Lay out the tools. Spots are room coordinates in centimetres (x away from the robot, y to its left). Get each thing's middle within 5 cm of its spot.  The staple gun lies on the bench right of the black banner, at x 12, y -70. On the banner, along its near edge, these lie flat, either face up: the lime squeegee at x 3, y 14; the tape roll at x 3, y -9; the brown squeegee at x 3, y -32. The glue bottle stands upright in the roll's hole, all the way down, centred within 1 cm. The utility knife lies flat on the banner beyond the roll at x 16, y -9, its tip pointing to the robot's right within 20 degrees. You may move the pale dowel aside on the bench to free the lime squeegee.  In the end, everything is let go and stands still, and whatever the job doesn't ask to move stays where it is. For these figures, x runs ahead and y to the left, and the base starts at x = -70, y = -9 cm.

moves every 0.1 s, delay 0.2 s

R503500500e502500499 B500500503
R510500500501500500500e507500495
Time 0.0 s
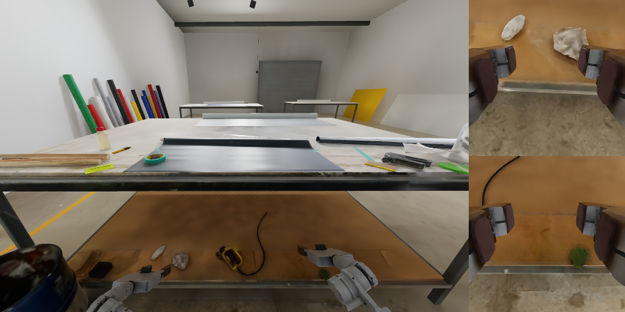C521 R610712420504567574600498497101e615655258 L394733407500569573600499501102e386658244 E500521

R521499499503500499500e514500489
R532498498505500498500e522499483
R541497495506500497500e529497478
R548494492506500496500e535494474
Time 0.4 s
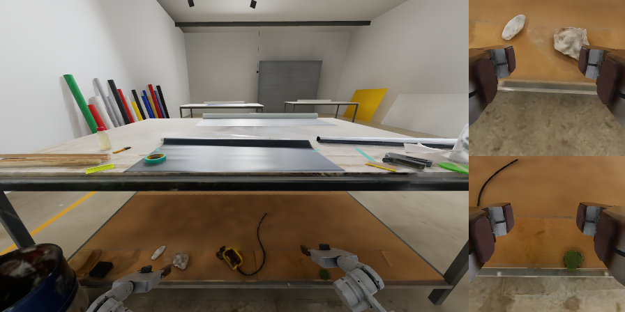C521 R616710420504564577600496498101e620655255 L394733407500569573600499501102e386658244 E500521

R552490490507499495500e541490470
R552484488508496494500e545485466
R549480484508494494500e548480463
R543474481509493494500e550473462
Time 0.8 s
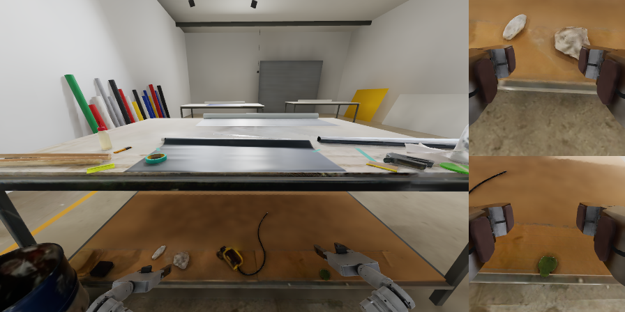C521 R635706417506555583600490499101e635651243 L394733407500569573600499501102e386658244 E500521

R534471477508491494500e551466462
R522469474507488494500e551459464
R510466471506485494500e549453467
R497467467505482494500e547447471
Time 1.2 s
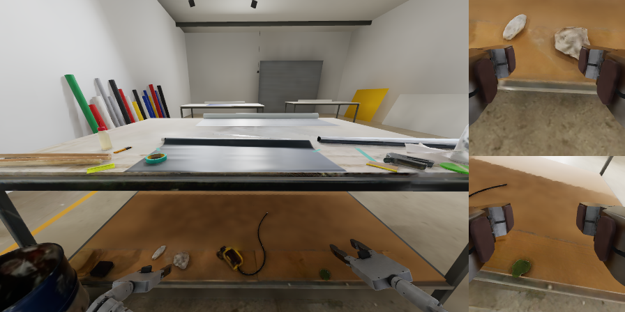C521 R649693409499543590598482510101e656639228 L394733407500569573600499501102e386658244 E500521

R484466464503481496500e544442477
R473471458501479497500e540438483
R464475453499478498500e536435489
R456477449497478500500e531435496
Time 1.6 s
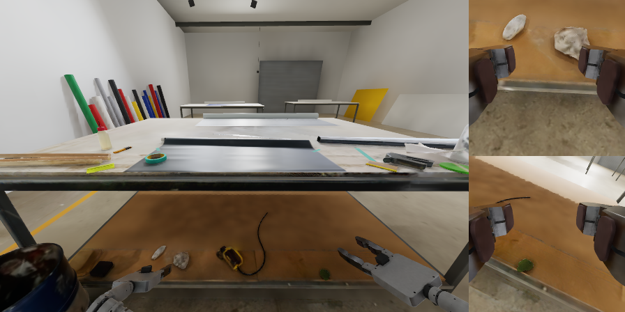C521 R644679395476538590590475535101e674617217 L394733407500569573600499501102e386658244 E500521

R452480445496477501500e526436502
R450482441495478502500e521439507
R451484439493479502500e516442511
R454486439492480503500e512448515
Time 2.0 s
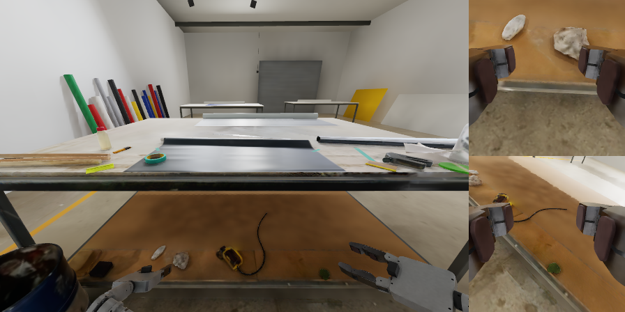C521 R620667370444541572571479567101e687588216 L394733407500569573600499501102e386658244 E500521

R460487442492482503500e508454518
R465488446492484503500e505460518
R471489453493486503500e503467517
R478490462494489503500e502475515
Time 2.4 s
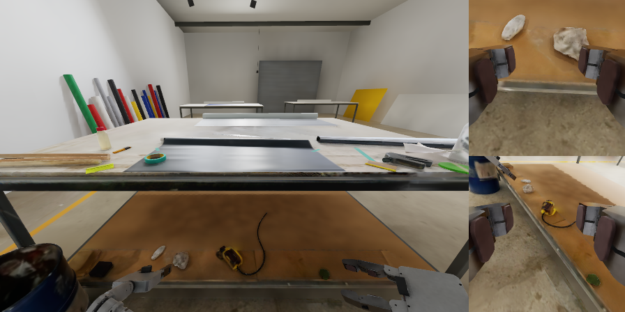C521 R603663347427545551553490584101e692570221 L394733407500569573600499501102e386658244 E500521

R485492473495493502500e501482510
R492495485497496501500e500490505
R498497496e500497502
R501498502
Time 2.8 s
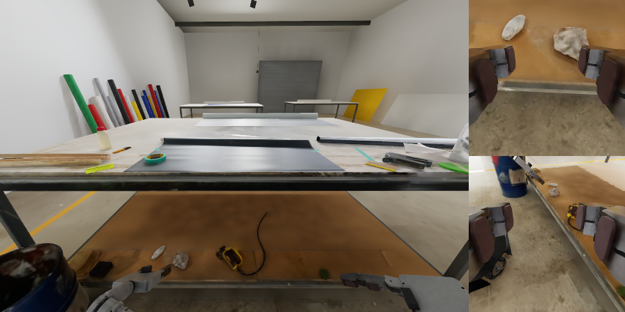C521 R594659332419546536540499592101e692560227 L394733407500569573600499501102e386658244 E500521

R501498503
R501498503
R501498503
R501498502
R501499502
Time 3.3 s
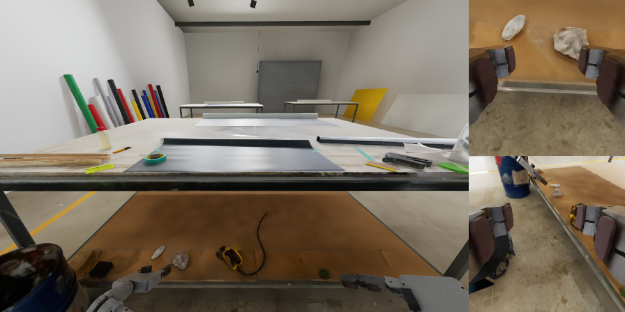C521 R593659331418545535539500592101e692559227 L394733407500569573600499501102e386658244 E500521

hold
hold
hold
R503494505502499498500e500496501
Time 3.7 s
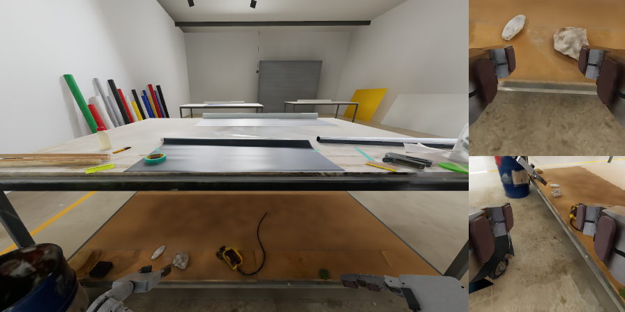C521 R594659331418545535539500592101e692558228 L394733407500569573600499501102e386658244 E500521

R511477519507495493500e500485506
R522453536514490486500e498470512
R533427550520487478500e494454513
R538407554522487473500e489446508
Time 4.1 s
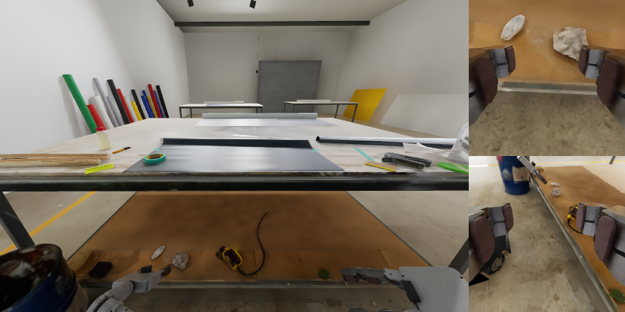C521 R597653336420549534534491594101e692554229 L394733407500569573600499501102e386658244 E500521

R542390554524489468500e482439501
R544376548525493466500e475436492
R541366538524497466500e470439483
R535367525523500469500e468447477
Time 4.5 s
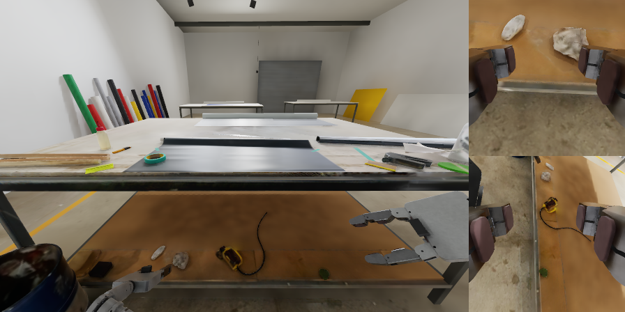C521 R613613357438568539506454589101e686532231 L394733406500569573600499501102e386658244 E500521

R527377513521503473500e469457474
R518402503516504480500e474470476
R509439499510502489500e483482485
R503476499504501496500e493493493
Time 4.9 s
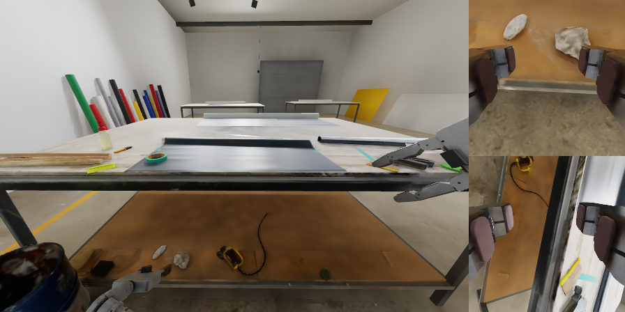C521 R627562366469573562482432571101e675512223 L394733407500569573600499501102e386658244 E500521

R501495499
hold
hold
hold
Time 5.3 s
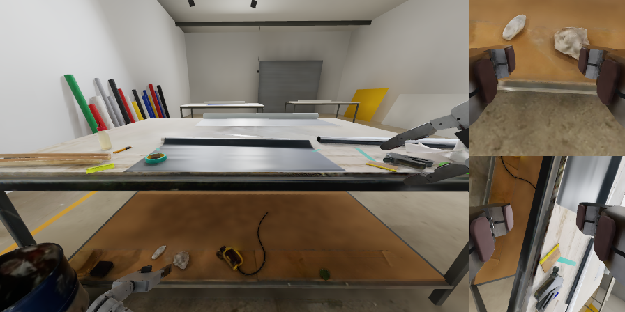C521 R629552365475571566478429567101e671508220 L394733407500569573600499501102e386658244 E500521

L498496503501501501500e497500500
L494487511504503503500e488498501
L489475521508505505500e476496502
L486463528511509507500e464493504
L487451533513512510500e454489506
L491442534515515512500e446483508
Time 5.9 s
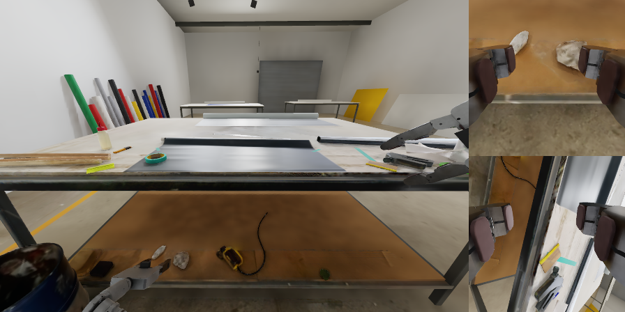C521 R629552365475571566478429567101e671508220 L391725413501562578600505495102e378657245 E500521

L501436530516519512500e440476508
L510434522516522513500e436469509
L520436512515524514500e434461511
L529442499514526514500e435453513
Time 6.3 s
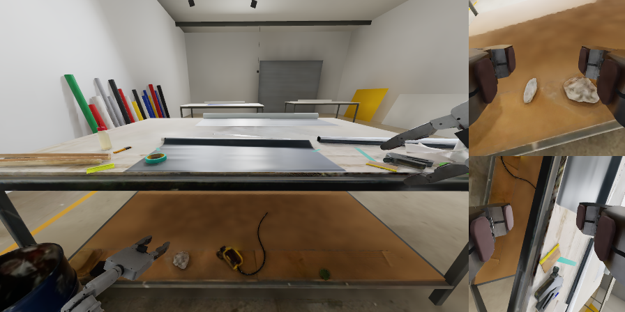C521 R629552365475571566478429567101e671508220 L390700426513544589594524474102e356649248 E500521

L536451485512529513500e438446513
L538463469508530514500e443439514
L535475456505529514500e449434514
L534483445502529512500e457431514
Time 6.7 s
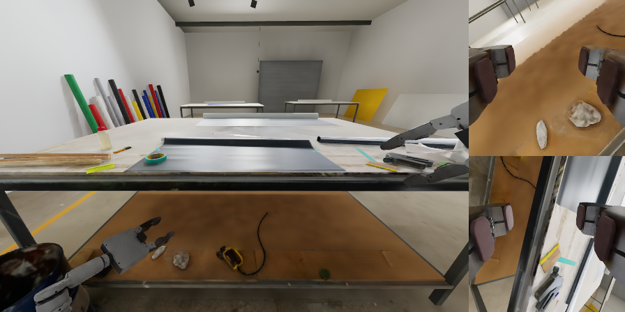C521 R629552365475571566478429567101e671508220 L406674422546531583566550444102e328625254 E500521

L525493437499528512500e465430514
L516498432497526511500e473431512
L507502432496523510500e480435511
L500504436495520509500e486441509
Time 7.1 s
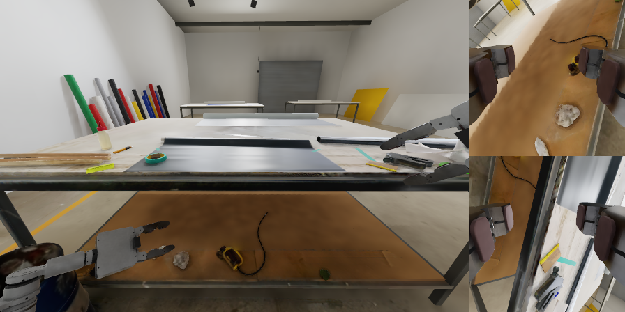C521 R629552365475571566478429567101e671508220 L418668400569538562534558426102e313601259 E500521

L496503442494517507500e492449508
L493502452494513506500e495458506
L492501465496509505500e498469504
L495501480498505503500e499482502
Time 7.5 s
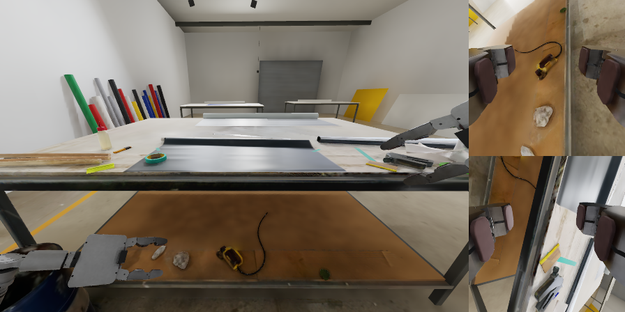C521 R629552365475571566478429567101e671508220 L419669371578551535503553416102e308578263 E500521

L498501492e500493501
hold
hold
hold
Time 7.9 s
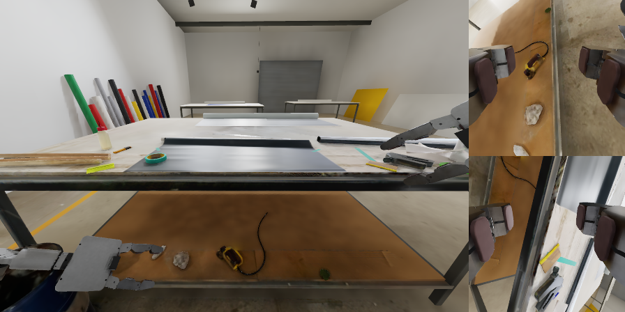C521 R629552365475571566478429567101e671508220 L417670366578554531498552414102e307571264 E500521

hold
L496498501500501501500e500497500
L485490504502502504500e500486501
L471477510505504508500e501470501
L459468509506507511500e503456502
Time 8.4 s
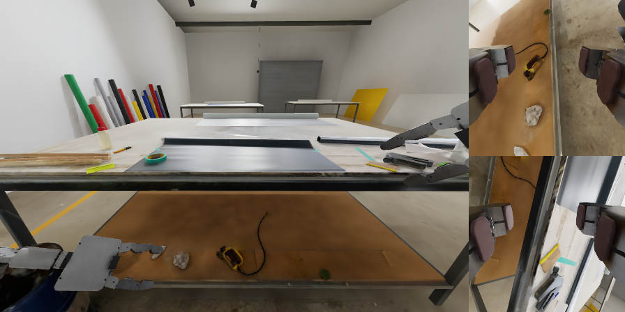C521 R629552365475571566478429567101e671508220 L416668366578555530496552415102e307569264 E500521

L449454512508509515500e506445501
Re498502501 L446434515510511518500e513433499
Re495507502 L445419513511513521500e523424497
R500505501e495510501 L439404507511516526500e536406496
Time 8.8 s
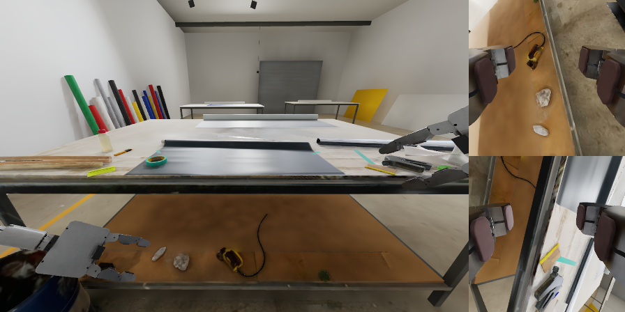C521 R627551365475571566478429567101e672506220 L397656366570565528479557420102e307553261 E500521

R500504500e493509501 L442389505511516528500e552388495
R499502500e489513502 L458391500510514526500e570380491
R500504500e486517503 L476400488507514526500e590369485
R499505500e483520503 L487402483505513525500e611354472
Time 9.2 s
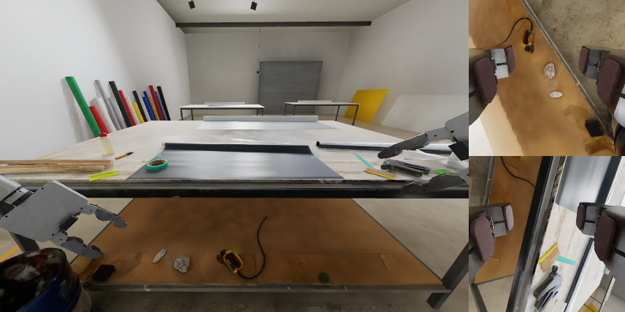C521 R630556367475571566478429567101e677509221 L378626367549584523443550435102e312544266 E500521

R499506500e479524503 L498409478503511524500e631337449
R499506500e475528503 L508418475502510522500e644317413
R498507500e471531503 L517427473502509519500e644296362
R498508500e466535502 L527436466499507516500e626275305
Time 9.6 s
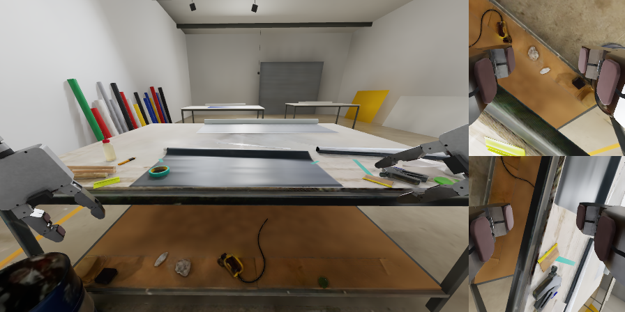C520 R629565364476571566478430568101e678515217 L368599356517597520417525449102e320554290 E500521

R499508500 L500500500500500500500
R499502500 L500500500500500500500 B500500500
R500504501 L503496504501504500500
R500509501 L502497502
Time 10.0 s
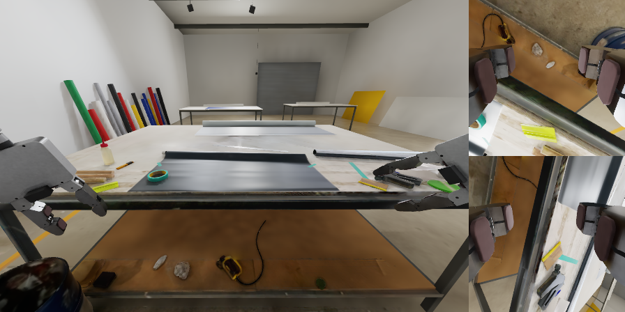C522 R629574362475571566478430567101e682523217 L373598352515596524412523459102e333564303 E500521

R499509501 L502499501e492496492
R499506500e489488490 Le488494489
R500502500e488487489 L497500499
R504500500
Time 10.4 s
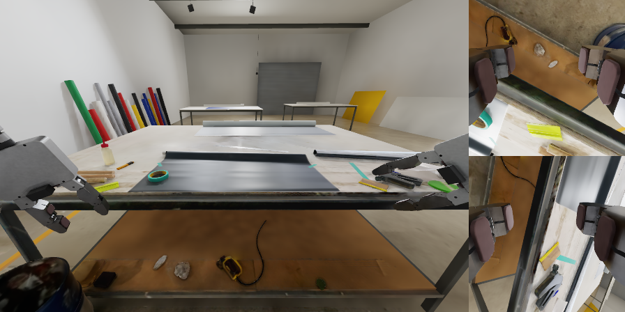C522 R628575363475571566478429567101e682524217 L374598354516596524411524462102e334564304 E500521

hold
hold
hold
hold
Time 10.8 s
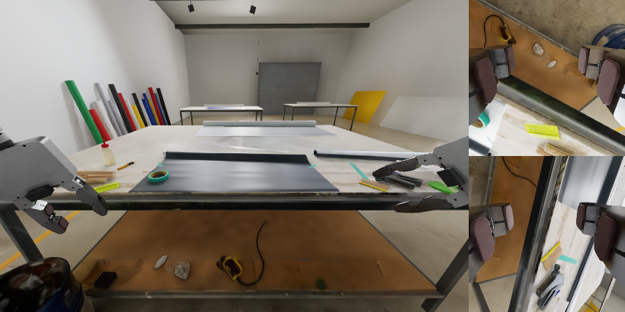C521 R630575364475571566478429567101e682521217 L375597353515596524411524461102e334563302 E500521

hold
hold
hold
hold
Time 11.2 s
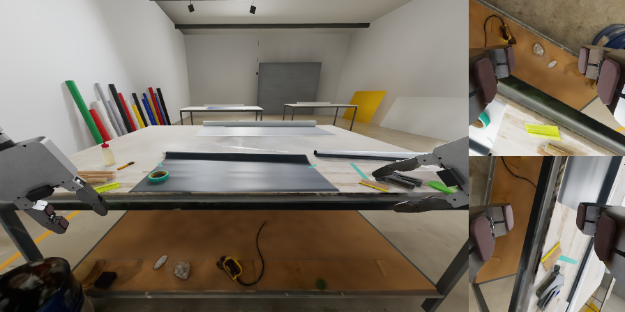C521 R630575364475571566478429567101e681520217 L375597353515596524411524461102e334563302 E500521

L499501499e497502497
L495503497500500499500e493503493
L489507494499499498500e487506487
L484510491499498497500e482507480
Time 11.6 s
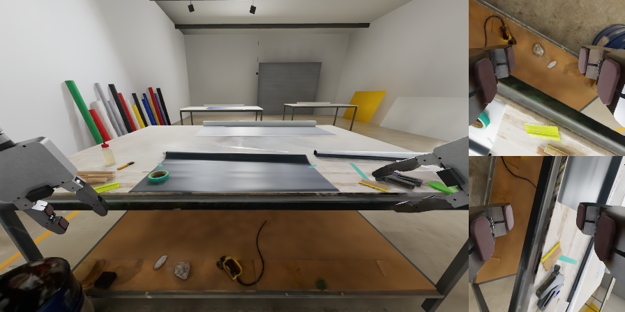C521 R630575364475571566478429567101e681520217 L374598353515596524411524461102e333563300 E500521

L480511487498497497500e477506473
L476512484498497497500e474504466
L473511481498496497500e473503460
L470510478498495497500e472499454
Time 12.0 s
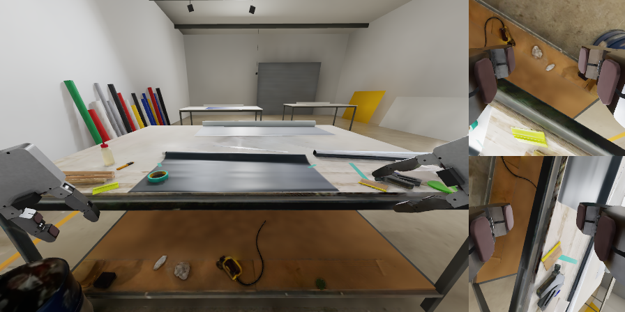C521 R630575364475571566478429567101e681520217 L367602347519596522414527458102e324566289 E500521

L470507475498495497500e473494448
L469503473499495498500e476488444
L470498473499495499500e480480441
L473493472499495500500e485471441
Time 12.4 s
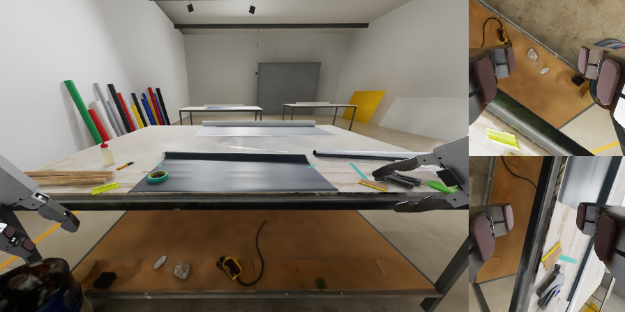C521 R630575364475571566478429567101e681520217 L356605339522595522417530453102e315564272 E500521

L476487473500495502500e492463442
L480482477500495503500e499455445
L485478481500496504500e507447451
L491475485500497506500e514441458
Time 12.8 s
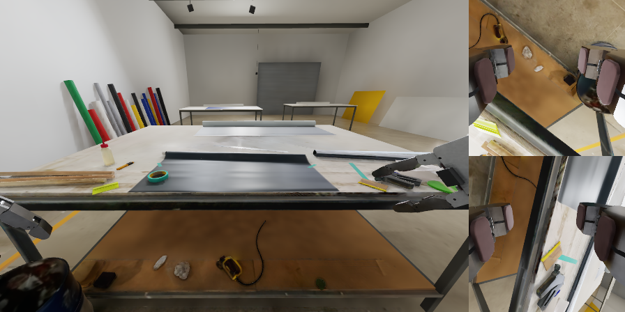C521 R630575364475571566478429567101e681520217 L347600329521595524421531448102e310552248 E500521

L498472490500498507500e522438466
L506473496499499508500e529436476
L512474501499500508500e535436484
L518478506499502508500e540439492
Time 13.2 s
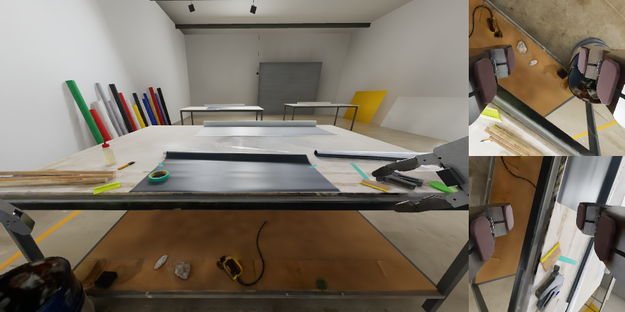C521 R630575364475571566478429567101e681520217 L345589324513596525420525445102e316528231 E500521

L523482511499502508500e543443500
L527486514498503508500e546448508
L529491516497504508500e547454514
L531497517497504507500e546461517
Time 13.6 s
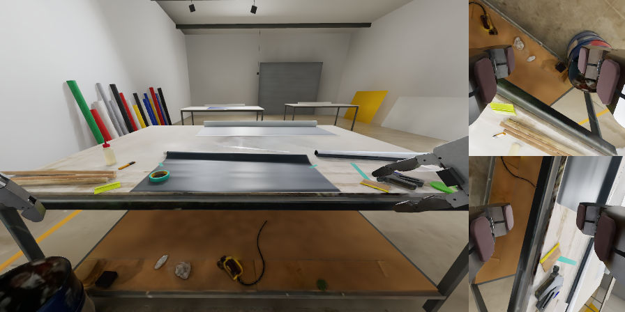C521 R630575364475571566478429567101e681520217 L355580328503597525416516448102e333504229 E500521

L531501516498504507500e543468517
L529504514498504506500e539474517
L526506512498504504500e534480516
L521507510498504504500e528485515
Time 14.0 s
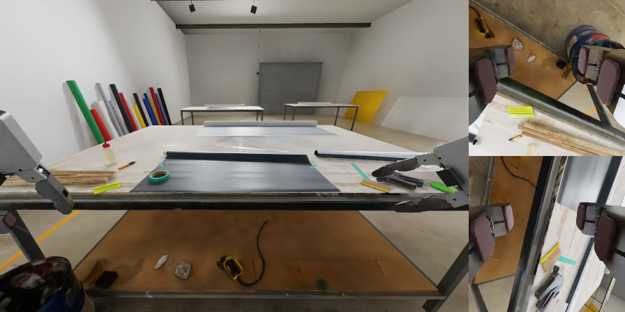C521 R630575364475571566478429567101e681520217 L368578335495597522412506453102e350488235 E500521

L515506507498503503500e521490512
L509503504e512494508
L503501502e504498503
hold
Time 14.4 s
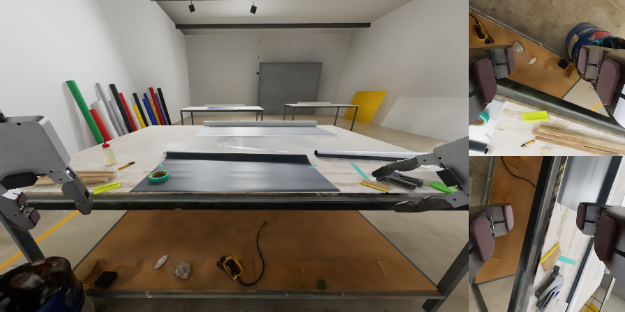C521 R630575364475571566478429567101e681520217 L376581339492598519410501457102e361483240 E500521

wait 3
B505498499
B509497499
B514495498
B517493498
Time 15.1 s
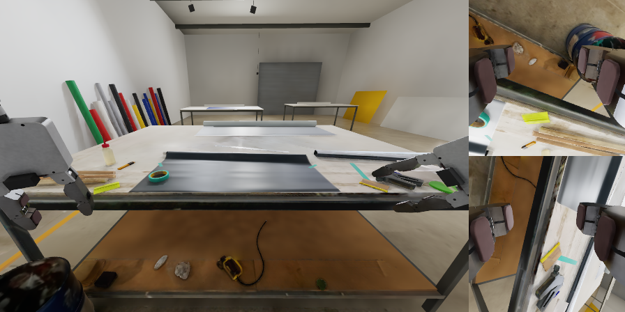C521 R630575365475571566478429567101e682520217 L377581339492598519410501457102e362482242 E500521

B518492497
B518492497
B518492497
B518493497
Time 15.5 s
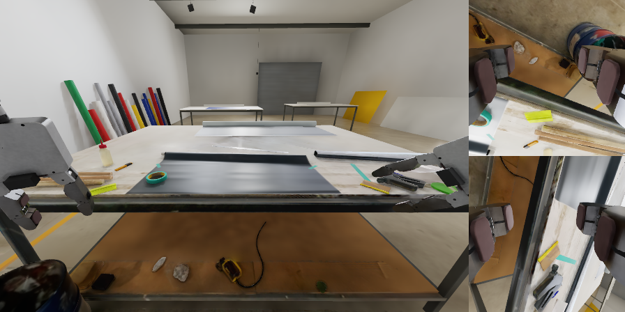C521 R630576365475571566478429567101e681521217 L377582341492598519409501458102e361483243 E500521

B518493497
B518493497
B518492497
B518492497
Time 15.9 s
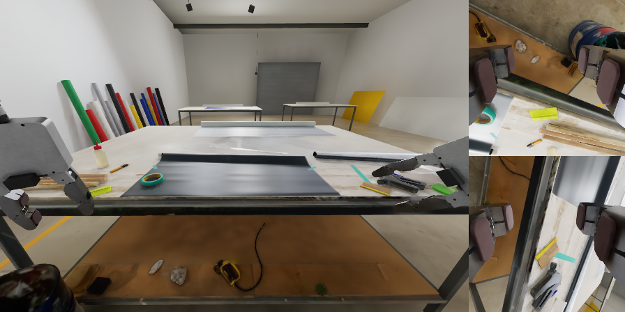C521 R629576366475571566478429567101e681521218 L376582341492598519410501457102e361483243 E500521

B518492497
B518492497
B518492497
B518493496
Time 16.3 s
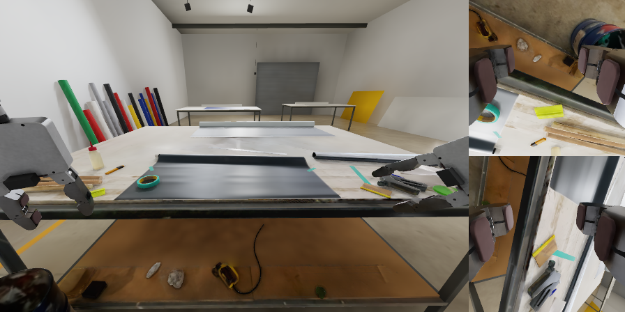C521 R634573362476571566479429567101e683518214 L380579341492598519409501459102e364480243 E500521

B518493497
B519493497
B519492497
B519492497
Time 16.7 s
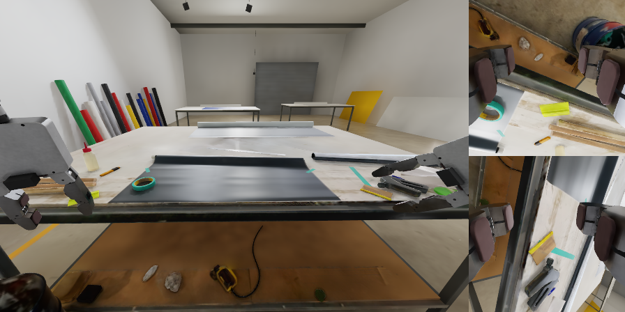C521 R631576365476571566479429568101e680521217 L377582345492598519409501459102e360483247 E500521

B518492497
B518492496
B518492497
B518493497
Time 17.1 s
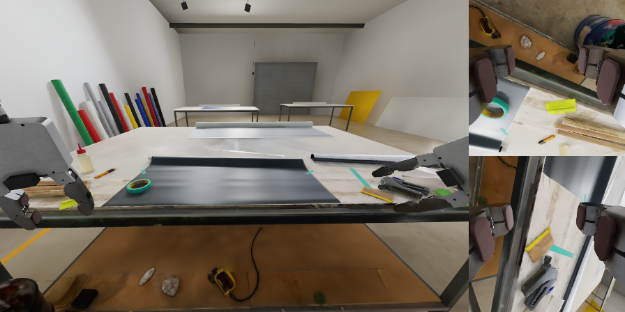C521 R630576365475571566477429567101e682521217 L377582339492598519410501457102e362483240 E500521

B518493497
B518493497
B518492497
B518492497
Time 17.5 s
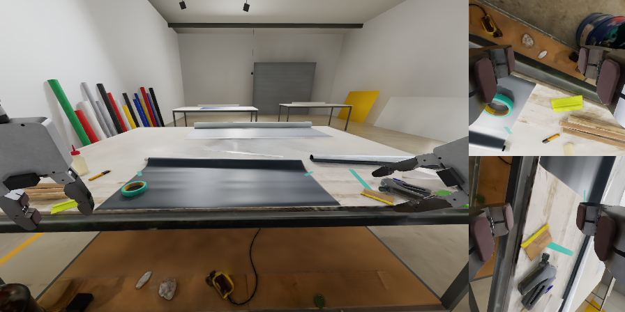C522 R630576361477571567480429568101e678520212 L377581343492598519408501460102e359483245 E500521

B518492496
B518492496
B518492497
B518493497
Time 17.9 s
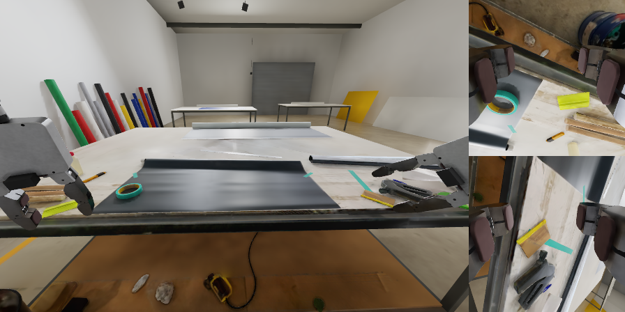C520 R629576367476571566478429567101e678521218 L375582345492598519409501459102e359483247 E500521

B519493497
B519493497
B519492497
B518492497
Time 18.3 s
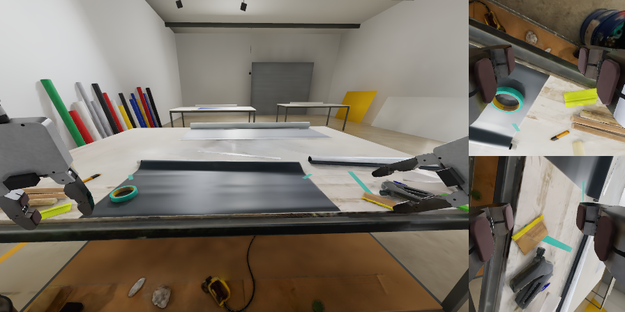C522 R633579364475571566478429567101e684523216 L380584339492598519410501457102e365486241 E500521

B518492497
B518492497
B518493496
B518493497
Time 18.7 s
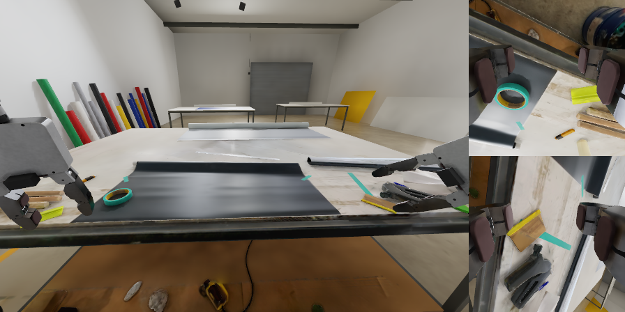C521 R629574365476571566478429567101e678519217 L375580343492598519409501459102e359481246 E500521

B518493497
B518492497
B518492497
B518492497
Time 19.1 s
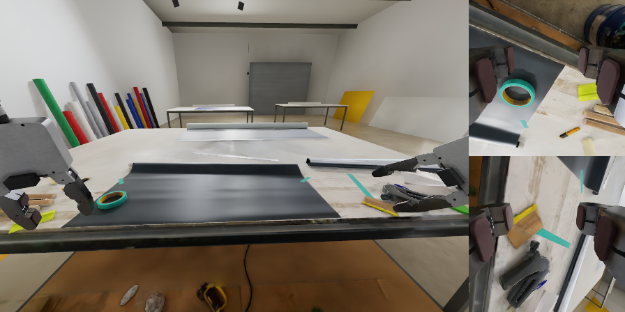C521 R627573368476571566479429568101e676517220 L374578348492598519409501459102e357480250 E500521

B518492497
B518492496
B519493497
B514494497
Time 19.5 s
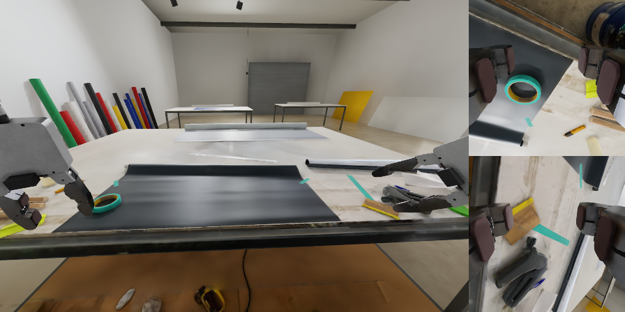C522 R627576361475571566478429567101e678521213 L374581337492598519409501458102e359483239 E500521

B510496498
B505498499
hold
hold
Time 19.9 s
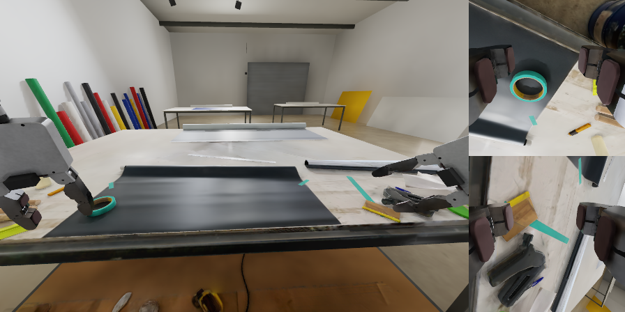C521 R629573363476571566479429567101e679518215 L376579342492598519409501459102e359480244 E500521

hold
L500501508e503499508
L498505531e510498527
L496511556499501499500e518499550
L493517567e522503561
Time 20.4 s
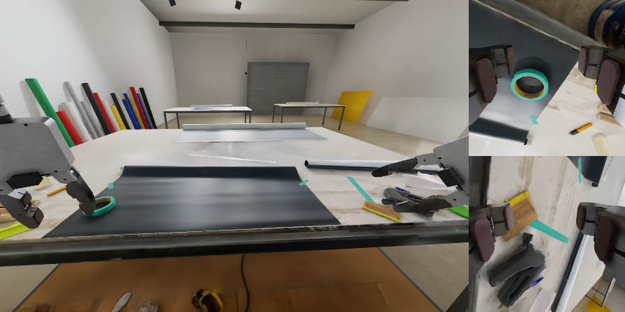C521 R629573363476571566479429567101e679518215 L376579345492598520409501459102e361480248 E500521

L491520563500501501500e521507557
L494516543e514507538
L497508517e506504517
L499502503
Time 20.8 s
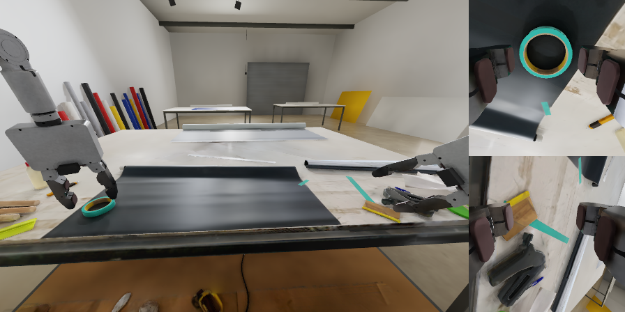C521 R630573363476571566479429567101e679518215 L374586373493598520408501461102e368481268 E500521

hold
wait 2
L498500496500500500460
L495502493500500500460
L497502495500500500475
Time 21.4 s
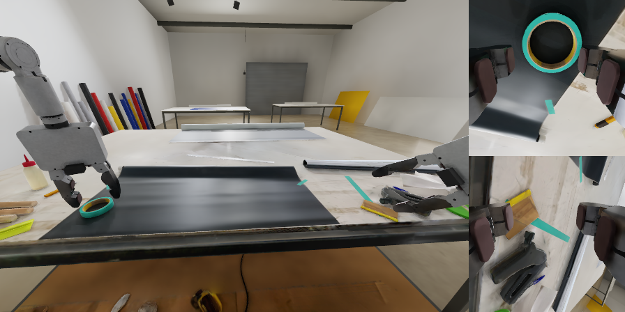C521 R629573363476571566479429567101e679518215 L374586373493598520408501461077e369482271 E500521

L499502498500500500466
L500503500
L500503500
L500505500
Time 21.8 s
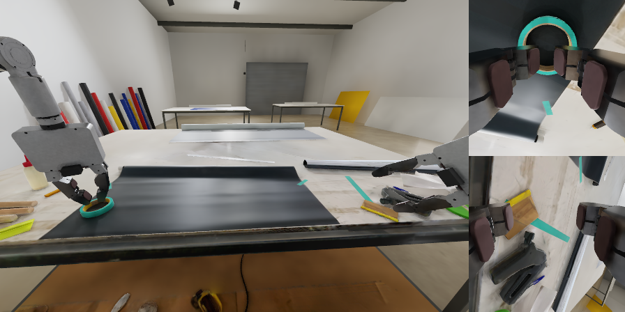C521 R629573363476571566479429567101e679518215 L373587372493598520408501461031e368481269 E500521

L500506500
L500507500
L500508500
L500508499
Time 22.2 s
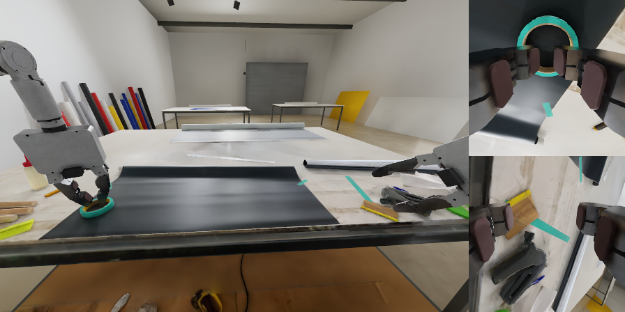C521 R629573363476571566479429567101e679518215 L373588372493598520408501461028e368482269 E500521

L500507499
L500506500
L500505500
L500503500500500500540
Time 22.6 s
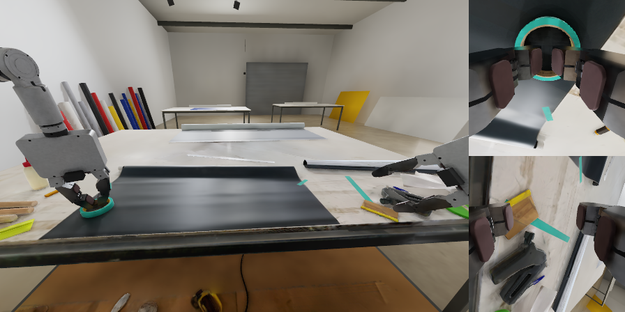C521 R629573363476571566479429567101e679518215 L373592372493598520408501461026e367482269 E500521

L500501499500500500540
L500500499500500500528
L500500500500500500520
L500500500500500500520
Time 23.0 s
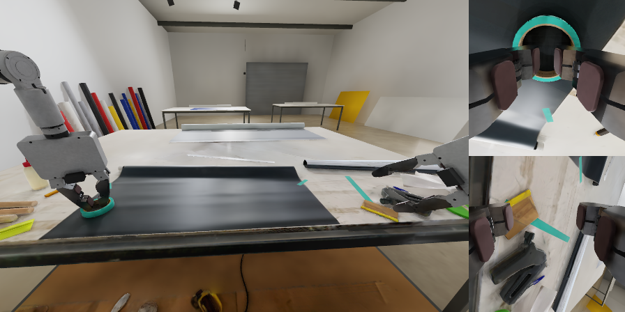C521 R629573363476571566479429567101e679518215 L373592372493598520408501461042e367482269 E500521

L500500500500500500520
L500494500500500500519
L500488500500500500519
L500485500500500500520
L500485501500500500520
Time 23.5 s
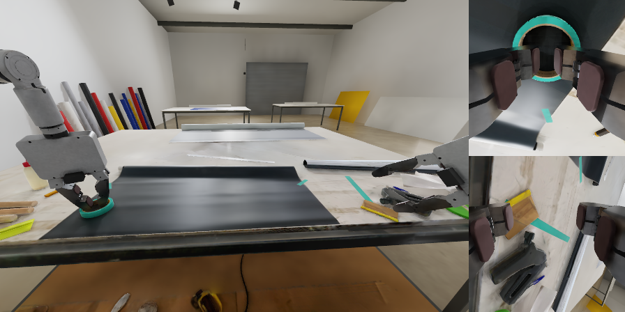C521 R629573363476571566479429567101e679518215 L372592371493598520408501461042e367482269 E500521

L500487501500500500519
L500493501500500500519
L500498501500500500520
L500500500500500500520
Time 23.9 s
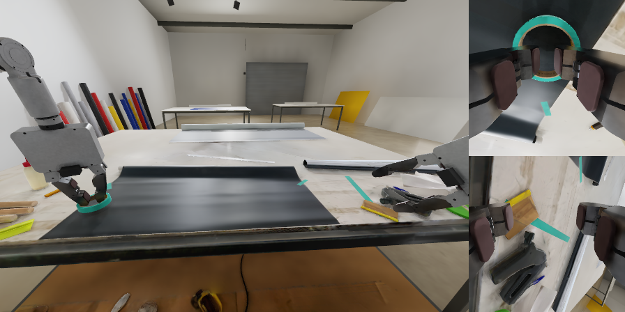C521 R629573363476571566479429567101e679518215 L372586371493598519408501461042e368482269 E500521

L500500500500500500519
L501500500500500500519
L511497504501504501520e505499501
L541490515502513502520e518497508
L583485524503524503519e534498517
L620489523502534504519e547500524
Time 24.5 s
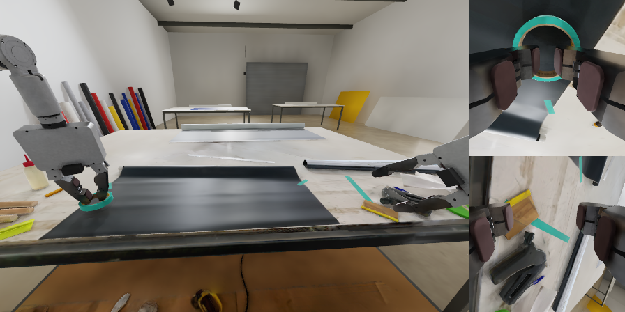C521 R629573363476571566478429567101e679518215 L376585373493598521406501466042e371481270 E500521

L646498510500540503520e555504528
L657509490498542501520e555508527
L647517471497539499520e549511523
L618519463496532498520e539511517
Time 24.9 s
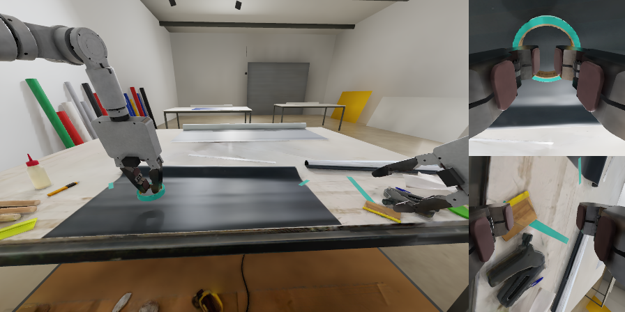C521 R629573363476571566479429567101e679518215 L430582379502597525401497517042e389482279 E500521

L573514471497520499520e525508511
L529506488499507500520e510504505
L505501498500501500520
L500500500500500500520
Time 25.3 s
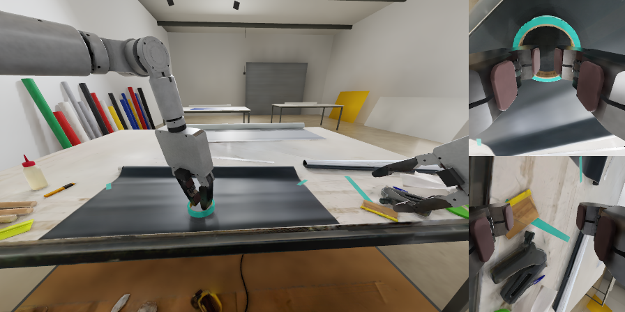C521 R629573363476571566479429567101e679518215 L471588366512598518416500554042e404485285 E500521

L500499500500500500520
L500499500500500500520
L500500500500500500520
L500503500500500500520
L500507500500500500520
L500508500500500500520
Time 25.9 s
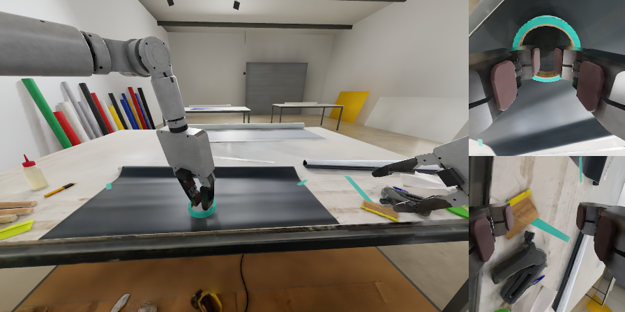C521 R629573363476571566479429567101e679518215 L472588366512598518416500554042e404486286 E500521

L500508499500500500520
L500507499500500500496
L500506500
L500505500
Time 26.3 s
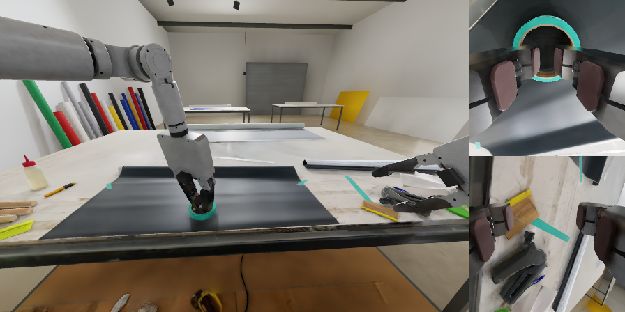C521 R629573363476571566479429567101e679518215 L472591366511598518416500554042e403486286 E500521

L500504500
L500502500
L500502500
L500501500500500500493
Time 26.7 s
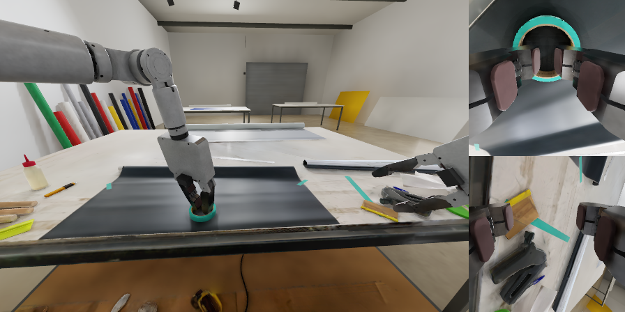C521 R629573363476571566479429567101e679518215 L472592366512598518416500554042e403486286 E500521

L500500500499500500493
hold
hold
hold
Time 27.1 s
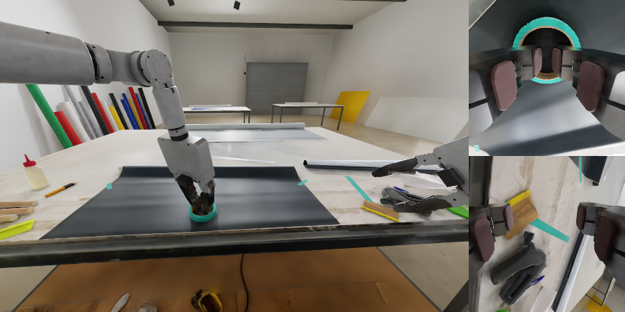C521 R629573363476571566479429567101e679518215 L472593366512598518416500554036e403486287 E500521

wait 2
L500497500
L500493499
L500489500
L500487501
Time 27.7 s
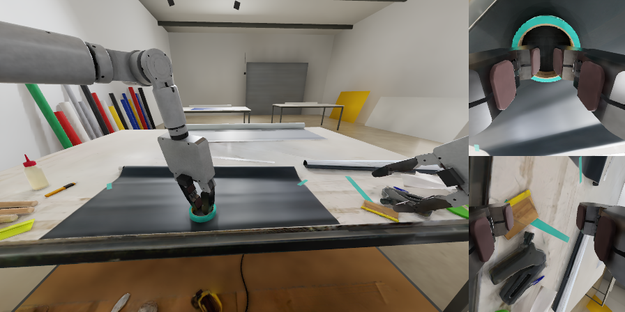C521 R629573363476571566479429567101e679518215 L472592366512598517416501554038e403486287 E500521

L500490501
L500490500
L500487500
L501490501
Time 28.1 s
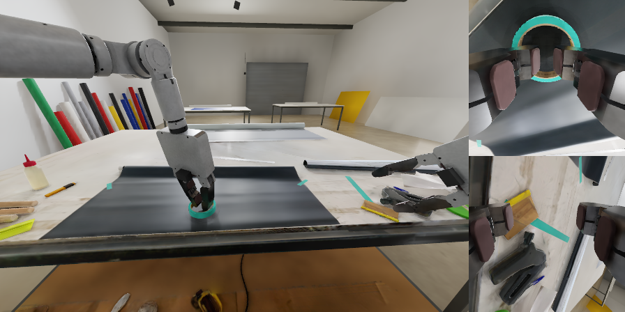C521 R629573363476571566479429567101e679518215 L472588366512598517416501554038e404486286 E500521

L500490501501500500540
L500488500500500500540
L500491500500500500538
L500497501501500500536
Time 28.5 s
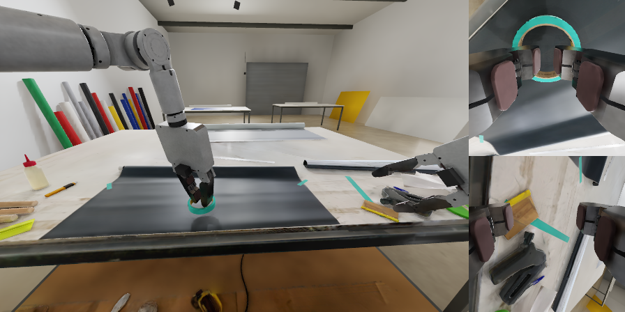C521 R629573363476571566479429567101e679518215 L472582366512598518416500554041e405486286 E500521

L500500500500500500534
L500499500500500500534
L500500500500500500534
L500504500500500500534
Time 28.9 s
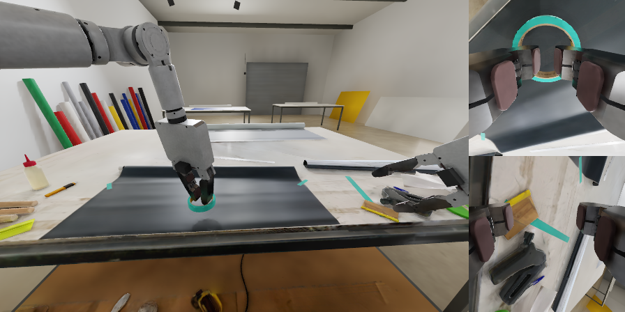C521 R629573363476571566479429567101e679518215 L472582366512598518416500554041e405486285 E500521

L500509500500500500534
L500511500500500500534
L500510500500500500534
L500510499500500500534
L500511499500500500534
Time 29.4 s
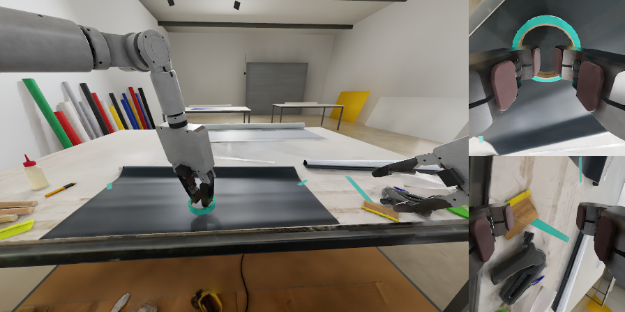C521 R629573363476571566479429567101e679518215 L472585366511598518416500554041e405486286 E500521

L500511500499500500534
L500510500499500500534
L500509500500500500494
L500507499500500500494
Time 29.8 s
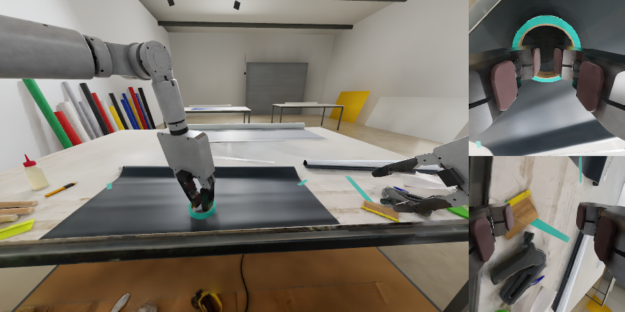C521 R629573363476571566479429567101e679518215 L472590366511598518416500554041e404486286 E500521

L499504500
L500503500
L500503500
hold
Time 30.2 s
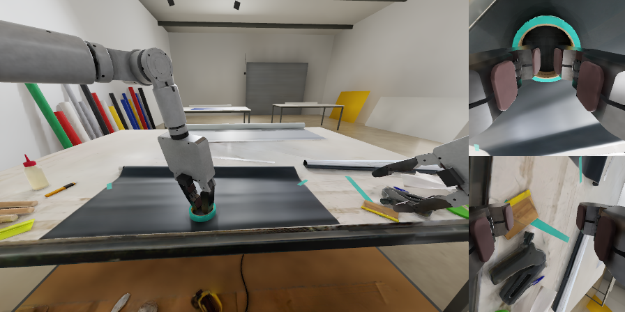C521 R629573363476571566479429567101e679518215 L472592366511598518416500554041e403486286 E500521

L500501500500500500482
L500500500500500500482
hold
hold
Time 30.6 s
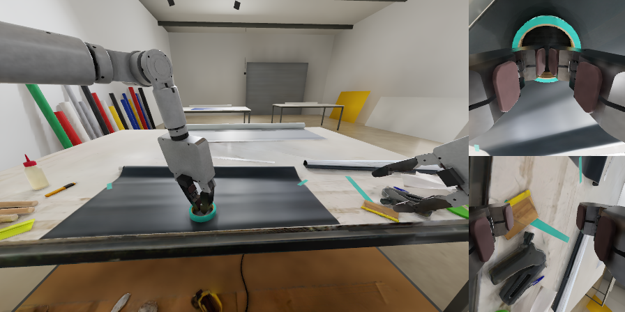C521 R629573363476571566479429567101e679518215 L472593366512598518416500554026e403486287 E500521

hold
hold
hold
hold
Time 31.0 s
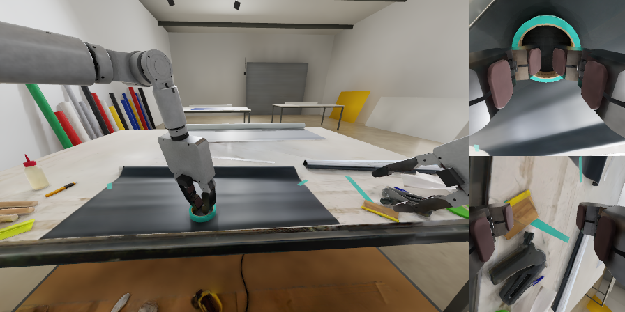C521 R629573363476571566479429567101e679518215 L472593366512598518416500554027e403486287 E500521

hold
L500499500500500500506
L500497500500500500509
L500494500
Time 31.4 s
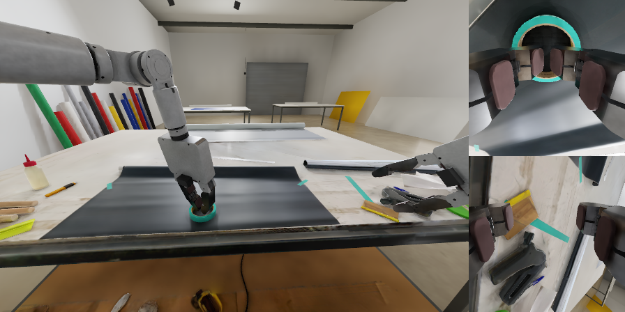C521 R629573363476571566479429567101e679518215 L472593366512598518416500554030e403486287 E500521

L500492500
L500489500
L500487500
L500490501
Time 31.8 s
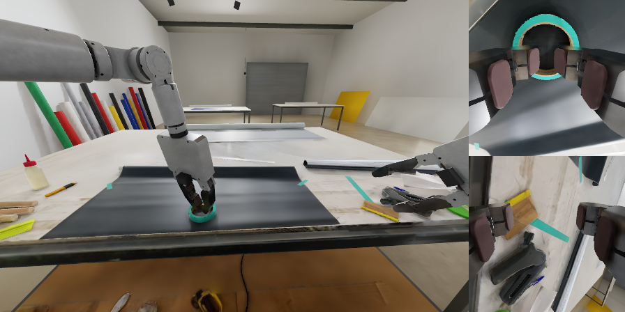C521 R629573363476571566479429567101e679518215 L471591366512598517415500553032e403486286 E500521

L500490501500500500506
L500487500
L501491500
L501490501500500500540
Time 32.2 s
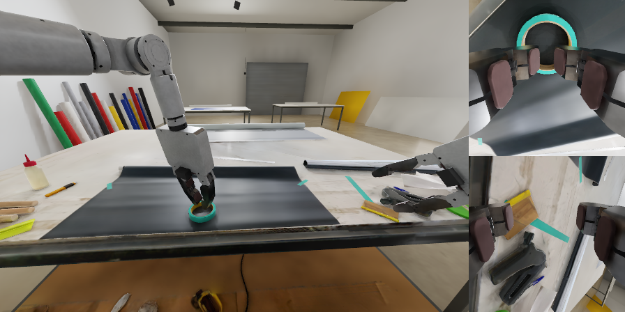C521 R629573363476571566479429567101e679518215 L471586366512598517416501554028e404486286 E500521

L500487500500500500540
L500491501501500500536
L500498500500500500519
L500500499500500500506
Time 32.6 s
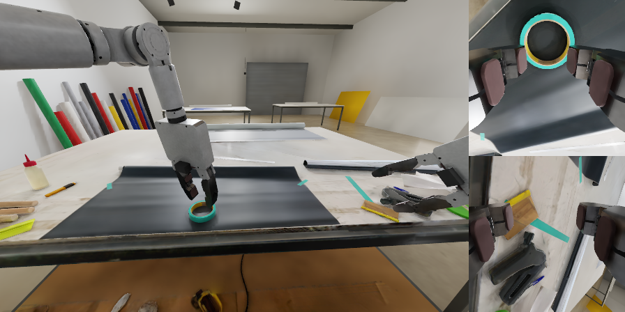C521 R629573363476571566479429567101e679518215 L472582366512598517416501554077e405486286 E500521

hold
hold
hold
hold
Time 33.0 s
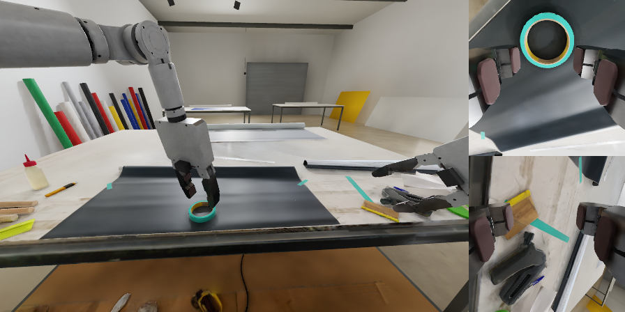C521 R629573363476571566479429567101e679518215 L472581366512598518416500554090e405486286 E500521

hold
hold
hold
hold
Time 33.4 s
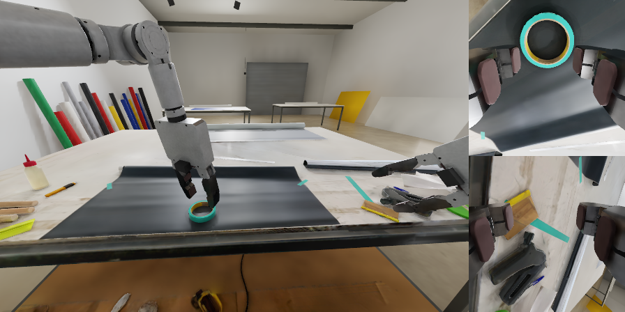C521 R629573363476571566479429567101e679518215 L472581366512598518416500554088e405486286 E500521

hold
hold
hold
hold
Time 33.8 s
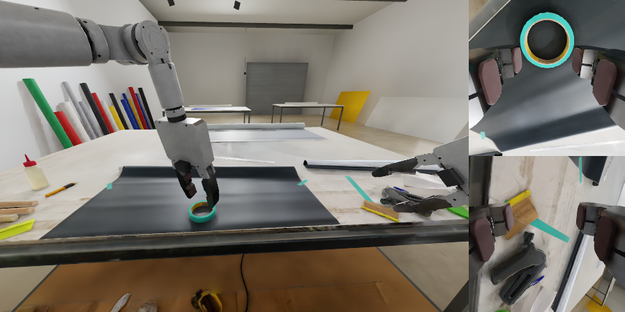C521 R629573363476571566479429567101e679518215 L472581366512598518416500554089e405486286 E500521

hold
L491496509501498500500e497499500
L464488531506492501500e487496496
L426476557512483501500e472491489
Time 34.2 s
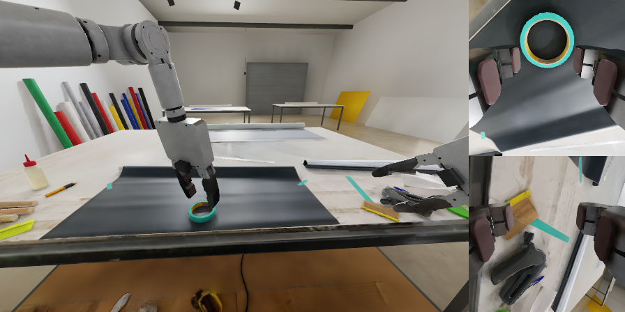C521 R629573363476571566479429567101e679518215 L471581367512598518415500553089e404485285 E500521

L387463573516475501500e458489482
L352456575519470501500e448490477
L407473541511482500500e466494484
L393475531511482500500e463497482
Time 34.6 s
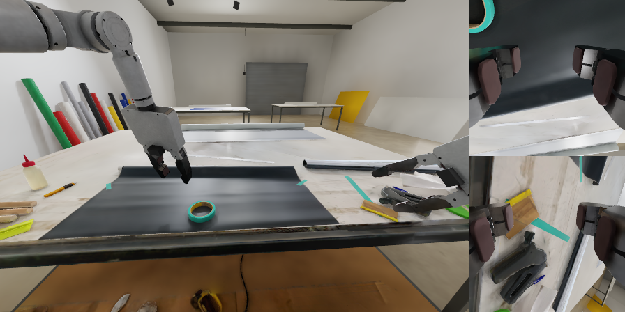C521 R629573363476571566479429567101e679518215 L434569393501592539404491526089e393483281 E500521

L334470537516472501500e444499473
L385481519511481500500e460501481
L389491506509483499500e460504479
L342499500512476499500e444511473
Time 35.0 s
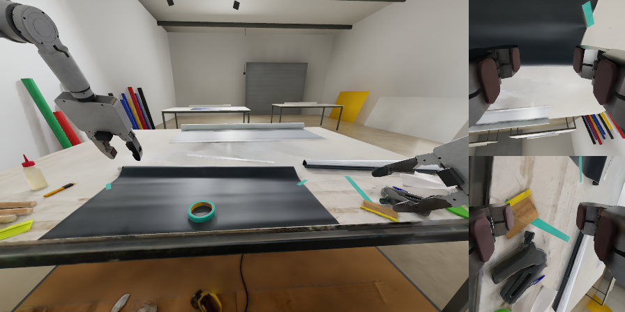C521 R629573364475571566478429567101e679518215 L380558408485583554401488491089e373482272 E500521

L393504495507484499505e461509482
L413514488505488499500e464512483
L386526484508484499500e453520478
L389542477506485497500e450525477
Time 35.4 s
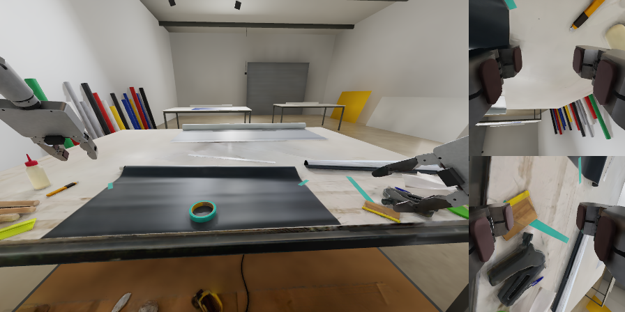C521 R629573363476571566479429567101e679518215 L327557409470575559407492464087e354486263 E500521

L424542481504490497500e460524483
L451535487503494497500e471520488
L475523493502497498500e483512492
L491508497e494504497
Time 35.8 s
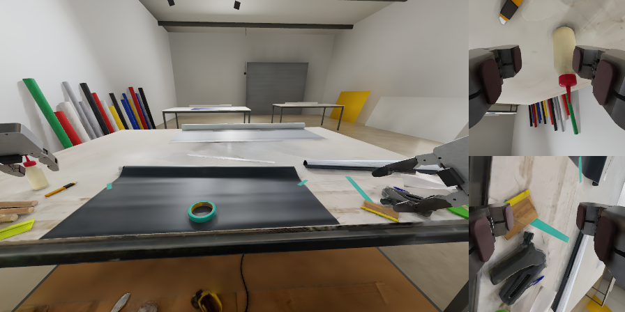C521 R629573363476571566479429567101e679518215 L292572402462572558415497448089e340493256 E500521

L499502499
hold
hold
hold
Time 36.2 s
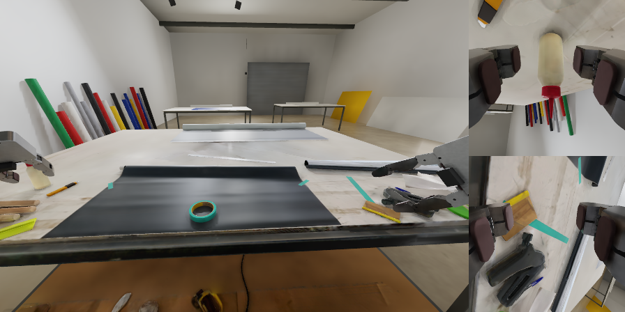C521 R629573363476571566479429567101e679518215 L287577401462572558415499447087e336496255 E500521

hold
hold
hold
hold
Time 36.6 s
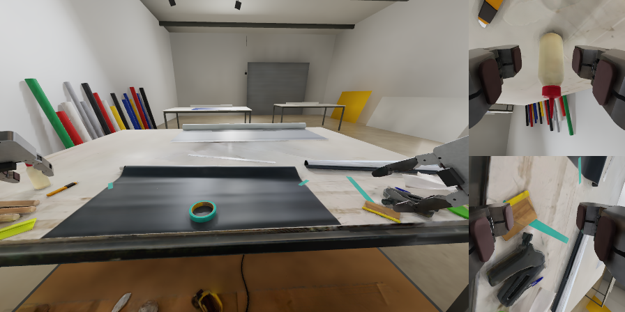C521 R629573363476571566479429567101e679518215 L287577401462572558415499447088e336496255 E500521

hold
hold
hold
hold
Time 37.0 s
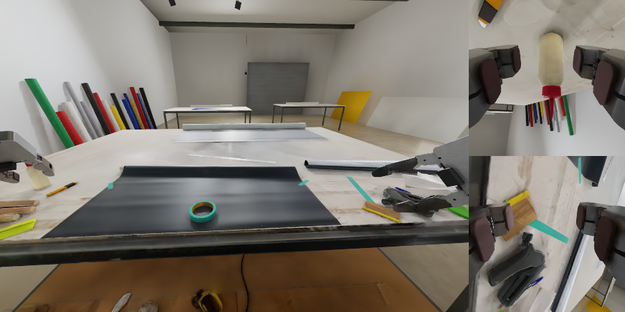C521 R629573363476571566479429567101e679518215 L287577401462572558415499447089e336496255 E500521

L496501504
L491504507
L489506508
L489506508
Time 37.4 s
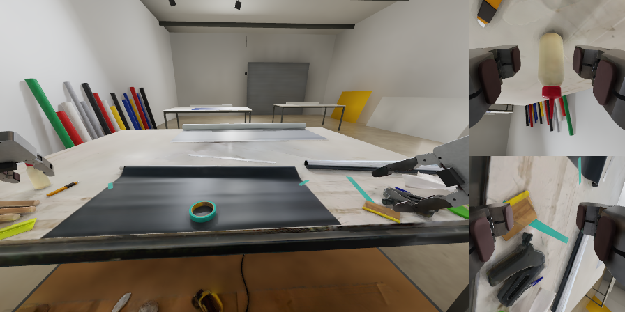C521 R629573363476571566479429567101e679518215 L286577402462572558415499447087e335497256 E500521

L490505507
L492505508500500500489
L493505510500500500492
L492505511500500500508
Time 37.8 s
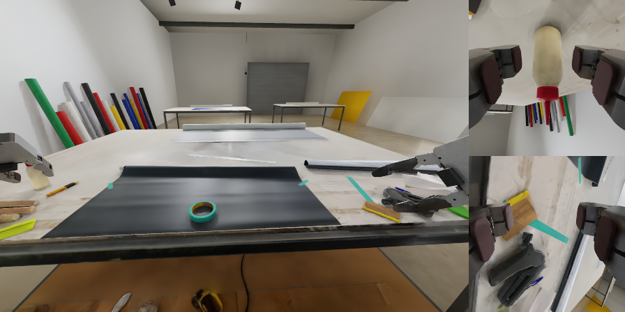C521 R629573363476571566479429567101e679518215 L282579405462572558416499447078e334499259 E500521

L492505510
L494505508
L497503504499500500472
L499501501499500500471
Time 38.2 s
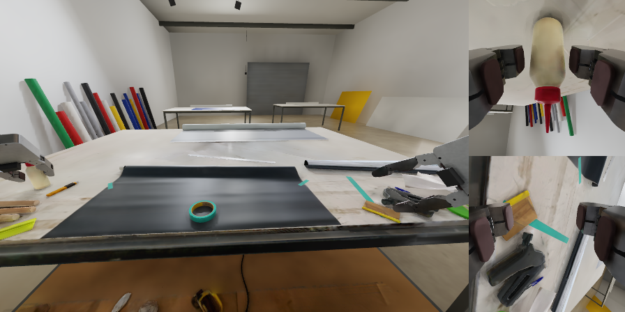C521 R629573363476571566479429567101e679518215 L279581409462572559415499447078e334501263 E500521

L500500500500500500505
L500500500500500500506
hold
hold
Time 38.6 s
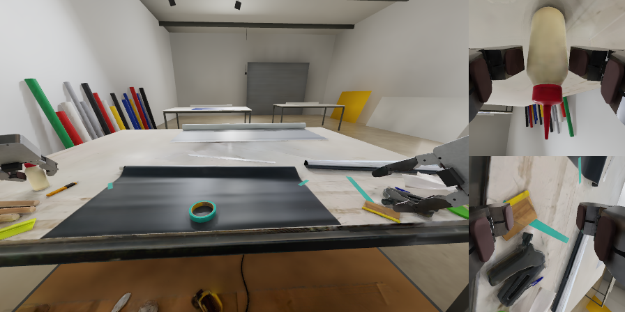C521 R629573363476571566479429567101e679518215 L279581410462572558415499447051e333502265 E500521

L500500500500500500507
hold
L500500500500500500506
hold
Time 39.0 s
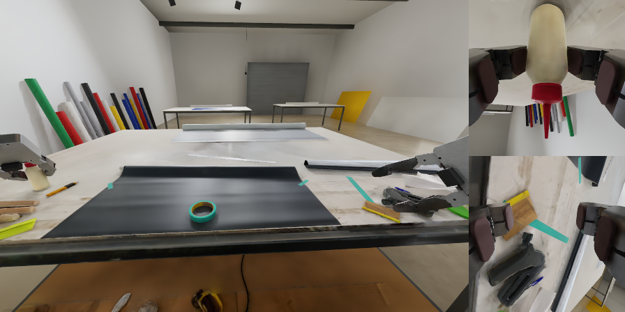C521 R629573363476571566479429567101e679518215 L279581410462572559415499447048e333502265 E500521

L500500500500500500506
hold
hold
L500499500500500500505
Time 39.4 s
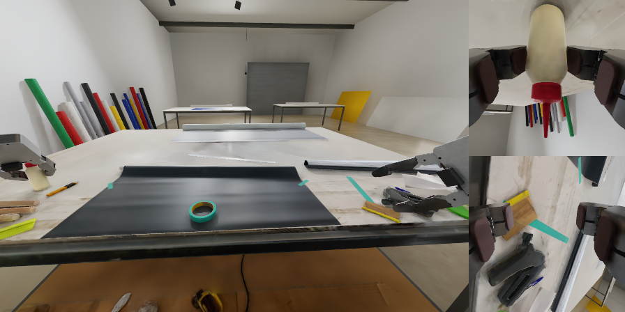C521 R629573363476571566479429567101e679518215 L279581410462572559415499447049e333502265 E500521

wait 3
L500494500
L500488500
L500486500
L500485500
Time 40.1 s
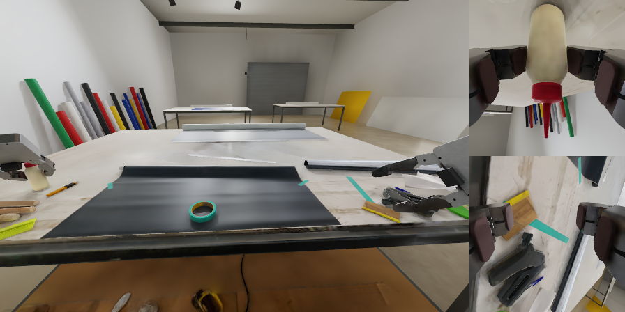C521 R629573363476571566479429567101e679518215 L279580410462572558415499447049e334502265 E500521

L500485500
L499485501
L499485501
L500488500
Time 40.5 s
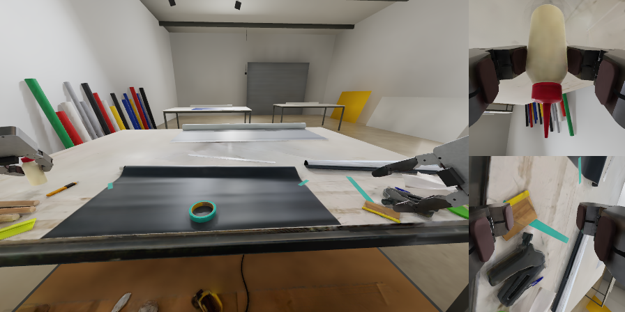C521 R629573363476571566479429567101e679518215 L279574410462572558415499447049e335501265 E500521

L500494500
hold
hold
hold
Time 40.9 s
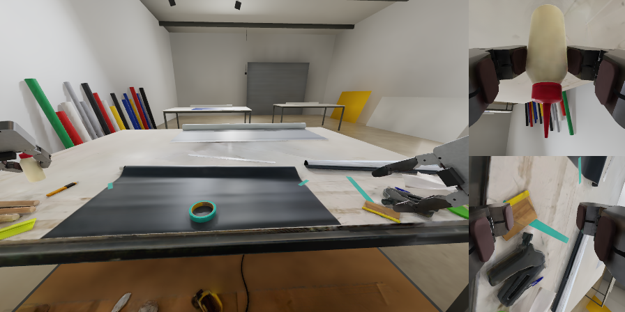C521 R629573363476571566479429567101e679518215 L279571410462572558415499447049e336500266 E500521

L505500502500501500500e500499499
L519502506499505500500e501499499
L538504511498510500500e502498500
L557506515497515499500e503498502
L575508516496519499500e504498503
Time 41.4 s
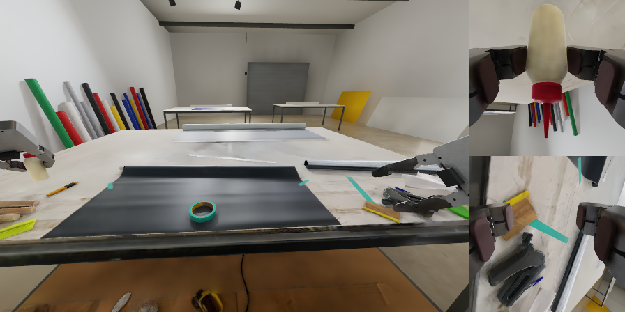C521 R629573363476571566479429567101e679518215 L284571412465572560413498451049e336500266 E500521

L589508515496523500500e506497504
L603508512495527500500e507496505
L613508507495529499500e508497507
L622508499496531499500e508497506
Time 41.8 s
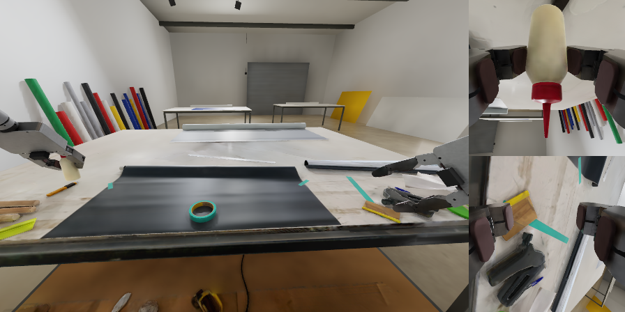C521 R629573363476571566479429567101e679518215 L318574418485576563402496481049e338499267 E500521

L627507490497533499500e508496505
L629505480498534499500e508496505
L627503470499535499500e508497506
L624501461500535498500e508497506
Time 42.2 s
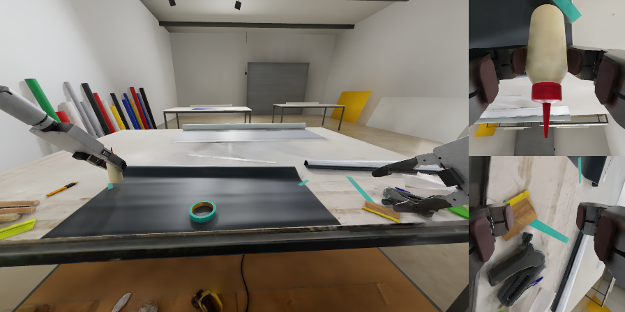C521 R629573363476571566479429567101e679518215 L371576416515579559404497529049e342497270 E500521

L617499454500533497500e508497506
L608497448501532497500e508498507
L596496445502530497500e507498506
L584495445502527496500e506498505
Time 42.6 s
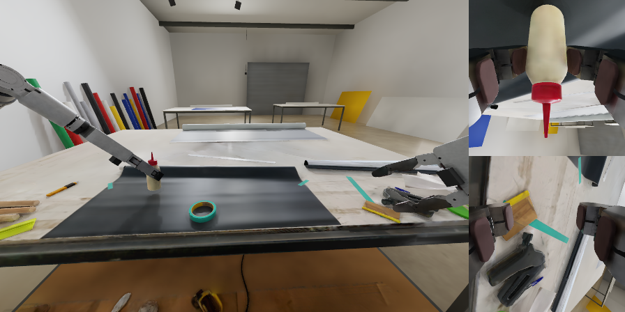C521 R629573363476571566479429567101e679518215 L428576396547578542435499576049e345496273 E500521

L572494447502524496500e506499505
L559493453502520496500e505499505
L545494461501516496500e504499504
L531496470501511497500e503499503
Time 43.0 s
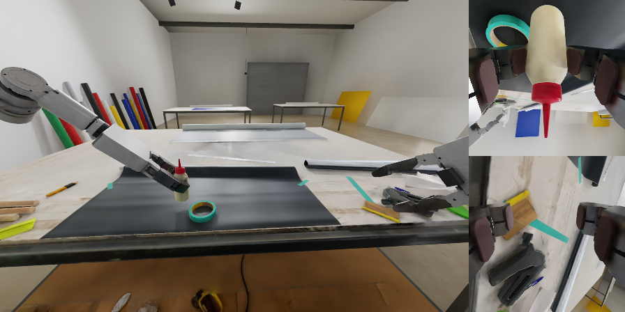C521 R629573363476571566479429567101e679518215 L456573376562574526463498593049e347495274 E500521

L518497483501506499500e501499501
L507498493e501500501
hold
hold
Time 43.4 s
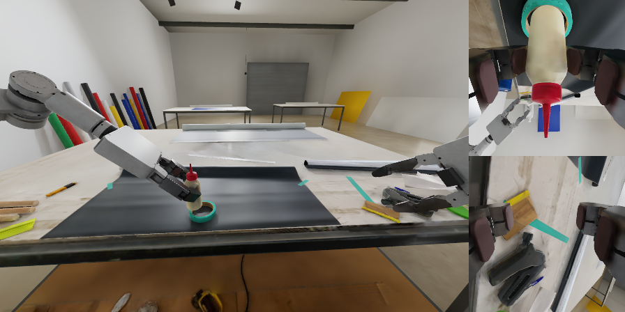C521 R629573363476571566479429567101e679518215 L468572364568572517478498597049e349495275 E500521

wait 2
L505503502
L510506503
L507505502
L507505502
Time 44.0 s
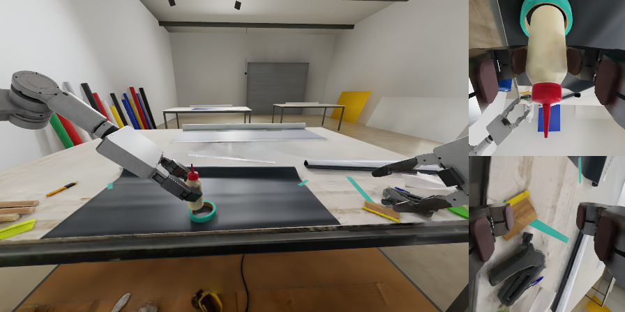C521 R629573363476571566479429567101e679518215 L469573365568572517477498597049e349495276 E500521

L510506503
L507505501
L502507500
L500510500
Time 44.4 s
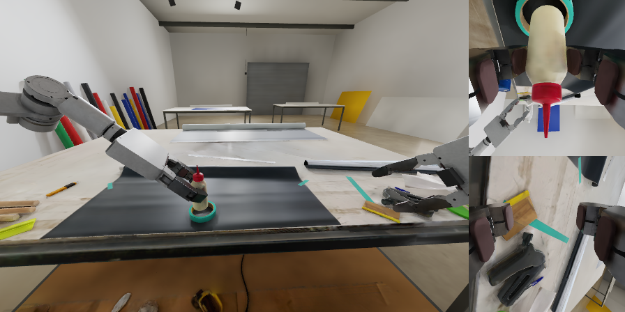C521 R629573363476571566479429567101e679518215 L473575367568572518477498597049e351495278 E500521

L500511500
L500509500e494508505
L500506500e494508505
L501504499
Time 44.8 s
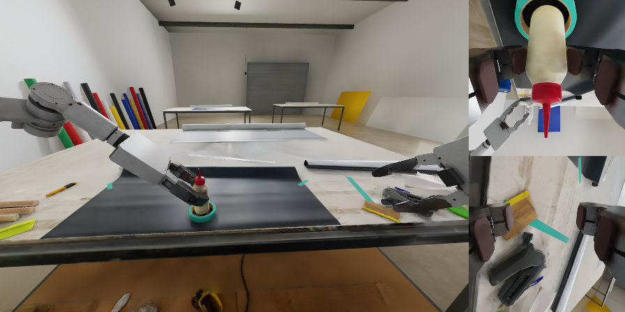C521 R629573363476571566479429567101e679518215 L473579366567572517477497597049e351496279 E500521

L500504500
L500503500
L500502500499500500536
L500500500500500500536
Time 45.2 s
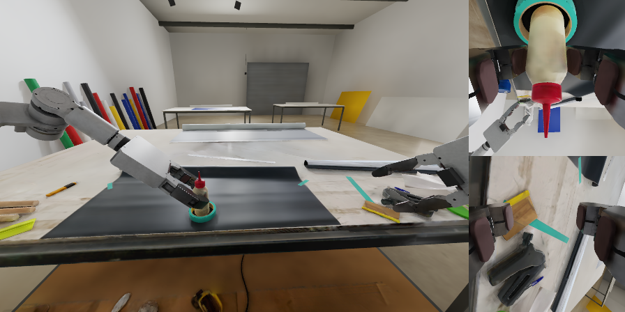C521 R629573363476571566479429567101e679518215 L473581366567572517478498597049e349498280 E500521

L500500499500500500511
hold
L500500500500500500505
hold
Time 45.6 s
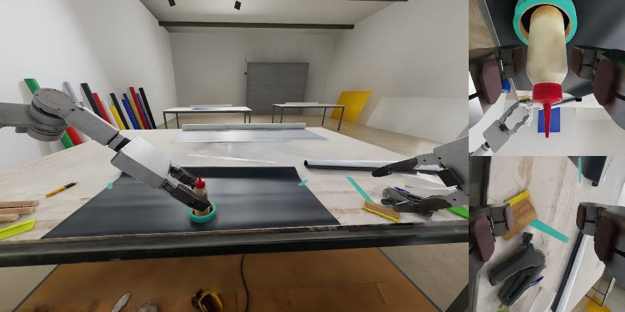C521 R629573363476571566479429567101e679518215 L473581366567572517477498597083e349498281 E500521

hold
hold
hold
hold
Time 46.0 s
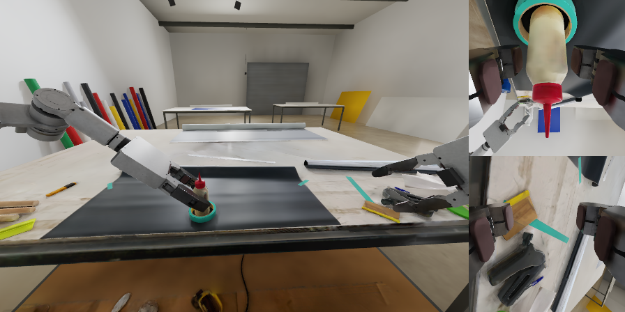C521 R629573363476571566479429567101e679518215 L473581366567572517477498597082e349498281 E500521

hold
hold
hold
hold
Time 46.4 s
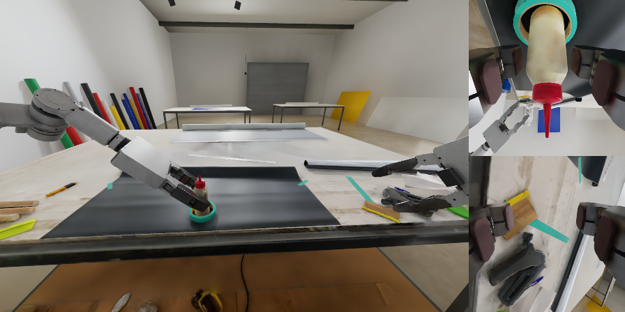C521 R629573363476571566479429567101e679518215 L473581366567572517477498597081e349498281 E500521

hold
hold
hold
hold
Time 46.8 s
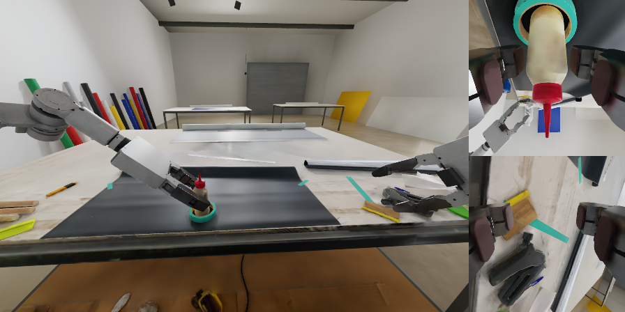C521 R629573363476571566479429567101e679518215 L473581366567572517477498597081e349498281 E500521

hold
hold
hold
hold
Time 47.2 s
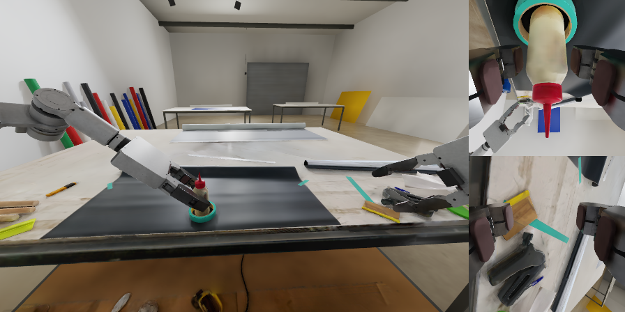C521 R629573363476571566479429567101e679518215 L473581367567572517477498597082e349498281 E500521

hold
hold
hold
hold
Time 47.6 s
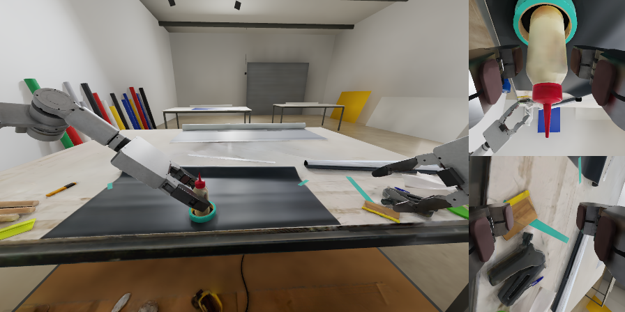C521 R629573363476571566479429567101e679518215 L473581367567572517477498597081e349498281 E500521

hold
hold
hold
hold
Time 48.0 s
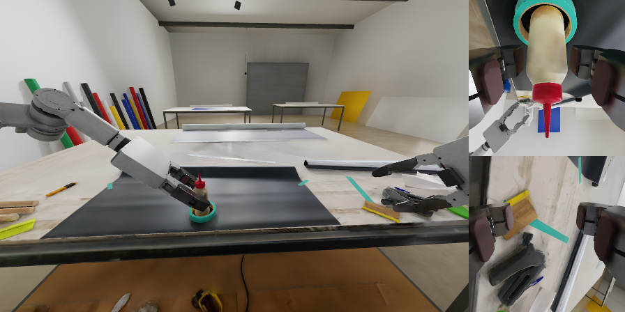C521 R629573363476571566479429567101e679518215 L473581367567572517477498597081e349498281 E500521

hold
hold
hold
hold
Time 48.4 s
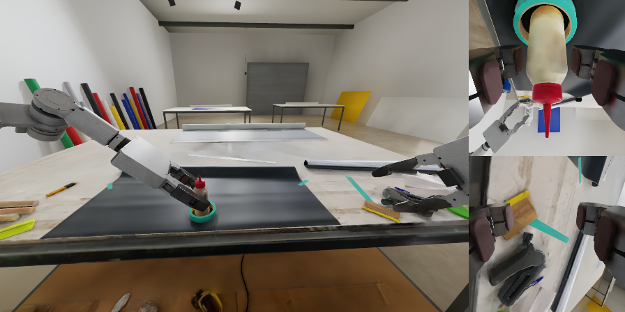C521 R629573363476571566479429567101e679518215 L473581367567572517477498597082e349498281 E500521

hold
hold
hold
hold
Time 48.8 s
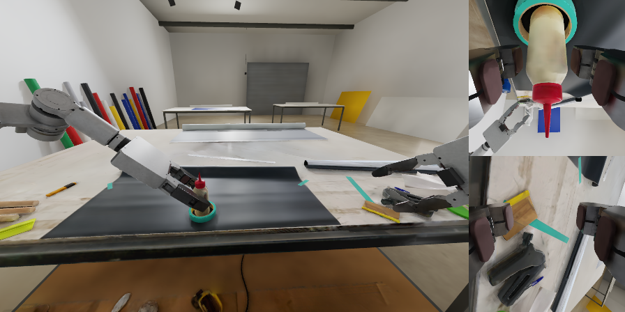C521 R629573363476571566479429567101e679518215 L473581367567572517477498597081e349498281 E500521

hold
hold
hold
hold
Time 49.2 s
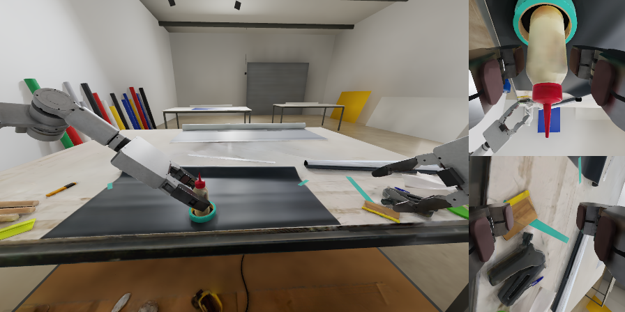C521 R629573363476571566479429567101e679518215 L473581367567572517477498597080e349498281 E500521

L495498499
L489497498
L487496497
L487495497
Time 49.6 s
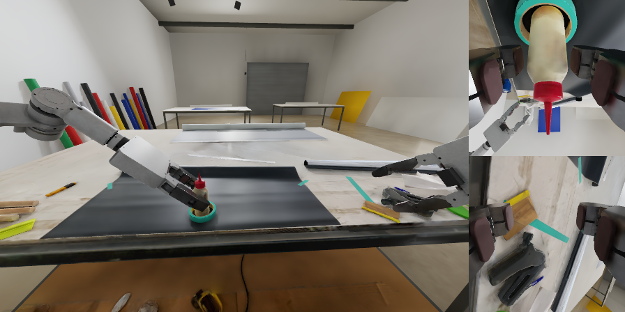C521 R629573363476571566479429567101e679518215 L472580366568572517478498597082e348498280 E500521

L487495497e487508496
L488495497e488508496
L490494497
L491494497
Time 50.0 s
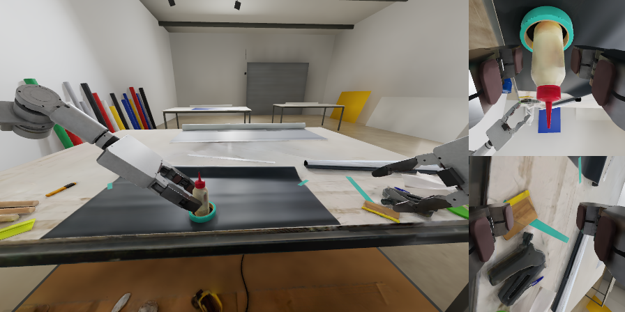C521 R629573363476571566479429567101e679518215 L466579364567572517478498597082e344500278 E500521

L492495498
L492496498
L492496499
L493496499
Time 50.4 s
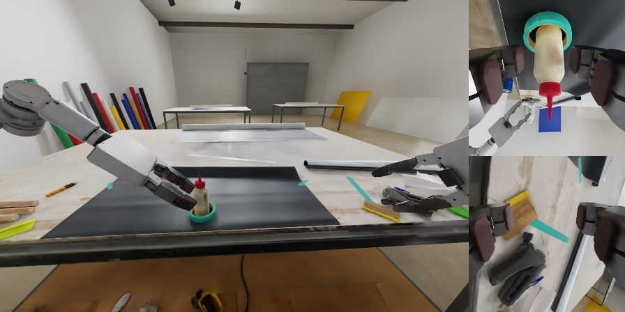C521 R629573363476571566479429567101e679518215 L463577363568572517478498598080e341501276 E500521

L494496499
L497497499e495505500
L495495499e494506500
L492491498
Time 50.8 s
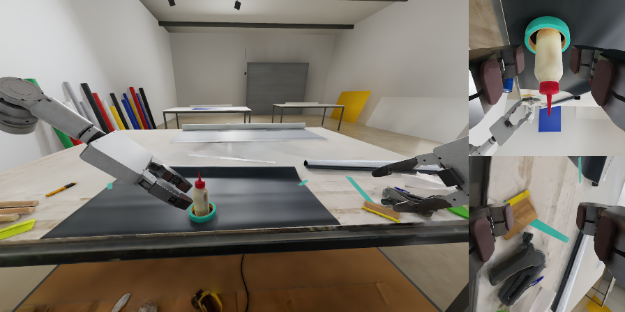C521 R629573363476571566479429567101e679518215 L460576362567572517478498597081e340502274 E500521

L490489498
L491490498
L495495499
hold
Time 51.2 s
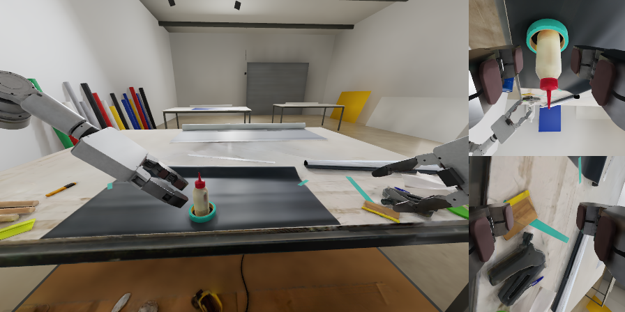C521 R629573363476571566479429567101e679518215 L457572361568572517478498598082e338503273 E500521

hold
hold
hold
hold
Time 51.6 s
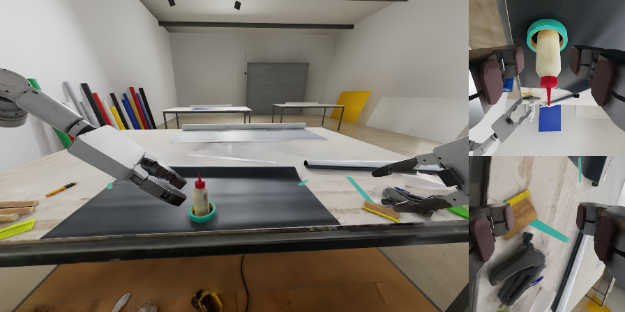C521 R629573363476571566479429567101e679518215 L456572361568572517478498598080e338503273 E500521

hold
hold
hold
hold
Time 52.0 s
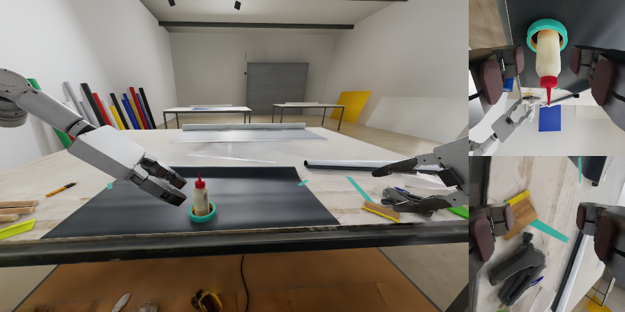C521 R629573363476571566479429567101e679518215 L456571361568572517478498598082e338503273 E500521

hold
hold
hold
hold
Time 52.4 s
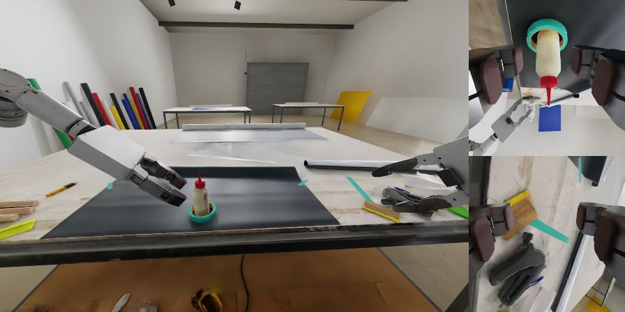C521 R629573363476571566479429567101e679518215 L456572361568572517478498598082e338503273 E500521

hold
hold
hold
hold
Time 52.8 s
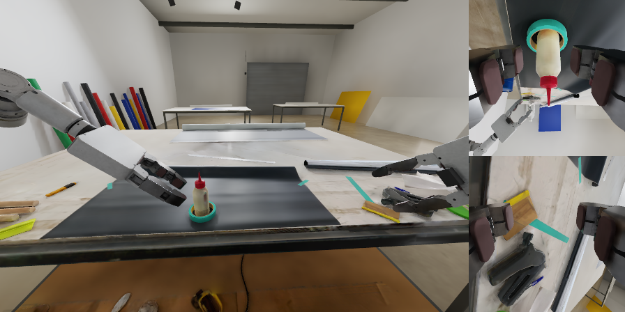C521 R629573363476571566479429567101e679518215 L456572361568572517478498598081e338503273 E500521

hold
hold
hold
hold
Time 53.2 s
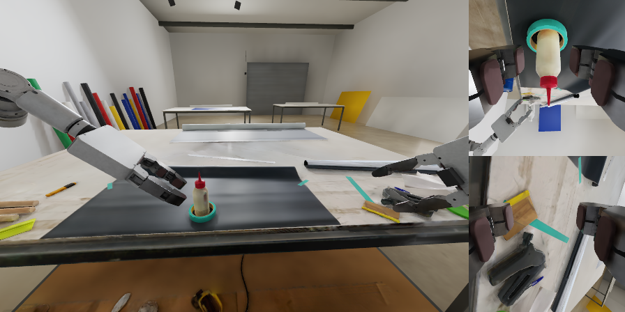C521 R629573363476571566479429567101e679518215 L456572361568572517478498598081e338503273 E500521

hold
hold
hold
hold
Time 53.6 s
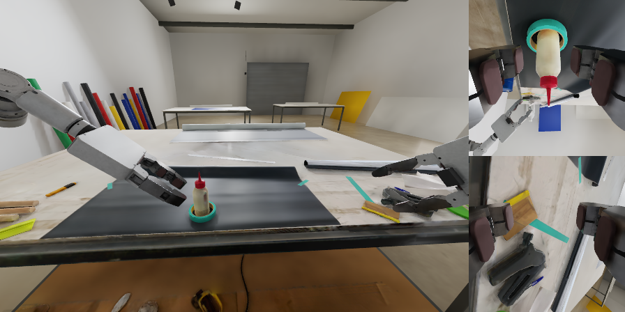C521 R629573363476571566479429567101e679518215 L456572361568572517478498598083e338503273 E500521

L487498513501496500500e498501497
L450493545502486501500e491503491
L398489578503474501500e483508484
L347490594504464501500e476513477
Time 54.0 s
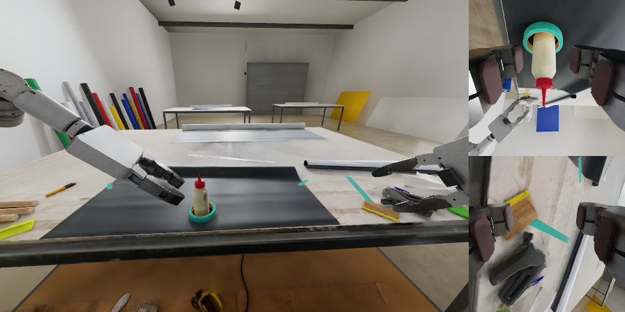C521 R629573363476571566479429567101e679518215 L451571366566572521473497596081e336504271 E500521

L399494554502478500500e485509485
L381499543501475500500e484512486
L317513546498462500500e477519480
L374510527499475500500e484514488
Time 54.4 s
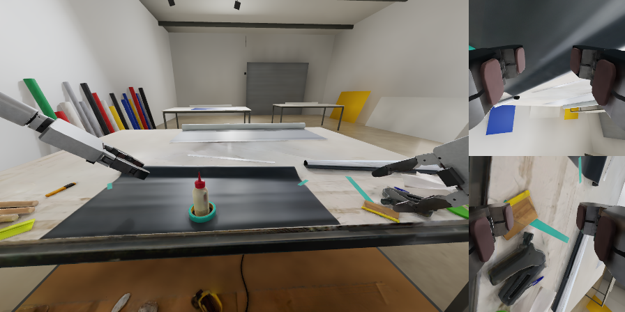C521 R629573363476571566479429567101e679518215 L395569399548572550433493574083e328509264 E500521

L384518507498477499500e486514489
L349533497495470499500e483519487
L402525494496481499500e489514493
L434521489497487499500e492510495
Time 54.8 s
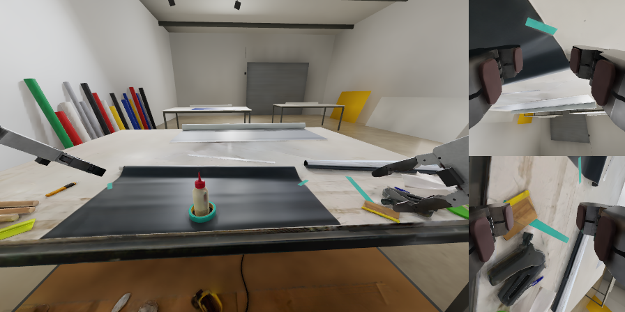C521 R629573363476571566479429567101e679518215 L339576407527574562410495544082e322514259 E500521

L441520489498488499500e493509494
L468512494499493500500e496506497
L495501499
hold
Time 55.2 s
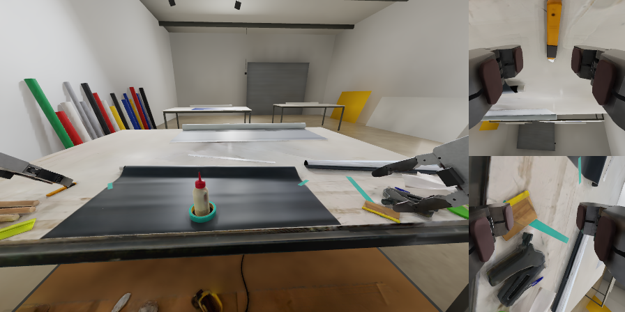C521 R629573363475571566479429567101e679518215 L309586403514576563403498524082e318519256 E500521

hold
hold
hold
hold
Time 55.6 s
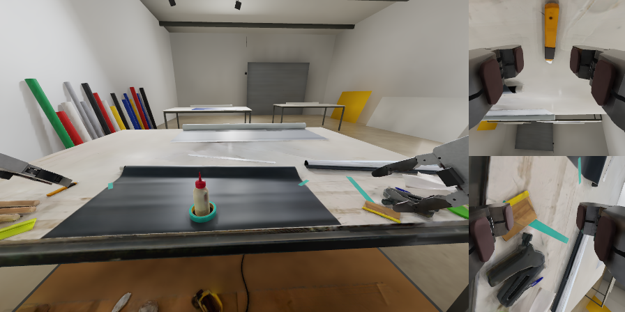C521 R629573363476571566479429567101e679518215 L309586403514576563403498524080e318519256 E500521

hold
hold
hold
hold
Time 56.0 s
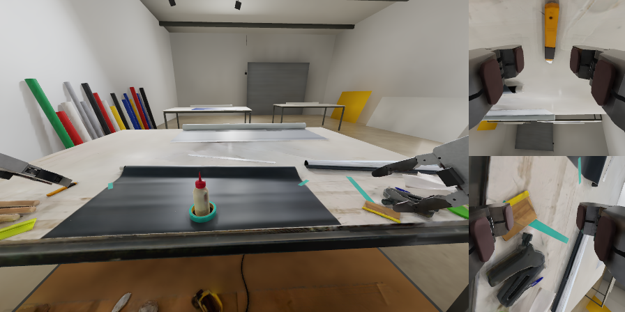C521 R629573363476571566479429567101e679518215 L309586403514576563403498524082e318519256 E500521

hold
hold
hold
hold
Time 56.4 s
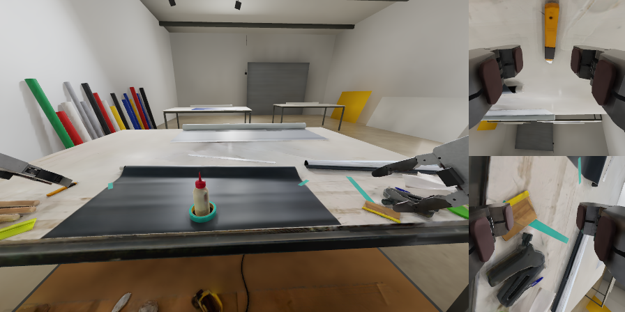C521 R629573363476571566479429567101e679518215 L309586403514576563403498524082e318519256 E500521

hold
hold
hold
hold
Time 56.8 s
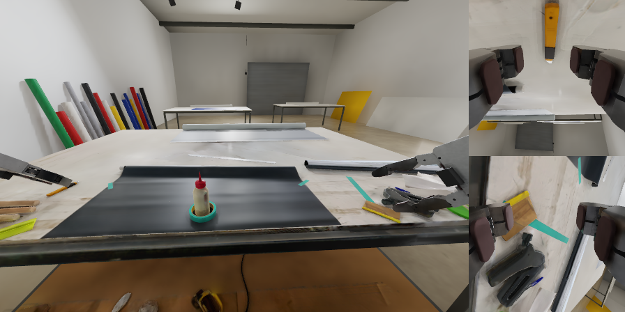C521 R629573363476571566479429567101e679518215 L309586403514576563403498524080e318519256 E500521

hold
hold
hold
hold
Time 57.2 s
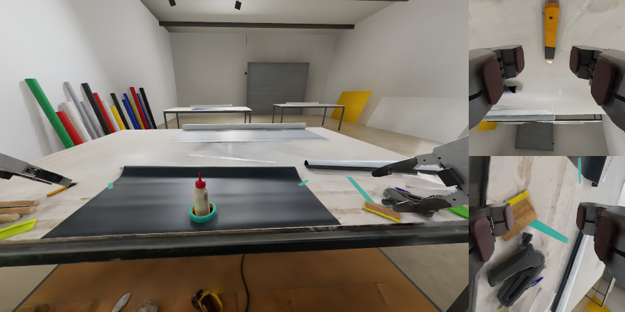C521 R629573363476571566479429567101e679518215 L309586403514576563403498524083e318519256 E500521

hold
hold
hold
hold
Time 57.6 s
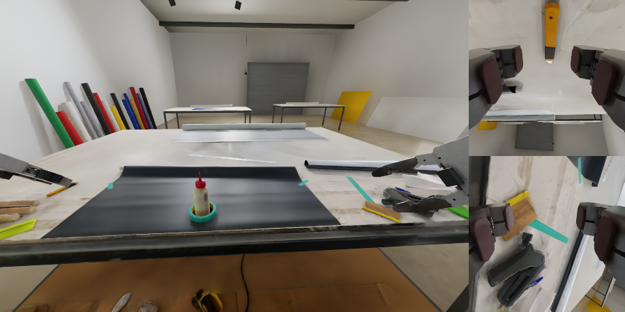C521 R629573363476571566479429567101e679518215 L309586403514576563403498524082e318519256 E500521

L500502504500500500470
L499503509500501500466
L499506510
L498506510
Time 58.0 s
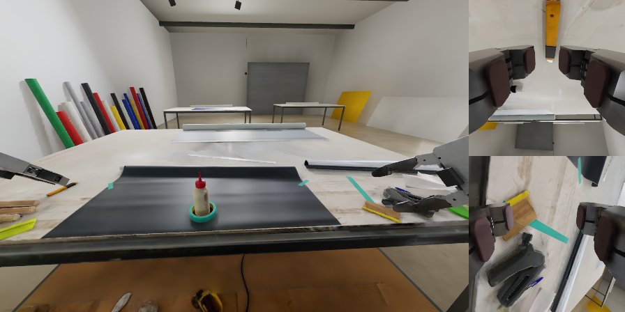C521 R629573363476571566479429567101e679518215 L309586404514576563403498524047e318519257 E500521

L500508508
L500509506
L501509504
L501509503
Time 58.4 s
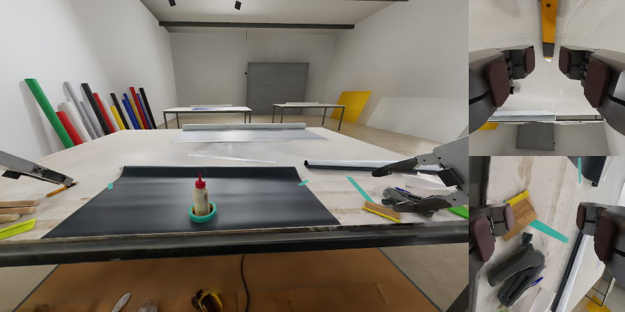C521 R629573363476571566479429567101e679518215 L309589408515576563403498524048e319520261 E500521

L501507503
L501505503500500500506
L501504502
L500504501
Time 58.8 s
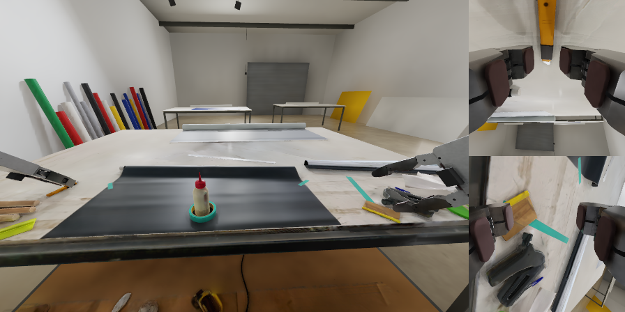C521 R629573363476571566479429567101e679518215 L309591409514576563403498524049e319520262 E500521

L500503501
L500502501
L500502501
L500501501
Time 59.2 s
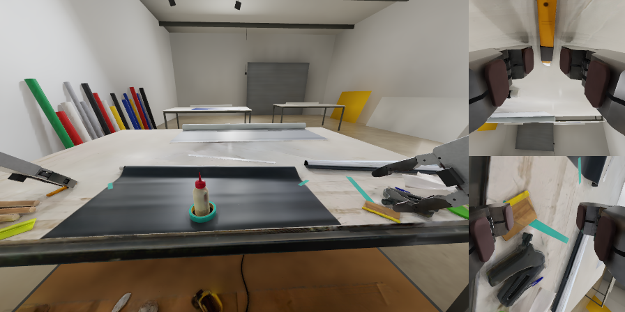C521 R629573363476571566479429567101e679518215 L309592410514576563403498524048e319521262 E500521

L500502500500500500484
L500502500500500500484
L501501500500500500493
hold
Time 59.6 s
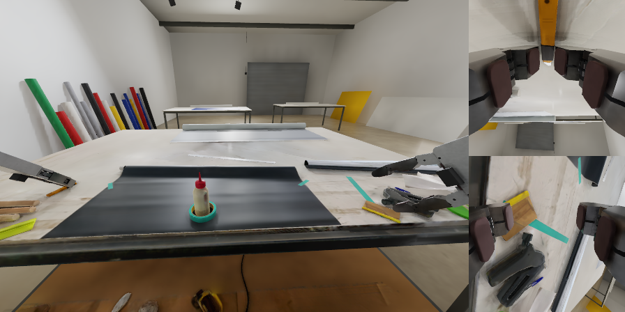C521 R629573363476571566479429567101e679518215 L309593411514576564403498524028e319521262 E500521

hold
hold
hold
hold
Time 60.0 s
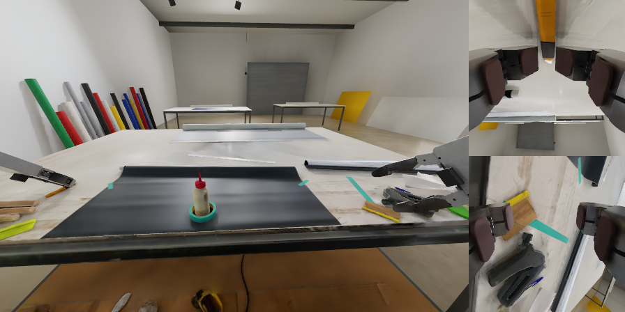C521 R629573363476571566479429567101e679518215 L310593411514576564403498524022e319521262 E500521

hold
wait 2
L500494499
L500488500
L500486500
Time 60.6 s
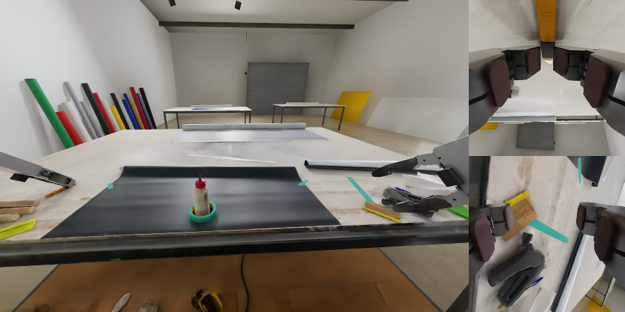C521 R629573363476571566479429567101e679518215 L310593411514576564403498525023e319521262 E500521

L499486500
L499486500
L500486500
L500485500
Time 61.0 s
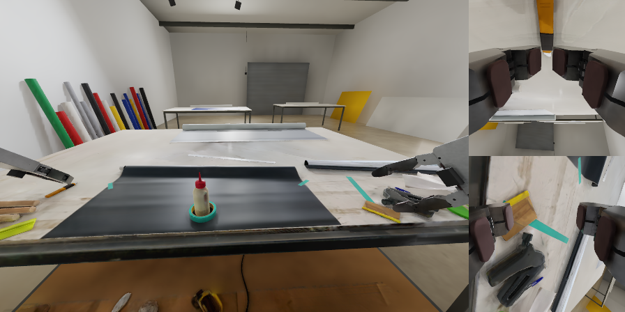C521 R629573363476571566479429567101e679518215 L309587410515576563403498524023e321518263 E500521

L500490501
L499496501
hold
hold
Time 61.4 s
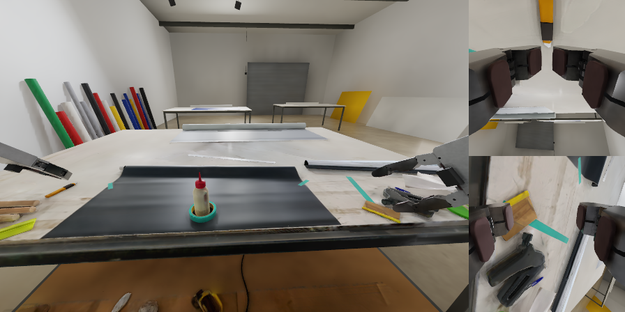C521 R629573363476571566479429567101e679518215 L309583410514576563403498524023e322517264 E500521

hold
hold
L500500497500500500540
L499500494500500500540
L499499494500500499513
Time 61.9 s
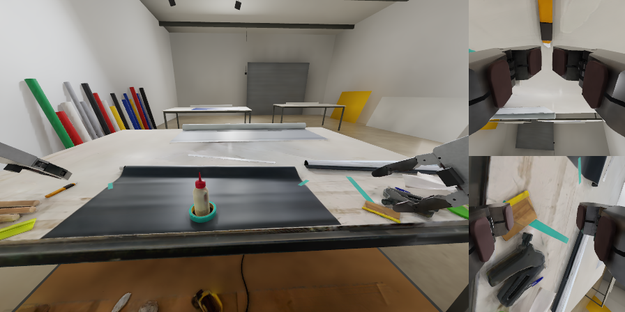C521 R629573363476571566479429567101e679518215 L309582410514576563403498524050e322517264 E500521

L499499494
L499500495
L499499496
L499500496
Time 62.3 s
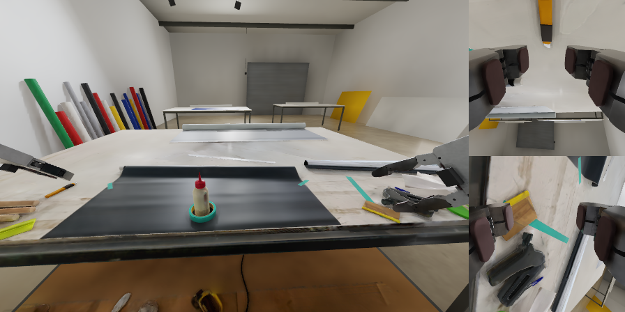C521 R629573363476571566479429567101e679518215 L309582408515576564403498524063e321517262 E500521

L499500496500500500505
L499500497
L500499497
L500500497
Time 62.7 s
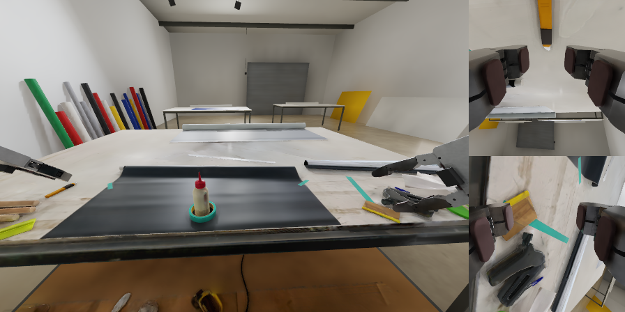C521 R629573363476571566479429567101e679518215 L308582407515576564403498524062e320517261 E500521

L500500498
L499500498
L499499498
L499499498
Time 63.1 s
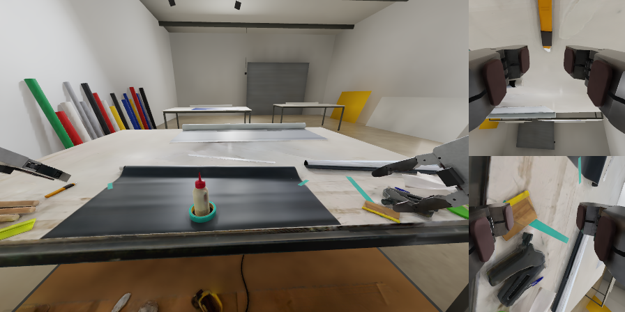C521 R629573363476571566479429567101e679518215 L308582406515576564403498525061e320518260 E500521

L500500498
L500500497
L499500497
L499500498
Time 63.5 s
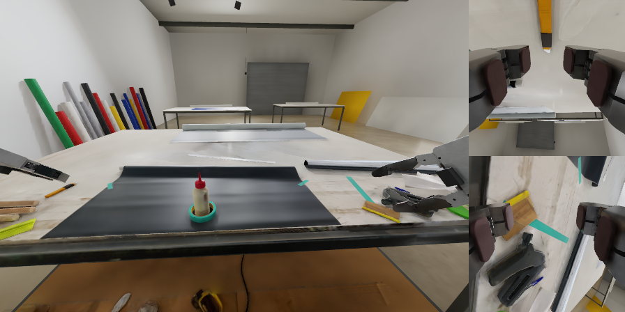C521 R629573363476571566479429567101e679518215 L308582404515576564403498525062e319518259 E500521

L500500498
hold
hold
hold
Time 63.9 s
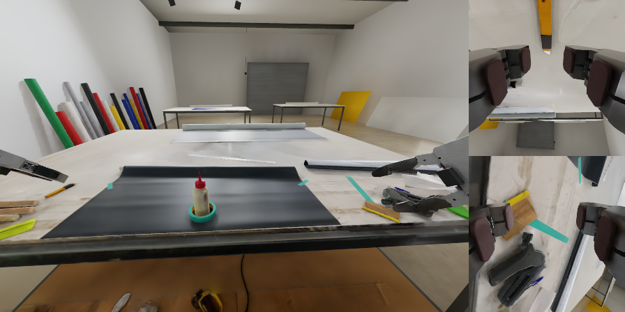C521 R629573363476571566479429567101e679518215 L308582404515576564403498524062e319518258 E500521

hold
hold
hold
hold
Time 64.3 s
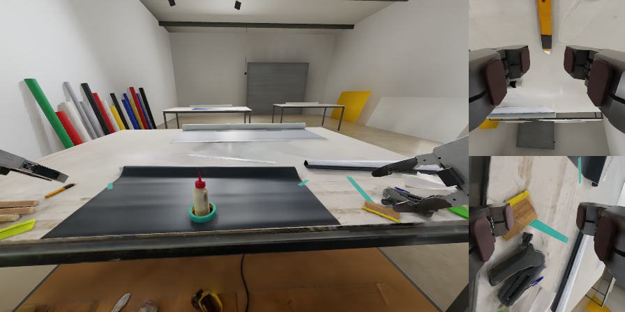C521 R629573363476571566479429567101e679518215 L308582404515576564403498524064e319518258 E500521

hold
hold
hold
hold
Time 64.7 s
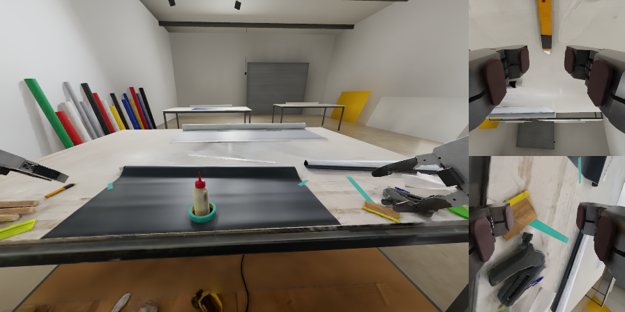C521 R629573363476571566479429567101e679518215 L308582404515576564403498524064e319518258 E500521

hold
hold
hold
L500501498e502495496
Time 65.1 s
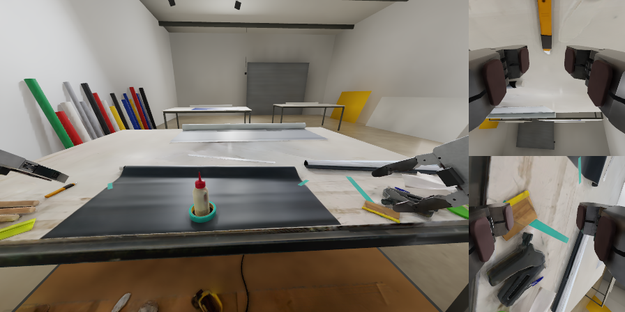C521 R629573363476571566479429567101e679518215 L308582404515576564403498524063e319518257 E500521

L501504494500498501505e504487488
L500507489500496501500e505483480
L501505489500497500500e504486483
L500502494e502494492
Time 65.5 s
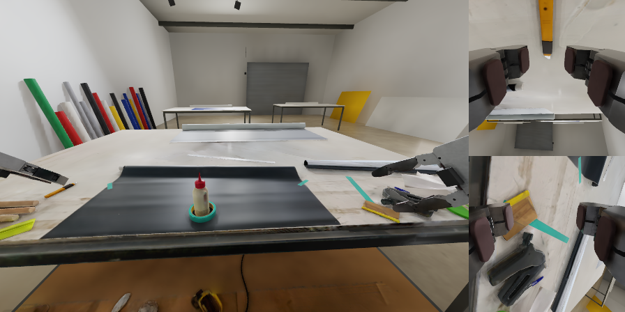C521 R629573363476571566479429567101e679518215 L308585401513576564402498522060e320515254 E500521

hold
hold
hold
hold
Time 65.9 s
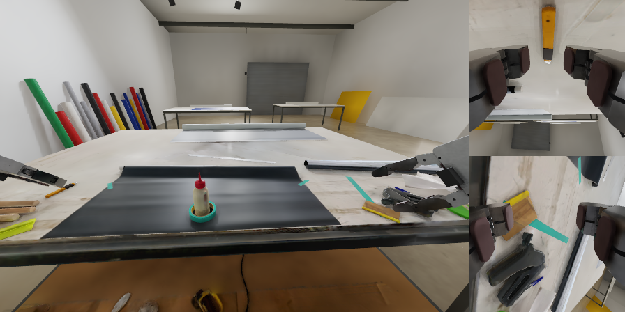C521 R629573363476571566479429567101e679518215 L308585399512576564402498521061e321513251 E500521

hold
hold
hold
hold
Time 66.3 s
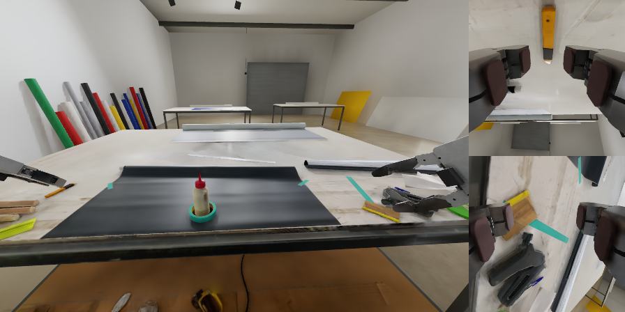C521 R629573363476571566479429567101e679518215 L308585399512576564402498521061e321513251 E500521

hold
hold
L500502505500500500490
L501505511500500500486
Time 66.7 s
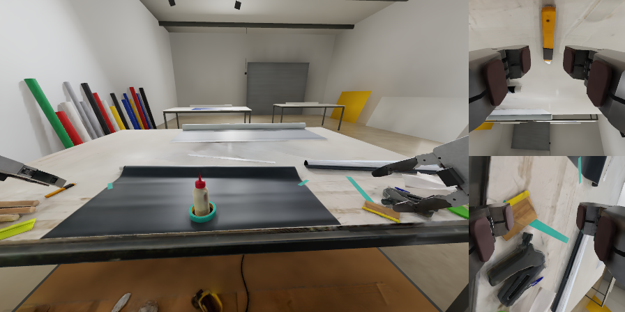C521 R629573363476571566479429567101e679518215 L308585399512576564402498521062e321513252 E500521

L501505507
L501504507
L501505511
L500505507
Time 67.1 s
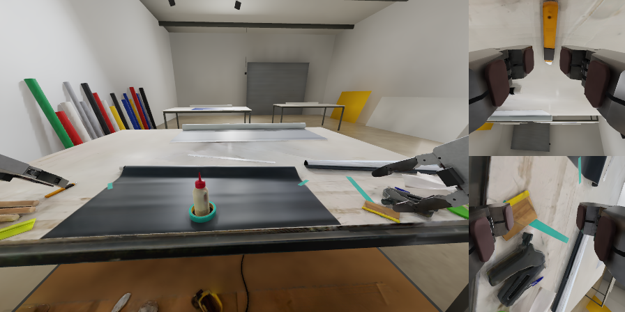C521 R629573363476571566479429567101e679518215 L309587402512576563402499521050e321513254 E500521

L500506504
L501508504
L501509504
L500508504
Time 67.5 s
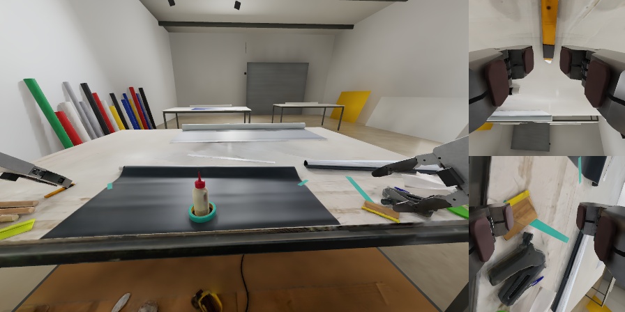C521 R629573363476571566479429567101e679518215 L309589405512576564402498520049e321514257 E500521

L500507503
L501506502
L501505502
L501504502
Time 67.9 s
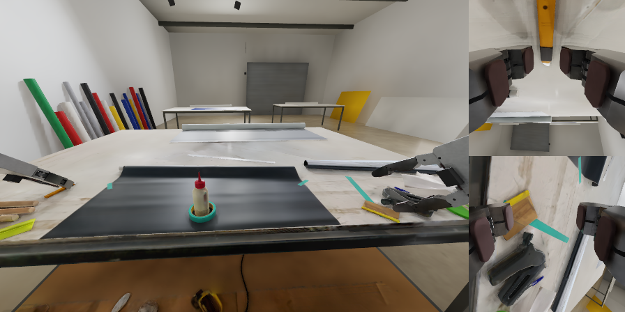C521 R629573363476571566479429567101e679518215 L308592407512576564402498520049e321514258 E500521

L500503501500500500505
L500502501
L500502501
hold
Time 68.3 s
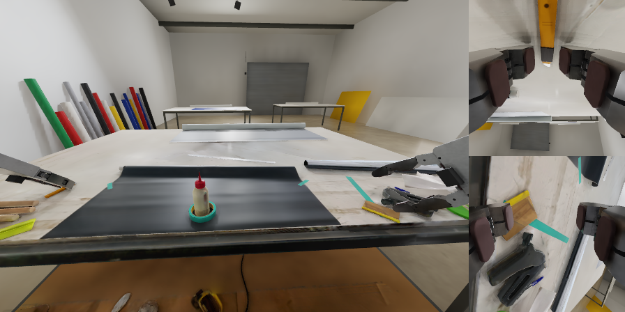C521 R629573363476571566479429567101e679518215 L309593408512576564402498520048e321515258 E500521

L501502500500500500485
L500502500500500500484
L500501500500500500492
hold
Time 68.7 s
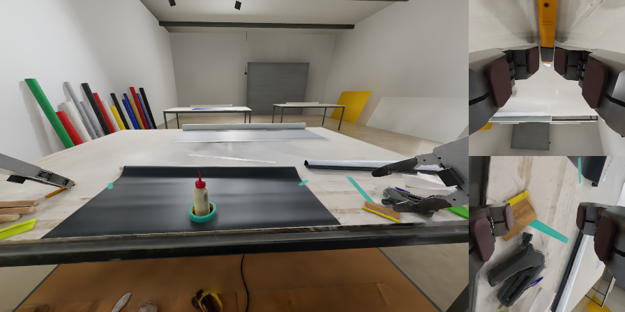C521 R629573363476571566479429567101e679518215 L309593408512576564402498520028e321515258 E500521

hold
hold
hold
hold
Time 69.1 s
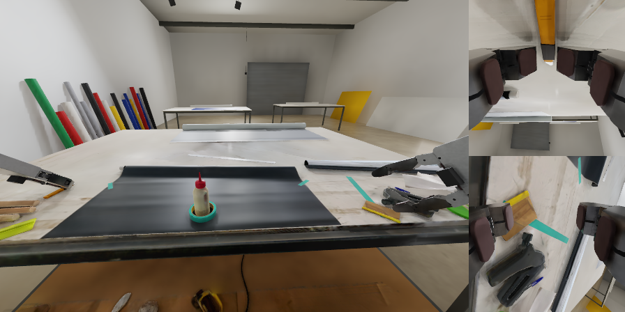C521 R629573363476571566479429567101e679518215 L309593408512576564402498520023e321515258 E500521

hold
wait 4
L500494500
L500488500
L500487500
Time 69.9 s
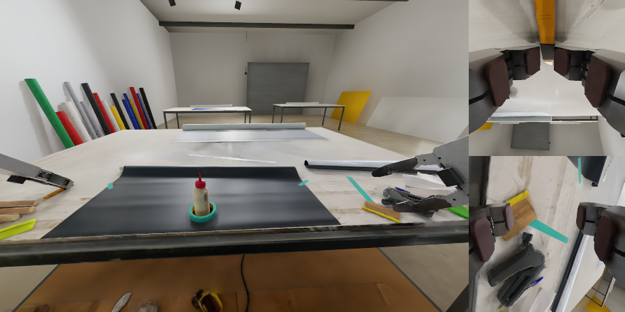C521 R629573363476571566479429567101e679518215 L309593408512576564402498520023e321515258 E500521

L500485500
L500485500
L499485500
L499486500
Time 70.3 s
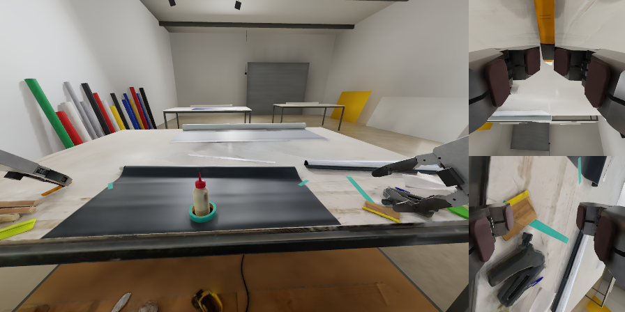C521 R629573363476571566479429567101e679518215 L309588408512576564402499520023e322513259 E500521

L500491500
L500497501
hold
hold
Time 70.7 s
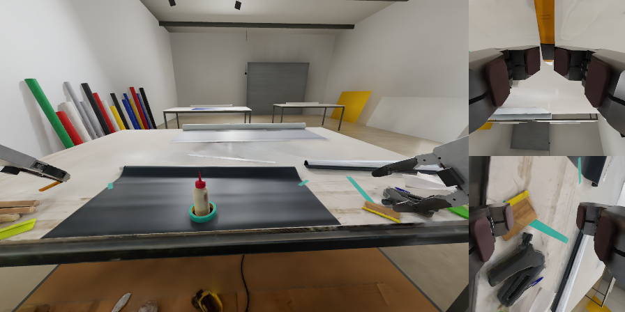C521 R629573363476571566479429567101e679518215 L309584408512576564402498520023e324511260 E500521

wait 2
L504497501e502497502
L517490504500504501500e509491506
L536482509500510503500e517483513
L557477515499514505500e526477521
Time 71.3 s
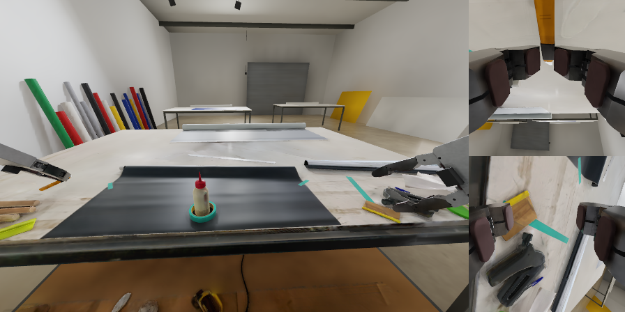C521 R629573363476571566479429567101e679518215 L311582408512576564402498521023e325510261 E500521

L578476519499518506500e535474528
L600480521499522505500e543474534
L621488520499526505500e551476540
L638498515499529504500e557482544
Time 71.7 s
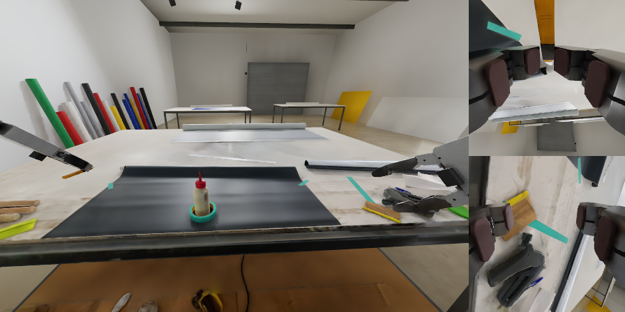C521 R629573363476571566479429567101e679518215 L345571416524577558413492548023e340500273 E500521

L651509507498531503500e561490547
L657520496497532501500e564499549
L657528483496532499500e564507547
L646534472496530497500e560513542
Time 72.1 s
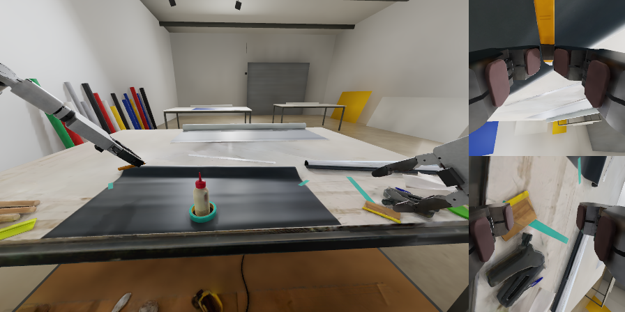C521 R629573363476571566479429567101e679518215 L399571419542579545438489578023e361495288 E500521

L630533466496527496500e554516535
L606528465496522496500e546517528
L577524468497517496500e534515520
L545514480498510497500e520509511
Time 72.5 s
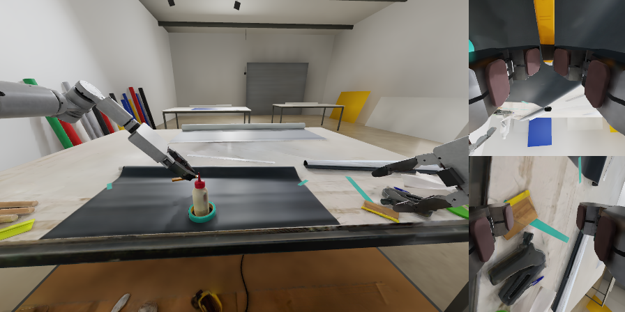C521 R629573363476571567479429567101e679518215 L464585405561578516480496598023e385499304 E500521

L516506492499503499500e508504504
L503501499
hold
hold
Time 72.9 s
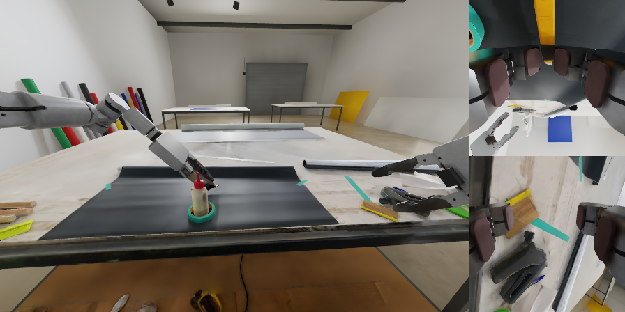C521 R629573363476571566479429567101e679518215 L475588400564576509488498599023e392502307 E500521

hold
L501505500
L503510501
L503510500
L502509500
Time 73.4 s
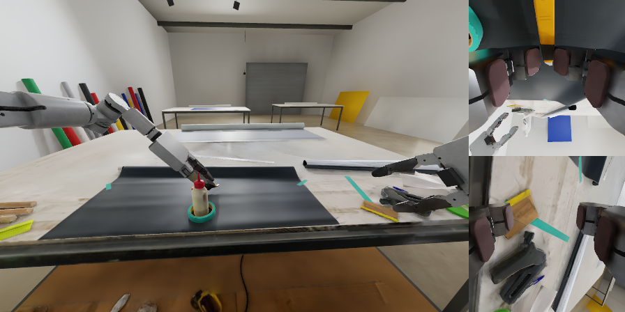C521 R629573363476571566479429567101e679518215 L475589400564576510488498599023e392502307 E500521

L502506501
L501505501
L501504500
L501503500
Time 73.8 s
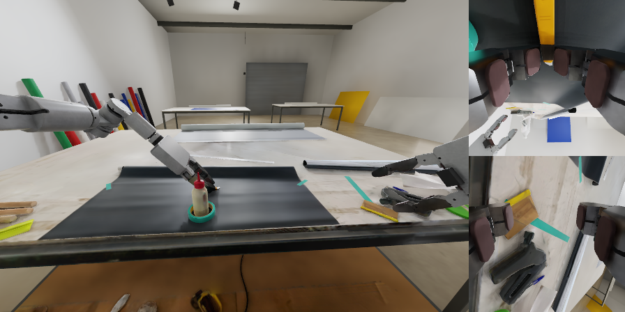C521 R629573363476571566479429567101e679518215 L476592401564576510487498599023e392503308 E500521

L500500500500500500540
L500497500500500500540
L500497500500500500515
hold
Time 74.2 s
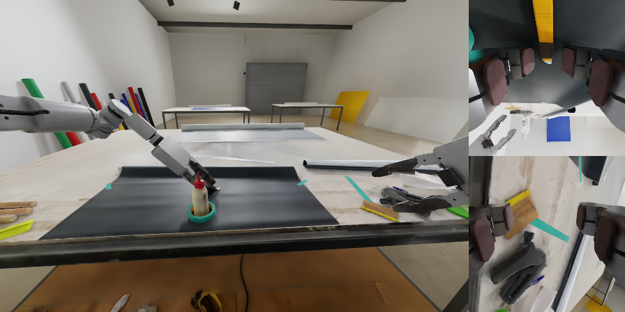C521 R629573363476571566479429567101e679518215 L476592401564576510487498599053e392503308 E500521

L497494500
L495489499
L494487500
L493487500
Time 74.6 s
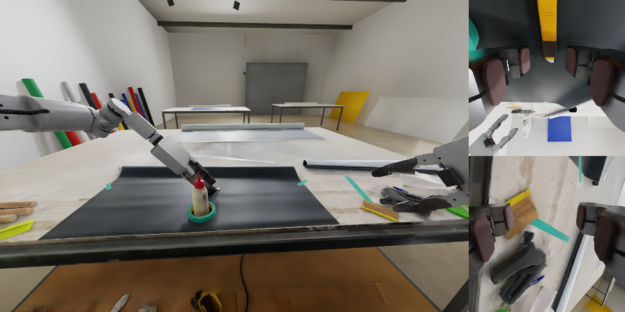C521 R629573363476571566479429567101e679518215 L476591400564576509488498599062e392503308 E500521

L493488500
L495490500
L498495500
hold
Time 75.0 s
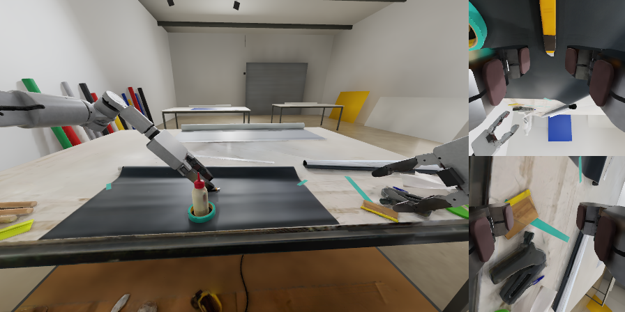C521 R629573363476571566479429567101e679518215 L474586400564576509488498599062e391502307 E500521

hold
hold
L492500502501500502500e500498498
L471499509504498505500e497491491
L443496516508496510500e492480481
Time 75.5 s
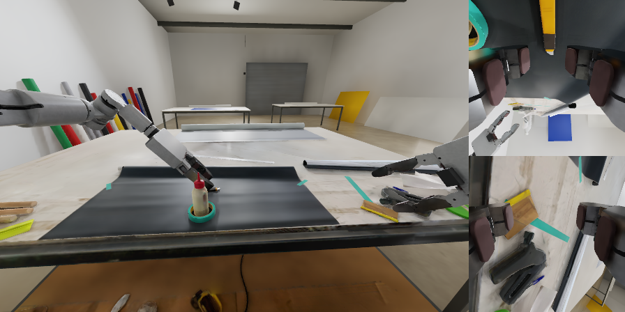C521 R629573363476571566479429567101e679518215 L472585400563577509488498599062e391500305 E500521

L414491519511494514500e488472470
L390484518513493517500e485467460
L370478509514492519500e482464450
L356472495514491520500e479464440
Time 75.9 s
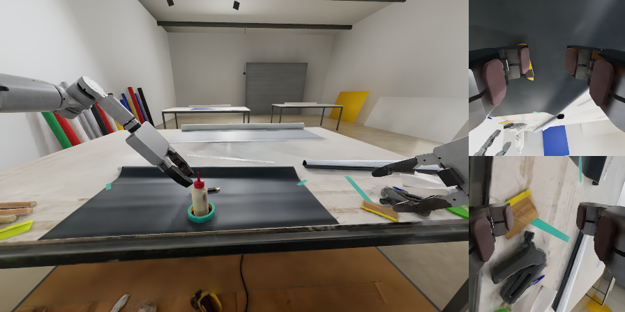C521 R629573363476571566479429567101e679518215 L444583407549584523484482597062e387493297 E500521

L351470477512492519500e477467433
L356473460510493518500e476473428
L367481445509494516500e475480424
L386490435507497513500e475487422
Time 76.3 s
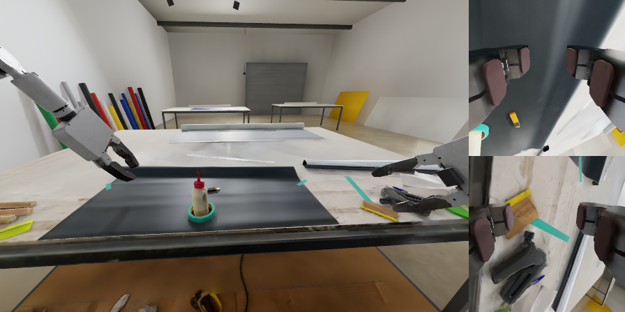C521 R629573363476571566479429567101e679518215 L374573400515588546482457589062e377479269 E500521

L407501431505499511500e475496426
L430510435504501508500e476503430
L453516442503503506500e478508437
L470519452503504505500e482511446
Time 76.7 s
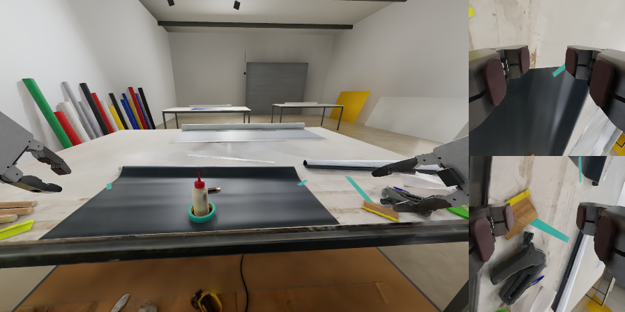C521 R629573363475571566479429567101e679518215 L335572376500585552489448585062e368475243 E500521

L484518464503505503500e485512456
L494514476502504502500e489510469
L498508487501503501500e493507482
L500502496e497503493
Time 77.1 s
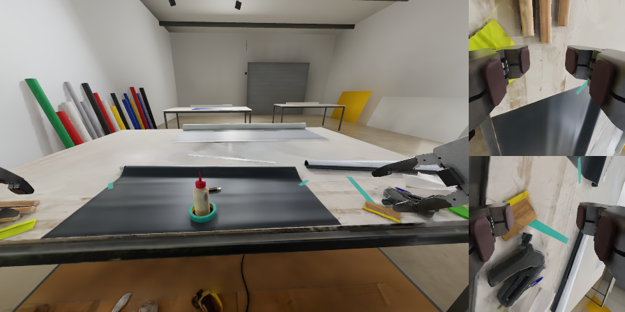C521 R629573363476571566479429567101e679518215 L322581356496583555498445583062e361479222 E500521

hold
hold
hold
hold
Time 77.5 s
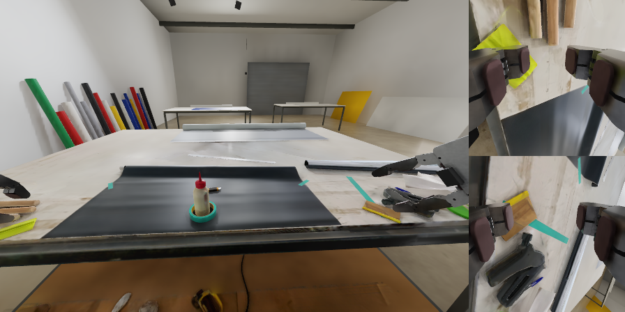C521 R629573363476571566479429567101e678517216 L322581356497583556500444583062e359481219 E500521

R503507515500502500500e498492509
R509521543500505500500e494480528
R511527547499505500500e493478533
R506518522e496489519
R501507504
R500500500
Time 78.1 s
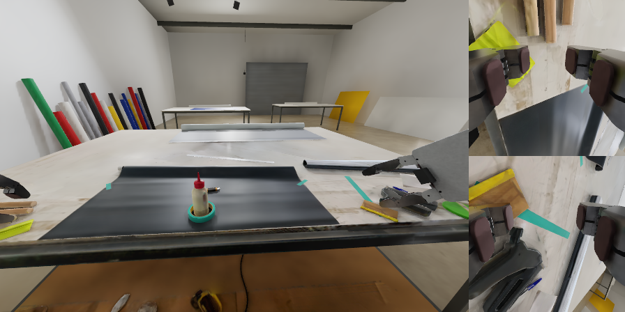C521 R632580377479571568482429568101e677512224 L322582356497583556499444583062e359481219 E500521

hold
hold
hold
R501504500500500500461
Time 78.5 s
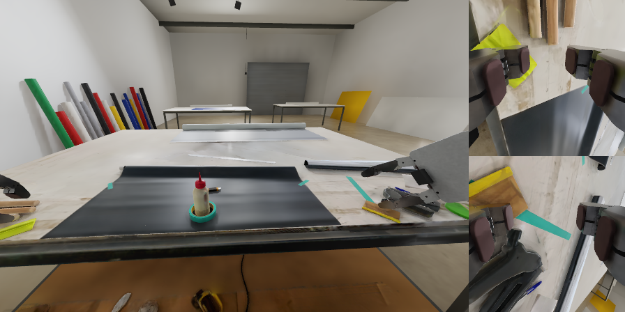C521 R632581377479571567482430569101e677511225 L322582356497583556500444583062e359481219 E500521

R502508499500500500461
R502509498500500500510
R502510498
R501510498 L499505501e491505497
R501509498 L497510501e488507497
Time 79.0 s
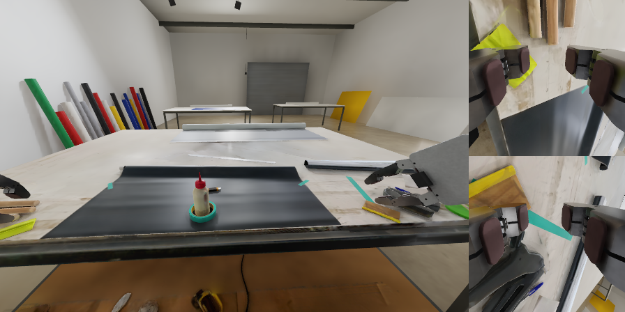C521 R633583377479571567482429569062e678513224 L322582356497583556500444583062e359481219 E500521

R501508499 L499509502
R501509500 L500508501
R500508500 L500508500
R500507500 L500506500
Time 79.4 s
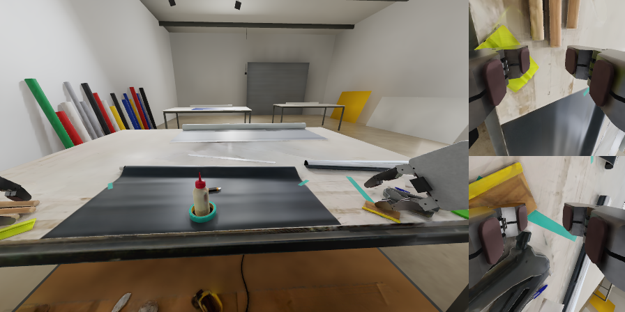C521 R633587377479571568482429568063e679515224 L322585356497583556499444583062e356482218 E500521

R500505500 L501505500e491506495
R500504499 L500504500e490507494
R500504499 L501502501
R500503500 L500502500
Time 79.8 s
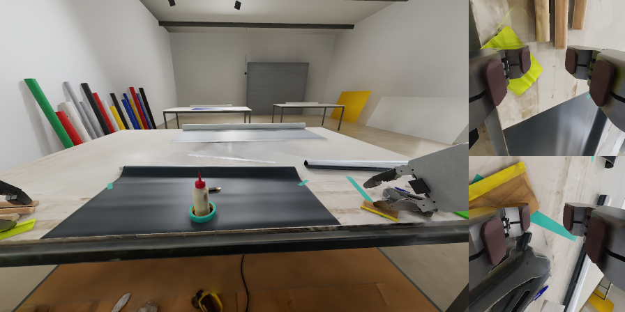C521 R633588377479570568482429568060e679515224 L321588356497583556499444583061e354484218 E500521

R494502499 L506501501
R488501499 L512500502
R486501498 L514501501e500501496
R486501498 L514500501e499502496
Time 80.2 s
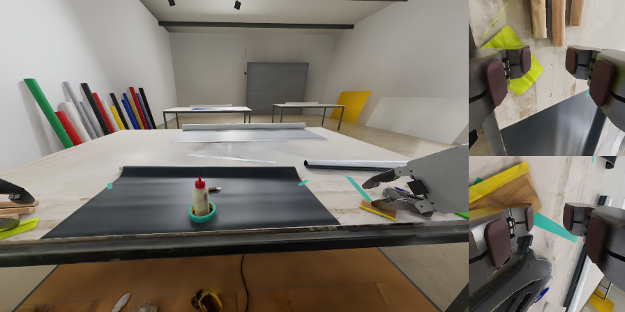C521 R632588377479570569483428568059e679515224 L323588357497583556500444583061e353484217 E500521

R486501499 L515500502
R486501499 L514500502
R486501498 L514500502
R486501498 L514501502
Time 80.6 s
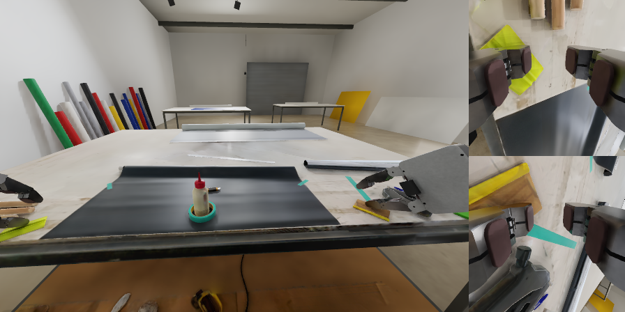C521 R626588377479570569483428568059e677512225 L329588358498583556500444583061e353484216 E500521

R492501499 L508501501e497502498
R491502499 L508500501e495503497
R487501499 L513499502
R486501498 L514500502
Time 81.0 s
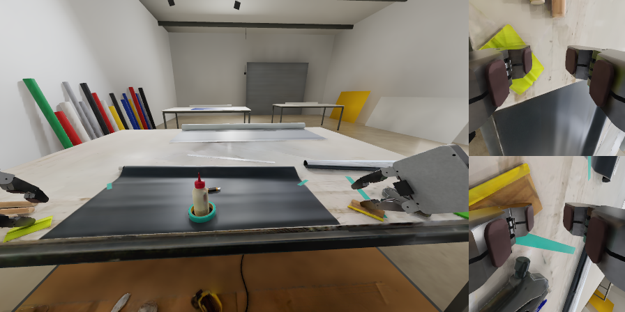C521 R621588377479570568483428568059e675509226 L333588358497583556499444583061e355484216 E500521

R486501498 L514501502
R486501498 L514501502
R486501499 L514501502e474517495
R486502499 L516499503
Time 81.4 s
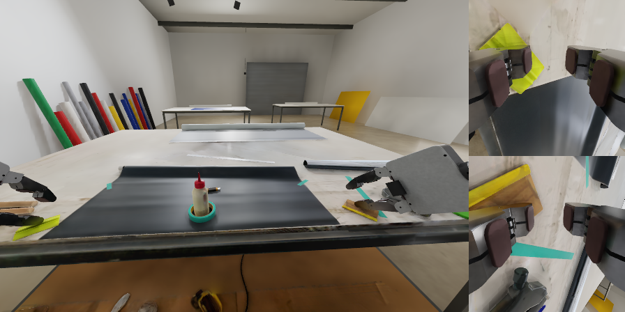C521 R615589377479570569482428568059e672505227 L339588359497583556499444583061e354484216 E500521

R486502498 L516498504
R492501498 L510499502
R492501499 L510500502e476517502
R488501499 L513500502e468524506
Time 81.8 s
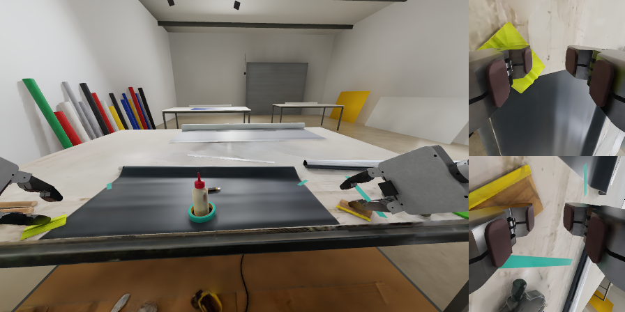C521 R610589377479570569482428567058e669501228 L344588360497583556499444583062e345491215 E500521

R485501498e495494505 L517499504
R486501498e495494505 L516499504
R486501499 L515500503e463535520
R486501499 L516500503e460541526
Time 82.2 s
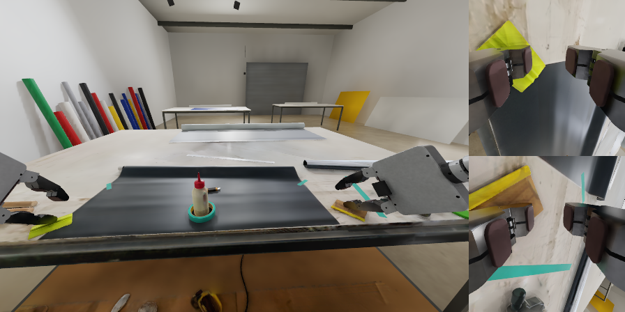C521 R605589376479570569483428568059e667499230 L349588360497583556499444583062e334499218 E500521

R486501498 L518499505
R486501498 L517500504
R492501499 L510501502e476537531
R491501499 L510502501e478538533
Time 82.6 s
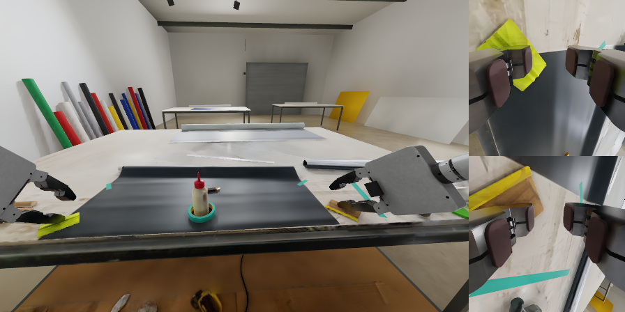C521 R599589376479570569482428567059e663495232 L355588361498583556499444583062e321513228 E500521

R488501499 L516501503
R486502498 L516502503
R486501498 L514502502
R486501498 L514502502e499507519
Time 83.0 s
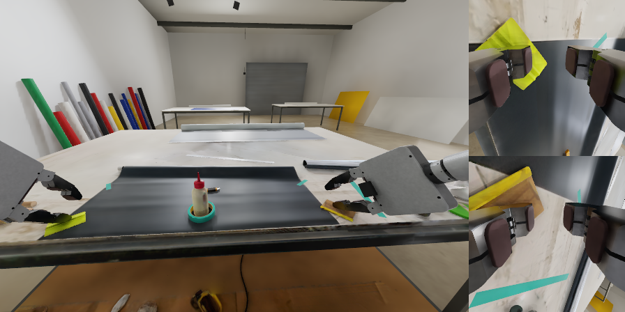C521 R594589376479570569482428567058e660492233 L360588362498583556499444583062e314525240 E500521

R486501499e493494506 L514502502e501502515
R486501499e493495506 L514503502
R485501498 L513502502
R492501499 L508501501
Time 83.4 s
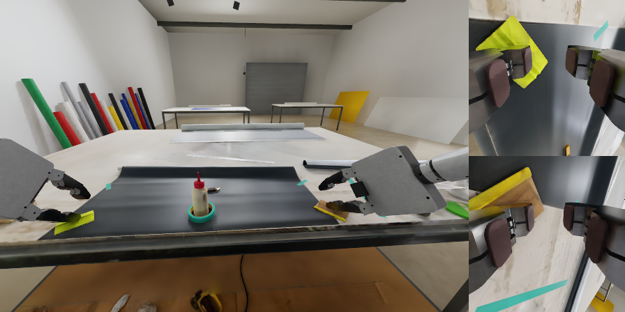C521 R588589376479570568483428568059e656489235 L366588363498583556499444583062e314527246 E500521

R492501499 L508501500
R488501499 L512500501
R486501499 L514501502
R486501498 L513501502
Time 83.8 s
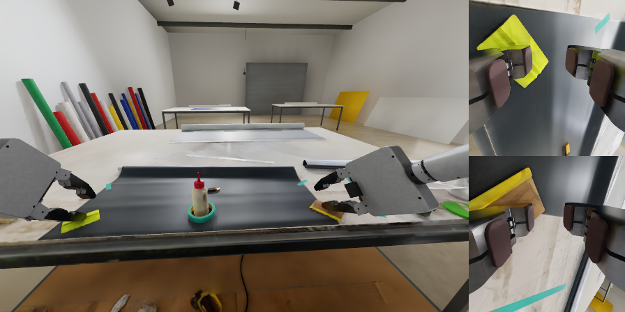C521 R583589376479570568482428568059e653486237 L371588363498583556499444583062e316524249 E500521

R486501498 L513501502
R486501499 L514501502
R486501499 L514501502
R486501498 L513501502
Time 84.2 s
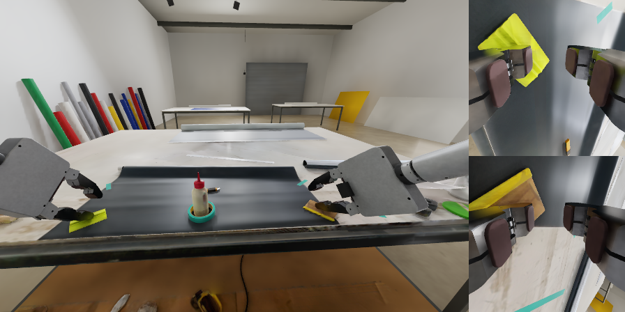C521 R577589375479570568482428568059e647483238 L376588364498583556499444583061e318520251 E500521

R492501499 L508501501
R492502499e497498505 L508500501
R488501499e494497506 L512500501e505496510
R485501498 L513501502e506495511
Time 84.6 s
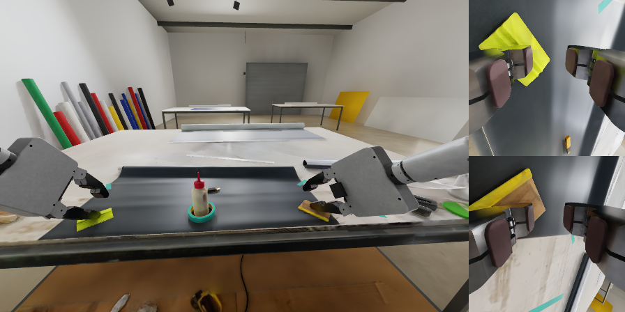C521 R573589375479570568482428568058e643481240 L381588365498583556500444583061e321517254 E500521

R486501498 L514502502
R486501499 L513500502
R486501499 L513500502
R486501499 L514501502
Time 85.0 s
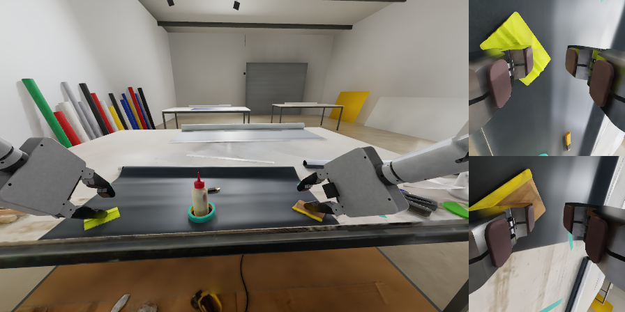C521 R567589375479570568482428568058e639479242 L387588366498583556500444583061e323514257 E500521

R487501498 L514501502e507495512
R492501499 L508500501e502502511
R492501499 L508502501
R488501499 L512501501
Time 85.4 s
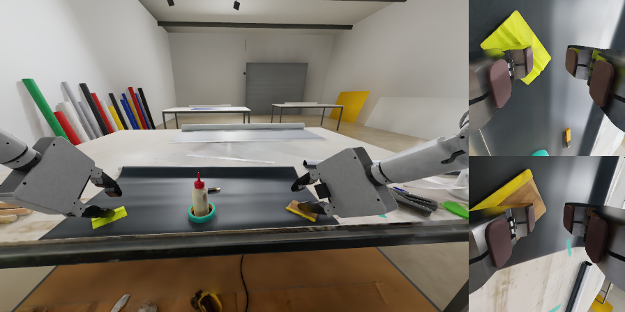C521 R561589374479570568482428568058e633477243 L392588367498583556500444583061e327510260 E500521

R486501499 L514500501
R486501499 L513500502
R486501499e491497505 L513501502e508496512
R486501499e491498505 L514501502e508497513
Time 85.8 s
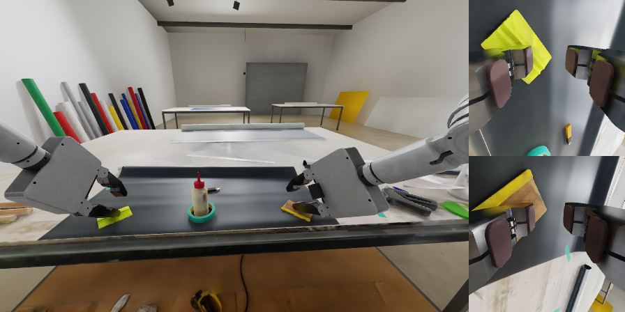C521 R556589374479570568482428568057e629475244 L397588367498583556500444583061e329508263 E500521

R486501498 L514501502
R486501498 L514500502
R492501499 L508500501
R492501499 L508501501
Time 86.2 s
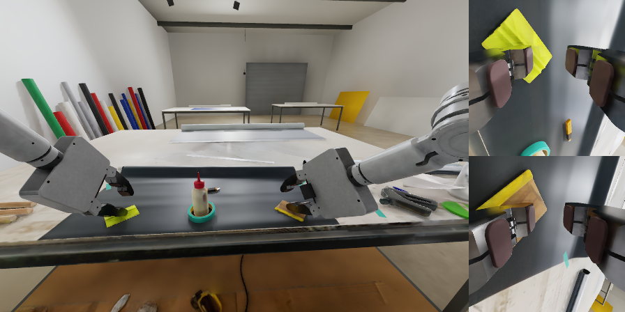C521 R549589374479570568482429568057e624474246 L403588368498583556499444583061e333506267 E500521

R488501499 L512501502e507499512
R486501499 L514501502e509498514
R486501499 L514502502
R486501499 L514500502
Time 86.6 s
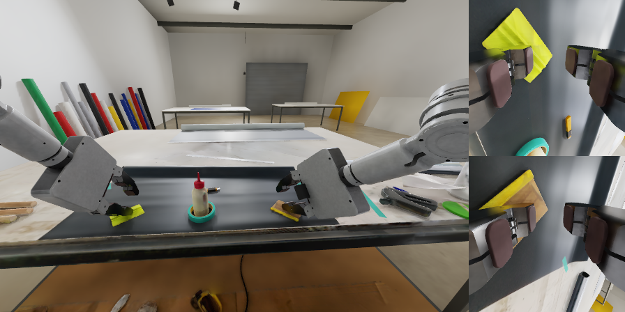C521 R546589374479570568482429568056e620473246 L407588369498583556499444583061e336504269 E500521

R486501499 L514500502
R486501499 L514500502
R486501498 L513500502e510498512
R492501499e496500504 L508501501e505502511
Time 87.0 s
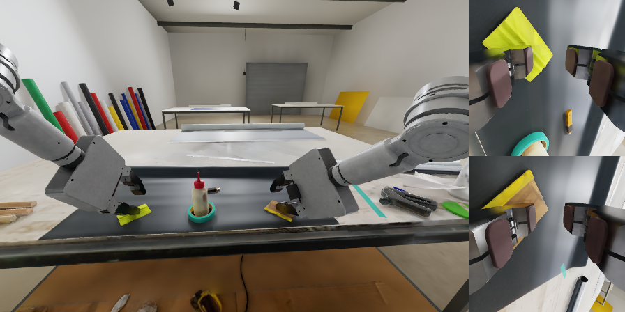C521 R540589374479570568482429568056e614472247 L413588370498583556500444583061e340501272 E500521

R492501499e497500505 L503499500
R488501499 L501494500
R486501499 L500492500
R486501499 L500492500
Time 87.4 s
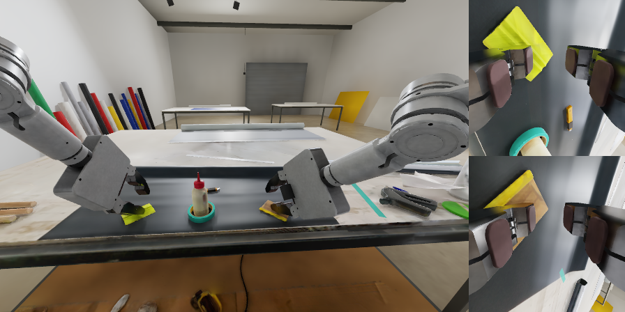C521 R535589374479570568482429568057e610472249 L416588370498583555499445583063e343501275 E500521

R486501498 L500492500e500503505
R486501498 L500492500e499504506
R486501499 L501493500
R486501499 L501492500
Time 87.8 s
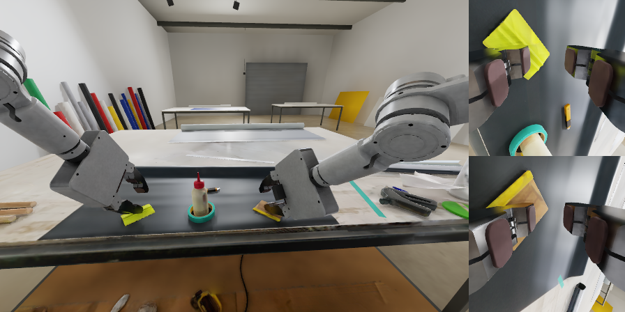C521 R530589373479570568482429568057e606472249 L416585369498583555499445583063e343501275 E500521

R491501499 L500495501
R497498499 L500492501500500500540
R500494499 L500488500500500500539
R500492500 L500486500500500500515
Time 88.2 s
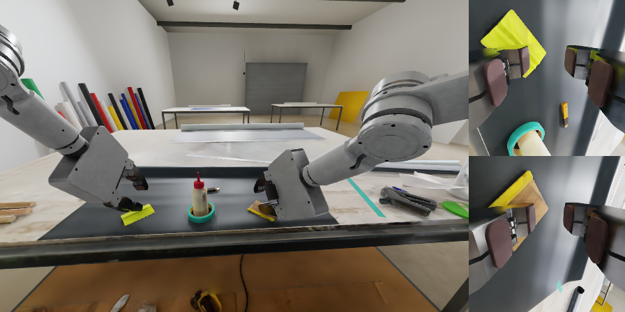C521 R525589373479570568482429568057e602472250 L416582370498583555499445583074e343501276 E500521

R500491500 L500485500e502499502
R500491500 L500485500e502499502
R500491500 L501486500
R500491500 L501486500
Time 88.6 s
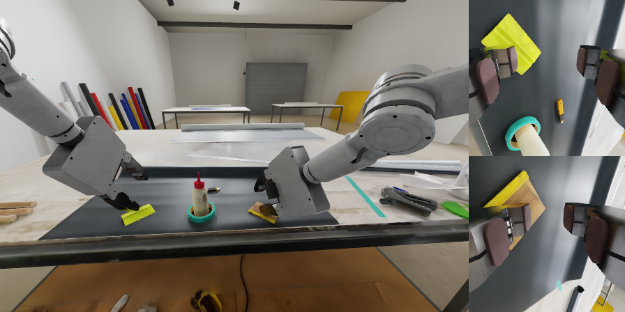C521 R525587372480571568482429569062e603472249 L415576369498583555499445583101e344500275 E500521

R500494500 L501489501
R500495501 L500495501
R500496500
R500496500
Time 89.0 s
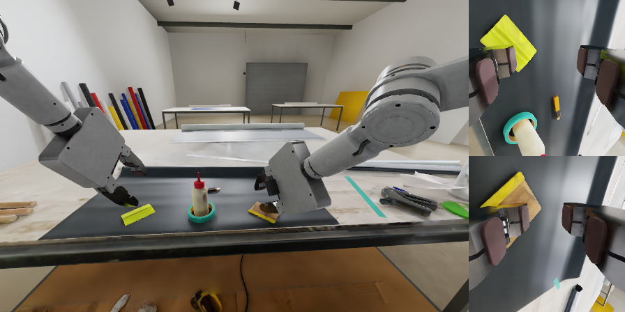C521 R525585372480571567482430569063e605472249 L416572370498583555499445583101e345499275 E500521

R500497500
R500497500
R500497500e505500503
R500497500e505501503
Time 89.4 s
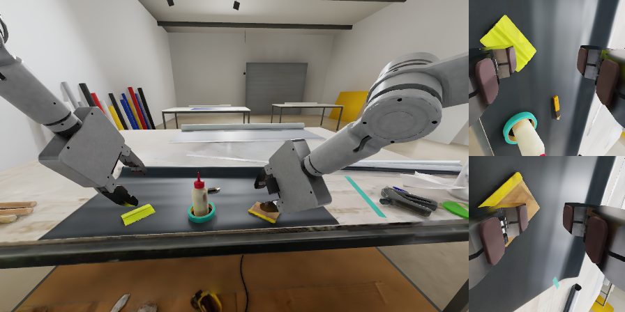C521 R525584372480571567482430569064e605472249 L416572370498583555499445583102e345499275 E500521

R499496501
R500497500
R500497500 Le499504505
R500498500 Le499504505
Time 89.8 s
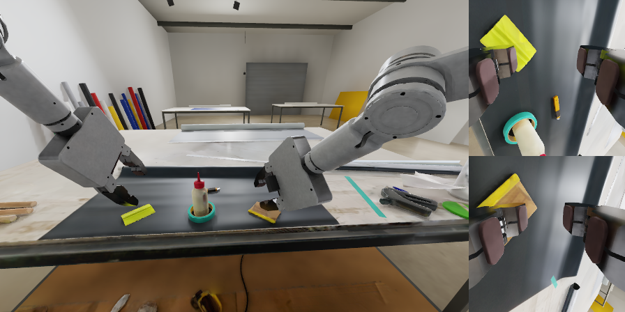C521 R525582372479571568482429569063e607472250 L416572370498583555499445583101e345499275 E500521

R500498500
R500497500
R500497500
R500498500
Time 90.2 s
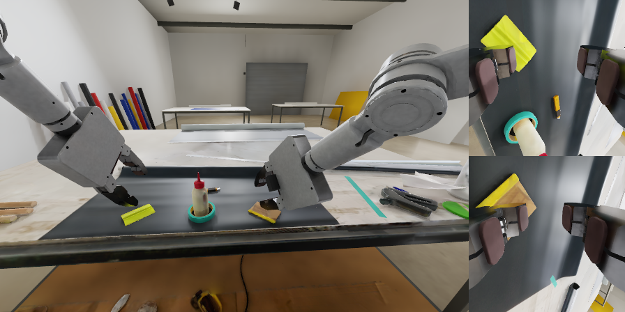C521 R525581372480571568482429569062e607472249 L416571369498583555500445583101e345500276 E500521

hold
hold
hold
hold
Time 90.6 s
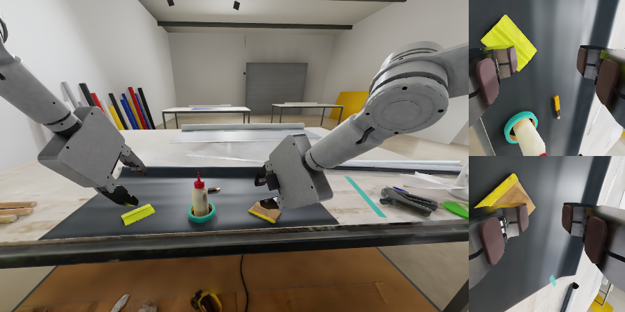C521 R525581372480571568482429569062e607472249 L416571369498584555500445584101e345500276 E500521

hold
hold
hold
hold
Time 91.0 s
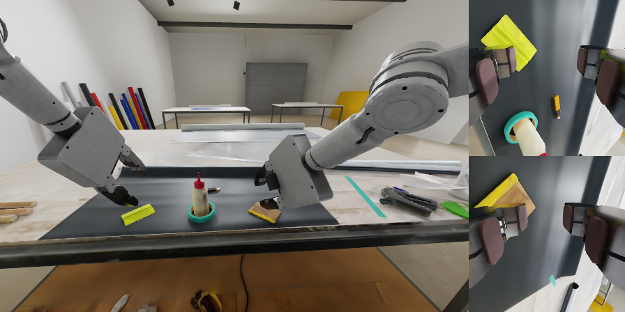C521 R525581372480571568482429569064e607472249 L416571369498584555500445584101e345500276 E500521

hold
hold
hold
hold
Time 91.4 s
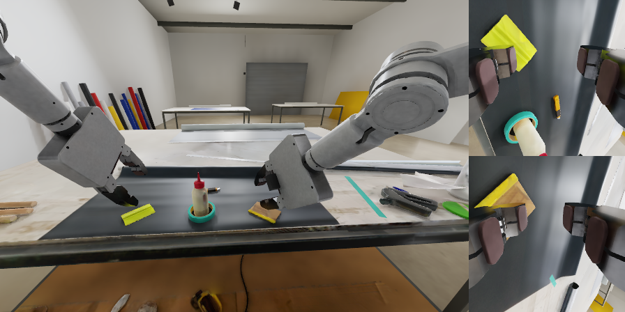C521 R525581372480571568482429569063e607472249 L416571369498584555500445584102e345500276 E500521

hold
hold
hold
hold
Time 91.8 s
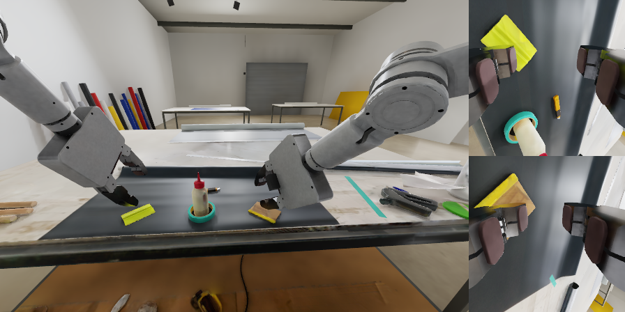C521 R525581372480571568482429569061e607472249 L416571369498584555500445584101e345500276 E500521

hold
R515492511501502500500e508500499
R558472535504507500500e525502493
R615453558507514500500e547505484
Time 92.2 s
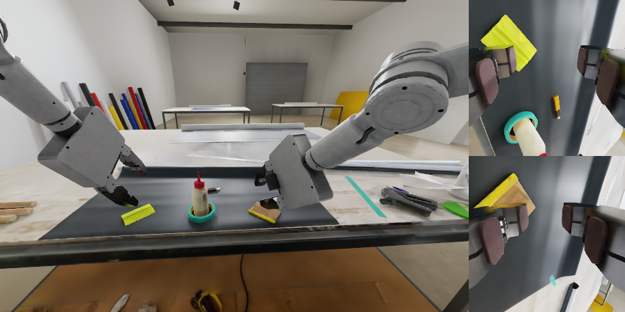C521 R526580373480571568482429568062e609472249 L416571369498584555500445584102e345500276 E500521

R668448564507519500500e565512478
R610471535504512501500e542509485
R626483522502514502500e547515483
R684496515500519501500e566527477
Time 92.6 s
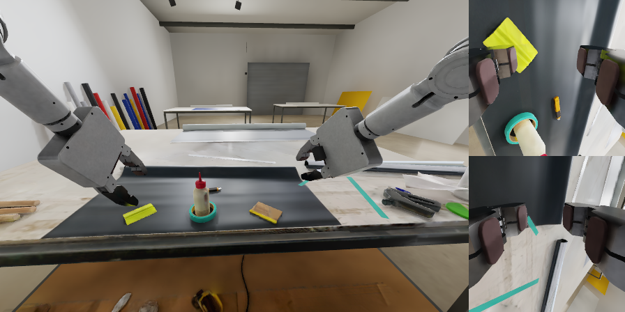C521 R574564393494565576494424565064e627475243 L416571370499584555500445584101e345500276 E500521

R630503506499514502500e546521484
R613521491497512503500e541524485
R638540479495513502500e551534481
R629554472493512504500e549536482
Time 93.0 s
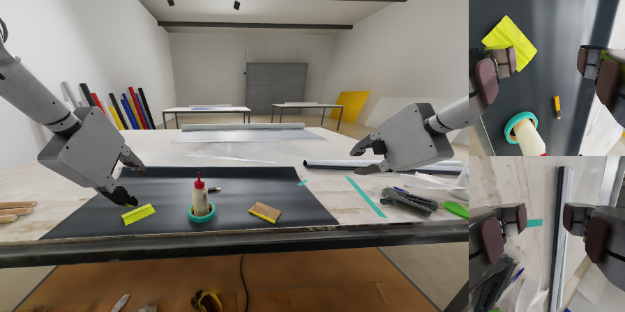C521 R635563397509565575508424565062e648485236 L416572369498584555500445584101e345500276 E500521

R571539479495507504500e529524489
R527516491499503502500e511510495
R504502498
hold
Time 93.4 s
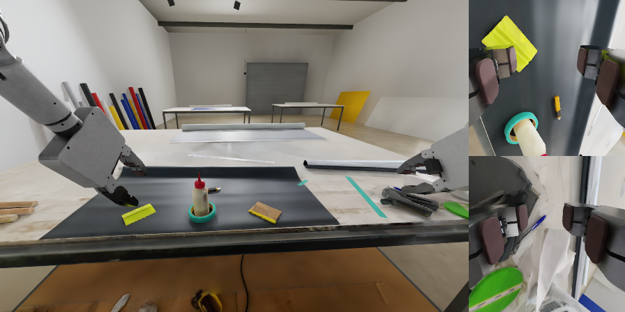C521 R672579388516571569519430568062e661494231 L416572370498584555500445584101e345500276 E500521

hold
hold
hold
hold
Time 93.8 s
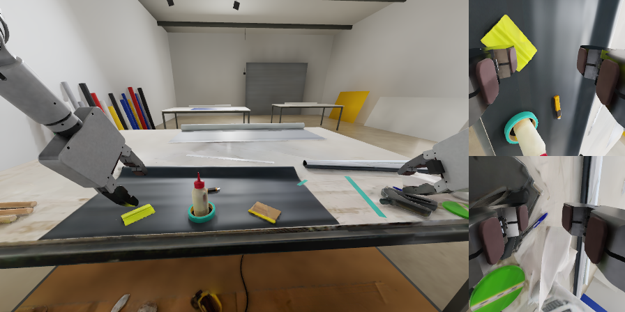C521 R672579388516571569519429568062e662494230 L416572369498584555500445584101e345500276 E500521

hold
hold
hold
hold
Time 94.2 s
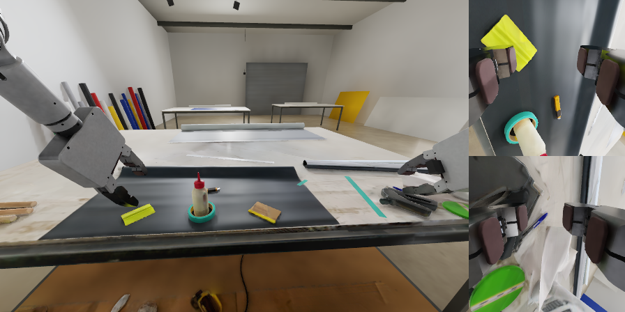C521 R672579388516571569519429568063e662494230 L416572369498584555500445584101e345500276 E500521

hold
hold
hold
hold
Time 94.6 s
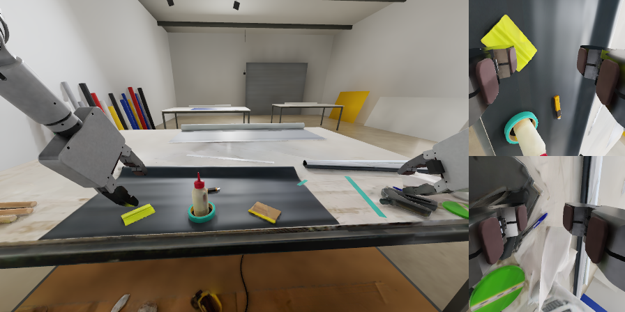C521 R672579388516571569519429568063e662494230 L416572369498584555500445584102e345500276 E500521

hold
hold
hold
hold
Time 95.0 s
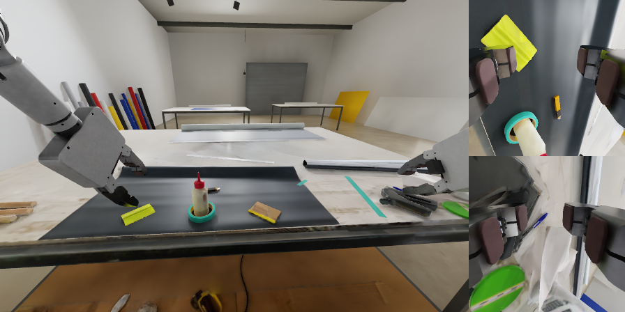C521 R672579388516571569519429568061e662494230 L416572369498584555500445584100e345500276 E500521

hold
hold
hold
hold
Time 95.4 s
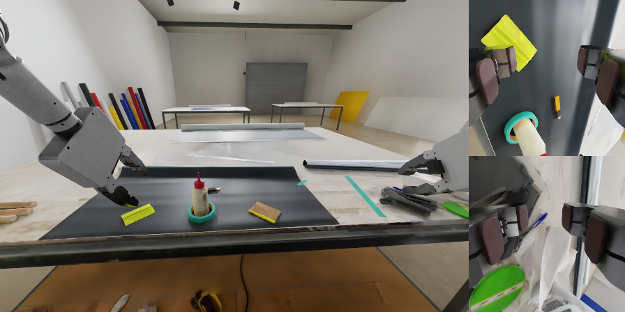C521 R672579388516571569519429568062e662494230 L416572369498584555500445584102e345500276 E500521

hold
hold
hold
hold
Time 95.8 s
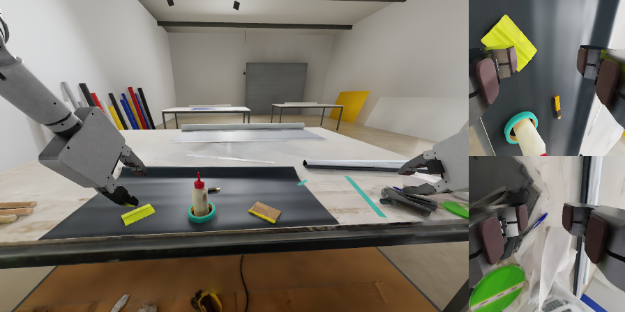C521 R672579388516571569519429568064e662494230 L416572369498584555500445584102e345500276 E500521

hold
hold
hold
hold
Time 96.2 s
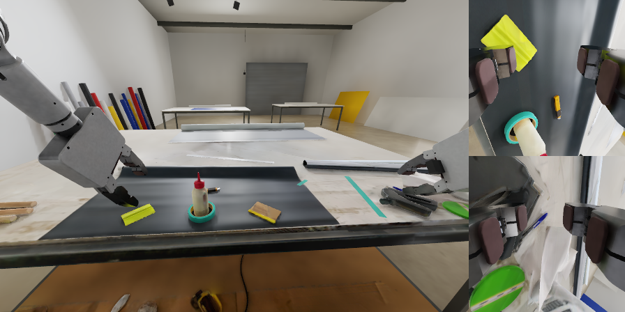C521 R672579388516571569519429568063e662494230 L416572369498584555500445584101e345500276 E500521

hold
hold
hold
hold
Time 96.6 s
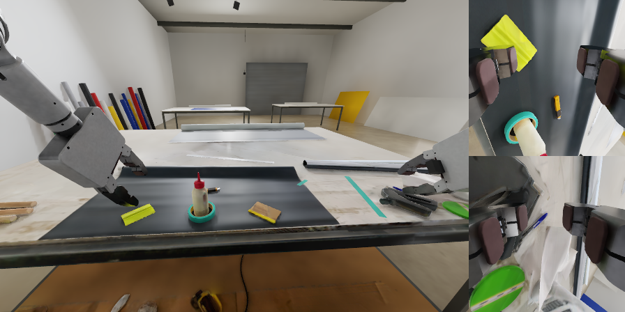C521 R672579388516571569519429568062e662494230 L416572369498584555500445584101e345500276 E500521

hold
hold
hold
hold
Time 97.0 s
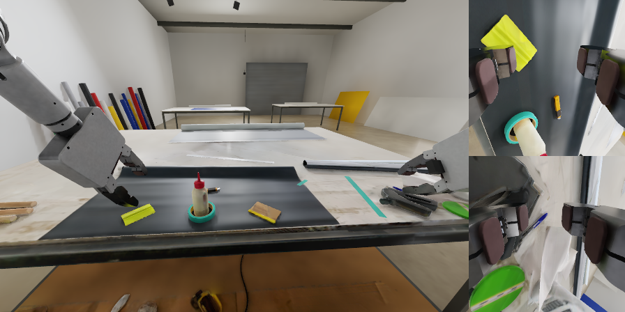C521 R672579388516571569519429568062e662494230 L416572369498584555500445584101e345500276 E500521

hold
hold
hold
hold
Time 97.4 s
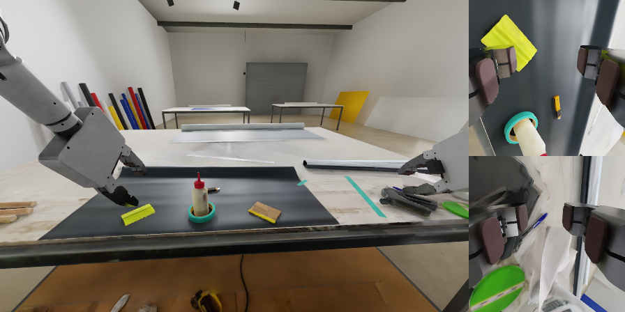C521 R672579388516571569519429568063e662494230 L416572369498584555500445584102e345500276 E500521

hold
hold
R496505502
R493509504
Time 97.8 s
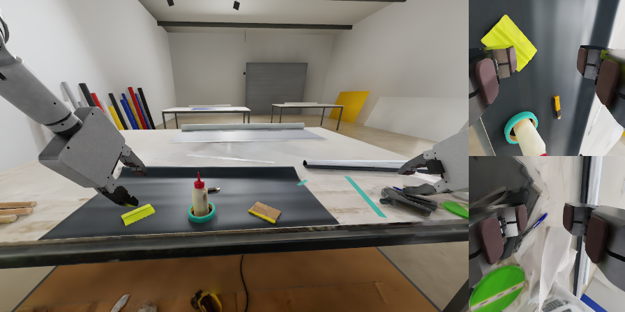C521 R672579388516571569519429568063e662494230 L416572369498584555500445584101e345500276 E500521

R495507503
R498506501
R500508500
R500508499
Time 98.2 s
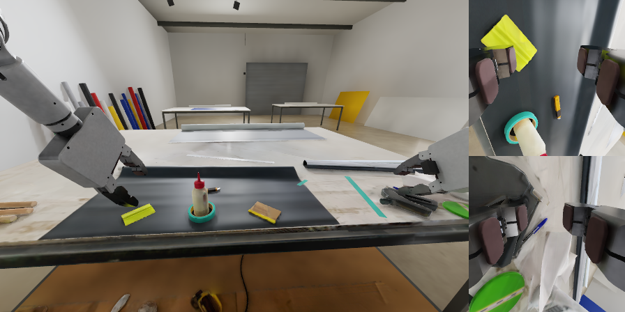C521 R669580389515570570519429568062e661494231 L416572369498584555500445584102e345500276 E500521

R500507499
R500506500
R500505500
R500504499
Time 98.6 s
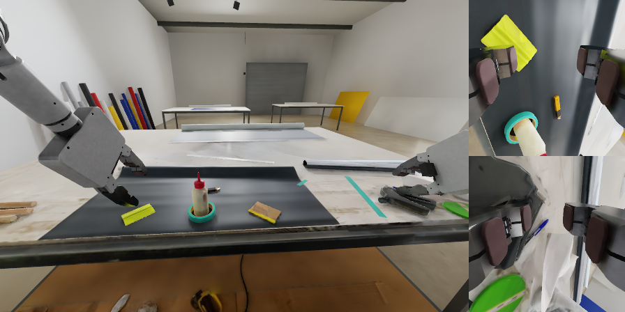C521 R669582390515570570519428567059e661494231 L416572369498584555500445584101e345500276 E500521

R500504499
R494503501
R489502502
R486502502
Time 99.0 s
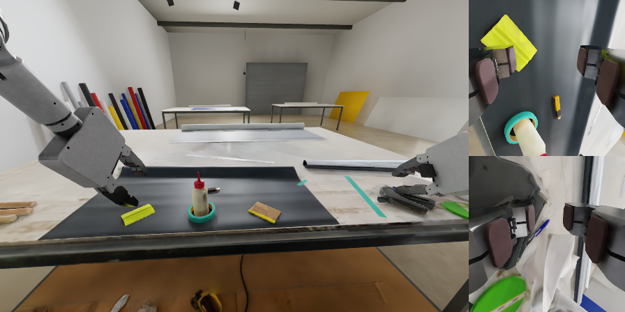C521 R669583390515569570519428567057e661493232 L416572369498584555500445584101e345500276 E500521

R486501502
R486501502
R486502503
R486502503
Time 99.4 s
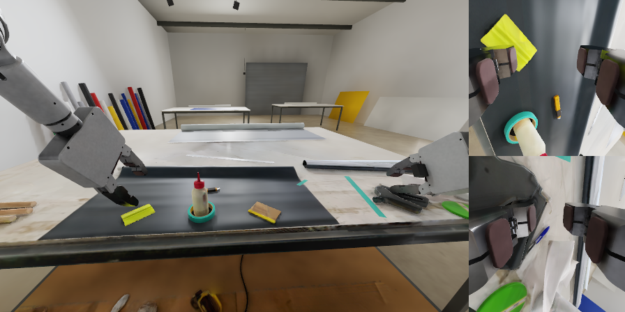C521 R664583391516569570518428567056e658491234 L416572369498584555500445584101e345500276 E500521

R486501502
R486501502
R486502503
R486501503
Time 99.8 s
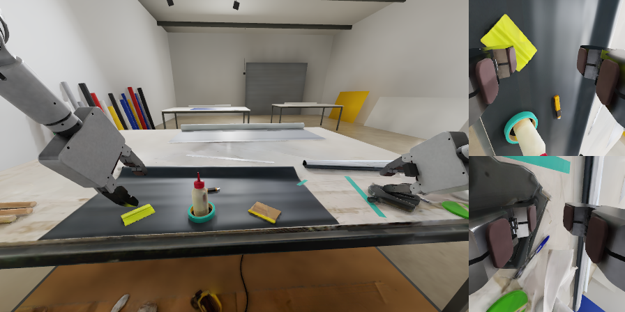C521 R658583393516569570518428567056e654488236 L416572369498584555500445584101e345500276 E500521

R486502502
R486502502
R486501503
R486501503
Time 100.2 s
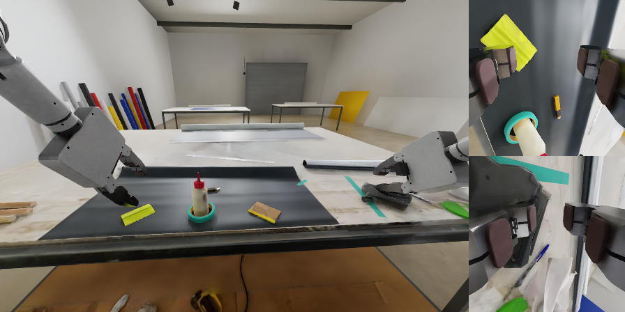C521 R651583394515569570518428567055e649485239 L416572369498584555500445584102e345500276 E500521

R486501502
R486502502
R486502503
R486502503
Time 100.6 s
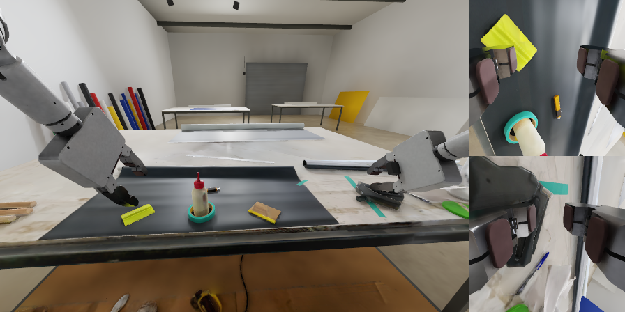C521 R646583396515569570518428567056e646483241 L416572369498584555500445584101e345500276 E500521

R486501502
R486501502
R486501503
R486502503
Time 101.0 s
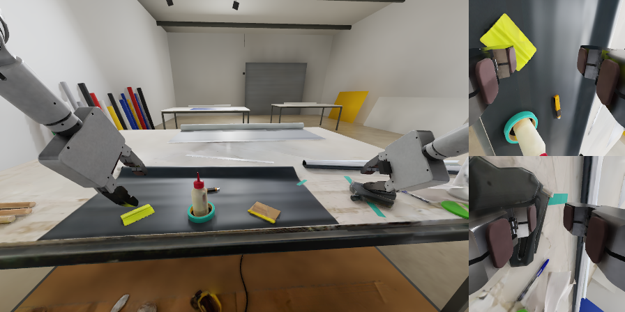C521 R641583397515569570518428567056e641481243 L416572369498584555500445584102e345500276 E500521

R486502502
R486501502 B500499505
R486501503
R486502503499500500505
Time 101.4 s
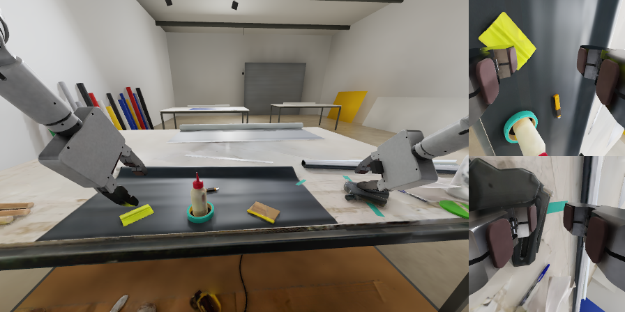C521 R635583399516569570518428567055e637479246 L416572369498584555500445584101e345500276 E500521

R500500500500500500500 B500500500
R500500500500500500500 B500500500
R496503500
R497502500
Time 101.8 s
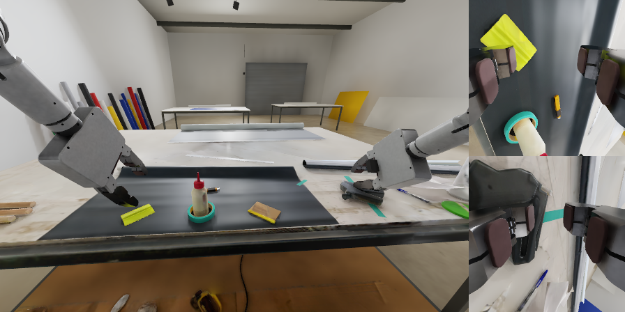C521 R633583399515569570518428567058e635478247 L416572369498584555500445584101e345500276 E500521

R505501498
R505501498
R496501500
R489501502
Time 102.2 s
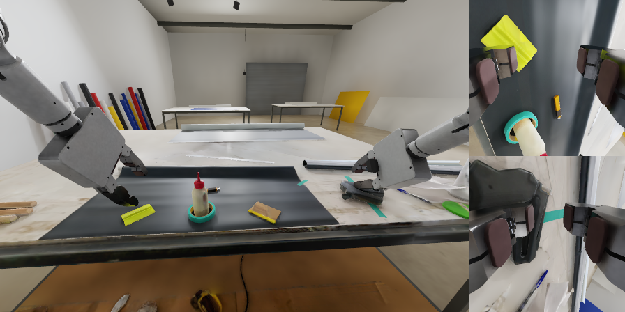C521 R633582399515569570519428567059e635478247 L416572369498584555500445584102e345500276 E500521

R486501503
R486501502
R488501502
R488501502
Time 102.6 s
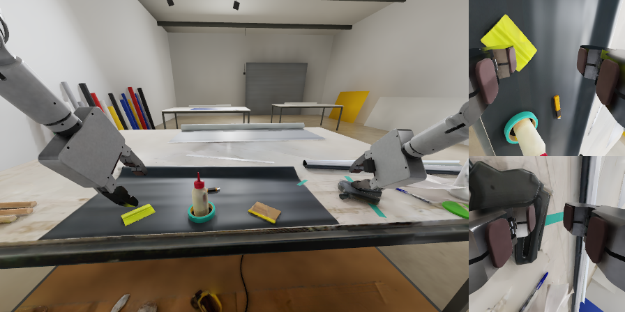C521 R629583400516569570519428567057e632477248 L416572369498584555500445584100e345500276 E500521

R486501502
R485501502
R486501503
R488501502499500500500
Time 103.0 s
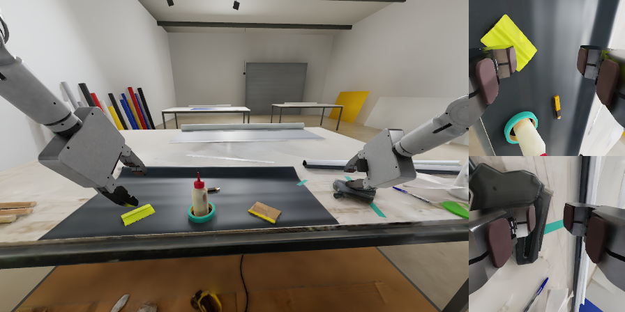C521 R623583401516569570519428567057e628476250 L416572369498584555500445584102e345500276 E500521

R493495501
R498489500
R500486500
R500485500
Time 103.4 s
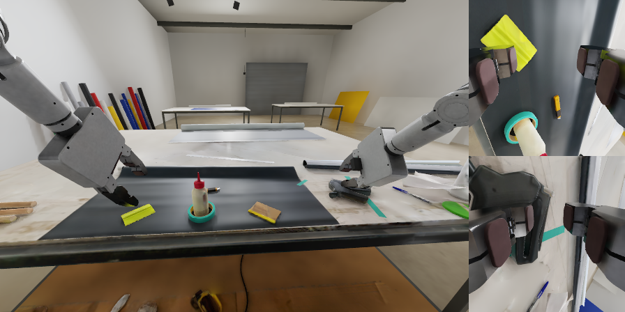C521 R620582402516570569519429568060e625476251 L416572369498584555500445584101e345500276 E500521

R500489501
R499489501500500500540
R499487500500500500540
R500485500500500500514
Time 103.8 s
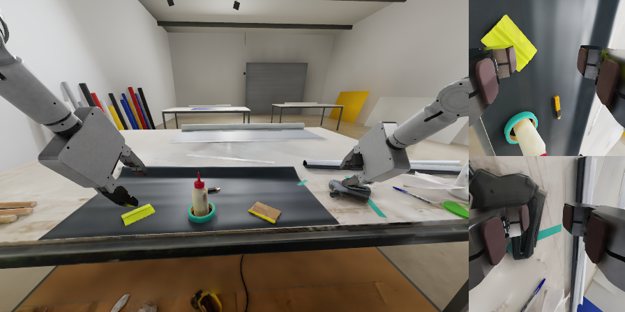C521 R620578401516571569519430569074e626476250 L416572369498584555500445584102e345500276 E500521

R500485500
R500485501
R500485501
R500485500
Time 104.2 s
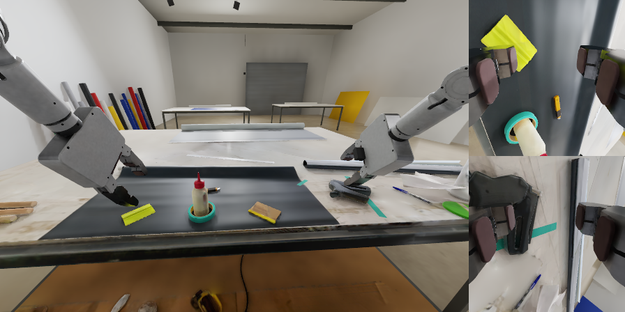C521 R620572401516571568519430569101e626476249 L416572369498584555500445584101e345500276 E500521

R499489500
R500495501
R500499500
hold
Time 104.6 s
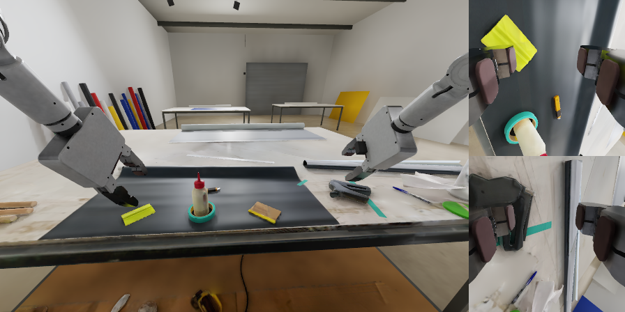C521 R620567401516571568519430569101e627475248 L416572369498584555500445584101e345500276 E500521

hold
hold
hold
hold
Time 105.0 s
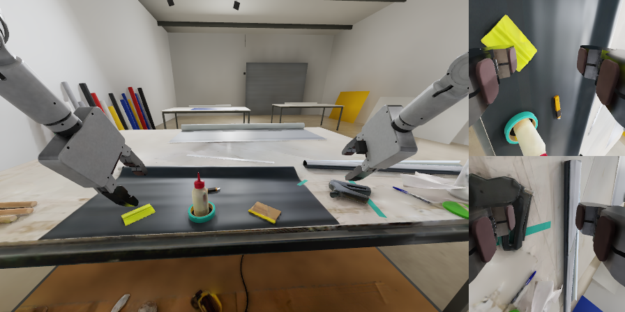C521 R620567401516571569519430569101e627475248 L416572369498584555500445584101e345500276 E500521

hold
hold
hold
hold
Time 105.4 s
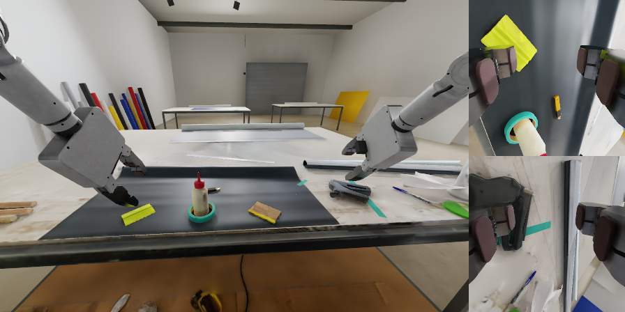C521 R620567401516571569519430569101e627475248 L416572369498584555500445584101e345500276 E500521

hold
hold
hold
hold
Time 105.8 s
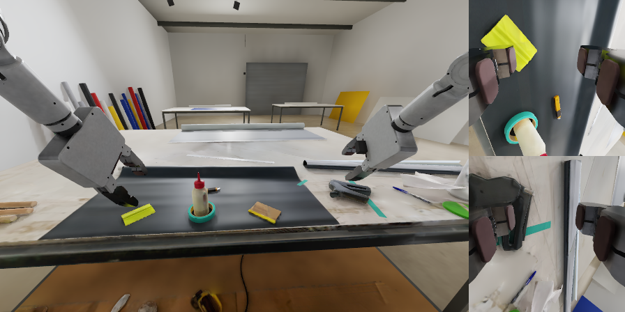C521 R620567401516571569519430569101e627475248 L416572369498584555500445584102e345500276 E500521

hold
hold
hold
hold
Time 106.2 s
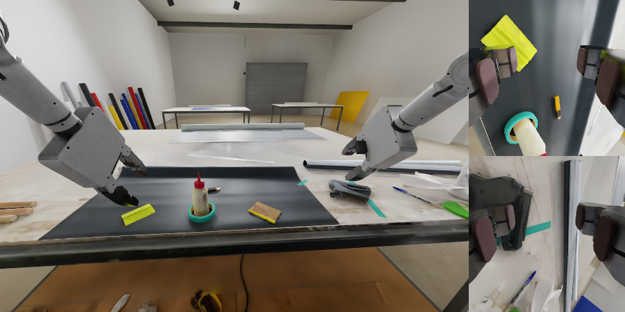C521 R620567401516571569519430569101e627475248 L416572369498584555500445584101e345500276 E500521

hold
hold
hold
hold
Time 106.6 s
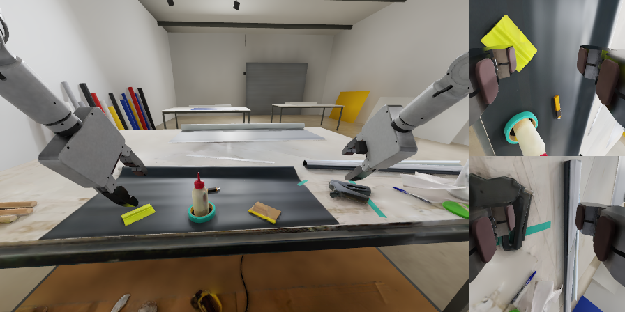C521 R620567401516571569519430569101e627475248 L416572369498584555500445584101e345500276 E500521

hold
hold
hold
hold
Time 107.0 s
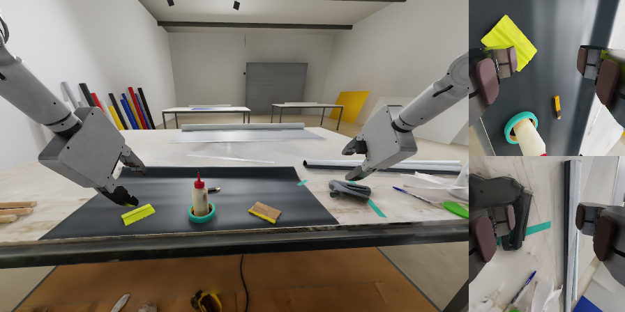C521 R620567401516571569519430569101e627475248 L416572369498584555500445584101e345500276 E500521

hold
hold
hold
hold
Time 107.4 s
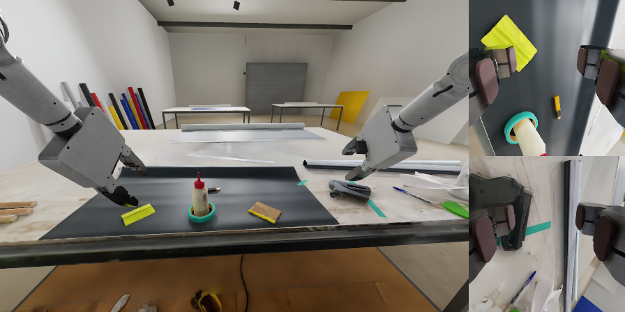C521 R620567401516571569519430569101e627475248 L416572369498584555500445584100e345500276 E500521

hold
hold
hold
hold
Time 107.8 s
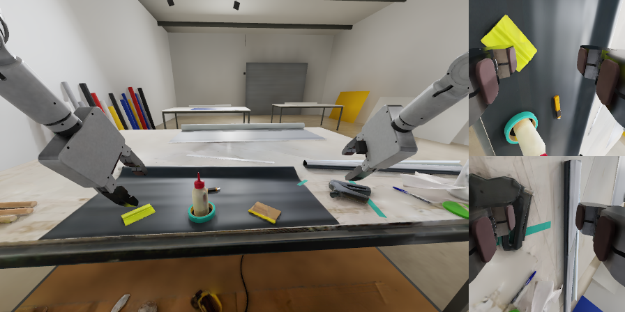C521 R620567401516571569519430569101e627475248 L416572369498584555500445584102e345500276 E500521

hold
hold
hold
hold
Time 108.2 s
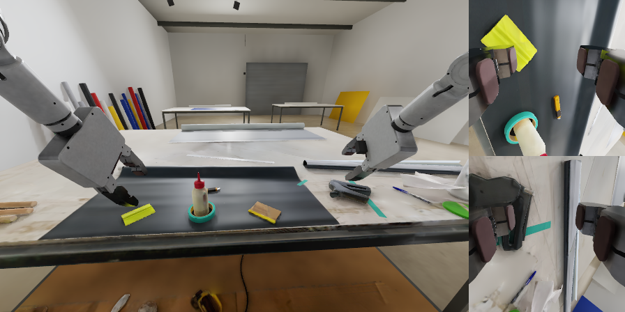C521 R620567401516571569519430569101e627475248 L416572369498584555500445584101e345500276 E500521

hold
hold
hold
hold
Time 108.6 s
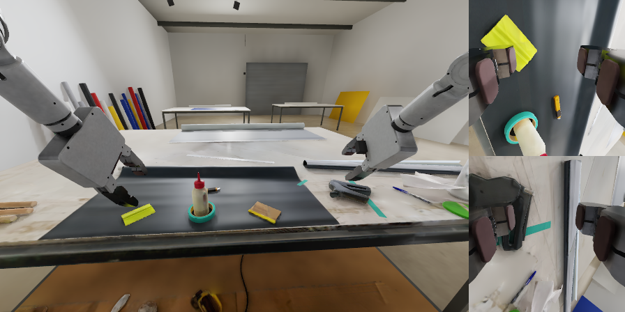C521 R620567401516571569519430569101e627475248 L416572369498584555500445584101e345500276 E500521

hold
hold
hold
hold
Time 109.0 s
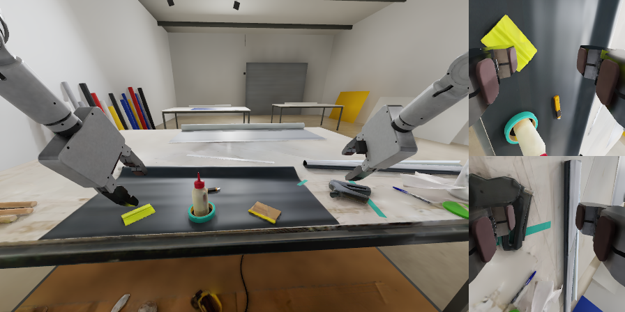C521 R620567401516571569519430569101e627475248 L416572369498584555500445584101e345500276 E500521

hold
hold
hold
hold
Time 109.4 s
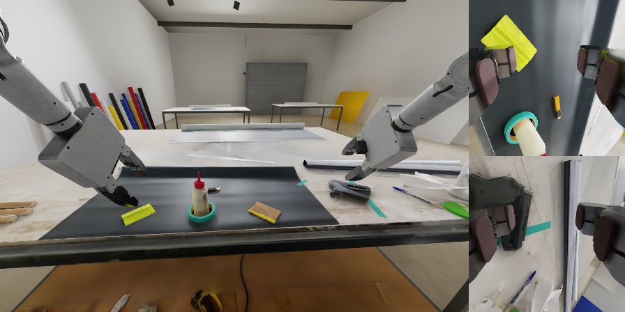C521 R620567401516571569519430569101e627475248 L416572369498584555500445584101e345500276 E500521

hold
hold
hold
hold
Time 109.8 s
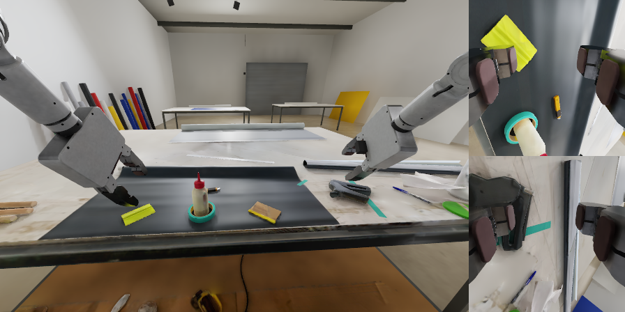C521 R620567401516571569519430569101e627475248 L416572369498584555500445584101e345500276 E500521

hold
hold
hold
hold
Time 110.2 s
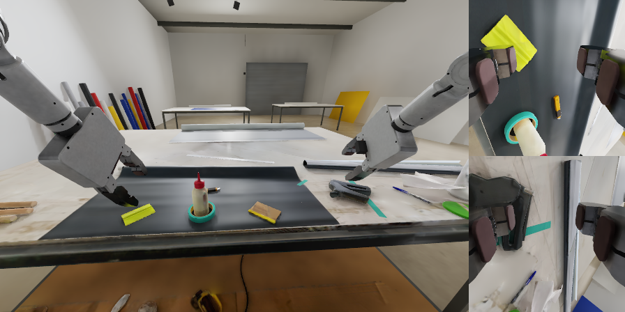C521 R620567401516571569519430569101e627475248 L416572369498584555500445584101e345500276 E500521

hold
hold
hold
hold
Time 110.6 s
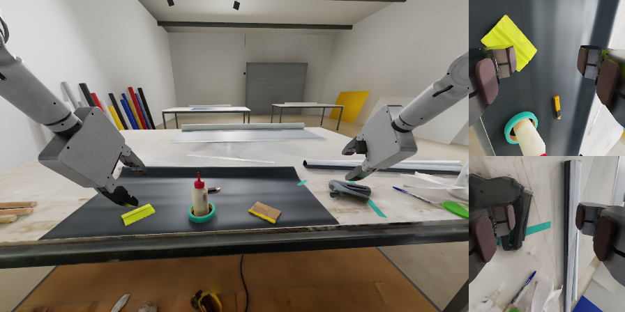C521 R620567401516571569519430569101e627475248 L416572369498584555500445584101e345500276 E500521

hold
hold
hold
hold
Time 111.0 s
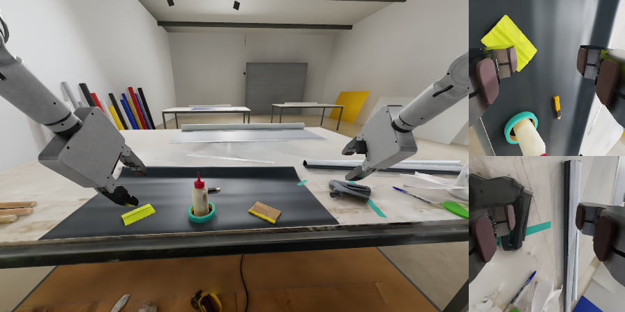C521 R620567401516571569519430569101e627475248 L416572369498584555500445584101e345500276 E500521

hold
hold
hold
hold
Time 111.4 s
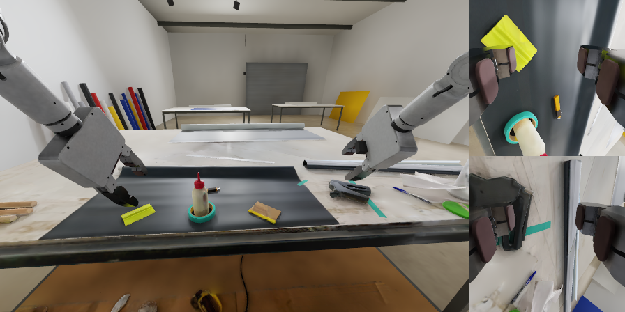C521 R620567401516571569519430569101e627475248 L416572369498584555500445584101e345500276 E500521

hold
hold
hold
hold
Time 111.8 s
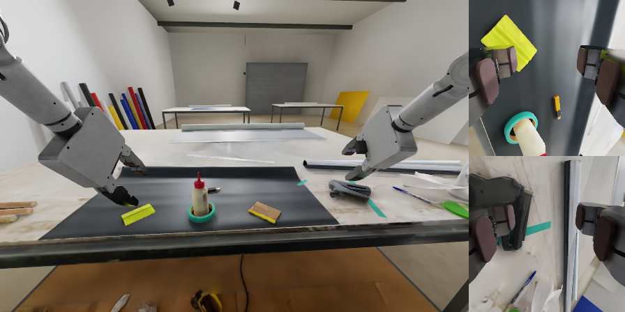C521 R620567401516571569519430569101e627475248 L416572369498584555500445584101e345500276 E500521

hold
hold
hold
hold
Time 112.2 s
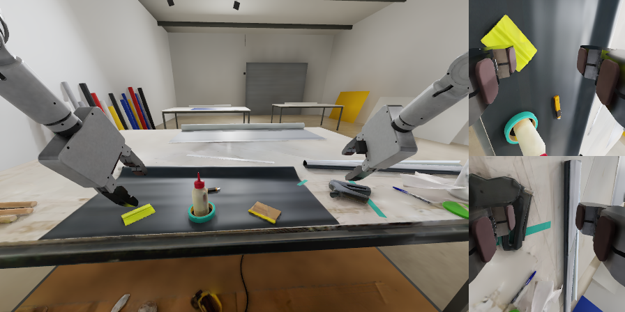C521 R620567401516571569519430569101e627475248 L416572369498584555500445584101e345500276 E500521

hold
hold
hold
hold
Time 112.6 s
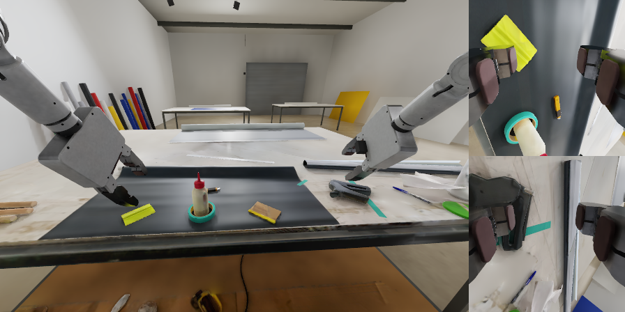C521 R620567401516571569519430569101e627475248 L416572369498584555500445584101e345500276 E500521

hold
hold
hold
hold
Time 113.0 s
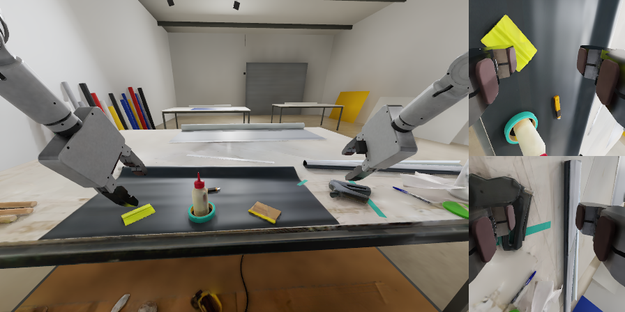C521 R620567401516571569519430569101e627475248 L416572369498584555500445584101e345500276 E500521

hold
hold
hold
hold
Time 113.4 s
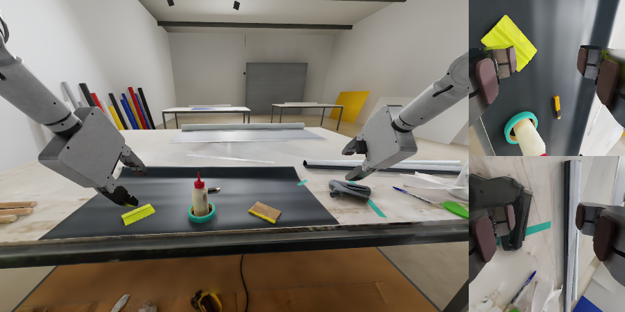C521 R620567401516571569519430569101e627475248 L416572369498584555500445584102e345500276 E500521

hold
hold
hold
hold
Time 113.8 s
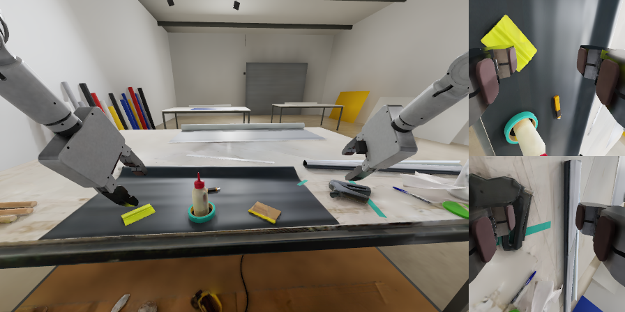C521 R620567401516571569519430569101e627475248 L416572369498584555500445584101e345500276 E500521

hold
hold
hold
hold
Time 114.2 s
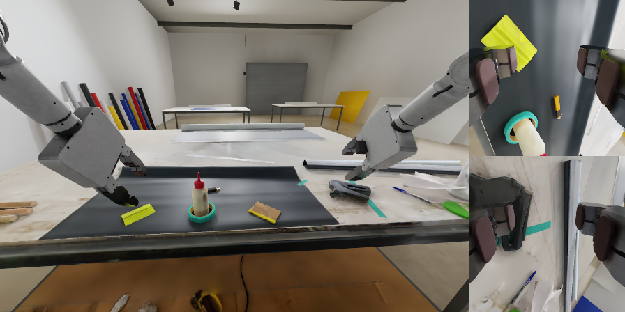C521 R620567401516571569519430569101e627475248 L416572369498584555500445584101e345500276 E500521

done
